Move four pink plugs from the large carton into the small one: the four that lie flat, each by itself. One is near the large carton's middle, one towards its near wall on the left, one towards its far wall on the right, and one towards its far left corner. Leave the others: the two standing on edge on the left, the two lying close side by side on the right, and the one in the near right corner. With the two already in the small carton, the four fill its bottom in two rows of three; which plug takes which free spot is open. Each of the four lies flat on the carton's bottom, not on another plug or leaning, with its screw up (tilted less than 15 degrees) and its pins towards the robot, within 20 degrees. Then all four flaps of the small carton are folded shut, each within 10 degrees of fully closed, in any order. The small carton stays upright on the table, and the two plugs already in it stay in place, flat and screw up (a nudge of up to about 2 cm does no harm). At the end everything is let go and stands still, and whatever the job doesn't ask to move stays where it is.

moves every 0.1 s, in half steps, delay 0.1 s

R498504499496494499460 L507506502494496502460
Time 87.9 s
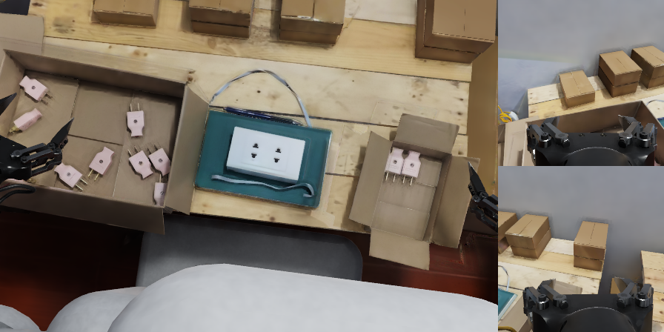C581 R584715290488556582599500515088e574664141 L428716309534556576592499460088e405670162

R495508497494488500460 L512512505487492506460
R497516495487480497460 L528512511479490508460e417486545
R495524491482474494472e594452527 L535514513475488509479e319420596
R494526491481472493484e604442534 L547522506470492510491
R493530488480470493493 L544534501464488512500e309402708
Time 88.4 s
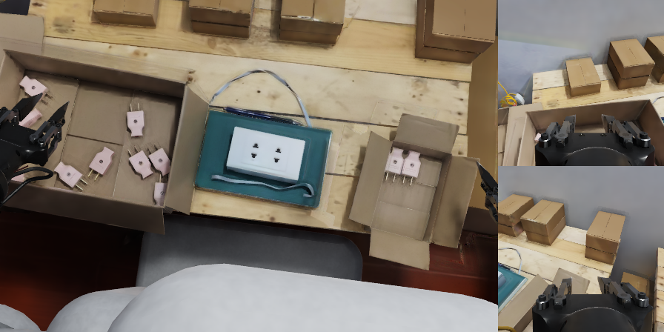C581 R582718289476564573595500531036e588658146 L430719312523568570596498471038e388665175

R493528488479468491500 L544536501462486512500e362450727
R495526491480468489500 L542536501460486513500e407478740
R494526491482470488500e585442562 L539532506460486513500e445490736
R495528491482470488500e580438568 L531526515464486512500e490530702
R493528489482468488500 L528522519466484511500e530576658
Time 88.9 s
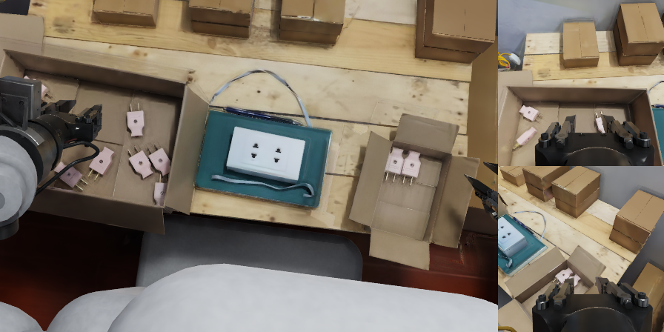C581 R579725287464578552582500557032e610646160 L440727312510587548599497485038e362657221

R495526489484468486500 L533522522465482507500e554598641
R495526491486470485500 L544522525466484503500e539532655
R494526491486470485500 L543520530469486500500
R491528490485468483500e545456583 L521534525470484504500
R491528488485468483500e539458585 L521548525472484503500
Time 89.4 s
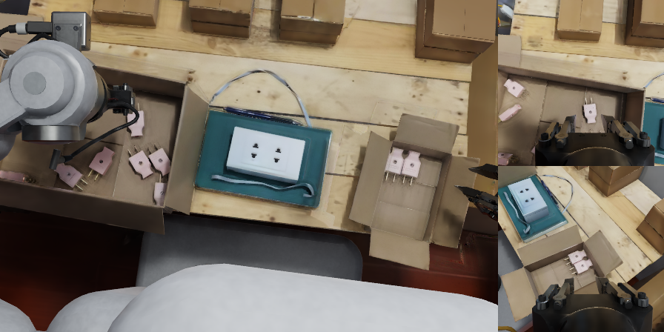C581 R577732284463588530562500578032e624637178 L449734314502598518600497501038e369665256

R493522489490472484500 L519562518478488502500
R496518493493480488500 L511566511485492500500e523504541
R494516493494484491500 L509564504487494499500e517498531
R496514493494488493500 L503546503492496502500
R498510494496490493500 L504538501
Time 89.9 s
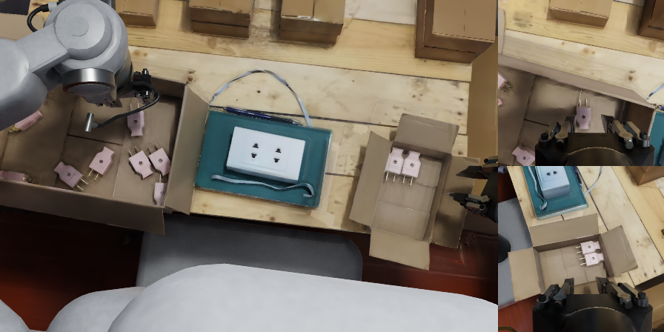C581 R575736283469594516545500589032e630630194 L452749317501600503599499510038e375663270

R498508494497490495500 L502534501
R496508493497492497500 L501532496496498499500e503482518
R498508494497494497500 L501524498e500472523
R499506496497496497500 L492518502
R499504496499496496500 L496516501
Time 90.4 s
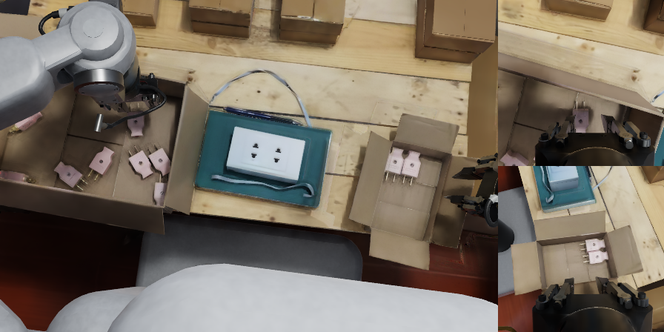C581 R574738282472595512539500592032e631629199 L453756317501600501599499511038e377662273

R499506496 L500514500
R497506495498496499500 L502514499e502486514
R499504496 L502512499e502480516
R499506496497494497500 L496504501
R499508496497492495500
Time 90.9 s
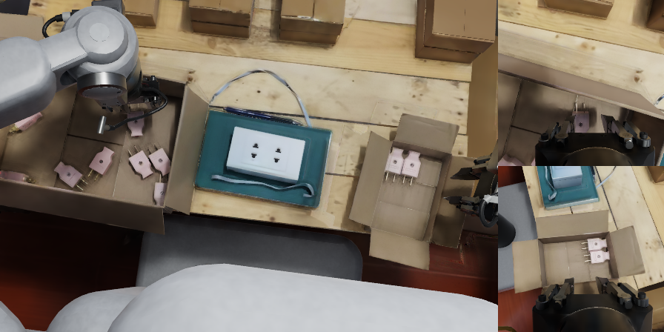C581 R574739282473596510535500594032e632628201 L453759317501600501599499511038e377660275

R499506496497494497500
R501504496 Le500490506
R501502496 Le500490506
hold
hold
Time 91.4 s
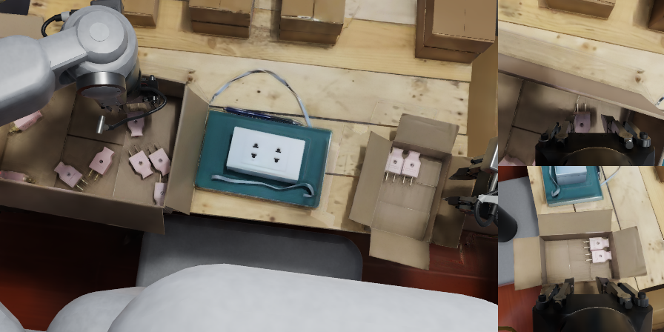C581 R574739282475596508532500595032e632628204 L453759317501600501599499511038e377658276

hold
hold
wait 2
L498504494
L495508491
L493512488
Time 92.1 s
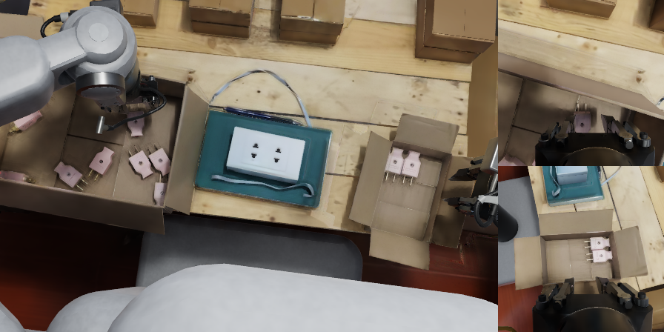C581 R574739281475596508532501595032e632628204 L453759317501600501599499512038e377658276

L493512488500502500500
L493512488e497488503
L492518486e497488505
L500500500500500500500
hold
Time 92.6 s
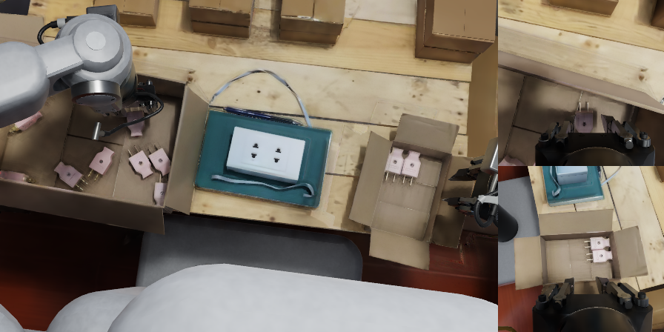C581 R574739281475596508532501595032e632628204 L452760316502600502599498511038e376656275

hold
hold
hold
L499486498
L499470498
L502460501
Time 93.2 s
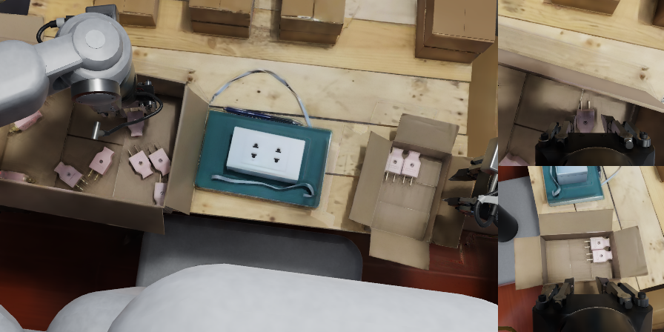C581 R574739281475596508532501595032e632628204 L452759316502600501599498512038e375655276

L503460505
L503476503
L501490504
hold
hold
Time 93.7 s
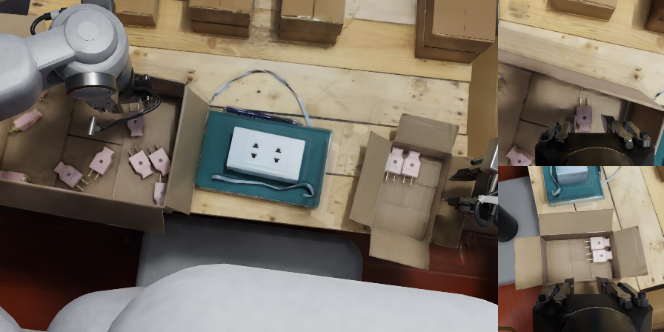C581 R574739281475596508532501595032e632628204 L452753316502600501599498512038e374653275

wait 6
L499508496
L496516493
L495522491
L496518493
L497514495499500502500
L497514495e505494509
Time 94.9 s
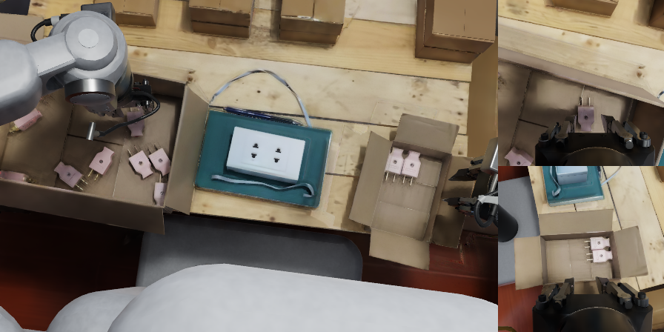C581 R574739281475596508532501595032e632628204 L451756315502600502599498511038e374654275

L498516494e505494509
L497516497
L498512499
L499508498
L501504498
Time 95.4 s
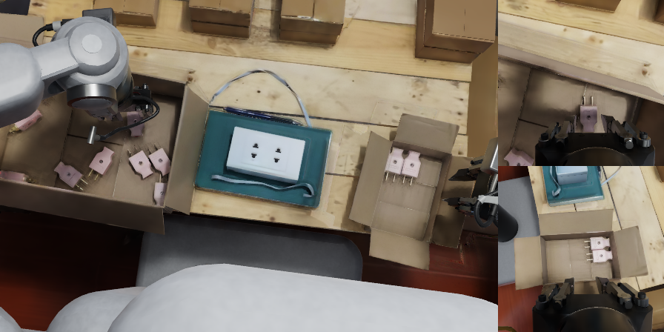C581 R574739281475596508532501595032e632628204 L450759314501600501599499511038e375653275

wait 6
L500508500
L501514502
L500518500
L500518500
L498510499
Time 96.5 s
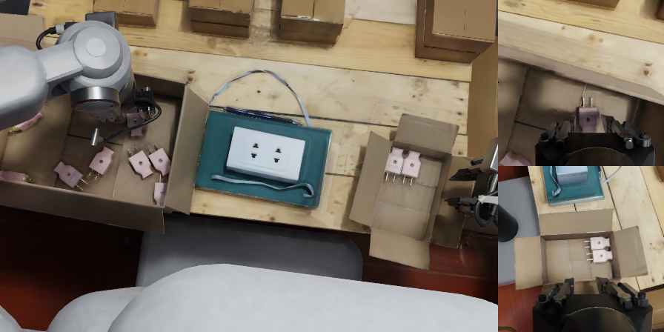C581 R574739281475596508532501595032e632628204 L451762314501600501599499511038e375654276

L498510501
L499512502
L499512498
L499510498
L499514498e506498509
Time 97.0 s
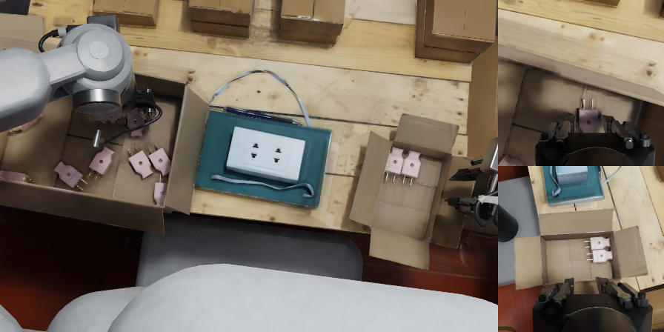C581 R574739281475596508532501595032e632628204 L451764314501600501599499511037e376655276

L500500500
L500500500
hold
hold
hold
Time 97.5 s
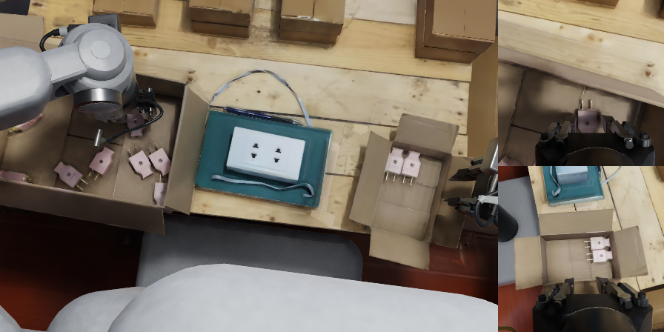C581 R574739281475596508532501595032e632628204 L451764314501600502599499511036e376654277

L499486498
L499468498
L498460501
L499460504
L499476502
L499490502
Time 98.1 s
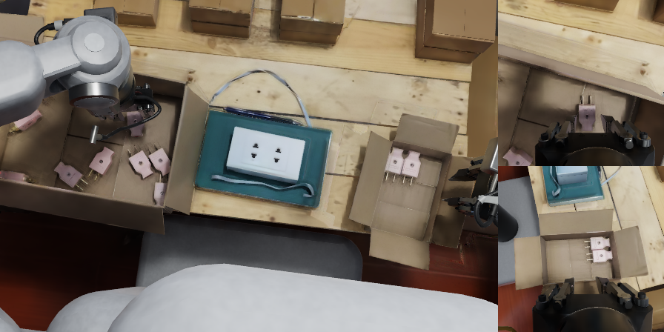C581 R574739281475596508532501595032e632628204 L451758314501600501599499511037e375652277

L496498501
L498498501
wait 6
L499506498
L498514499
L498520499
L497522497
L501522498
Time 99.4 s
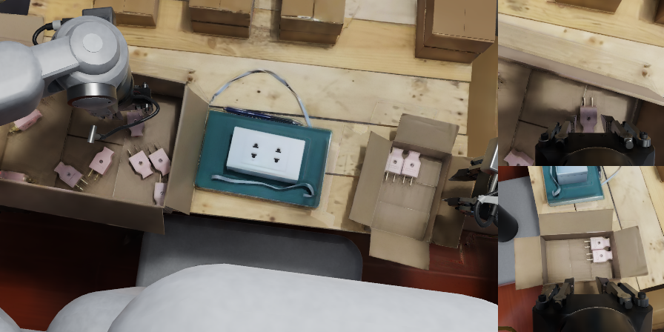C581 R574739281475596508532501595032e632628204 L450759314501600501599499511037e375652276

L501522498
L501514498
L501514498
L502516499
L501516498
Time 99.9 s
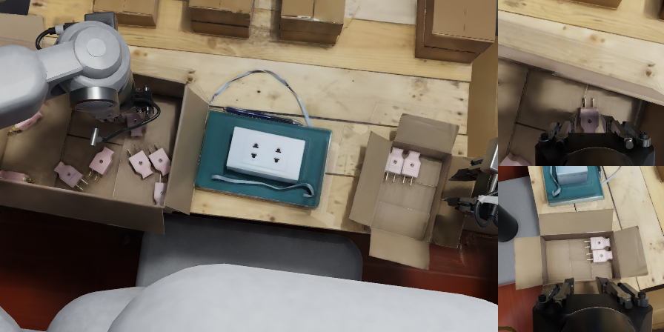C581 R574739281475596508532501595032e632628204 L450763314501600501599499511037e375653276

L502514499
L502516499
L502516499
L500500500
hold
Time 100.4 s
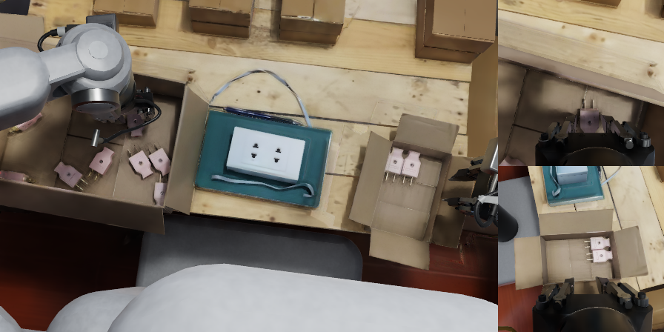C581 R574739281475596508532501595032e632628204 L450764314501600501599499511037e375654277

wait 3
L500486500
L500470500
L503462503
L503462503
L502476501
L502490501
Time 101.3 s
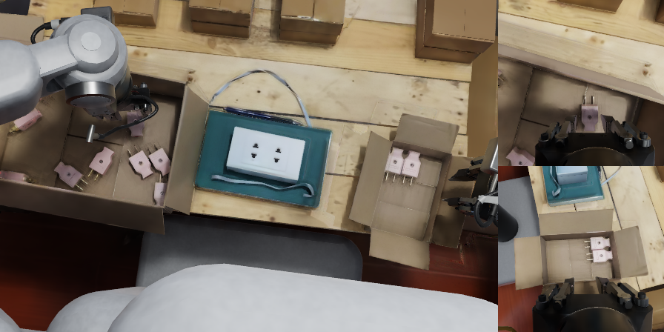C581 R574739281475596508532501595032e632628204 L450757314501600501599499511037e374652276

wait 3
L502508501
L502514499
L504520499
L504522499
L504522499
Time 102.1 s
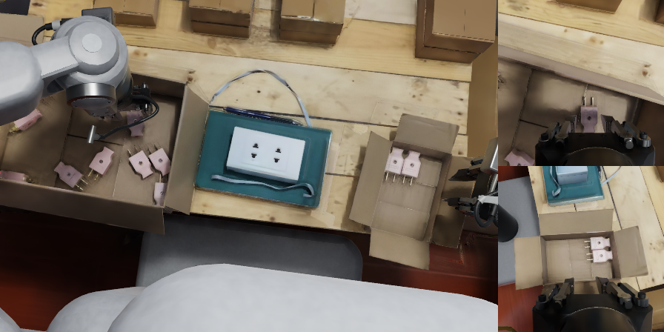C581 R574739281475596508532501595032e632628204 L450759314501600501599499511037e375652276

L501522498
L503514497
L502514499500502500500
L502514501
L501516498
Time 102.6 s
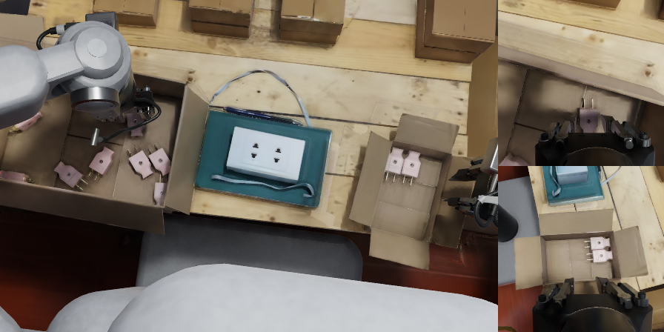C581 R574739281475596508532501595032e632628204 L450763314501600501599499511037e375654277

L503516497
L504516499
L502516499
L500500500
L500500500
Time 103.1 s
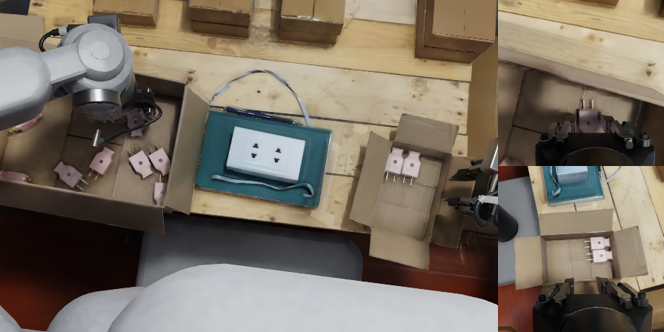C581 R574739281475596508532501595032e632628204 L451764314501600502599499510036e376654277

hold
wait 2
L500486500
L500470500
L502460501
L503462503
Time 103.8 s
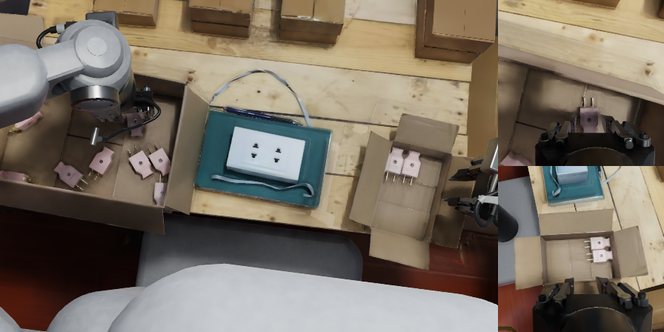C581 R574739281475596508532501595032e632628204 L450761314501600501599499511037e375653277

L502478501
L501492502
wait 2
L502506499
L502512499
L502518499
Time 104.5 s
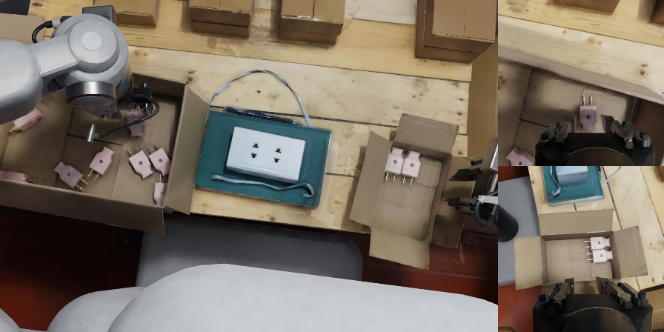C581 R574739281475596508532501595032e632628204 L451758314501600501599499510037e375652276

L501520498
L501522498
L501522498
L502514499
L502512499
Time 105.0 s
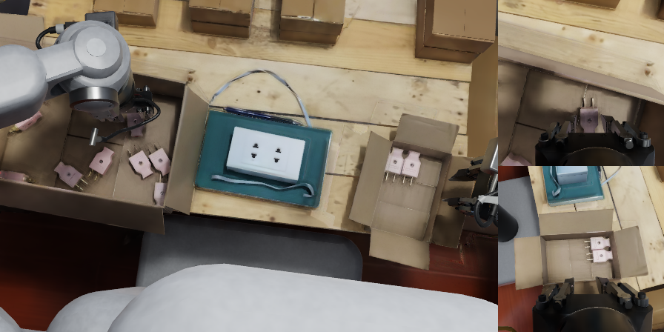C581 R574739281475596508532501595032e632628204 L450762314501600501599499510037e375653276

L504512501
L504514499
L502514499
L502514499
L502516499
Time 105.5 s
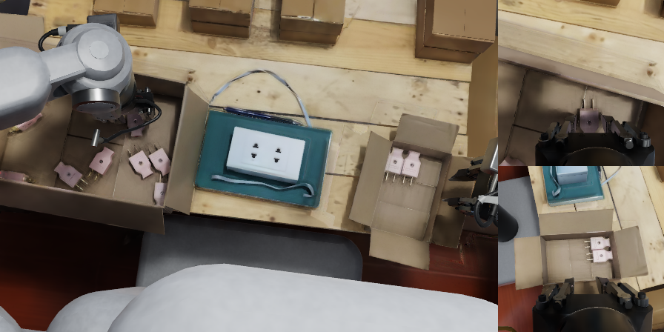C581 R574739281475596508532501595032e632628204 L450764314501600501599499510037e376654277

L500500500
L500500500
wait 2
L500486500
L500470500
L502460501
L503462503
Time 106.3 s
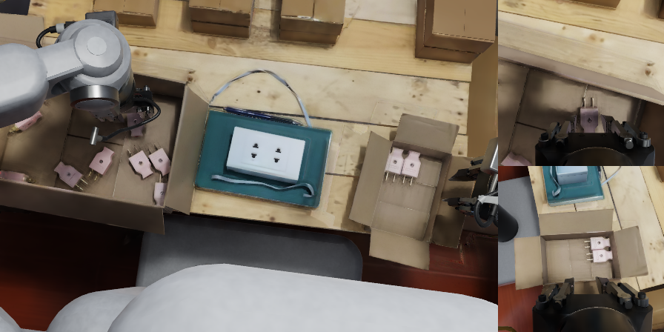C581 R574739281475596508532501595032e632628204 L450761314501600501599499511037e375653277

L502478501
L501490502
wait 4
L502506499
L502514499
L502520499
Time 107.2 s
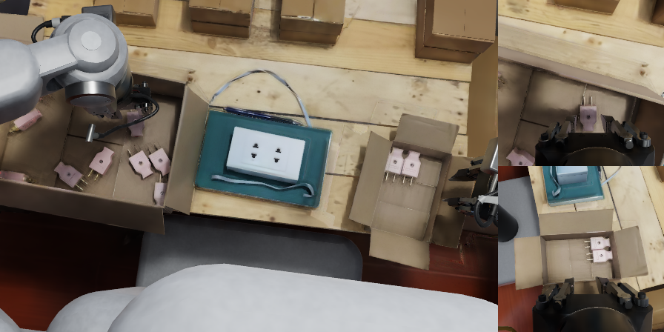C581 R574739281475596508532501595032e632628204 L451757314501600501599499510037e374651276

L501522498
L501522498
L501522498
L501514498
L502514499
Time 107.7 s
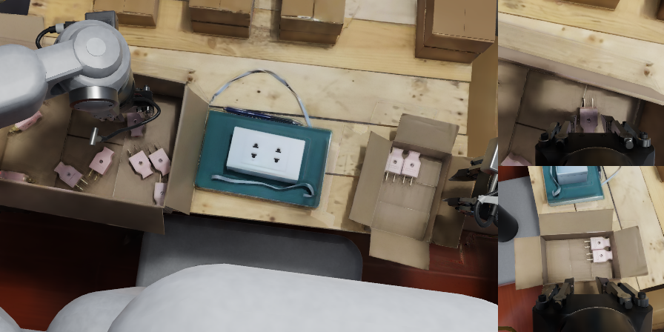C581 R574739281475596508532501595032e632628204 L450762314501600501599499510037e375653277

L502516501
L502516499
L501514498
L502516499
L502516499
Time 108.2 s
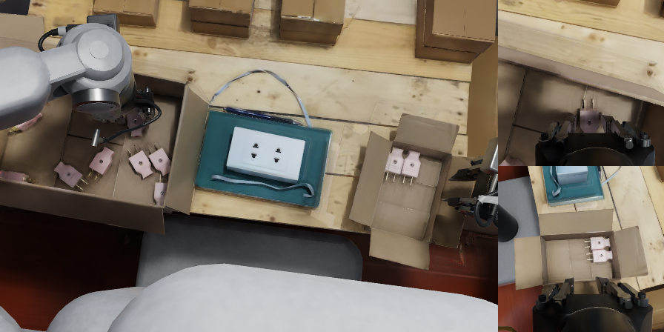C581 R574739281475596508532501595032e632628204 L450764314501600501599499510037e376654277

L500500500
L500500500
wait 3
L500486500
L500470500
L502460501
L503462503
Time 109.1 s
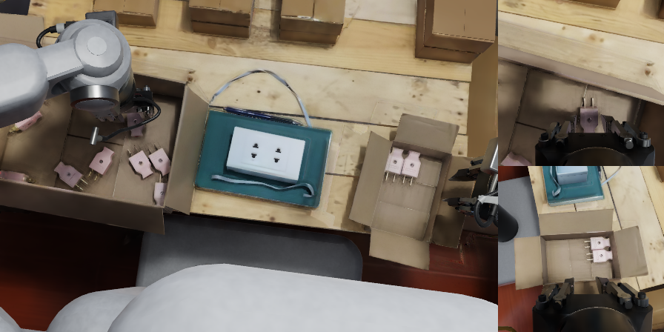C581 R574739281475596508532501595032e632628204 L450761314501600501599499511037e375653277

L502478501
L501492502
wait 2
L501506502
L501512502
L499518502
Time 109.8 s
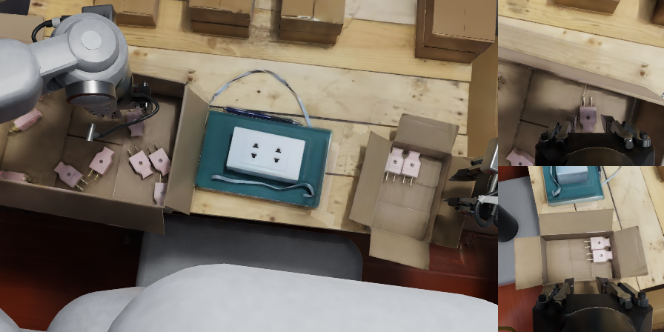C581 R574739281475596508532501595032e632628204 L450757315501600501599499510037e375652276

L502520499
L502512499
L502510499
L502514501
L502514499
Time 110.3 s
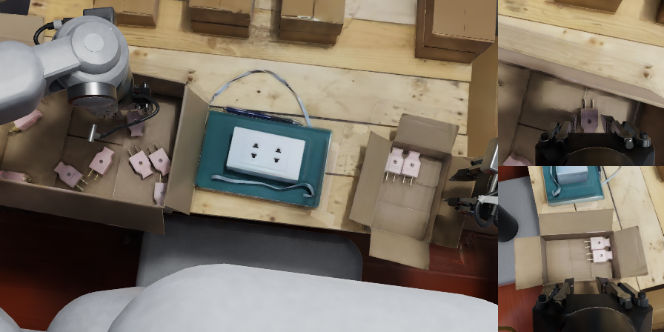C581 R574739281475596508532501595032e632628204 L450761315501600501599499511037e375653277

L501514498
L502514499
L504514499
L504508499
L502504499
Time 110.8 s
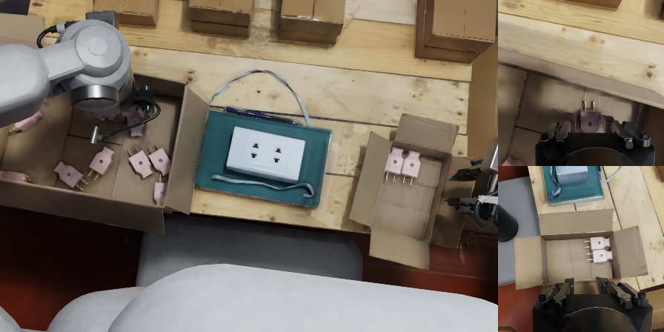C581 R574739281475596508532501595032e632628204 L450763315501600501599499510037e376654277

hold
hold
R499500502 L502502499500498500480
R497498505500496500500 L502502499500498500480
R496498507502494499500 L502500499500500500486
R496498507502494499500 L502500499500500500491
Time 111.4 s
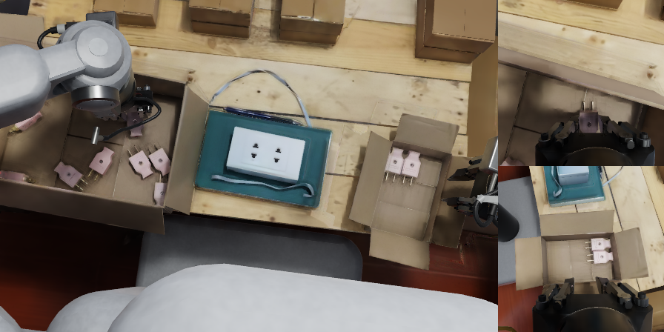C581 R573739281475596507531501595032e632627205 L450764315501600501599499511027e376654277

R494496510500492500500 L495474497500500500491
R493496512500490500500 L488448493500500500491
R493494514502492499500 L484428496500502500490
R495496512500492500500 L485424498
R493496512500492500500 L487422499502504499490
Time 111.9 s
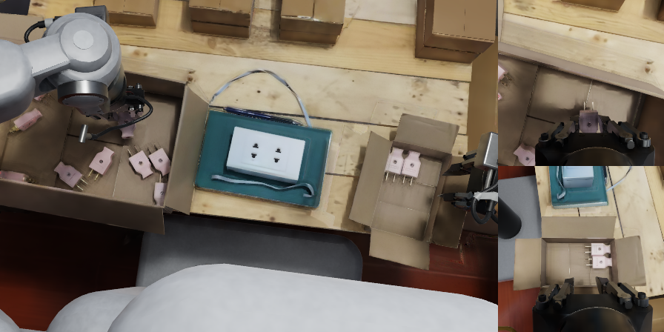C581 R571739283474596506524501597032e633626209 L448754313501600500599500510027e373649274

R497496511 L490446501
R494494510502494499500 L494448500502514499490
R493494512500490500500 L490436494500524500490
R493494514500490500500 L492438500502520499490
R494494516502490499500 L499462504500526500490
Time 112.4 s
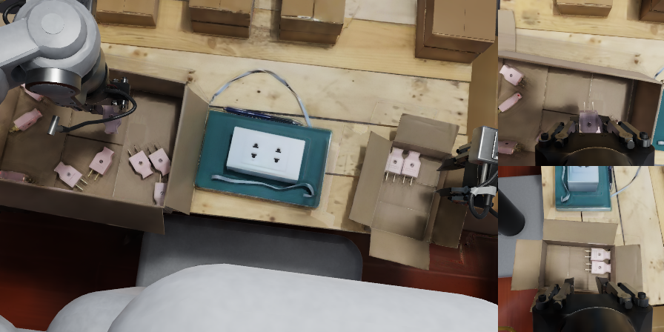C581 R570738285474596504517501598032e633625214 L445739312501600500600499498027e369642272

R490492515502488499500 L505480503498534501490e504472515
R488492518500486500500 L510488506500538500490e509460527
R489492520500486500500 L508494508500538500490
R491492519500488500500 L508498506499538502490
R490492517500488500500 L494496510500542506490e588296582
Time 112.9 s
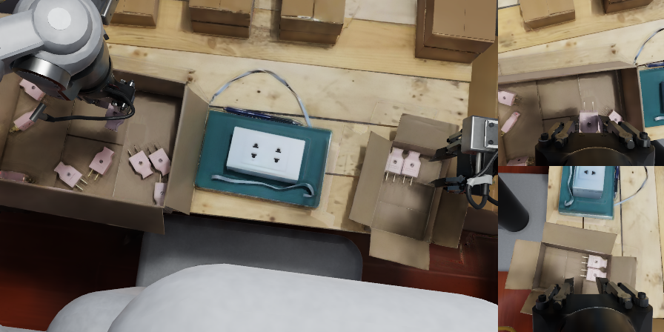C581 R567736288473596501506501600032e633623221 L450736311503600498595497468027e373629277

R488492518502486499500 L485492512500544508490e604308570
R489492520502486499500 L479492514500544508490e603344551
R489492520500486500500 L483492515502540508490
R489492520500486500500 L496496507502538506490
R488492518501486502500 L505498503499538502490e570446523
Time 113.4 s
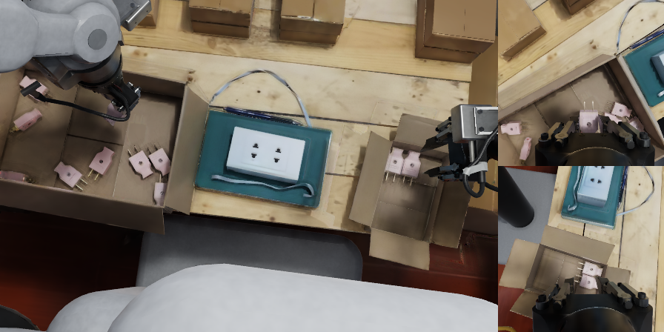C581 R564735292473596497494501600032e632621229 L450735313499600497576499435027e393596291

R490494517502488501500 L507498502499538502490e567452519
R491494519502488499500 L502498508499538504490
R488492518500486500500e491486536 L508498506499538502490
R488492518500486500500 L512498505501538502490e549474512
R492494517499488498500 L511498503501538502490e559468511
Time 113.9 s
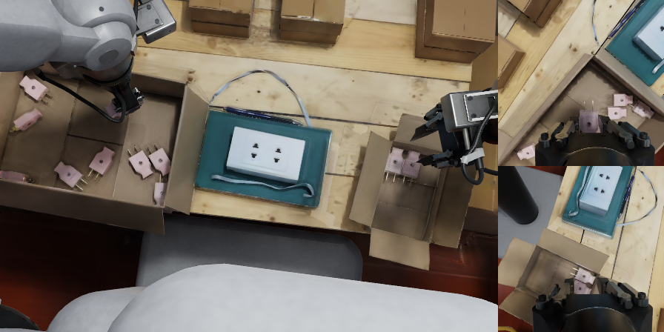C581 R560733296473596495482500598032e630619236 L452735314496600496549499413027e406588296

R490494515500486500500 L507498504499540504490
R488492518500486500500 L507498502499538502490
R490494517500488500500 L512498505501534502490e559472505
R492494515502490499500 L509498504501530502490e569466502
R493496512500492500500 L503498503501526502490
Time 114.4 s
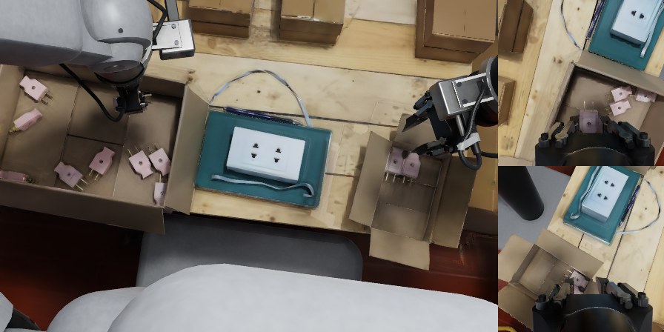C581 R558732299474596491470501596032e627617244 L455735314493600498517499401027e419581298

R492496510500492500500 L502498499501524502490
R493496512500492500500 L506498498501526502490e549480499
R492496510500490500500 L508498500498526501490e551480499
R496496507500494500500 L501498502499514502490
R499498504
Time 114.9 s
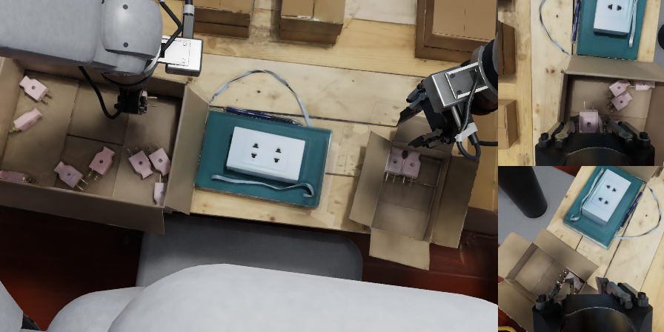C581 R556731301475596489463501593032e626616248 L456735315491600499495499400027e430577298

hold
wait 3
R493498506500494500500 L505498503502518499490
R489496511500488500500 L509498504502534501490
R488494516500486500500 L510500497499538502490
R490494515500488500500 L510500497499538502490e502502501
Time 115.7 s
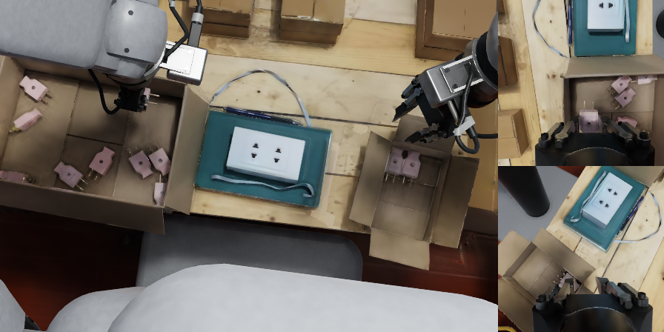C581 R554730303475596488458501591032e624615251 L457734316491600502479500402027e433576298

R490496515502488499500 L508500500501538502490e490506503
R490496515502486499500 L513500494500538500490
R490494515500486500500 L513502494499538502490
R490494515500486500500 L510500497499540504490e491506505
R490494515500488500500 L508500500501540502490e472512505
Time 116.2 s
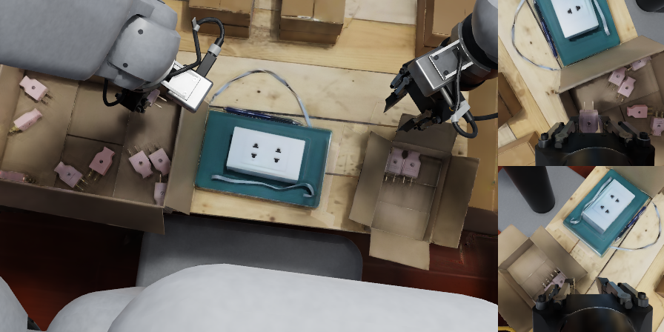C581 R551729306477596485447500585032e621614257 L460734317489599506445499416027e435576298

R490496515500488500500 L513502494500536500490
R488494518500486500500 L512502493500538500490
R488494516500486500500 L509500495501540502490e484506502
R488494516500488500500 L506498500501538502490e470512504
R490496515500488500500 L514500496500536500490
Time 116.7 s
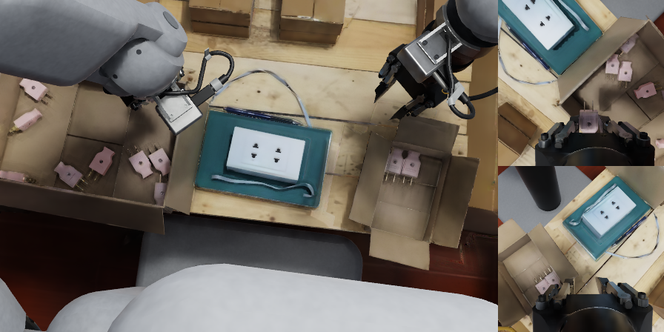C581 R548727310478596482437500578032e617613263 L462734318491599512419499441027e433577298

R490496515500486500500 L514502496500538500490
R490494515502486499500 L512502497501540502490e486506502
R490494517502488499500 L516500498502538501490e479512506
R488494516500488500500 L529500492502538499490
R486494516500486500500 L541500489504538501490
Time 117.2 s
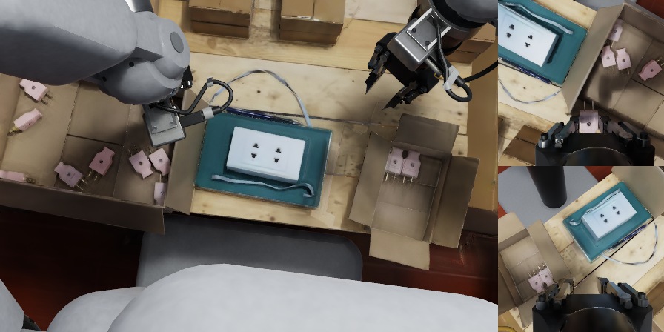C581 R545726314481596480428500569032e613612269 L466734319495599516404499473027e431578299

R483494515500486500500 L549500491507538502490e507514512
R481494515500488500500 L561500488508540500490e500526516
R479496514500488500500 L572502483508538498490
R476496511500488500500 L573502480508534500490
R473496509500490500500 L574502482508530500490e514536523
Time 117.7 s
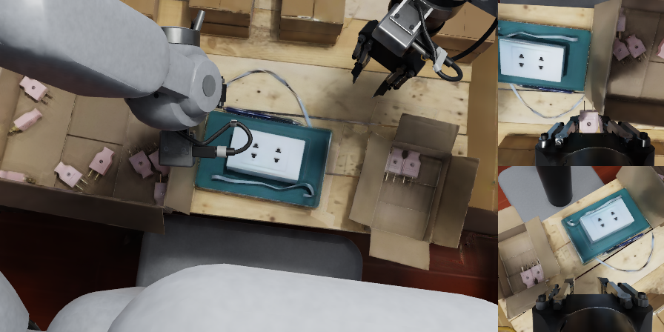C581 R540724317483596477420500560032e608611275 L481733318501597525400499507027e436581301

R477496508500492500500 L560502486508524498490e488544526
R478498504500494500500 L566502482507520496490
R476498502500494500500 L570502483508524498490
R473498501e476488519 L576502482508526498490e513544524
R484498502e482486511 L545500492505514497490e476550525
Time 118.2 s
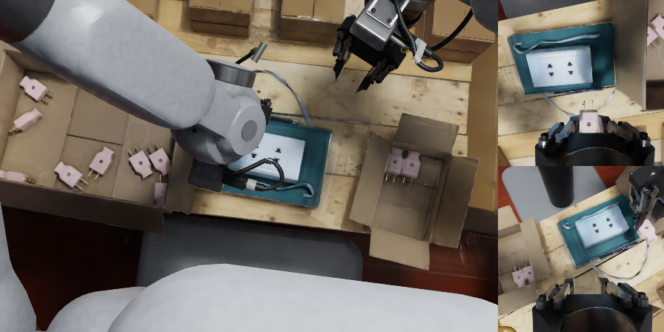C581 R533724318485596476416500555032e603611279 L498733315508594532404498529027e443587305

R490498503501498498500 L548502487503512495490
R488500501 L555500489507518496490
R485500500 L561500488507520496490e505546519
R487498499 L549502489505516497490e485556523
R489498499 L529502492501506498490
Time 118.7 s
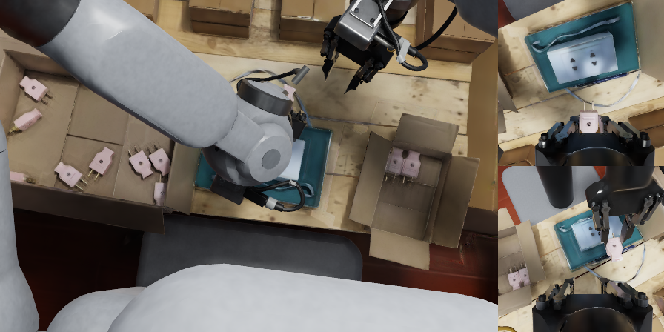C581 R530723318486596476416501554032e600609282 L512733313516592536410499544027e443596310

R490500501 L523500494501506498490
R490500501 L526500495502508499490e485538512
R490500501 L525502493502508499490e477550514
R494500500 L521502494501504496490
R494500500 L515500496501504498490
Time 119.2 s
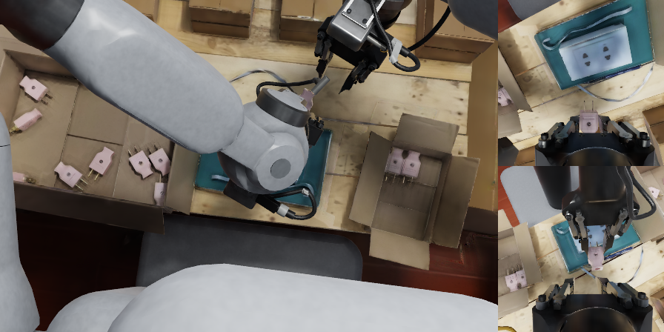C581 R528723318486596476415501553032e599609282 L518733312519591537413499549027e441605313

R494500500 L514500498502504499490e483532507
R493500498 L516500498502506499490e479540508
R493500498 L513502494
R493500498 L512500497501502498490
R496500499 L506500500e488520503
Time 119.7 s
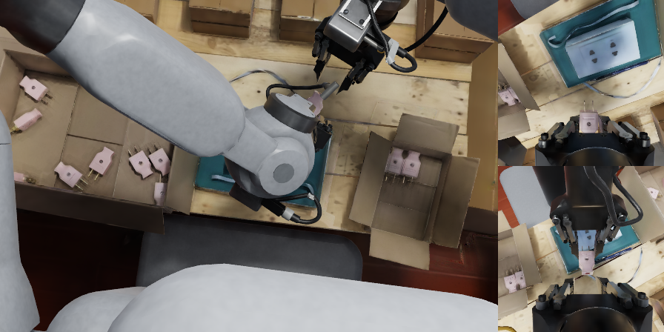C581 R527723318486596476416501553032e598609283 L521733312522590537415499552027e439611314

Le486518502
hold
hold
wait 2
R497516495498500499500
R494532491497502495500
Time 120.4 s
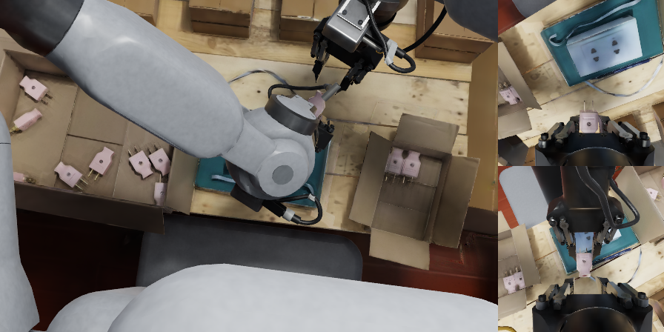C581 R527724317486596476416501553032e598609283 L522733312522590538415499552027e438613314

R495534491 Le482524503
R502526493 Le478530502
R503520497 L501502496
R503518497
R503512497
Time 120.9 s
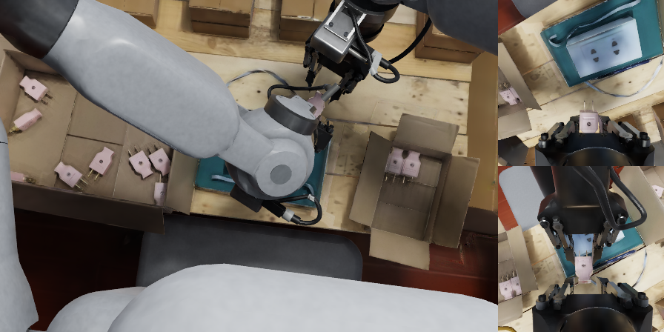C581 R525730316487596475416503554032e596612285 L522733312522590538415499552027e435617315

R504506501 Le488518501
R504502501499500498481 Le488518501
R504502501499500498481
R504502501500500500486
R502502501500500500494
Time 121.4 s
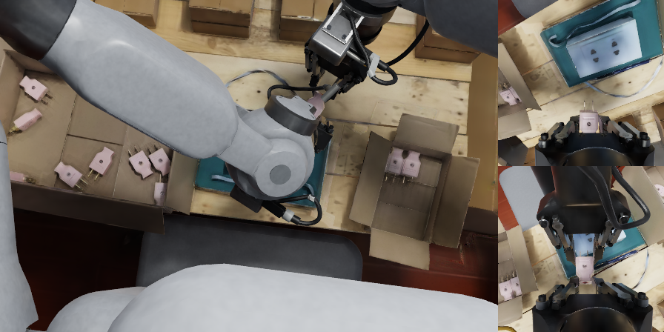C581 R525731315488596475416504554019e596613286 L522733311522590538415499552027e434618315

R502502501500500500494
R504500501500500500494
R502500501500500500504 L502498499500500500514
L502498499500500500511
L500500500500500500508
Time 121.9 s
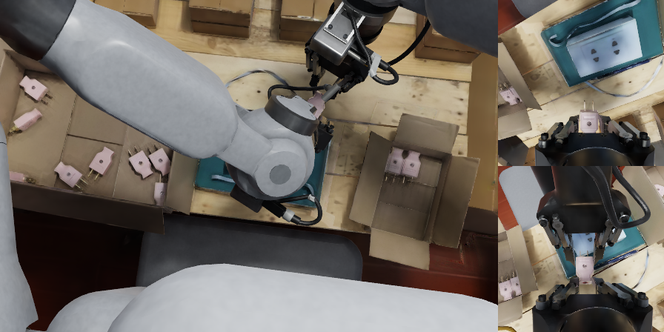C581 R525731316487596475416503554019e596613286 L522733311522590538415499552032e434618315

hold
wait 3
L489474490
L478448479498498501500
L485452483
R501500498 L466476497496490501500e455506493
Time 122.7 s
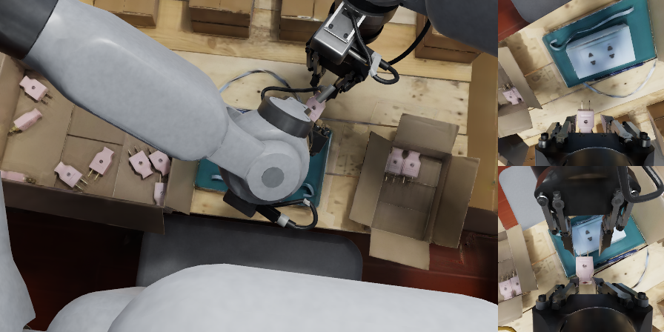C581 R526731316488596475416503554019e596613286 L519728309521590537414499552036e430616314

R503500495 L439492506493480504500e437516490
R505502497 L434496507490478503500
R505502497 L437502511490478503500
R507500494501498502500 L432508516491476505500
R506500492 L430512519491476505500
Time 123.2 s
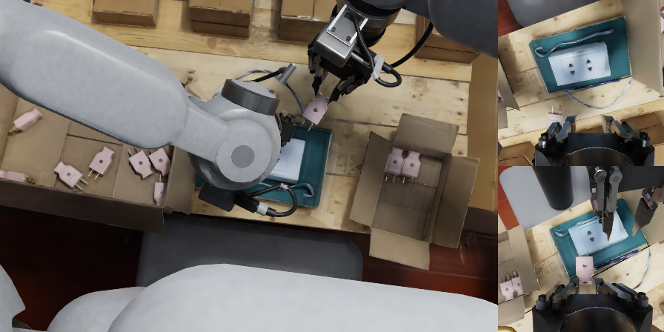C581 R526731315487596475416503554019e597613285 L504726311513593534407499537036e417617311

R512502491502498501500 L429512519490476503500e436514476
R513502486 L429512519490476503500e433516472
R514500484502498501500 L432514516488476503500
R518502481503496503500 L433512514488474503500
R524502475503494505500 L429512513490472501500
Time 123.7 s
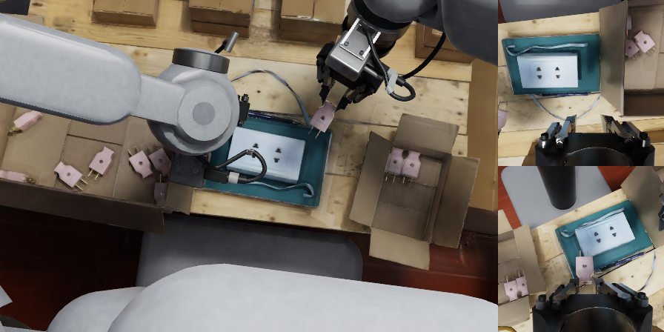C581 R529732312486596476415501552019e601613281 L486730314503596526401499517036e402619304

R522504473501494504500 L439510510492476502500
R521502472502494506500 L439510504490474503500
R525504470503494505500 L432510502488470501500
R524504473503496503500 L445508504492476502500
R521502472503494505500 L446506500492476502500
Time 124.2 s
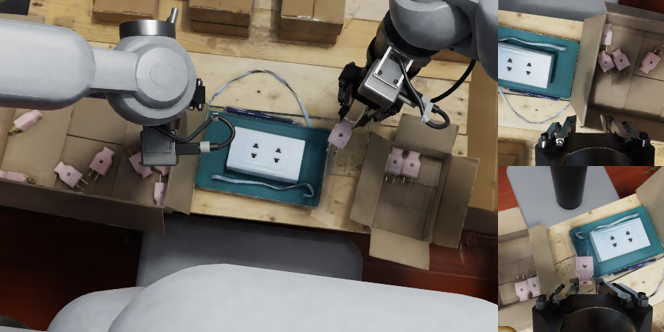C581 R536733305483596478412496548019e609613274 L470733315497598517400498494036e390620297

R529502468504494507500 L437506490488470501500e455512462
R522502473 L449504497492476502500
R519502472501496504500 L456504491492476502500
R529504468504492507500 L445504482488468501500
R537506459504492507500 L434504476488464501500
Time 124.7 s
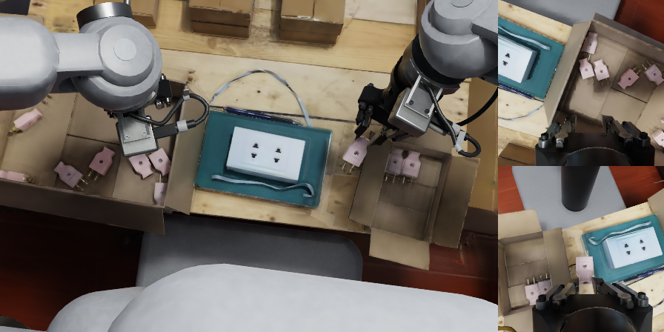C581 R542734298480596480410490543019e616614264 L456734312492599507404494473036e382621289

R534506458504492507500 L435502472488464501500
R532506458502492508500 L437502465485462500500
R534508458502492508500 L437500467485462500500
R531516463504492507500 L436502470487464499500
R528522464502492508500 L436502471487464499500
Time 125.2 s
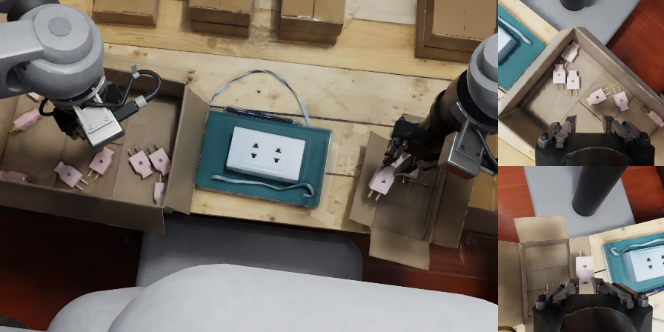C581 R552736289475595482408483535019e625616249 L440735303492599491418489445036e371623276

R522532465500492506500 L438512469487464497500
R517540473501492504500 L438522471487464497500
R512528482 L459518480491476498500
R508522490 L474536488496484499500
R503524497501498502500 L481552491495486497500
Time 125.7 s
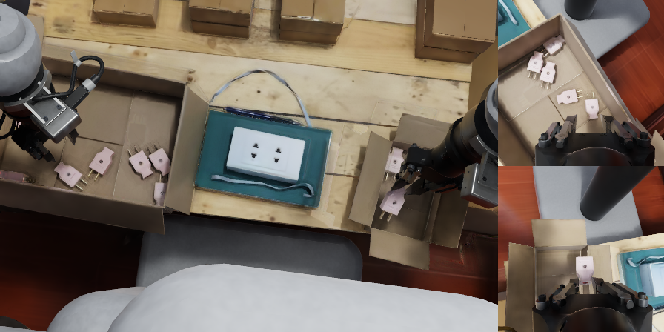C581 R556743282472594481407478529019e628620243 L427739296497598480434483426036e363625263

R503526495e493498519 L473556484493486498500
R503520495498498501500e493492520 L477542490496488499500
R504512501 L488536493498494501500
R503510503 L496532499
R502510499 L498528501
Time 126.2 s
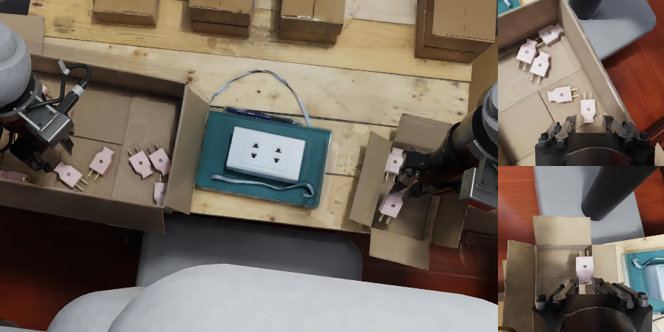C581 R556748282472594481407477528019e627620245 L423750293501597477440482422036e363627262

R502508499 L497522503
R502506499500498500500 L499518502
R500506500e493490514 L499516502500498500500
R500506500e492488517 L499516502
R503504503 L499516502
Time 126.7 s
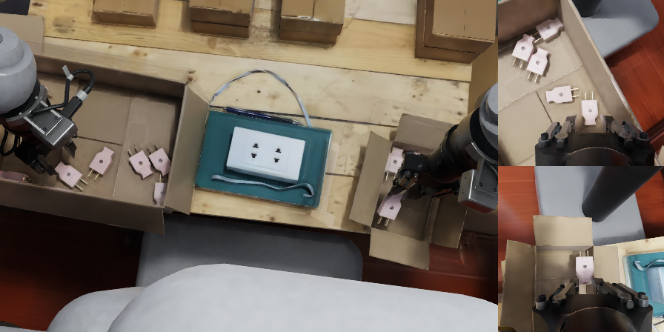C581 R556749281471594480406477527019e627620247 L423754293500597477440482422036e364628265

R503504503 L500514500
R503504503 L500510500
R502502501 L501504502
L501502504
L501502504
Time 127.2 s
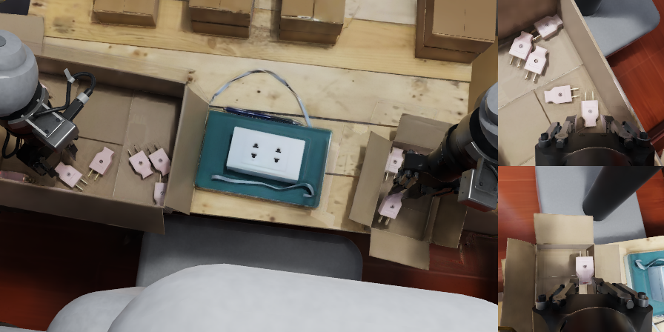C581 R556750281472594480406477527019e626619248 L423757293500597477441482422036e366629267

L501500504
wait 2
R500508500 L500504500498500509500
R500516500 L499508496498500517500
R500520500501500502500 L501512489496502522500
R502520499 L500514484494504524500
R502520499 L499514490496504516500
R500518500e491496519 L498516494498502509500
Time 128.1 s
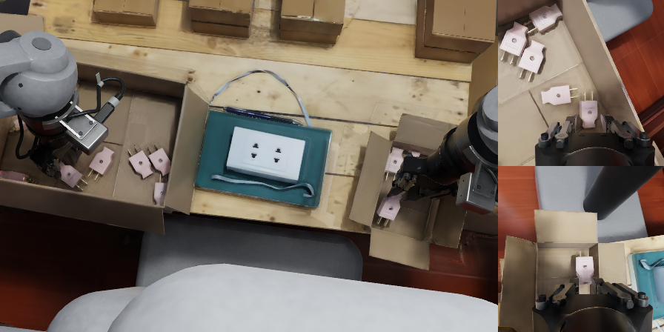C581 R557754281471594481406477527019e626621250 L423759292485596475444471422036e371630277

R499518502e489494522 L495516497
R503518503 L499516498
R501520504 L498512499
R499520502 L498508499
R499516504 L498506501
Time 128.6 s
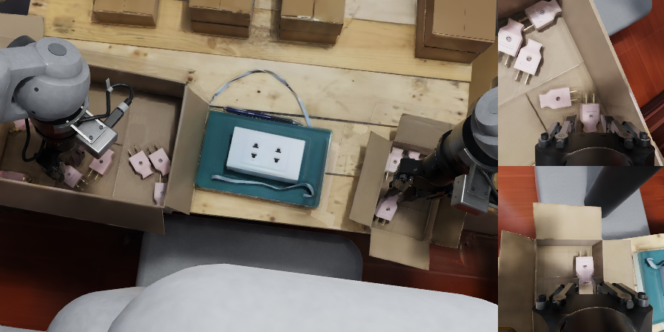C581 R556759281471594480406477527019e624622254 L422762291482595474445469423036e374632280

R498514507 L498506501
R498512507e489494520 L500506500
R497510505e487494522 L498506501
R500500500 L500500500
R500500500
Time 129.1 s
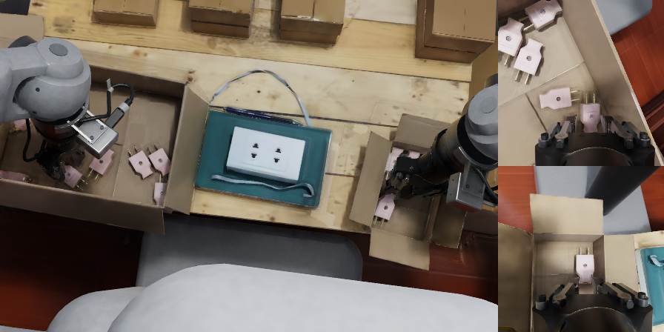C581 R556762282471594481406477526019e622622258 L422763291482595474445469423035e374632281

hold
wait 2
R499504502
R499510504
R499510504
R501506502
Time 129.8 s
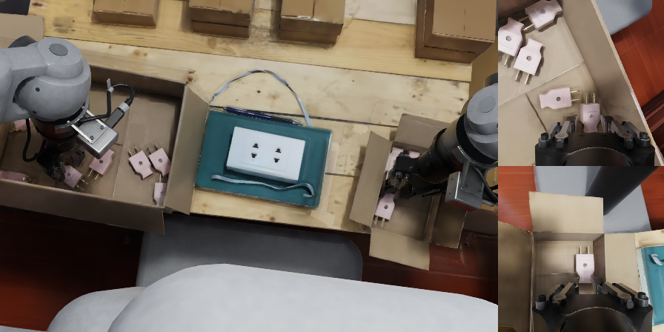C581 R556763283471594481407477527019e621622259 L422763291482595474445468423035e374632281

hold
hold
hold
R500500500501500502514 L500500500500500500481
R500500500501500502505 L500500500500500500481
L500500500500500500487
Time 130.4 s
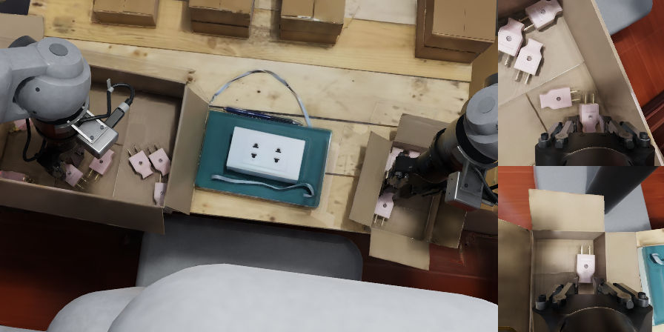C581 R556763283471594481407476527024e621622259 L422763291482595474445469423030e374632281

L500500500500500500489
R500492500 L503474505500500500489
R501484502 L507448511500500500489
R503482503 L510430516
R503484503e498480501 L513426517
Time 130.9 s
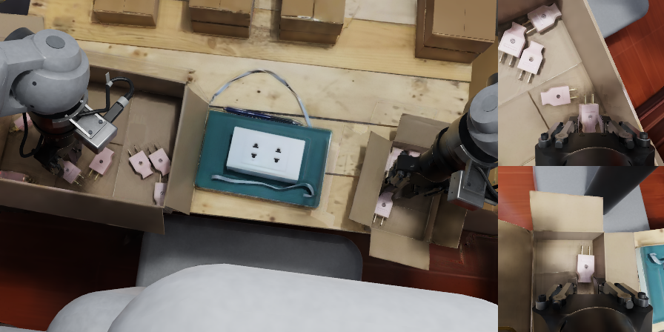C581 R556762283470593481407476527024e622622258 L423756292482595474445468423029e373630280

R504484501e497478503 L513426519
R501488502 L510450514
R502484501 L517452516504506499490
R504478501 L524442519504510499490
R508474506 L532432527506514498490
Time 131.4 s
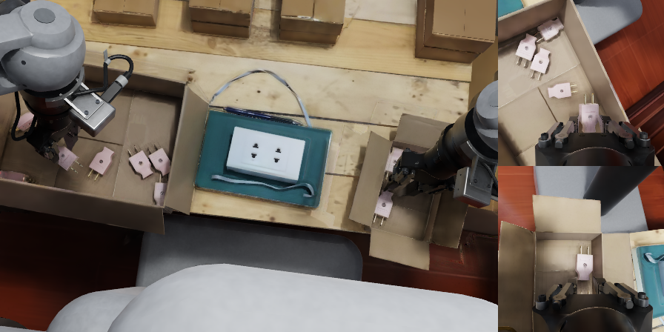C581 R557758284470593481407476527024e622618257 L426742296481595475444469424029e372624278

R505482503 L524454519504510499490e511464511
R507468504e498468492 L537470523507520496490e523464525
R511450501e502458483 L548474531512532497490
R506462507 L537482521510524497490
R501462504 L540492518509524495490
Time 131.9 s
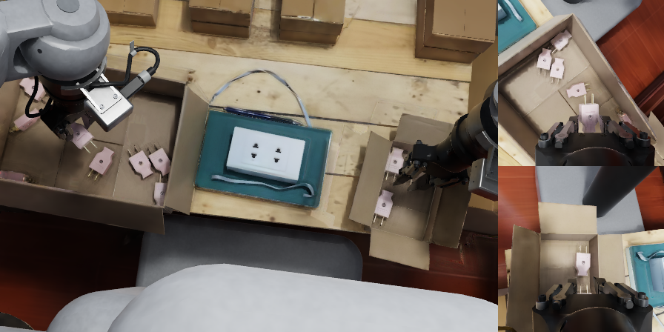C581 R559750285470594481407476527024e622611254 L434732302480597485431475433029e376617283

R500448500499502498500 L550496526511532495490e536474534
R489442522500506494500 L561496527513538494490e542470541
R479450530497508490500e469450531 L555496529513538494490
R475462544497508488500e455450556 L557496526511538493490
R476470548496510486500 L559496526511538493490
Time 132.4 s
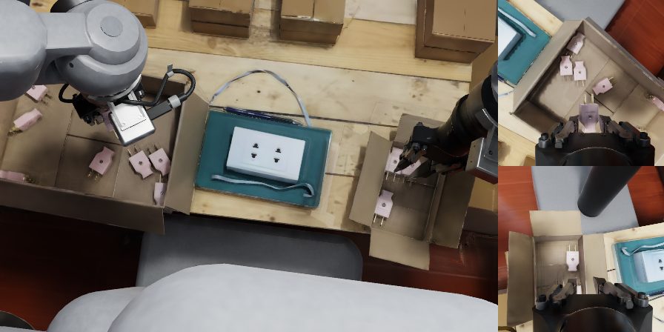C581 R556738289474594480407481532024e619603256 L447731309482598501413485454029e384613290

R477476554496512485500 L564496524512538493490
R474476557496512485500 L568496521511538493490
R474476557496512486500 L573496516509536494490
R475478552496512486500 L574498513509536495490
R485486537499508490500 L552500507508524498490
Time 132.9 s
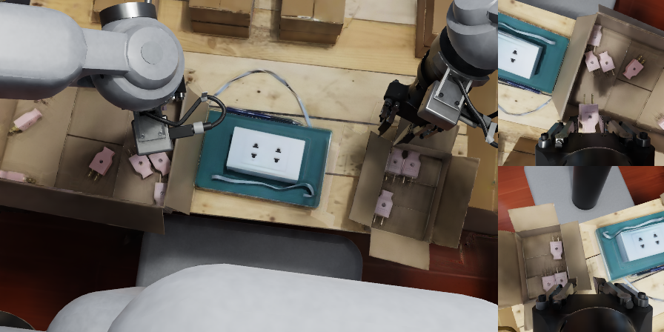C581 R549732301483596477410495544024e606596270 L464731316491598515402493484029e393612297

R485488535498506492507 L552500501506522498490
R483486536495510491507 L565498501508526500490
R480484541498508492505e470500527 L565498501508526500490
R480486534496508493500e473504524 L564500499508524500490e547518529
R475488531496508493500 L568500498511524501490e553522529
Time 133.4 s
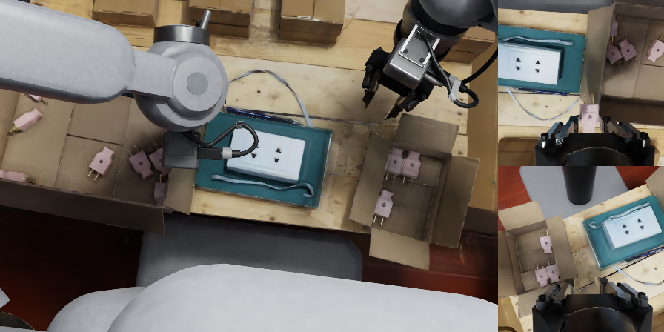C581 R545728309489596475414503550030e596593278 L479731317496597524400494505029e405611305

R474486534496508493500 L575500494511524501490
R473488530496508493500 L575500492511522501490
R470490529498506494500 L573500493511522501490
R469490523497506495500 L572500491511522503490
R479492516497504497500 L550500495507514502490
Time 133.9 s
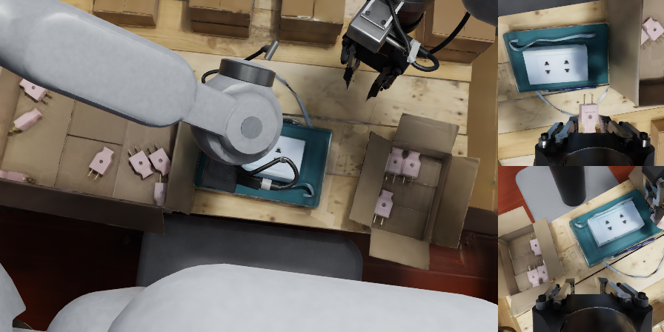C581 R538725316493596471418511556030e587594284 L497731316500594533404491525029e421614312

R477496514499502498500 L552500494506514500490
R472496510499504496500 L559498497511516501490
R469496506 L564498491511518501490
R475496507 L552500494508514500490e543520507
R486498504 L531500498504508501490e520520505
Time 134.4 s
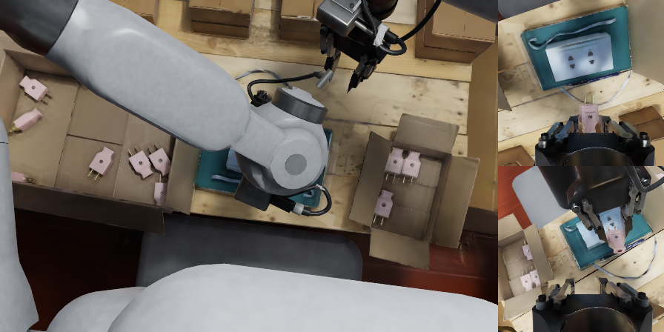C581 R531724318494595470420513558030e581594288 L512731314504591540408488538029e437616315

R488498501e505514505 L524500496502506501490
R487498499498502499500e507516504 L527498499504508499490
R485500500 L526498497504508499490
R488500503 L520500499504506499490
R492500500 L516500498e511516501
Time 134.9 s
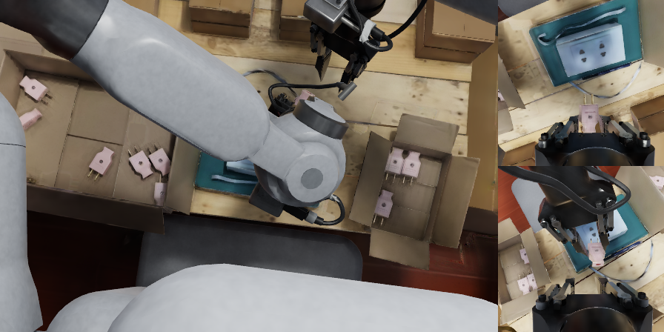C581 R528723318495595469420515558030e581596289 L518731313507590543411487543029e442618315

R494498500 L512500499502504501490e507518502
R491500498 L516500498
R491500498e508510500 L516498500502504499490
R491500498e510512499 L515498500
R496500499 L508500500
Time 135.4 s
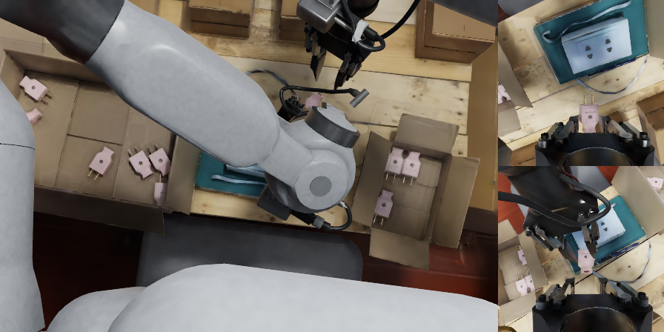C581 R527723318495595469420515558030e581597290 L522731313508589544412486546029e444621316

L504500499
hold
hold
R499504498497504495500
R499510496494506487500
R495516495489510480500
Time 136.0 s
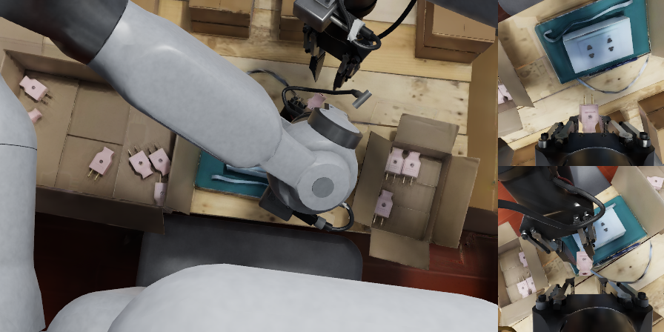C581 R526724318497595468422518559030e580599291 L522731313509589544412486546029e445621316

R496518493486512477500
R501524496490508484500
R503526495495506491500e489528513
R506522492499504496500e503524505
R498518492 Le494512502
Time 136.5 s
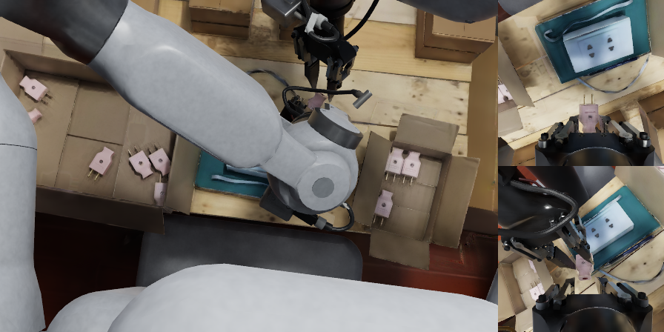C581 R526729316507591460429533563030e571604296 L523731313509589544412486546029e445621316

R499510496 Le494512502
R499504498
R500500500500500500482
R500500500500500500482
R500500500500500500487
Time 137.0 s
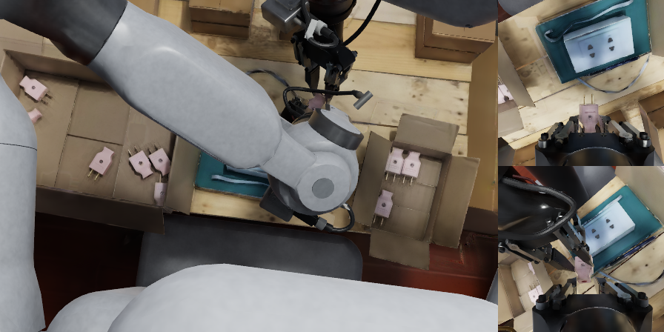C581 R526730315507591460429533563023e572605296 L523731313509589544412486546029e444622316

R498500501500500500493
R498500501500500500493
R500500500500500500493
R500500500 L500500500502500499514
R498500501 L500500500502500499505
R500500500
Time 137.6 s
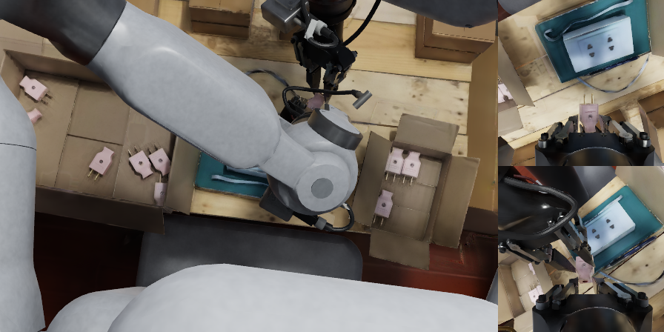C581 R526730315507591460429533563020e572605296 L523731313509589545412486546033e444622316

hold
hold
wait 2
L494474487
L487448475498498501500
L490450480
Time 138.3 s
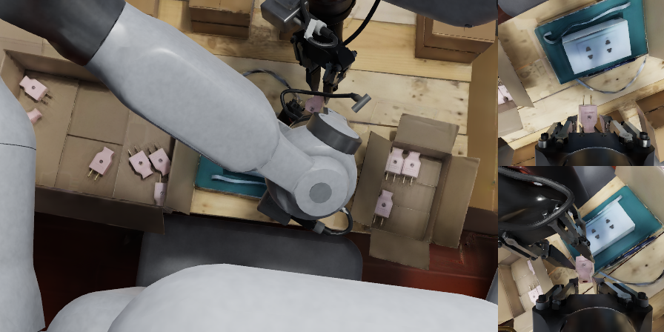C581 R526730315507591460429533563020e572605296 L521728311508589545412485545033e443621316

R502502499 L468476498496492499500
R503502497 L438496506492482500500
R505502495 L426500511489478499500
R505500497e512508499 L456500506494488500500e463472491
R505500497500498500490e514506496 L457506509494488500500e464470491
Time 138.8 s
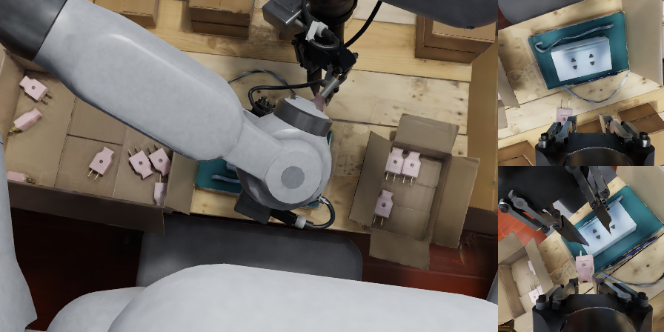C581 R527731314507591460429533563020e572605296 L510724310504592540408488536033e432618314

R504500493 L442510516491484498500
R506500490500496500490 L425514520487478499500
R503500495 L451510511492486500500
R510500489501496502490 L453510510493486498500
R519502485501494502490 L441512512491482496500e438490477
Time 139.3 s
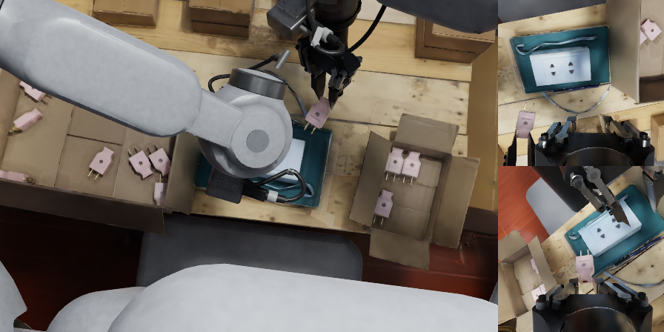C581 R528731313507591460428533561020e575606295 L497727313500594533404491525033e419615311

R524502481501494502490 L426516516489478497500e428492472
R513500486 L452508513493486498500
R518500483502496499490 L451508511495484497500
R525502477502492501490 L442510514493480496500
R532502471501492502490 L427514515491476496500
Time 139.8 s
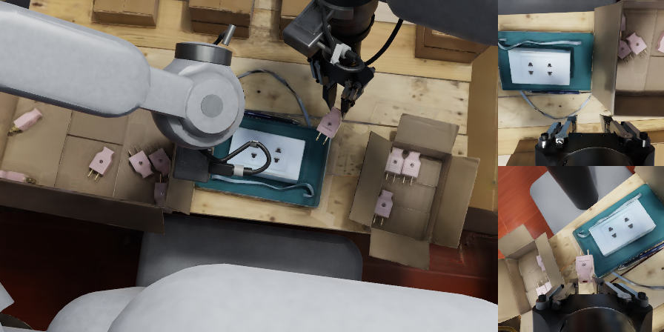C581 R533732309508592462425531558020e579604293 L483730316498596526401495511033e405615305

R520502480 L454508512495484497500
R519502478501494502490 L451506511497482497500
R526502474501490502490 L439506512497478495500
R535502468501490502490 L425510514497474495500e428520447
R520500480 L456506508497484497500e456518466
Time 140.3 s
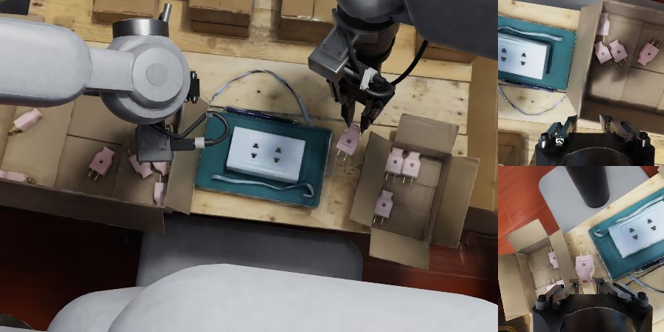C581 R540733303509592463421529553020e585602289 L467732319497598521400498493033e390616296

R521500478500494500490 L456504508499482498500
R526502474501492502490 L443504513499476496500
R533504468501492502490 L430506510499474496500
R533504468501490502490 L431504512501472496500
R534502466501490504490 L429502513503470497500e449520439
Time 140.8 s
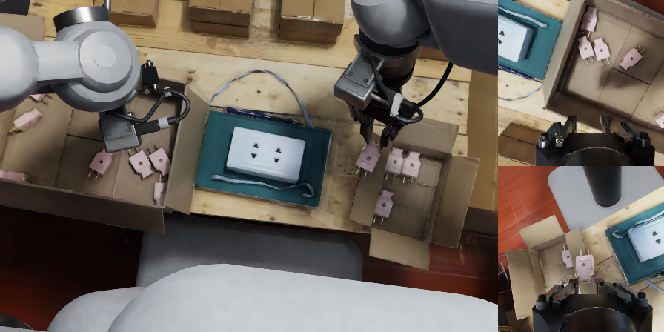C581 R547734297510593464417528548020e591600285 L453734320495598519403501474033e378619285

R531502469501492502490 L437502511503474497500e456522445
R532502466501492502490 L436502509503474497500
R532504466501490504490 L431502512504470499500
R531502469501492502490 L439502512504474499500
R529506469501490502490 L439500510504474499500
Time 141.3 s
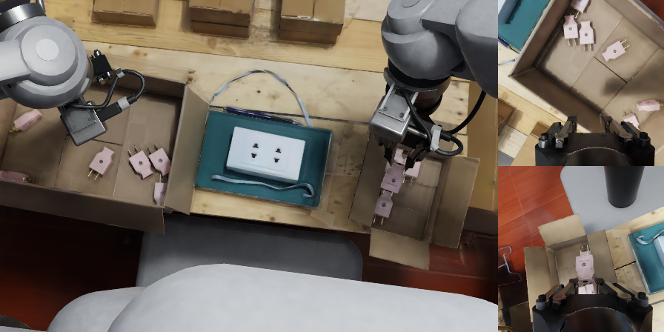C581 R556735289511593466413525542020e599599279 L436734323492597521412503452033e368622272

R533510468501488502490 L430500510504470501500
R531510469499492502490 L439500510504474501500
R526516474501492502490 L439508510504476499500e480518458
R527524476501492502490 L430514510504472499500e482520457
R524524473499492502490 L434516509502472501500
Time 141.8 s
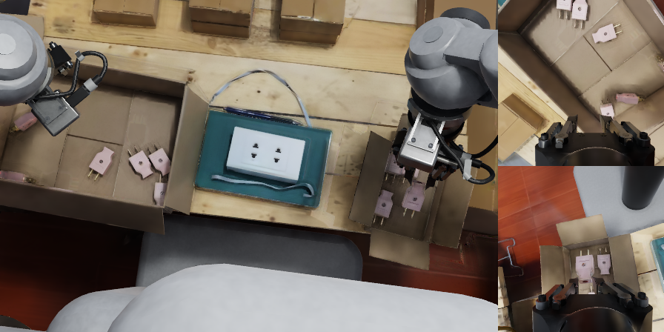C581 R564738283512594468409524534020e604599274 L421736325487597522426505433033e363624262

R520530480499494502490 L449532510502478501500
R513532486500494500490 L456548508504482499500
R511530489 L459552501500484500500
R509522494500496500490e508520500 L467540499501488502500
R508518498e506518500 L482534503501494502500
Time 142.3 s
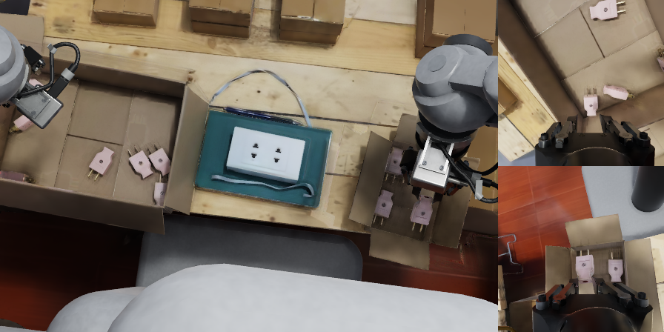C581 R568745279513594468407523529020e606603274 L409745326483596521438506422033e362627259

R502514499 L492534502
R501510502 L496528501e502514508
R501508502 L496524499e501514502
R501506502 L497518503
R501506502 L497514505
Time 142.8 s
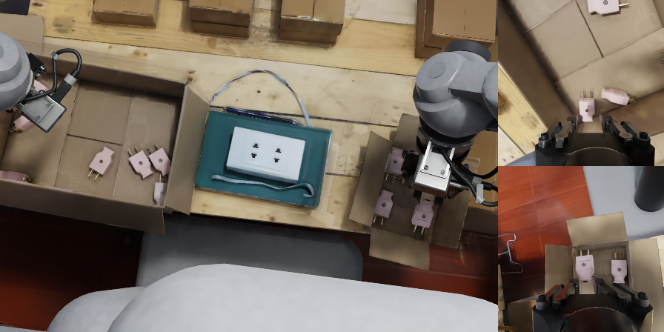C581 R569748278513594468407523528020e607606274 L407752326482596521439506421033e363629262

R501506502500498500490 L497512505502498499500
R501506502 L497512503
R501506502 L498514501
R501506502 L499510502
L499506502
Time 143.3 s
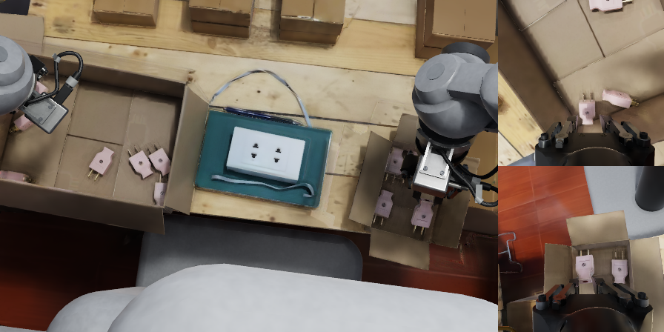C581 R569749278513594468407523528020e607607274 L407755326482596521440506420033e364630263

hold
hold
hold
R502508501501502498490 L501504502
R502516501500504494490 L501510504500496500500
R502518499500504494490 L499512504
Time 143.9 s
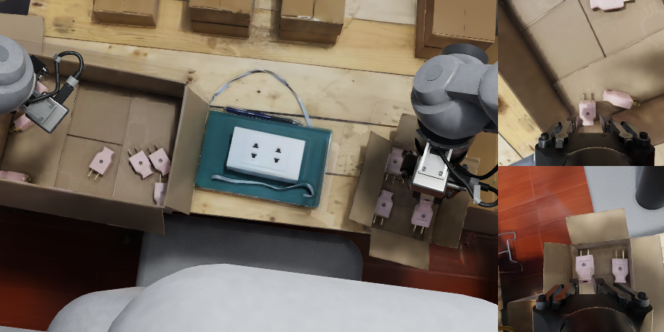C581 R569751278514594469407524529020e606608275 L407756327482596521440506420033e364631264

R502518499499504496490 L500510506
R500518500 L499510504
R499520502 L499512504500498500500
R499520504 L499512502
R499520504 L499512502
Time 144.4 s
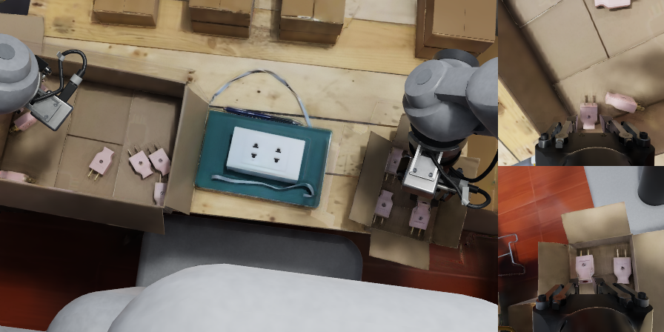C581 R569756278516593467408526530020e604611278 L407759327481596521442506419033e365632266

R501518504 L500512500
R501518504 L500512500
R503516505 L500512500
R503514505 L498510501
R503512505 L498508501
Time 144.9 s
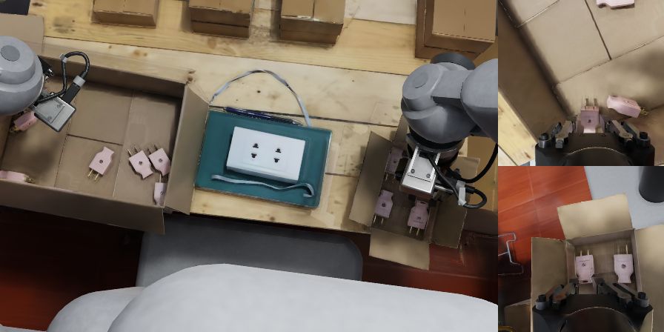C581 R570760278516593467408526531020e603615280 L407762328481596521442506419033e366633268

R503512505 L498504501
R503512505 Le496508493
R503514505 Le495508491
R501510504
R499504502
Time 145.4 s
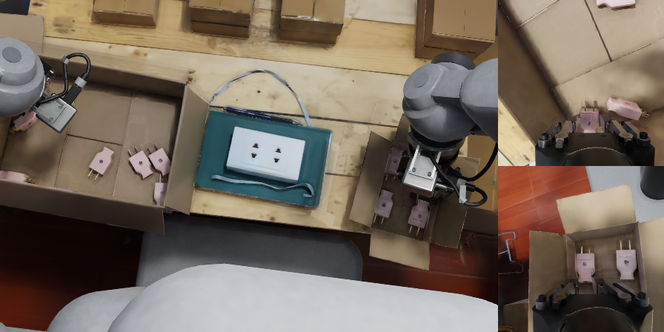C581 R571763279516593467408526530020e603616280 L407763327482596520442506419033e366634267

hold
hold
hold
hold
hold
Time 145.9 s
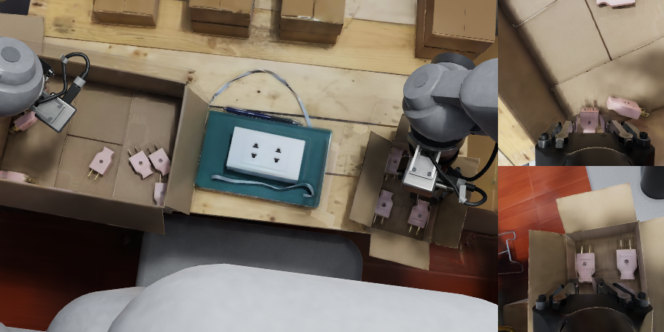C581 R571763279516593467408527530020e603617281 L407762328481596521442506419033e366634267

R498500501502500499514 L500500500500500500484
R498500501502500499505 L500500500500500500484
L500500500500500500489
L500500500500500500491
L500500500500500500491
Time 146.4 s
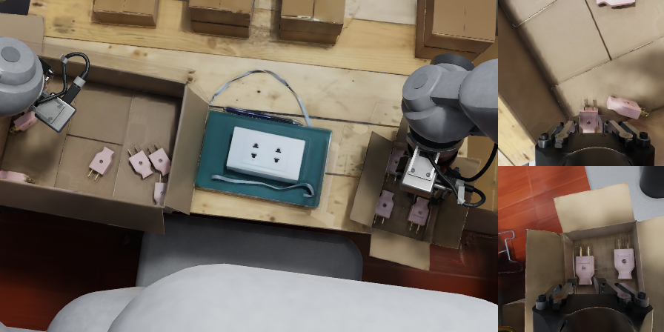C581 R571763280516593468409526531025e603617281 L407762328481596521442506419027e365634267

L500500500500500500491
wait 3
R501492504 L500474500
R499484504 L500448500
R497482505 L512430499
R497482503 L521428494
R497482503 L527428491
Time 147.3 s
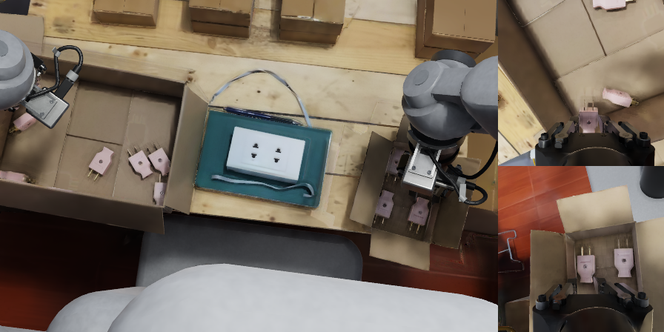C581 R571760280517593468409527531025e603614280 L407753326481596520442505418027e363631263

R493476506 L539432490501506498490
R492472508 L549438489501512498490
R491468513 L555442487499516498490e497502490
R494480508 L534464495499510498490e498506492
R494472508 L545480496499516496490
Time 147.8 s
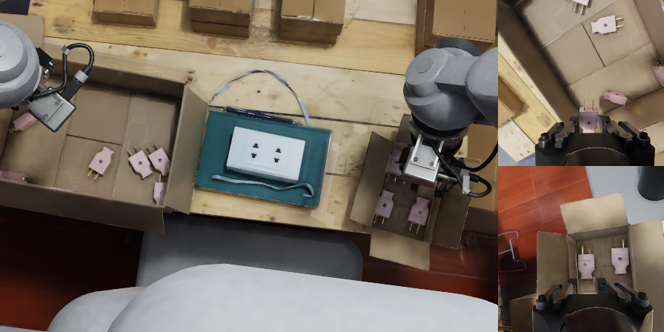C581 R570754282517593468409527531025e604610279 L416738323483596521437505423027e362629259

R495456505 L560486490498526499490
R494458510 L562486494498524499490
R492456508501502504500 L565490495498526499490
R489448507 L573494495496532499490
R490460511 L557496497498526499490
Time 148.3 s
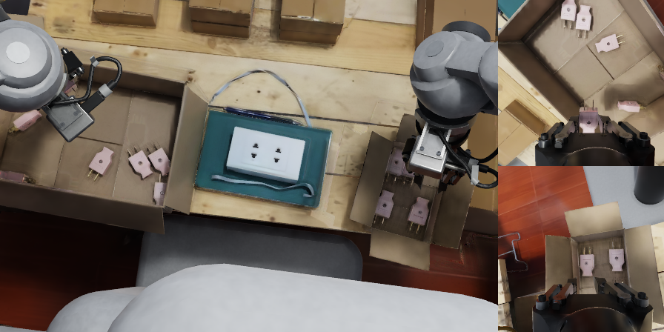C581 R569744283516593468409526531025e605604275 L429735322488597521422504437027e364630264

R481470522502502506500 L555496498498524499490
R473470530502506508500 L567496496496530499490
R478476533503506505500 L557496497498524499490
R476482535502506508500 L555496498498524501490
R469482539503506510500 L567498495496530501490
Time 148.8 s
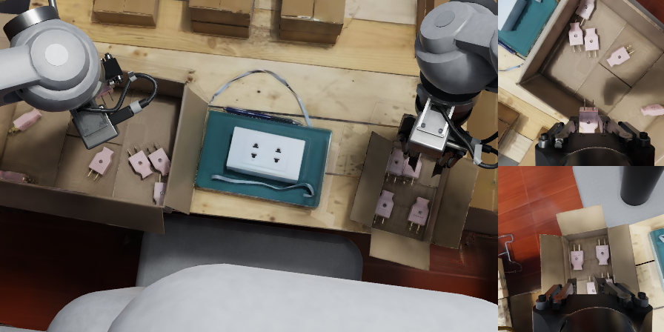C581 R564737289510594468409521535025e605600273 L442734321493598520410502456027e369630273

R477484537504504507500 L557498497498524501490
R476486533504504507500 L553498498500522500490
R469484539502508508500 L565496495501528502490
R471486539504506507500 L561496494500526500490
R475486538504506507500e501506502 L561496496502524499490
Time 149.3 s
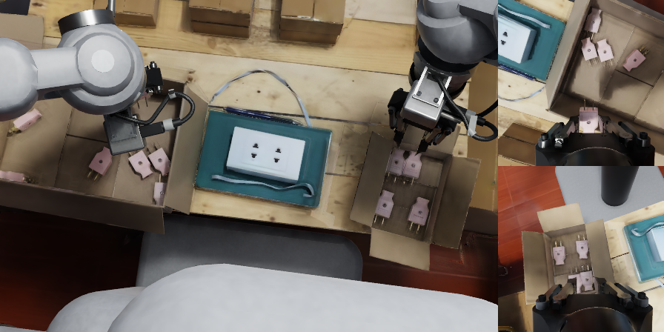C581 R558733297502595470410515540025e604599274 L457734320496598520402501478027e377631284

R472486536502506508500 L571496495502526501490
R474486536502506508500 L570496492502526501490
R473488532504506507506 L567496495504526499490
R470488535504506507506 L571496493506526498490
R470486535502506508505 L572496491506526498490
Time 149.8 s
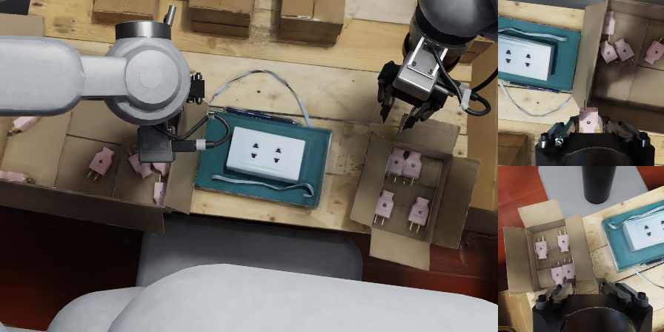C581 R551729305495596473411508545027e603599275 L473733319500597523400500500027e387632294

R469486533502506508500 L574496489506524498490
R467488532504506507500 L575498488508524498490
R465488532504506507500 L575498488508526498490
R464490528502504508500 L575498486507524496490e559492534
R462490527502504506500 L575498486509524495490e558492532
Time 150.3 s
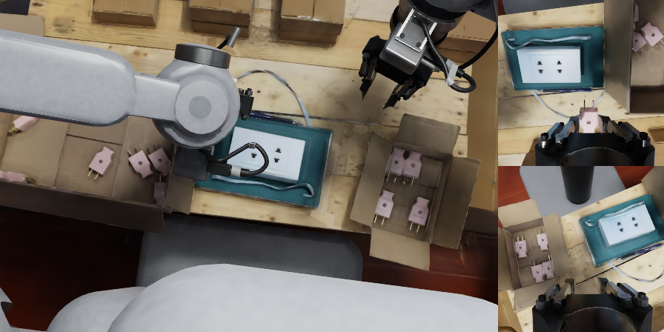C581 R543726313488596475413502549030e601599277 L492732316507596528402501522027e400633304

R459490523502504506500 L575496488512524497490
R475494515 L545498490506514498490
R474496511503504503500 L547500490503514497490
R467496509 L556500491505518495490
R462496506 L559498488507520494490
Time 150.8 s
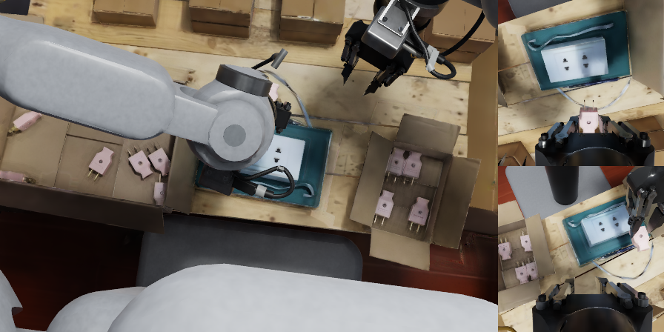C581 R536724317485596477415499552030e598600279 L507731315515593533407502537027e411633309

R470498504501500504500 L545500490505516497490
R483498505e501508504 L528502490502508499490
R486498502 L523502492502506499490e523492508
R485500500 L523500494501508498490e520490507
R485500498 L524498496503508497490
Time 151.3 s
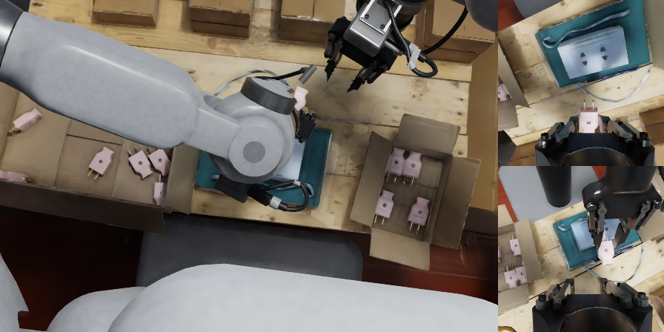C581 R531723318483596478415497552030e596600281 L516731313521591535412503547027e417633312

R487500497 L520498497504506499490
R489502497 L517500493502506499490
R489502499 L515500496
R487500497 L515500496501506498490
R487500499 L517500495501506498490
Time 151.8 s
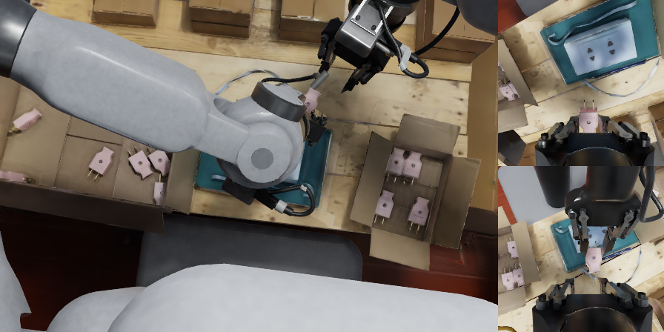C581 R529723318483596478415497552030e595600282 L520731313524590536414502551027e421633313

R489500499 L511502495
R492500500 L507502496
R494500500 L503500497
R496500499 L503500495
L503500495
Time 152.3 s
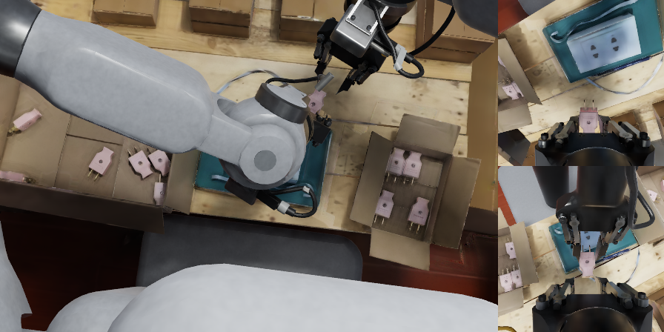C581 R527723318483596478415497552030e594600283 L522731313525590536415503552027e422633313

hold
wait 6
R496514499497502495500
R493530496493502489500
R495532495494500491500
R499526498
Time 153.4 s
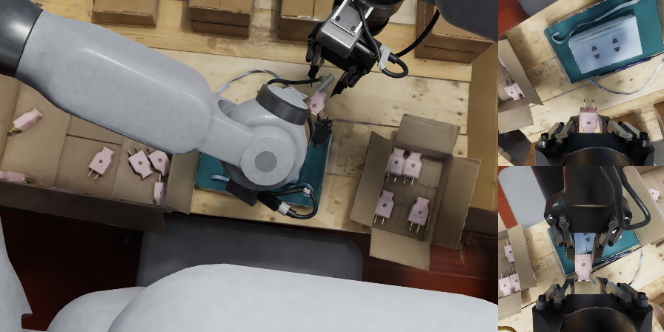C581 R525727317486596476415501553030e591602286 L522731312525590536415503553027e422633313

R504520499
R503518497
R504512499
R504506499
R504502501499500498482
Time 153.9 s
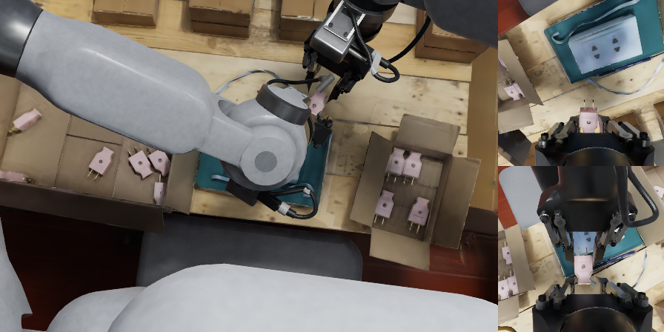C581 R525730316487596475415502553030e589604287 L522731312525590536415503553027e422633313

R504502501499500498482
R504502501499500498487
R501500504502500499494
R503500503502500499494
R502500501500500500494
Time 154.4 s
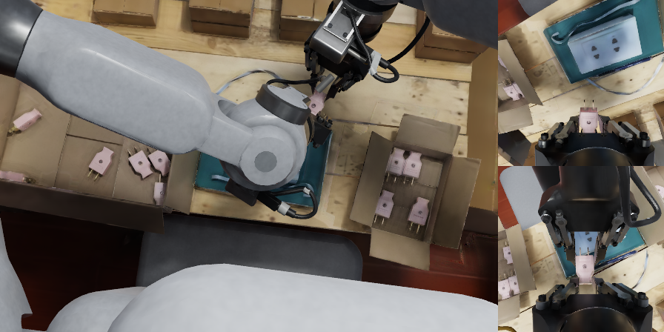C581 R525731316488596474415503553019e589604288 L522731312525590536415503553027e422633313

R502500501500500500504 L502500499500502500514
L500500500500502500511
L500500500500500500508
hold
hold
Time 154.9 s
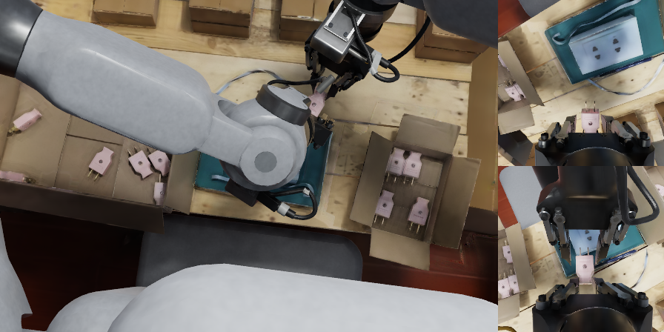C581 R525731316487596475415503553019e589604287 L522731312525590535415503553037e421632313

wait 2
L487474491
L478448479
L485454483
R504500499 L465476487496500501500
R505500497 L438490486493498504500
R507502496 L429492484493498504500
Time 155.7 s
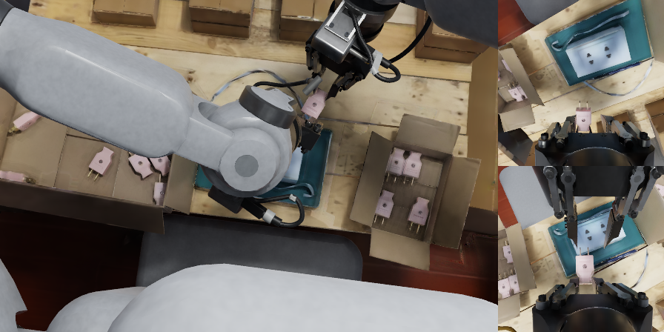C581 R526731316487596475415503553019e590604287 L515723308524591534415503553037e415628311

R514502492501498498500 L429502482493500506500
R520502490503496495500 L427508484493500506500
R522502488503496495500 L426512487491500506500
R512502493 L454508492495500503500
R524504487501496498500 L455508493495498503500
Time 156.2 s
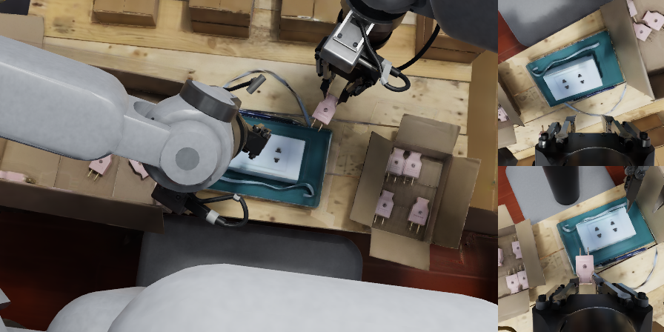C581 R530731314491597476414504551019e591603286 L498724305519594529415502552037e399625303

R539504483503494495500 L439510489493500504500
R546506477502494493500 L425512489493498506500e428508447
R525502485503496497500 L452508492495498503500e453512465
R526504483503494497500 L456510489494498502500
R540504479505492495500 L442510491493500504500
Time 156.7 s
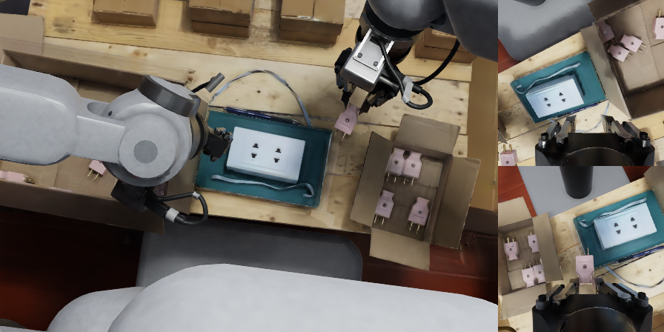C581 R538732311496598478412507547019e595601282 L485727303516596524414501552037e387625294

R549506474502494493500 L426514487491498506500
R529504484 L455506493
R529504484503496495500 L454508492495498503500
R540504481505492495500 L439510489493500504500
R547506473504492493500 L427512489493498504500e445508426
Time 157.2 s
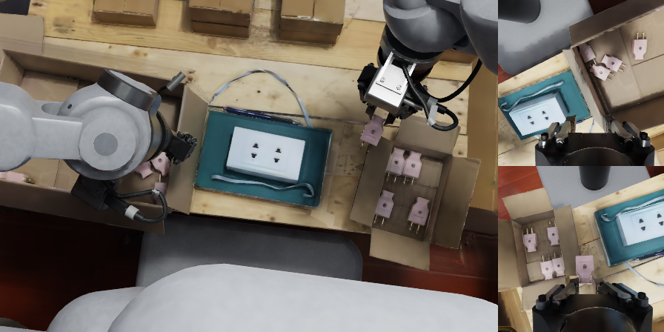C581 R549733307502598482410510543019e600599278 L471729301512597519414501552037e376624283

R528504482501496496500 L454508492495498503500e467508453
R526504483501496498500e520502482 L456510489495498503500
R541504483505494495500e528502474 L442512491493498504500
R549506473504494493500 L427516489491496505500
R528504480503496497500 L453510496
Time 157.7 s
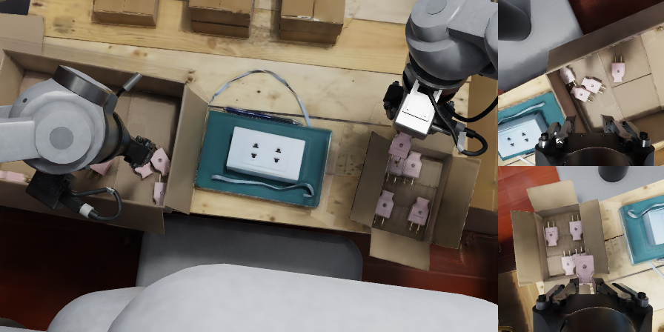C581 R559735302508599485409513538019e605599272 L456732298508599513414500551037e367625269

R526510483501496498500 L457518495497498503500
R537516484503492495500 L446528492495500503500
R546522477505492495500 L432538487491498506500
R524514483 L456526491493496504500
R517522485499496498500 L469536492
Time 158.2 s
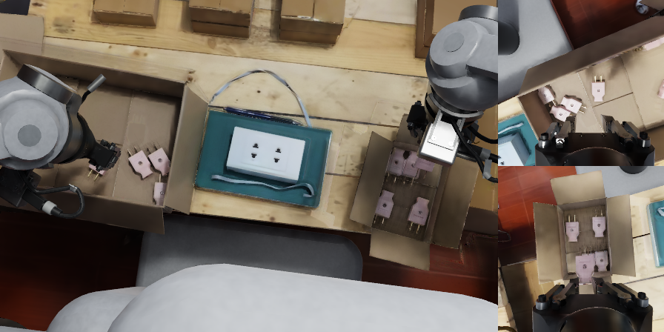C581 R568738298513599489407515534019e610599268 L443737297504599509414499551037e362626258

R521532492501494498500 L469550494496500501500
R525538485501496498500 L464556489495498503500e503498510
R518530489501496498500 L473544493e506494513
R508524492 L484536494
R503520495 L493532496
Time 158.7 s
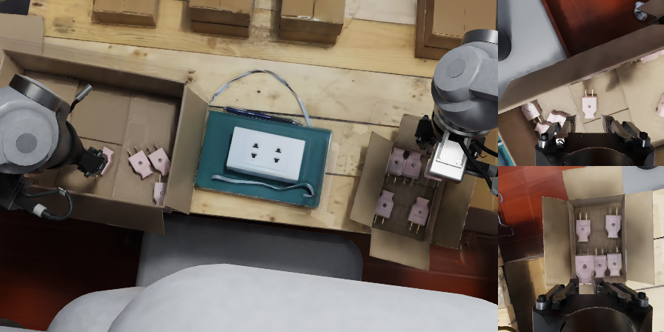C581 R573745296515599492406517530019e611602267 L436748296503600507413499550037e362626258

R504516499 L497528495496500501500
R504514499500498500500 L497524497
R504512499 L498520499
R503510497 L497516497
R502508499 L497516497e510490520
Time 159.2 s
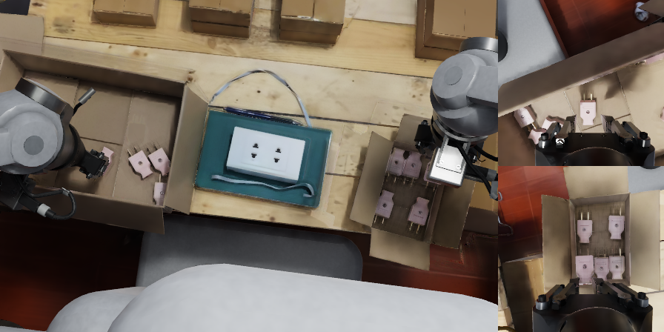C581 R574748295515599492406517529019e611604268 L436753296503600506413499550037e363627262

R502510499 L498516499e511488524
R502510499 L496514499
R502508499 L498510499
L499504498
hold
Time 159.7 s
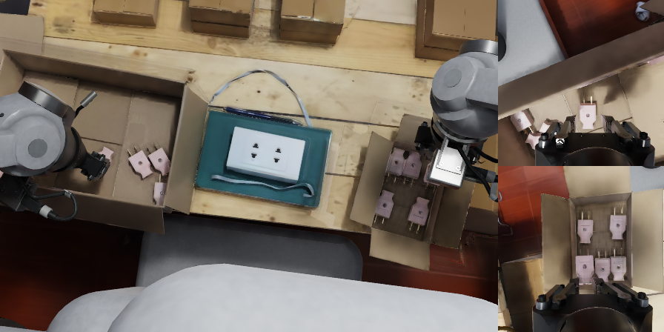C581 R574749295515599492406517529019e611605269 L435756296503600506413499550037e365626266

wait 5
R500506500 L499506498
R500514500 L499510498
R501518498 L500512500
R501518498 L500512500
R500518500 L498514501e512494522
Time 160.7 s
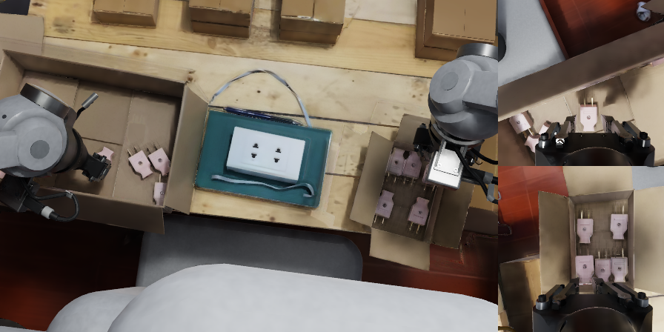C581 R574752295515599492406517529019e610607270 L435758296503600506413500550037e366626267

R500518500 L498514499e513492524
R501518502 L496510501
R498518501 L498510501
R499516502 L501512502
R499516502 L500514500
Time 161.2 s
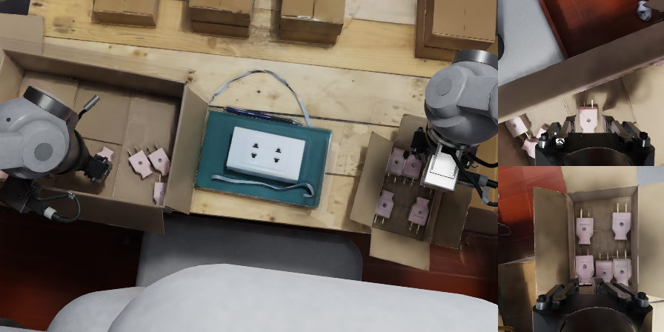C581 R575757294515598491406517529019e609610273 L435761296503600506413500550037e367625271

R502514506 L500512500
R502514506 L500510500
R500510506 L500508500e509494516
R499510504 Le508492514
R499512504
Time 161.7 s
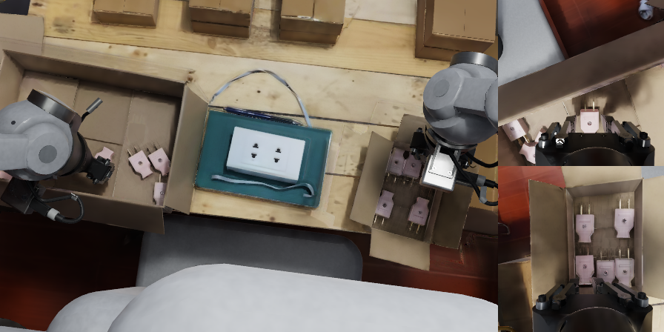C581 R575761295515598491406517529019e609612274 L436764295503600506413500550037e369626273

R499512504
R498506501
R496502499
R496500499
R496500499
R496500499
R496500499
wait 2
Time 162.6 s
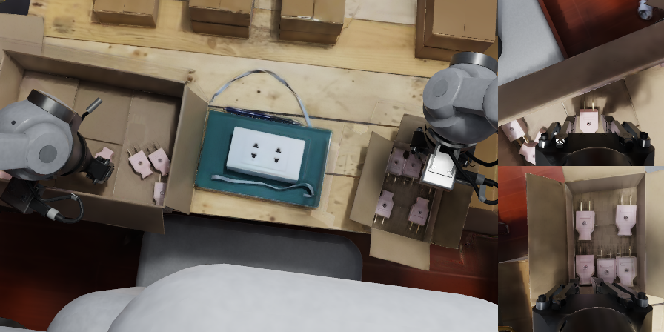C581 R576762296515598492406517529019e608614275 L435764295503600506413499550037e369625274

hold
hold
hold
R501500502500500500514 L500500500500498500480
R501500502500500500506 L500500500500498500480
L498500501501500502486
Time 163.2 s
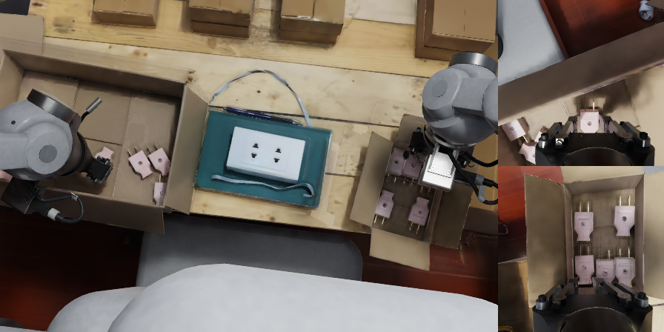C581 R575762296515599492406517529024e608614275 L436764295503600506413500550029e369625274

L498500501501500502491
L499500498500500500491
L499500498500500500491
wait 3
R500488500 L500474506
R498478501 L497448513
R498470501 L504430524
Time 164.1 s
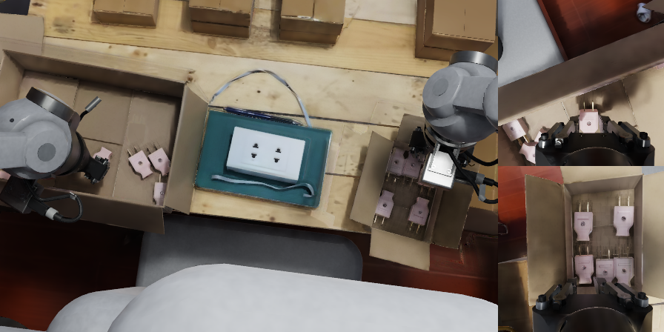C581 R575761296515599491406517529025e608613274 L435761295502600505413499550027e368624272

R496468501 L511426526
R496468501 L514426527503500497490
R499478502 L510452520
R497456503 L535446524507500496490
R495428503 L561426527507500496490e520460530
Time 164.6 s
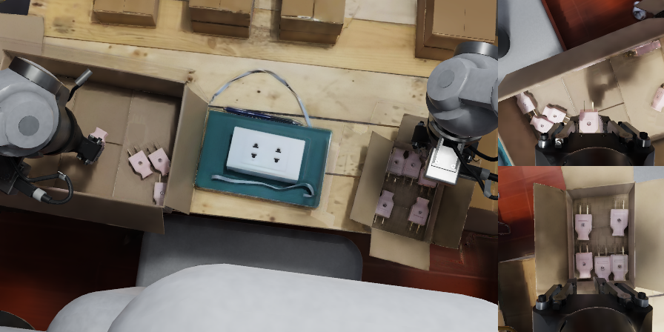C581 R575754296515598491406517529025e609608272 L437745300503600506413499549027e365619265

R487428512501502502500 L578438529511504495490e535456555
R479444514499504504500 L572466522512504497490
R479452514 L570482508507504496490
R489466511501502502500 L547488506505504497490
R477476516497504505500 L549494505505502497490
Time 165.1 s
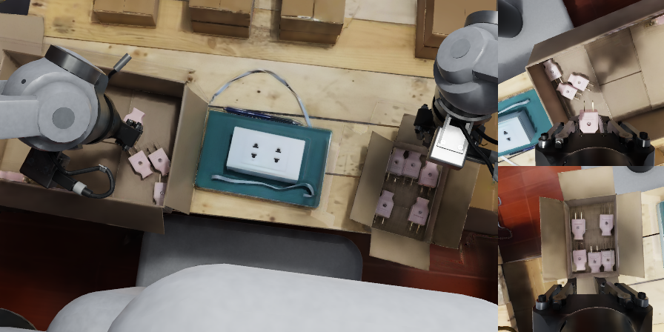C581 R571739298513599490406515531025e610600267 L454735305507599514413499550027e373613277

R467476523493508506500 L564498506505500497490
R462474537496508507500 L576498505507504496490
R478484527499506504500 L551500503506504498490
R477486523497506505506 L552500501503502497490
R465482526495508505506 L564498506505500497490
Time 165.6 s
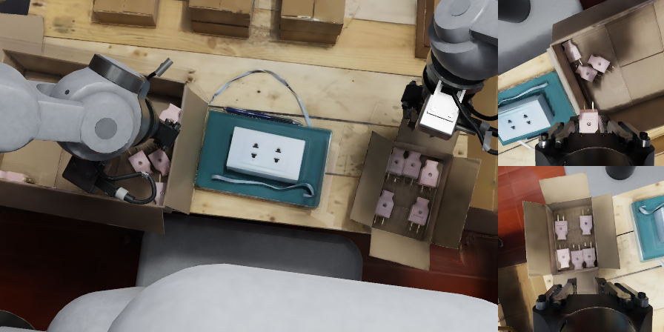C581 R563734303506599485407511536025e607598270 L468734306510598519414499550027e383613289

R460478536496510507505 L575496509509502495490e551526553
R473486524497506505500 L551498505505502497490e531524531
R475488523497506505500 L554500502503502497490
R463486524496508507500 L565498510507502496490
R459482534496510507500 L577498508509504495490
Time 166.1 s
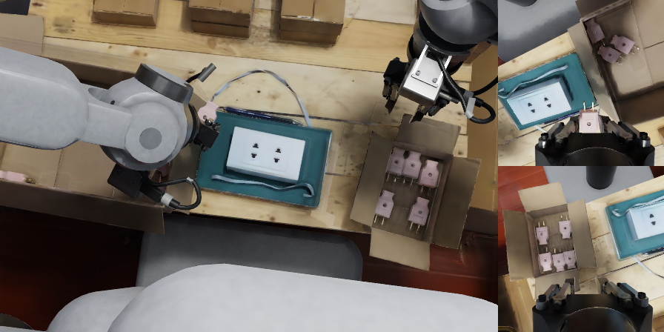C581 R554730309498598480410507542030e603598274 L483734308513596524414499551027e394617299

R475488523497506505500 L549500505505502497490
R473488522499506504500 L551500505505500497490e537526523
R461486519495508505500 L565498510507500496490e549534528
R453482525498508507500 L580498505507502494490
R472490520499504504500e494510510 L553498506505502497490
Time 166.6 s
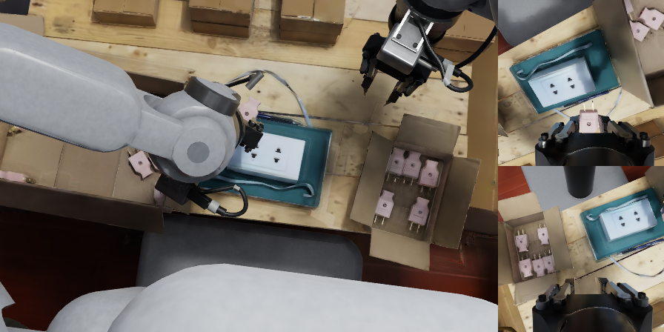C581 R544726315491597477413503549030e599598278 L499733309517594530414499551027e407622307

R470492512499504502500 L551498505505502497490
R461492508497506503500 L556498508505500497490
R459492511499504504500 L560498507505500497490
R470494510 L548500508505500497490
R479496506499502502500 L534500503e525520508
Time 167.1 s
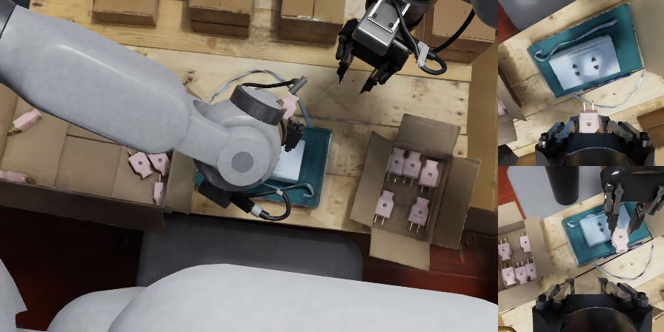C581 R535724318487596476414501552030e596600281 L512733311520592534415499552027e419626312

R478496504 L526500503e518518506
R484500500 L526498503504502499490
R481500499 L522498504
R485500498 L519498503
R487500497 L516498504
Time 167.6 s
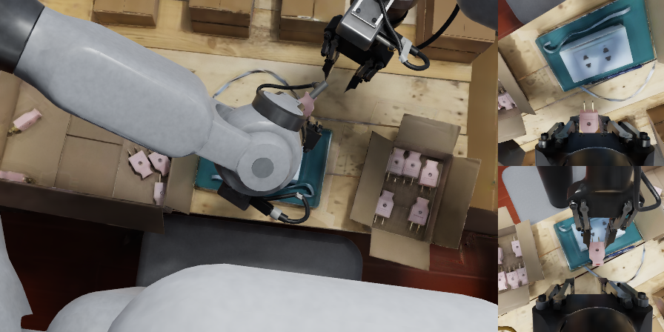C581 R530724318485596476415500552030e594600283 L518733311521591536415499553027e424629314

R487500497 L516500504501500498490
R487500497 L515500502e509514502
R487498497 L517500502
R491500498 L511498501
R495500497 L505498503
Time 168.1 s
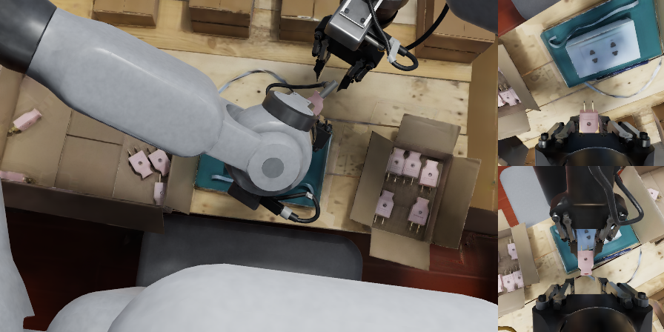C581 R527723318485596476415500552030e592600284 L521733311522590536415500553027e426630314

hold
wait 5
R497518497497504497500
R494534493497504495500
R496536493497502495500
R501528496
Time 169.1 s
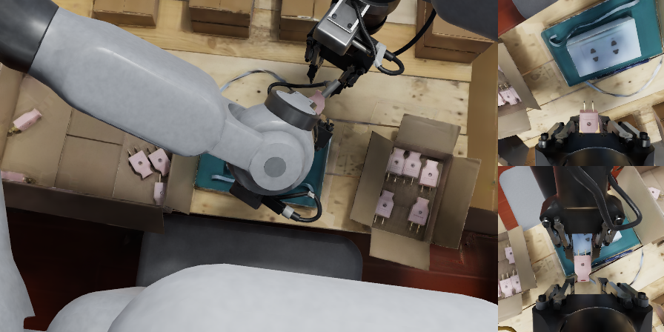C581 R525727317487596475416503554030e590602286 L522733312522590536415500553027e426630314

R501520498
R503518497
R504512499
R504506499
R504502501500500500482
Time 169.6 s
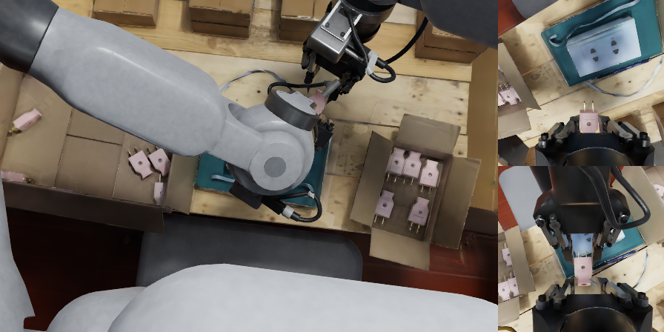C581 R525731316488596474416504554030e589604288 L522733312522590536415500553027e426630314

R504502501500500500482
R504502501500500500487
R502502501500502500492
R502502501500502500492
R502502501500500500492
L501500498502500499514
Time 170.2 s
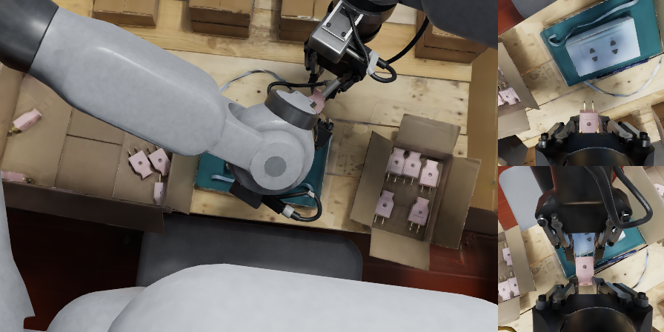C581 R525731316487596474416504554020e589604288 L522733312522590537415499553027e426630314

L501500498502500499511
L499500498500500500508
R502500499500500500504 L496502501
L497502503
hold
R500498500500500500490
L491474490
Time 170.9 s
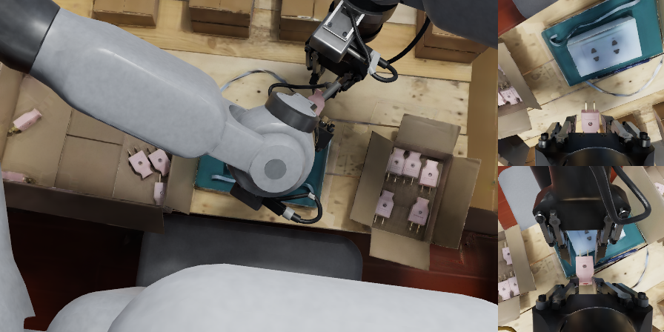C581 R525731316487596474416504554019e589604288 L522733312522590537415499553036e426630314

R500500500500500500504 L484446479
L493450481
R505500495 L495454483
R510500489500498500500 L488446478
R529504469502494499500 L494460485
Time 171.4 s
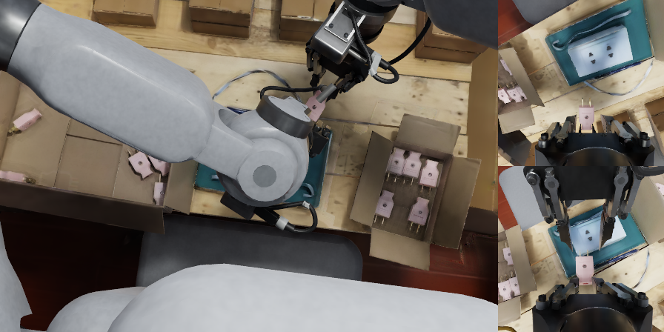C581 R526732315487596474416504554019e590604287 L519723307521591537415499552036e424625313

R544506455502490499500 L501484496
R529504463 Le508478500
R526502464501494502500 Le511474501
R540504456501492502500
R550506445498492501500
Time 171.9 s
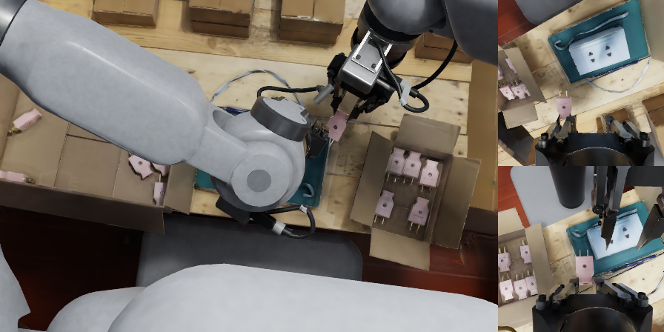C581 R535733307489596475413503549019e597602281 L518719307522590537415499552036e423620313

R546506446501490502500
R546504446502490501500
R545504444501492502500 Le510478499
R543506445499490502500 Le510478499
R548510446501490502500
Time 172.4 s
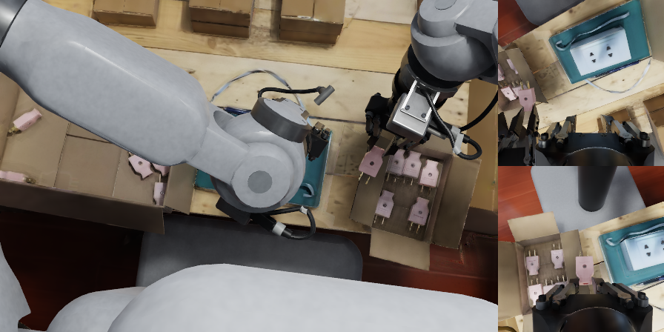C581 R548734294490596475409502542019e608602271 L518719306522590537415499552036e424619313

R546510448501490502500
R539524452501490502500
R532534465500492500500
R526534466498494501500
R520528474498494501500e519524485
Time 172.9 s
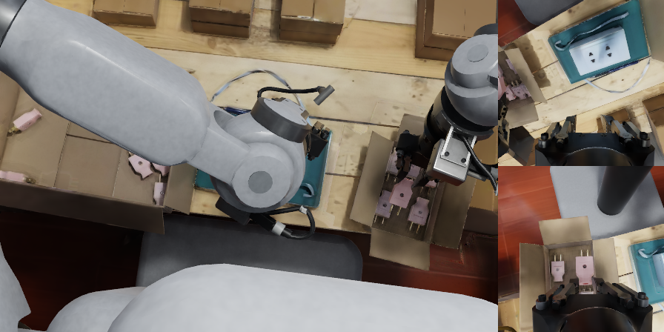C581 R559740284492597475406501534019e616604262 L518719306522590537415499552036e425618313

R512516482e511518489
R504516493501498502500 Le506488500
R504520499501496502500 Le506486500
R503522495
R503518497
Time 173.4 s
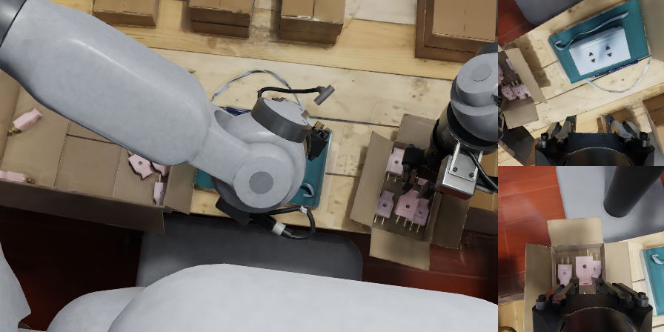C581 R561745281492596475405500531019e618608260 L518719306522590537415499552036e425616313

R503514497500498500500
R504514499
R504514499
R503514497499498498500
R503510497
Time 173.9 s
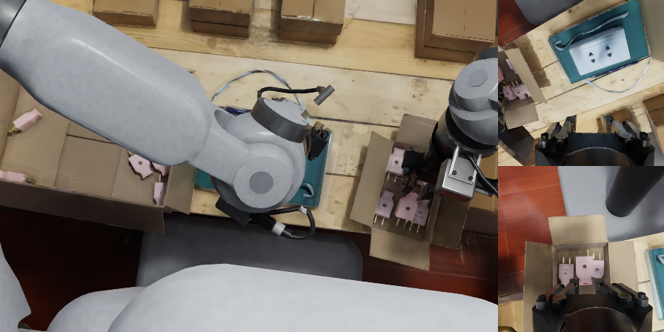C581 R562749280492596475404500529019e618610261 L518719306522590537415499552036e425616313

R502504499
hold
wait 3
R498510499500502500500
R497518497500504500500
R499520498500506500500
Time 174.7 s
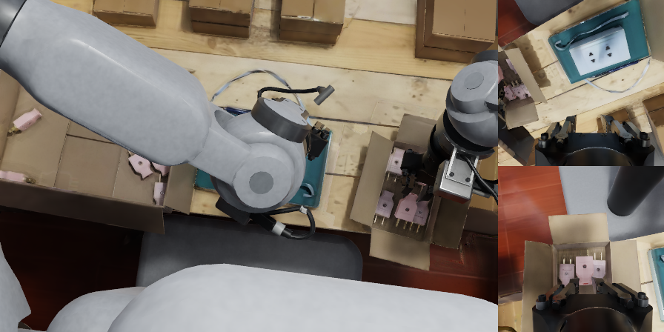C581 R562751280493596475405501530019e617611263 L518719306522590537415499552036e425616313

R500518500500506500500
R498518501
R498520501500502500500
R499520502
R499518502
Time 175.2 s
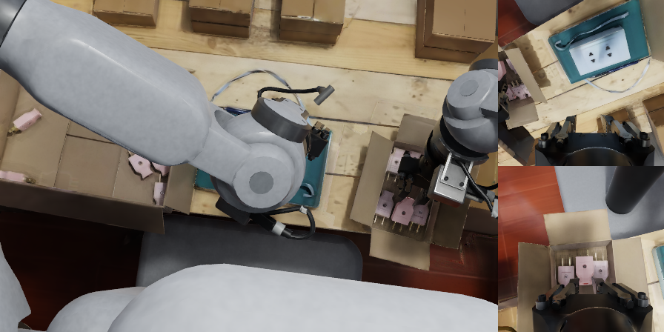C581 R562756279492596474406501533019e617614264 L518719306522590537415499552036e425616313

R497518505
R499520504
R499512504
R499508504
R498510507
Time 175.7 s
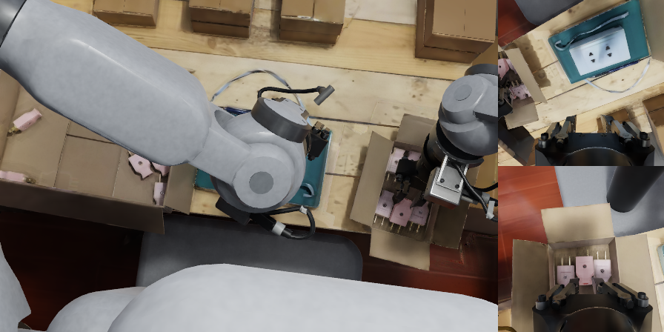C581 R562760279492596474406501533019e616617266 L518719306522590537415499552036e425616313

R500512506
R500512508
R500512508
R500512506
R497508505
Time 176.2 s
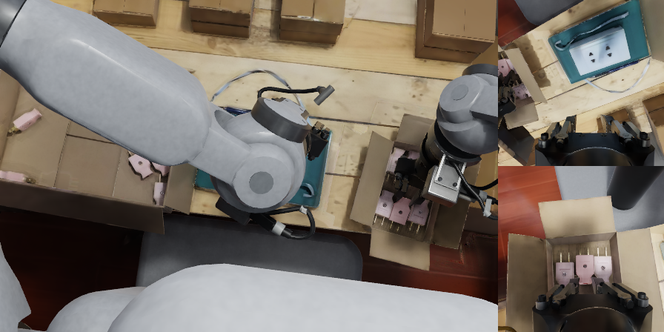C581 R563763280492596474406501533019e615618268 L518719306522590537415499552036e425616313

R497502503
hold
hold
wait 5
R500500500501502502514 L505504503498500499470
R500500500500502500506 L511506503495502495470
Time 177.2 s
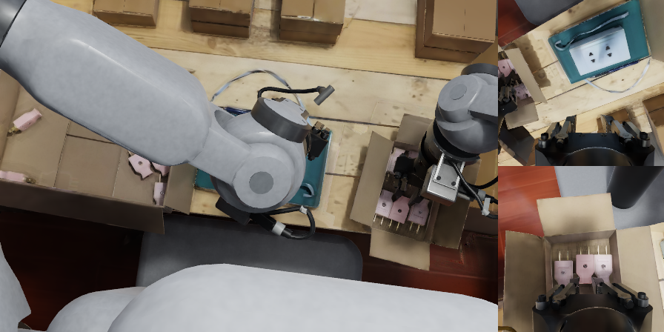C581 R562764281492596475406500533020e615619268 L519719306523590537415500553032e425616313

R502486501 L517510510490502492480
R503472503 L521514517485500492500
R504448514501500502482 L525514522485500492500
R506434515501502502482 L525514522485500490500
R508446514502504501489 L517512516488500493500
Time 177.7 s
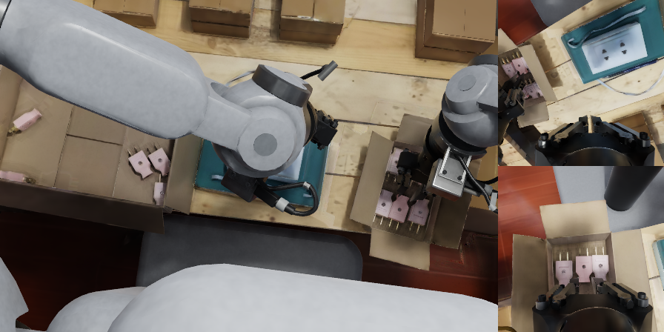C581 R563756282491596475406500534013e617615265 L524722308530592526417512555004e421619312

R504452507502516508500 L518514520488498493500
R502448499502530514500 L527514517484500488500
R504450499504534515500 L530518525482500486500e478538496
R502456493504534515500 L528518526482500488500
R502470483504534515500 L530518527484498488500
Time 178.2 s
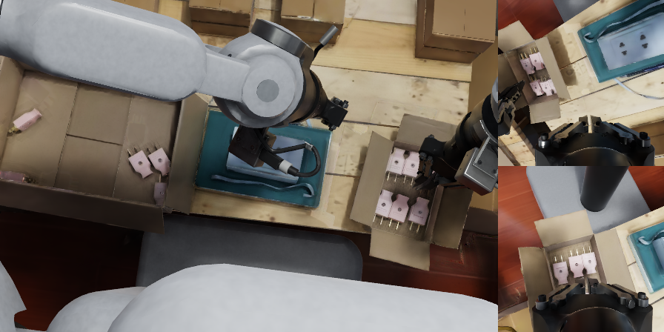C581 R563743283477595480415490552004e625611247 L531726310539591511420527554004e417625312

R500478475506534515500 L530518525482498486500
R500490461506536515500 L527520524482498486500
R499496457506534515500 L526520526484496486500
R495500452506534515500 L527518524484496486500
R494500454508534514500 L526520526482496488500
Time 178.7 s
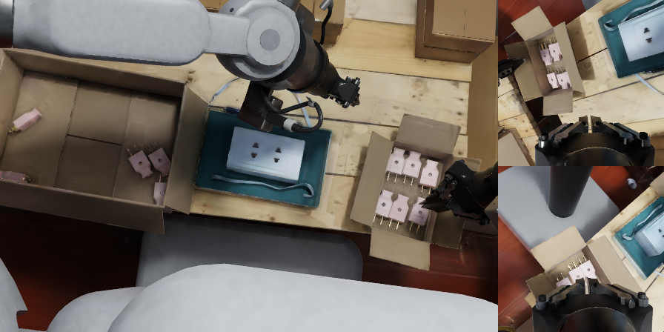C581 R564740275461592495438477575004e631623212 L540731314551586497425546548004e416633311

R492500455510536516500 L528520526482498488500
R494498460512536515500 L531518523484498486500e508544498
R496500455512534513500 L529520523484496486500e507544496
R498500455511534511500 L528520521484496486500
R498500455511536510500 L530524521484496486500
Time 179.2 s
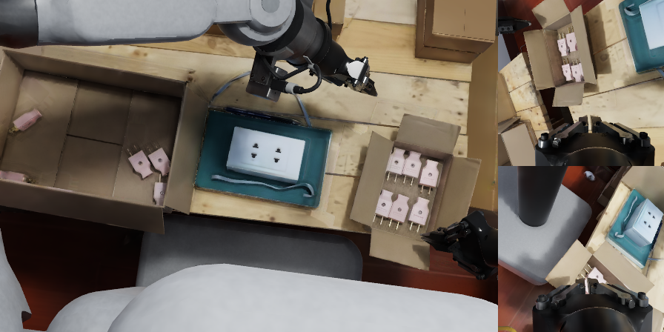C581 R564740263452586518467464587004e614647166 L547735318561577485431562538004e419642311

R498502453511536510500 L532526520484496486500
R498506453511532510500 L535532513489496489500
R501510456508526508500e413472432 L533534508494496493500
R501510465508522506500e436468455 L529528500495498495500e534516503
R500508477503512503500 L518516504e524502504
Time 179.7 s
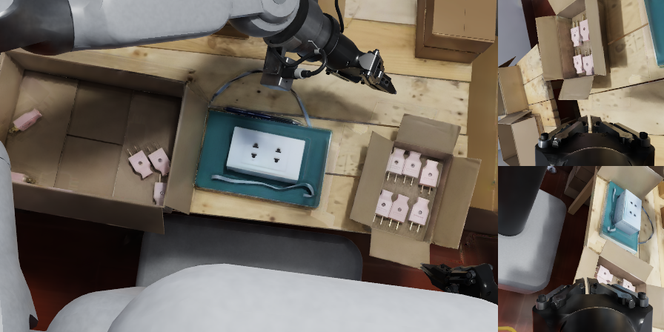C581 R564742253454580539495453588004e589645142 L556741320570568478438573529004e424651311

R499512480501508502500 L508514506
R500512484502508501500 L507512504
R499514480501510504500e482478488 L508510500
R498510484503508503500e497474495 L506512498
R499512482 L506510498
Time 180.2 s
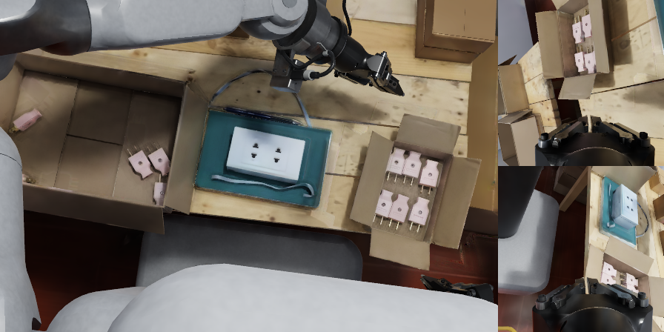C581 R564744249456577545503451587004e582641137 L559743321570568478438573528004e429652311

R500510484501506502500 L504510499
R500508485501508502500 L504508501e511494503
R498510486501506502500e501478498 L504508501e511492503
R498506492e511480503 L501506502
R498506492 L499504502
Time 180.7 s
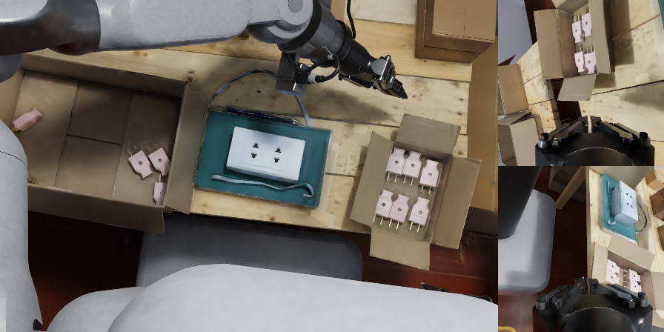C581 R564745246457576548507449586004e580638136 L561745320570568478438573528004e431652312

R497502497
R499502498
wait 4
R490518511 L515516496
R481536522 L532534489
R473546530 L543546482
R471550532e527552524 L545550484
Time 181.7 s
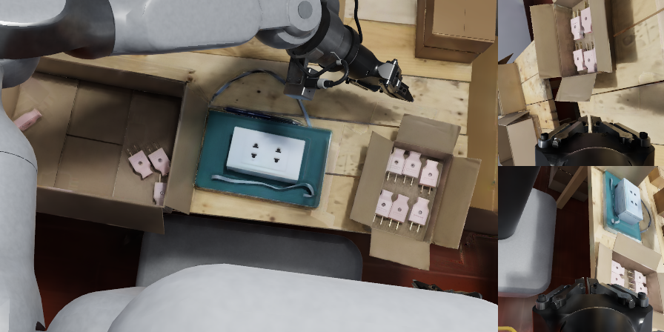C581 R561751248458577548507450586004e582641137 L565749319570568478438573528004e435654311

R476540527e523542523 L539542490
R483530521 L528532490
R494500518 L510502489e498518494
R500472516 L497476482e477504498
R506458521 L493458475
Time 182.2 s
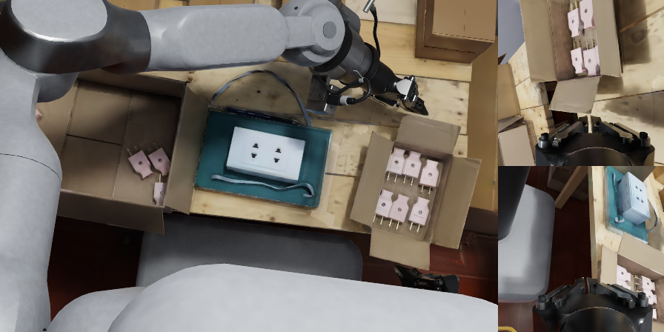C581 R557757254457577548508450586004e586650141 L572756316570569478437573529004e442660310

R506458521 L492456471
R509460527 L491460465
R508464531 L490466461
R510472539 L488474456
R512476544 L489480451e468514490
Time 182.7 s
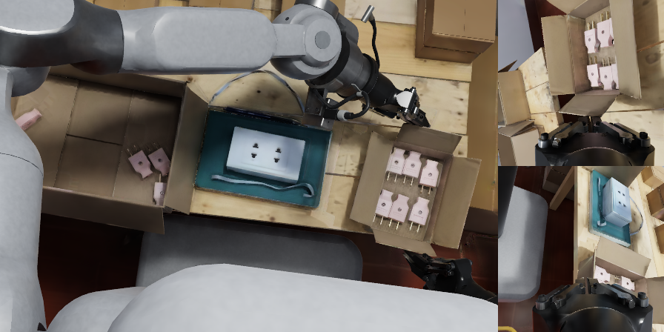C581 R559748260457577548508450587004e590649143 L570747308570568479438573528004e435658310

R512488546 L488490449e470524487
R512498546 L490498449
R511516541 L490514453
R509528535 L489526459
R507534525 L490536470
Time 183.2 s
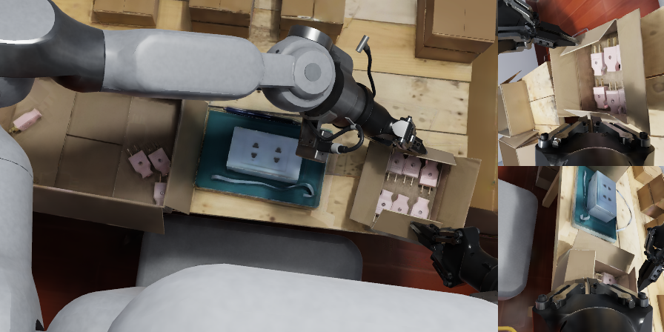C581 R562748271457576548507450586004e596655150 L568747297570568479438573529004e430661308

R505534517 L494538479e495534483
R505520509 L495524491e494526487
R503508503 L497508495
R513474494 L483478507
R525444485498498501500 L468458511
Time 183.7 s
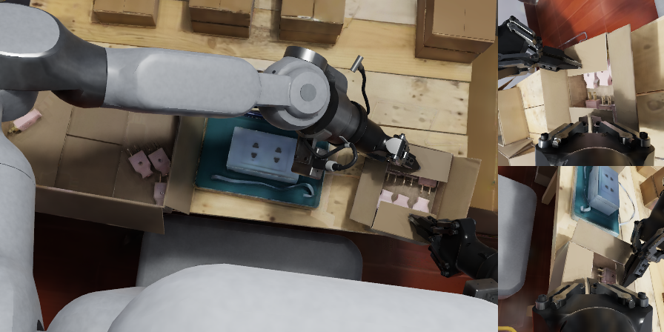C581 R563752273457577548508450586004e600658154 L566752293570568478438573528004e429665306

R543446489488490503500e540454516 L449456512508498506500
R554460500481486505500 L437466504513496511500
R560472509483486505500 L440470493511498511500
R562482508483486505500 L435484490511498511500
R565490510483488505500 L434494495511498511500e448492485
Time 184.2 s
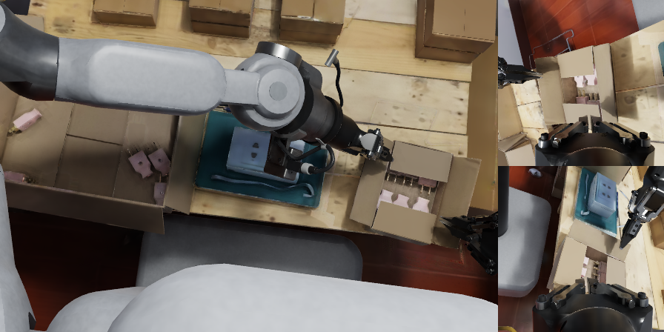C581 R573742271449579533502462593004e610650161 L553745295565575486432566532004e418658306

R561492513484490502500 L438502492509498510500e452500482
R541494508488492501500 L463496491505498505500
R535500507496494499500 L471500493
R532506504498498501500 L474504495
R529508500 L474506497
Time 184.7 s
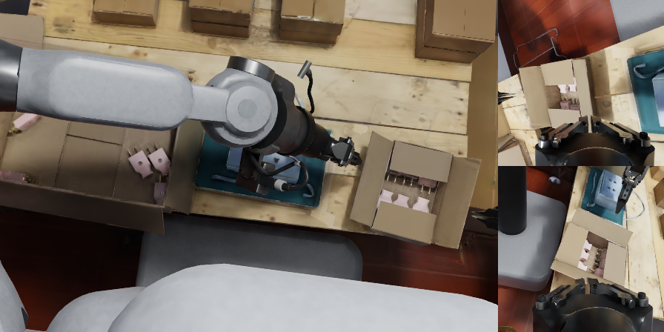C581 R584740273445581521496472596004e620645173 L541745294561579491427560535004e409656304

R523508500 L480504495
R516506500498498501500 L484504496
R515504500 L486504495
R515502500 L486504495502500501500
R512504499 L486504495
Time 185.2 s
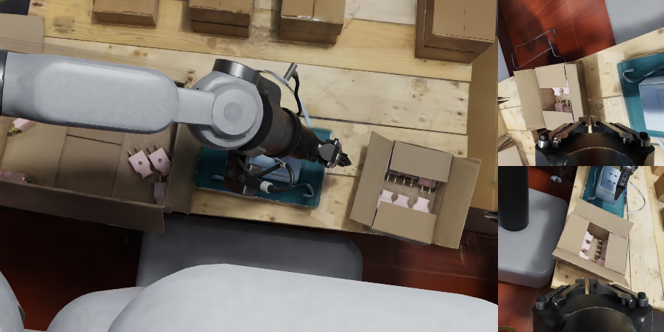C581 R589742273444580520496473596004e621644175 L538746293561579492427559535004e406656302

R513504501498498501500 L486504495
R511502501 L489504499
R506500500 L494500500
hold
hold
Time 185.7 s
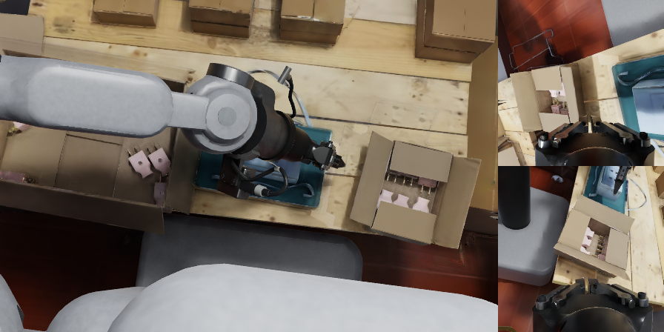C581 R591743273444581519495474596004e622644177 L535746293560580492427559535004e405656302

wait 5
R489514505 L512516499
R480528510 L526534497
R473538507 L536548495
R473542507 L536552495
R477536506 L528542497
R485526504 L522534496
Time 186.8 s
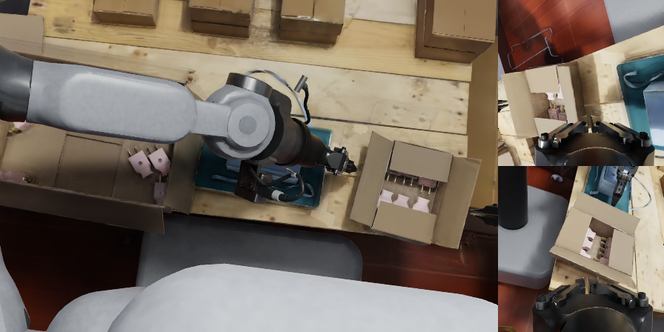C581 R585750275444580519495473596004e624643182 L542755292560579492427559535004e411661303

R481496507 L518500497
R475472509 L519470495e506504500
R464460512 L526452495e507500504
R461462508 L533448491
R453478510 L540460487
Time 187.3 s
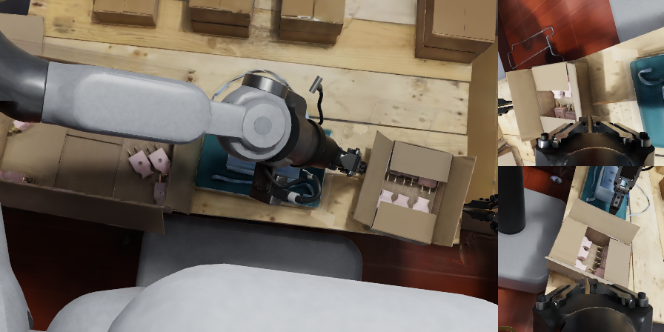C581 R579747277444581519495474596004e625643184 L547751291560580492427558535004e415663303

R450492513 L548468487
R450510513 L550492485
R454522512 L548510487
R467534507 L537530490
R476540504 L527540491e527538486
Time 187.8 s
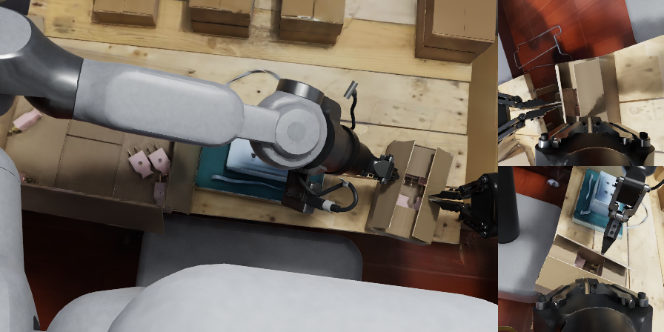C581 R568748280444580519495473596004e628640189 L558748288561579492427559535004e424665305

R492526502 L511530495e513530488
R501510502 L505512497
R515472500 L490470503
R527444491 L476442504
R536414486502498499540 L462410506499500498540
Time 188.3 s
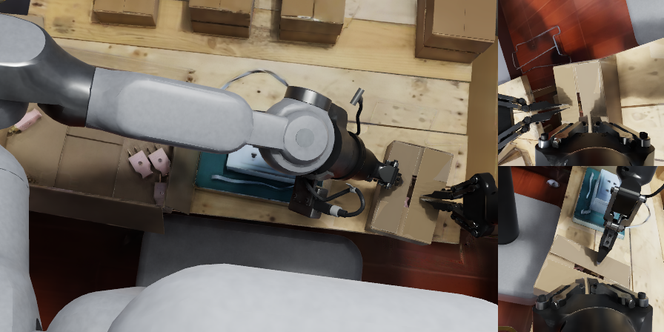C581 R567749280444581519495474596004e629638192 L558749287560580492427558535004e425668304

R542398487502500499540 L454396506500500500540
R540402494502502499540 L458402507500500500540e445466496
R534416495502500499540 L466412505501500498540e452474492
R520456497502500499540 L480452501499500498540
R507486502502500499530 L494482500500502500529
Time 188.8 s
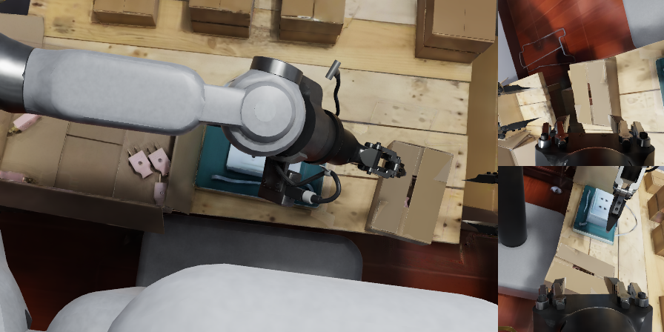C581 R576727277444581518494474596065e621644175 L548728289560579492427559535066e413659304

R499502496500500500515 L500500500500500500513
R499502498500500500505
hold
hold
hold
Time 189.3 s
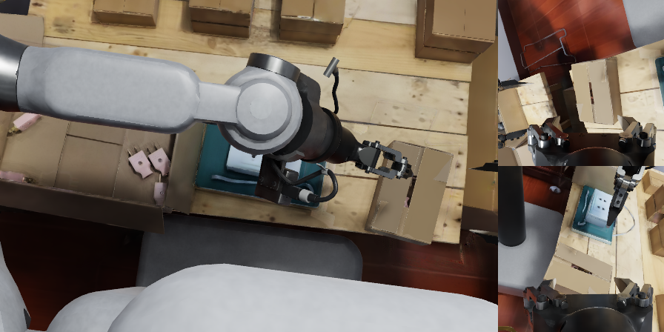C581 R577726277444581519494474596087e621644175 L548727289560579492427559535087e412658304

hold
hold
hold
hold
hold
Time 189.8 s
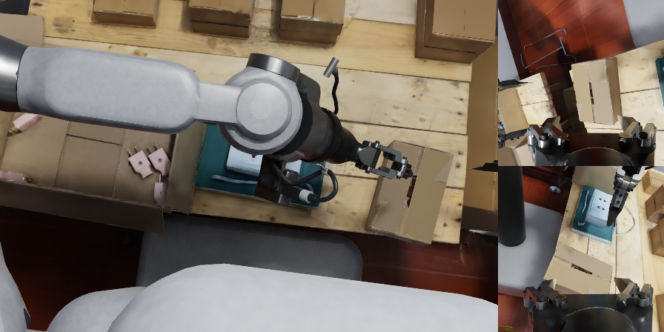C581 R577726277444581519494474596087e621644174 L548727289560579492427559535087e412658304

hold
hold
hold
hold
hold
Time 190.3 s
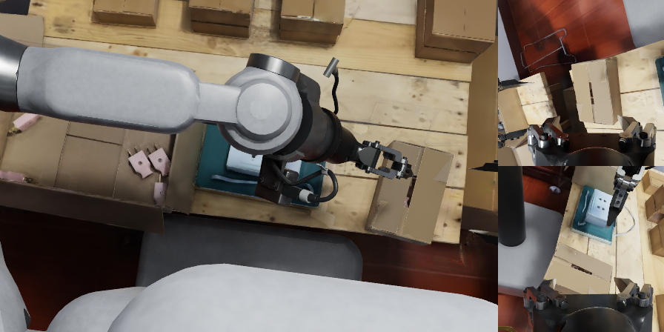C581 R577726277444581519494474596087e621644174 L548727289560579492427559535087e412658304

done
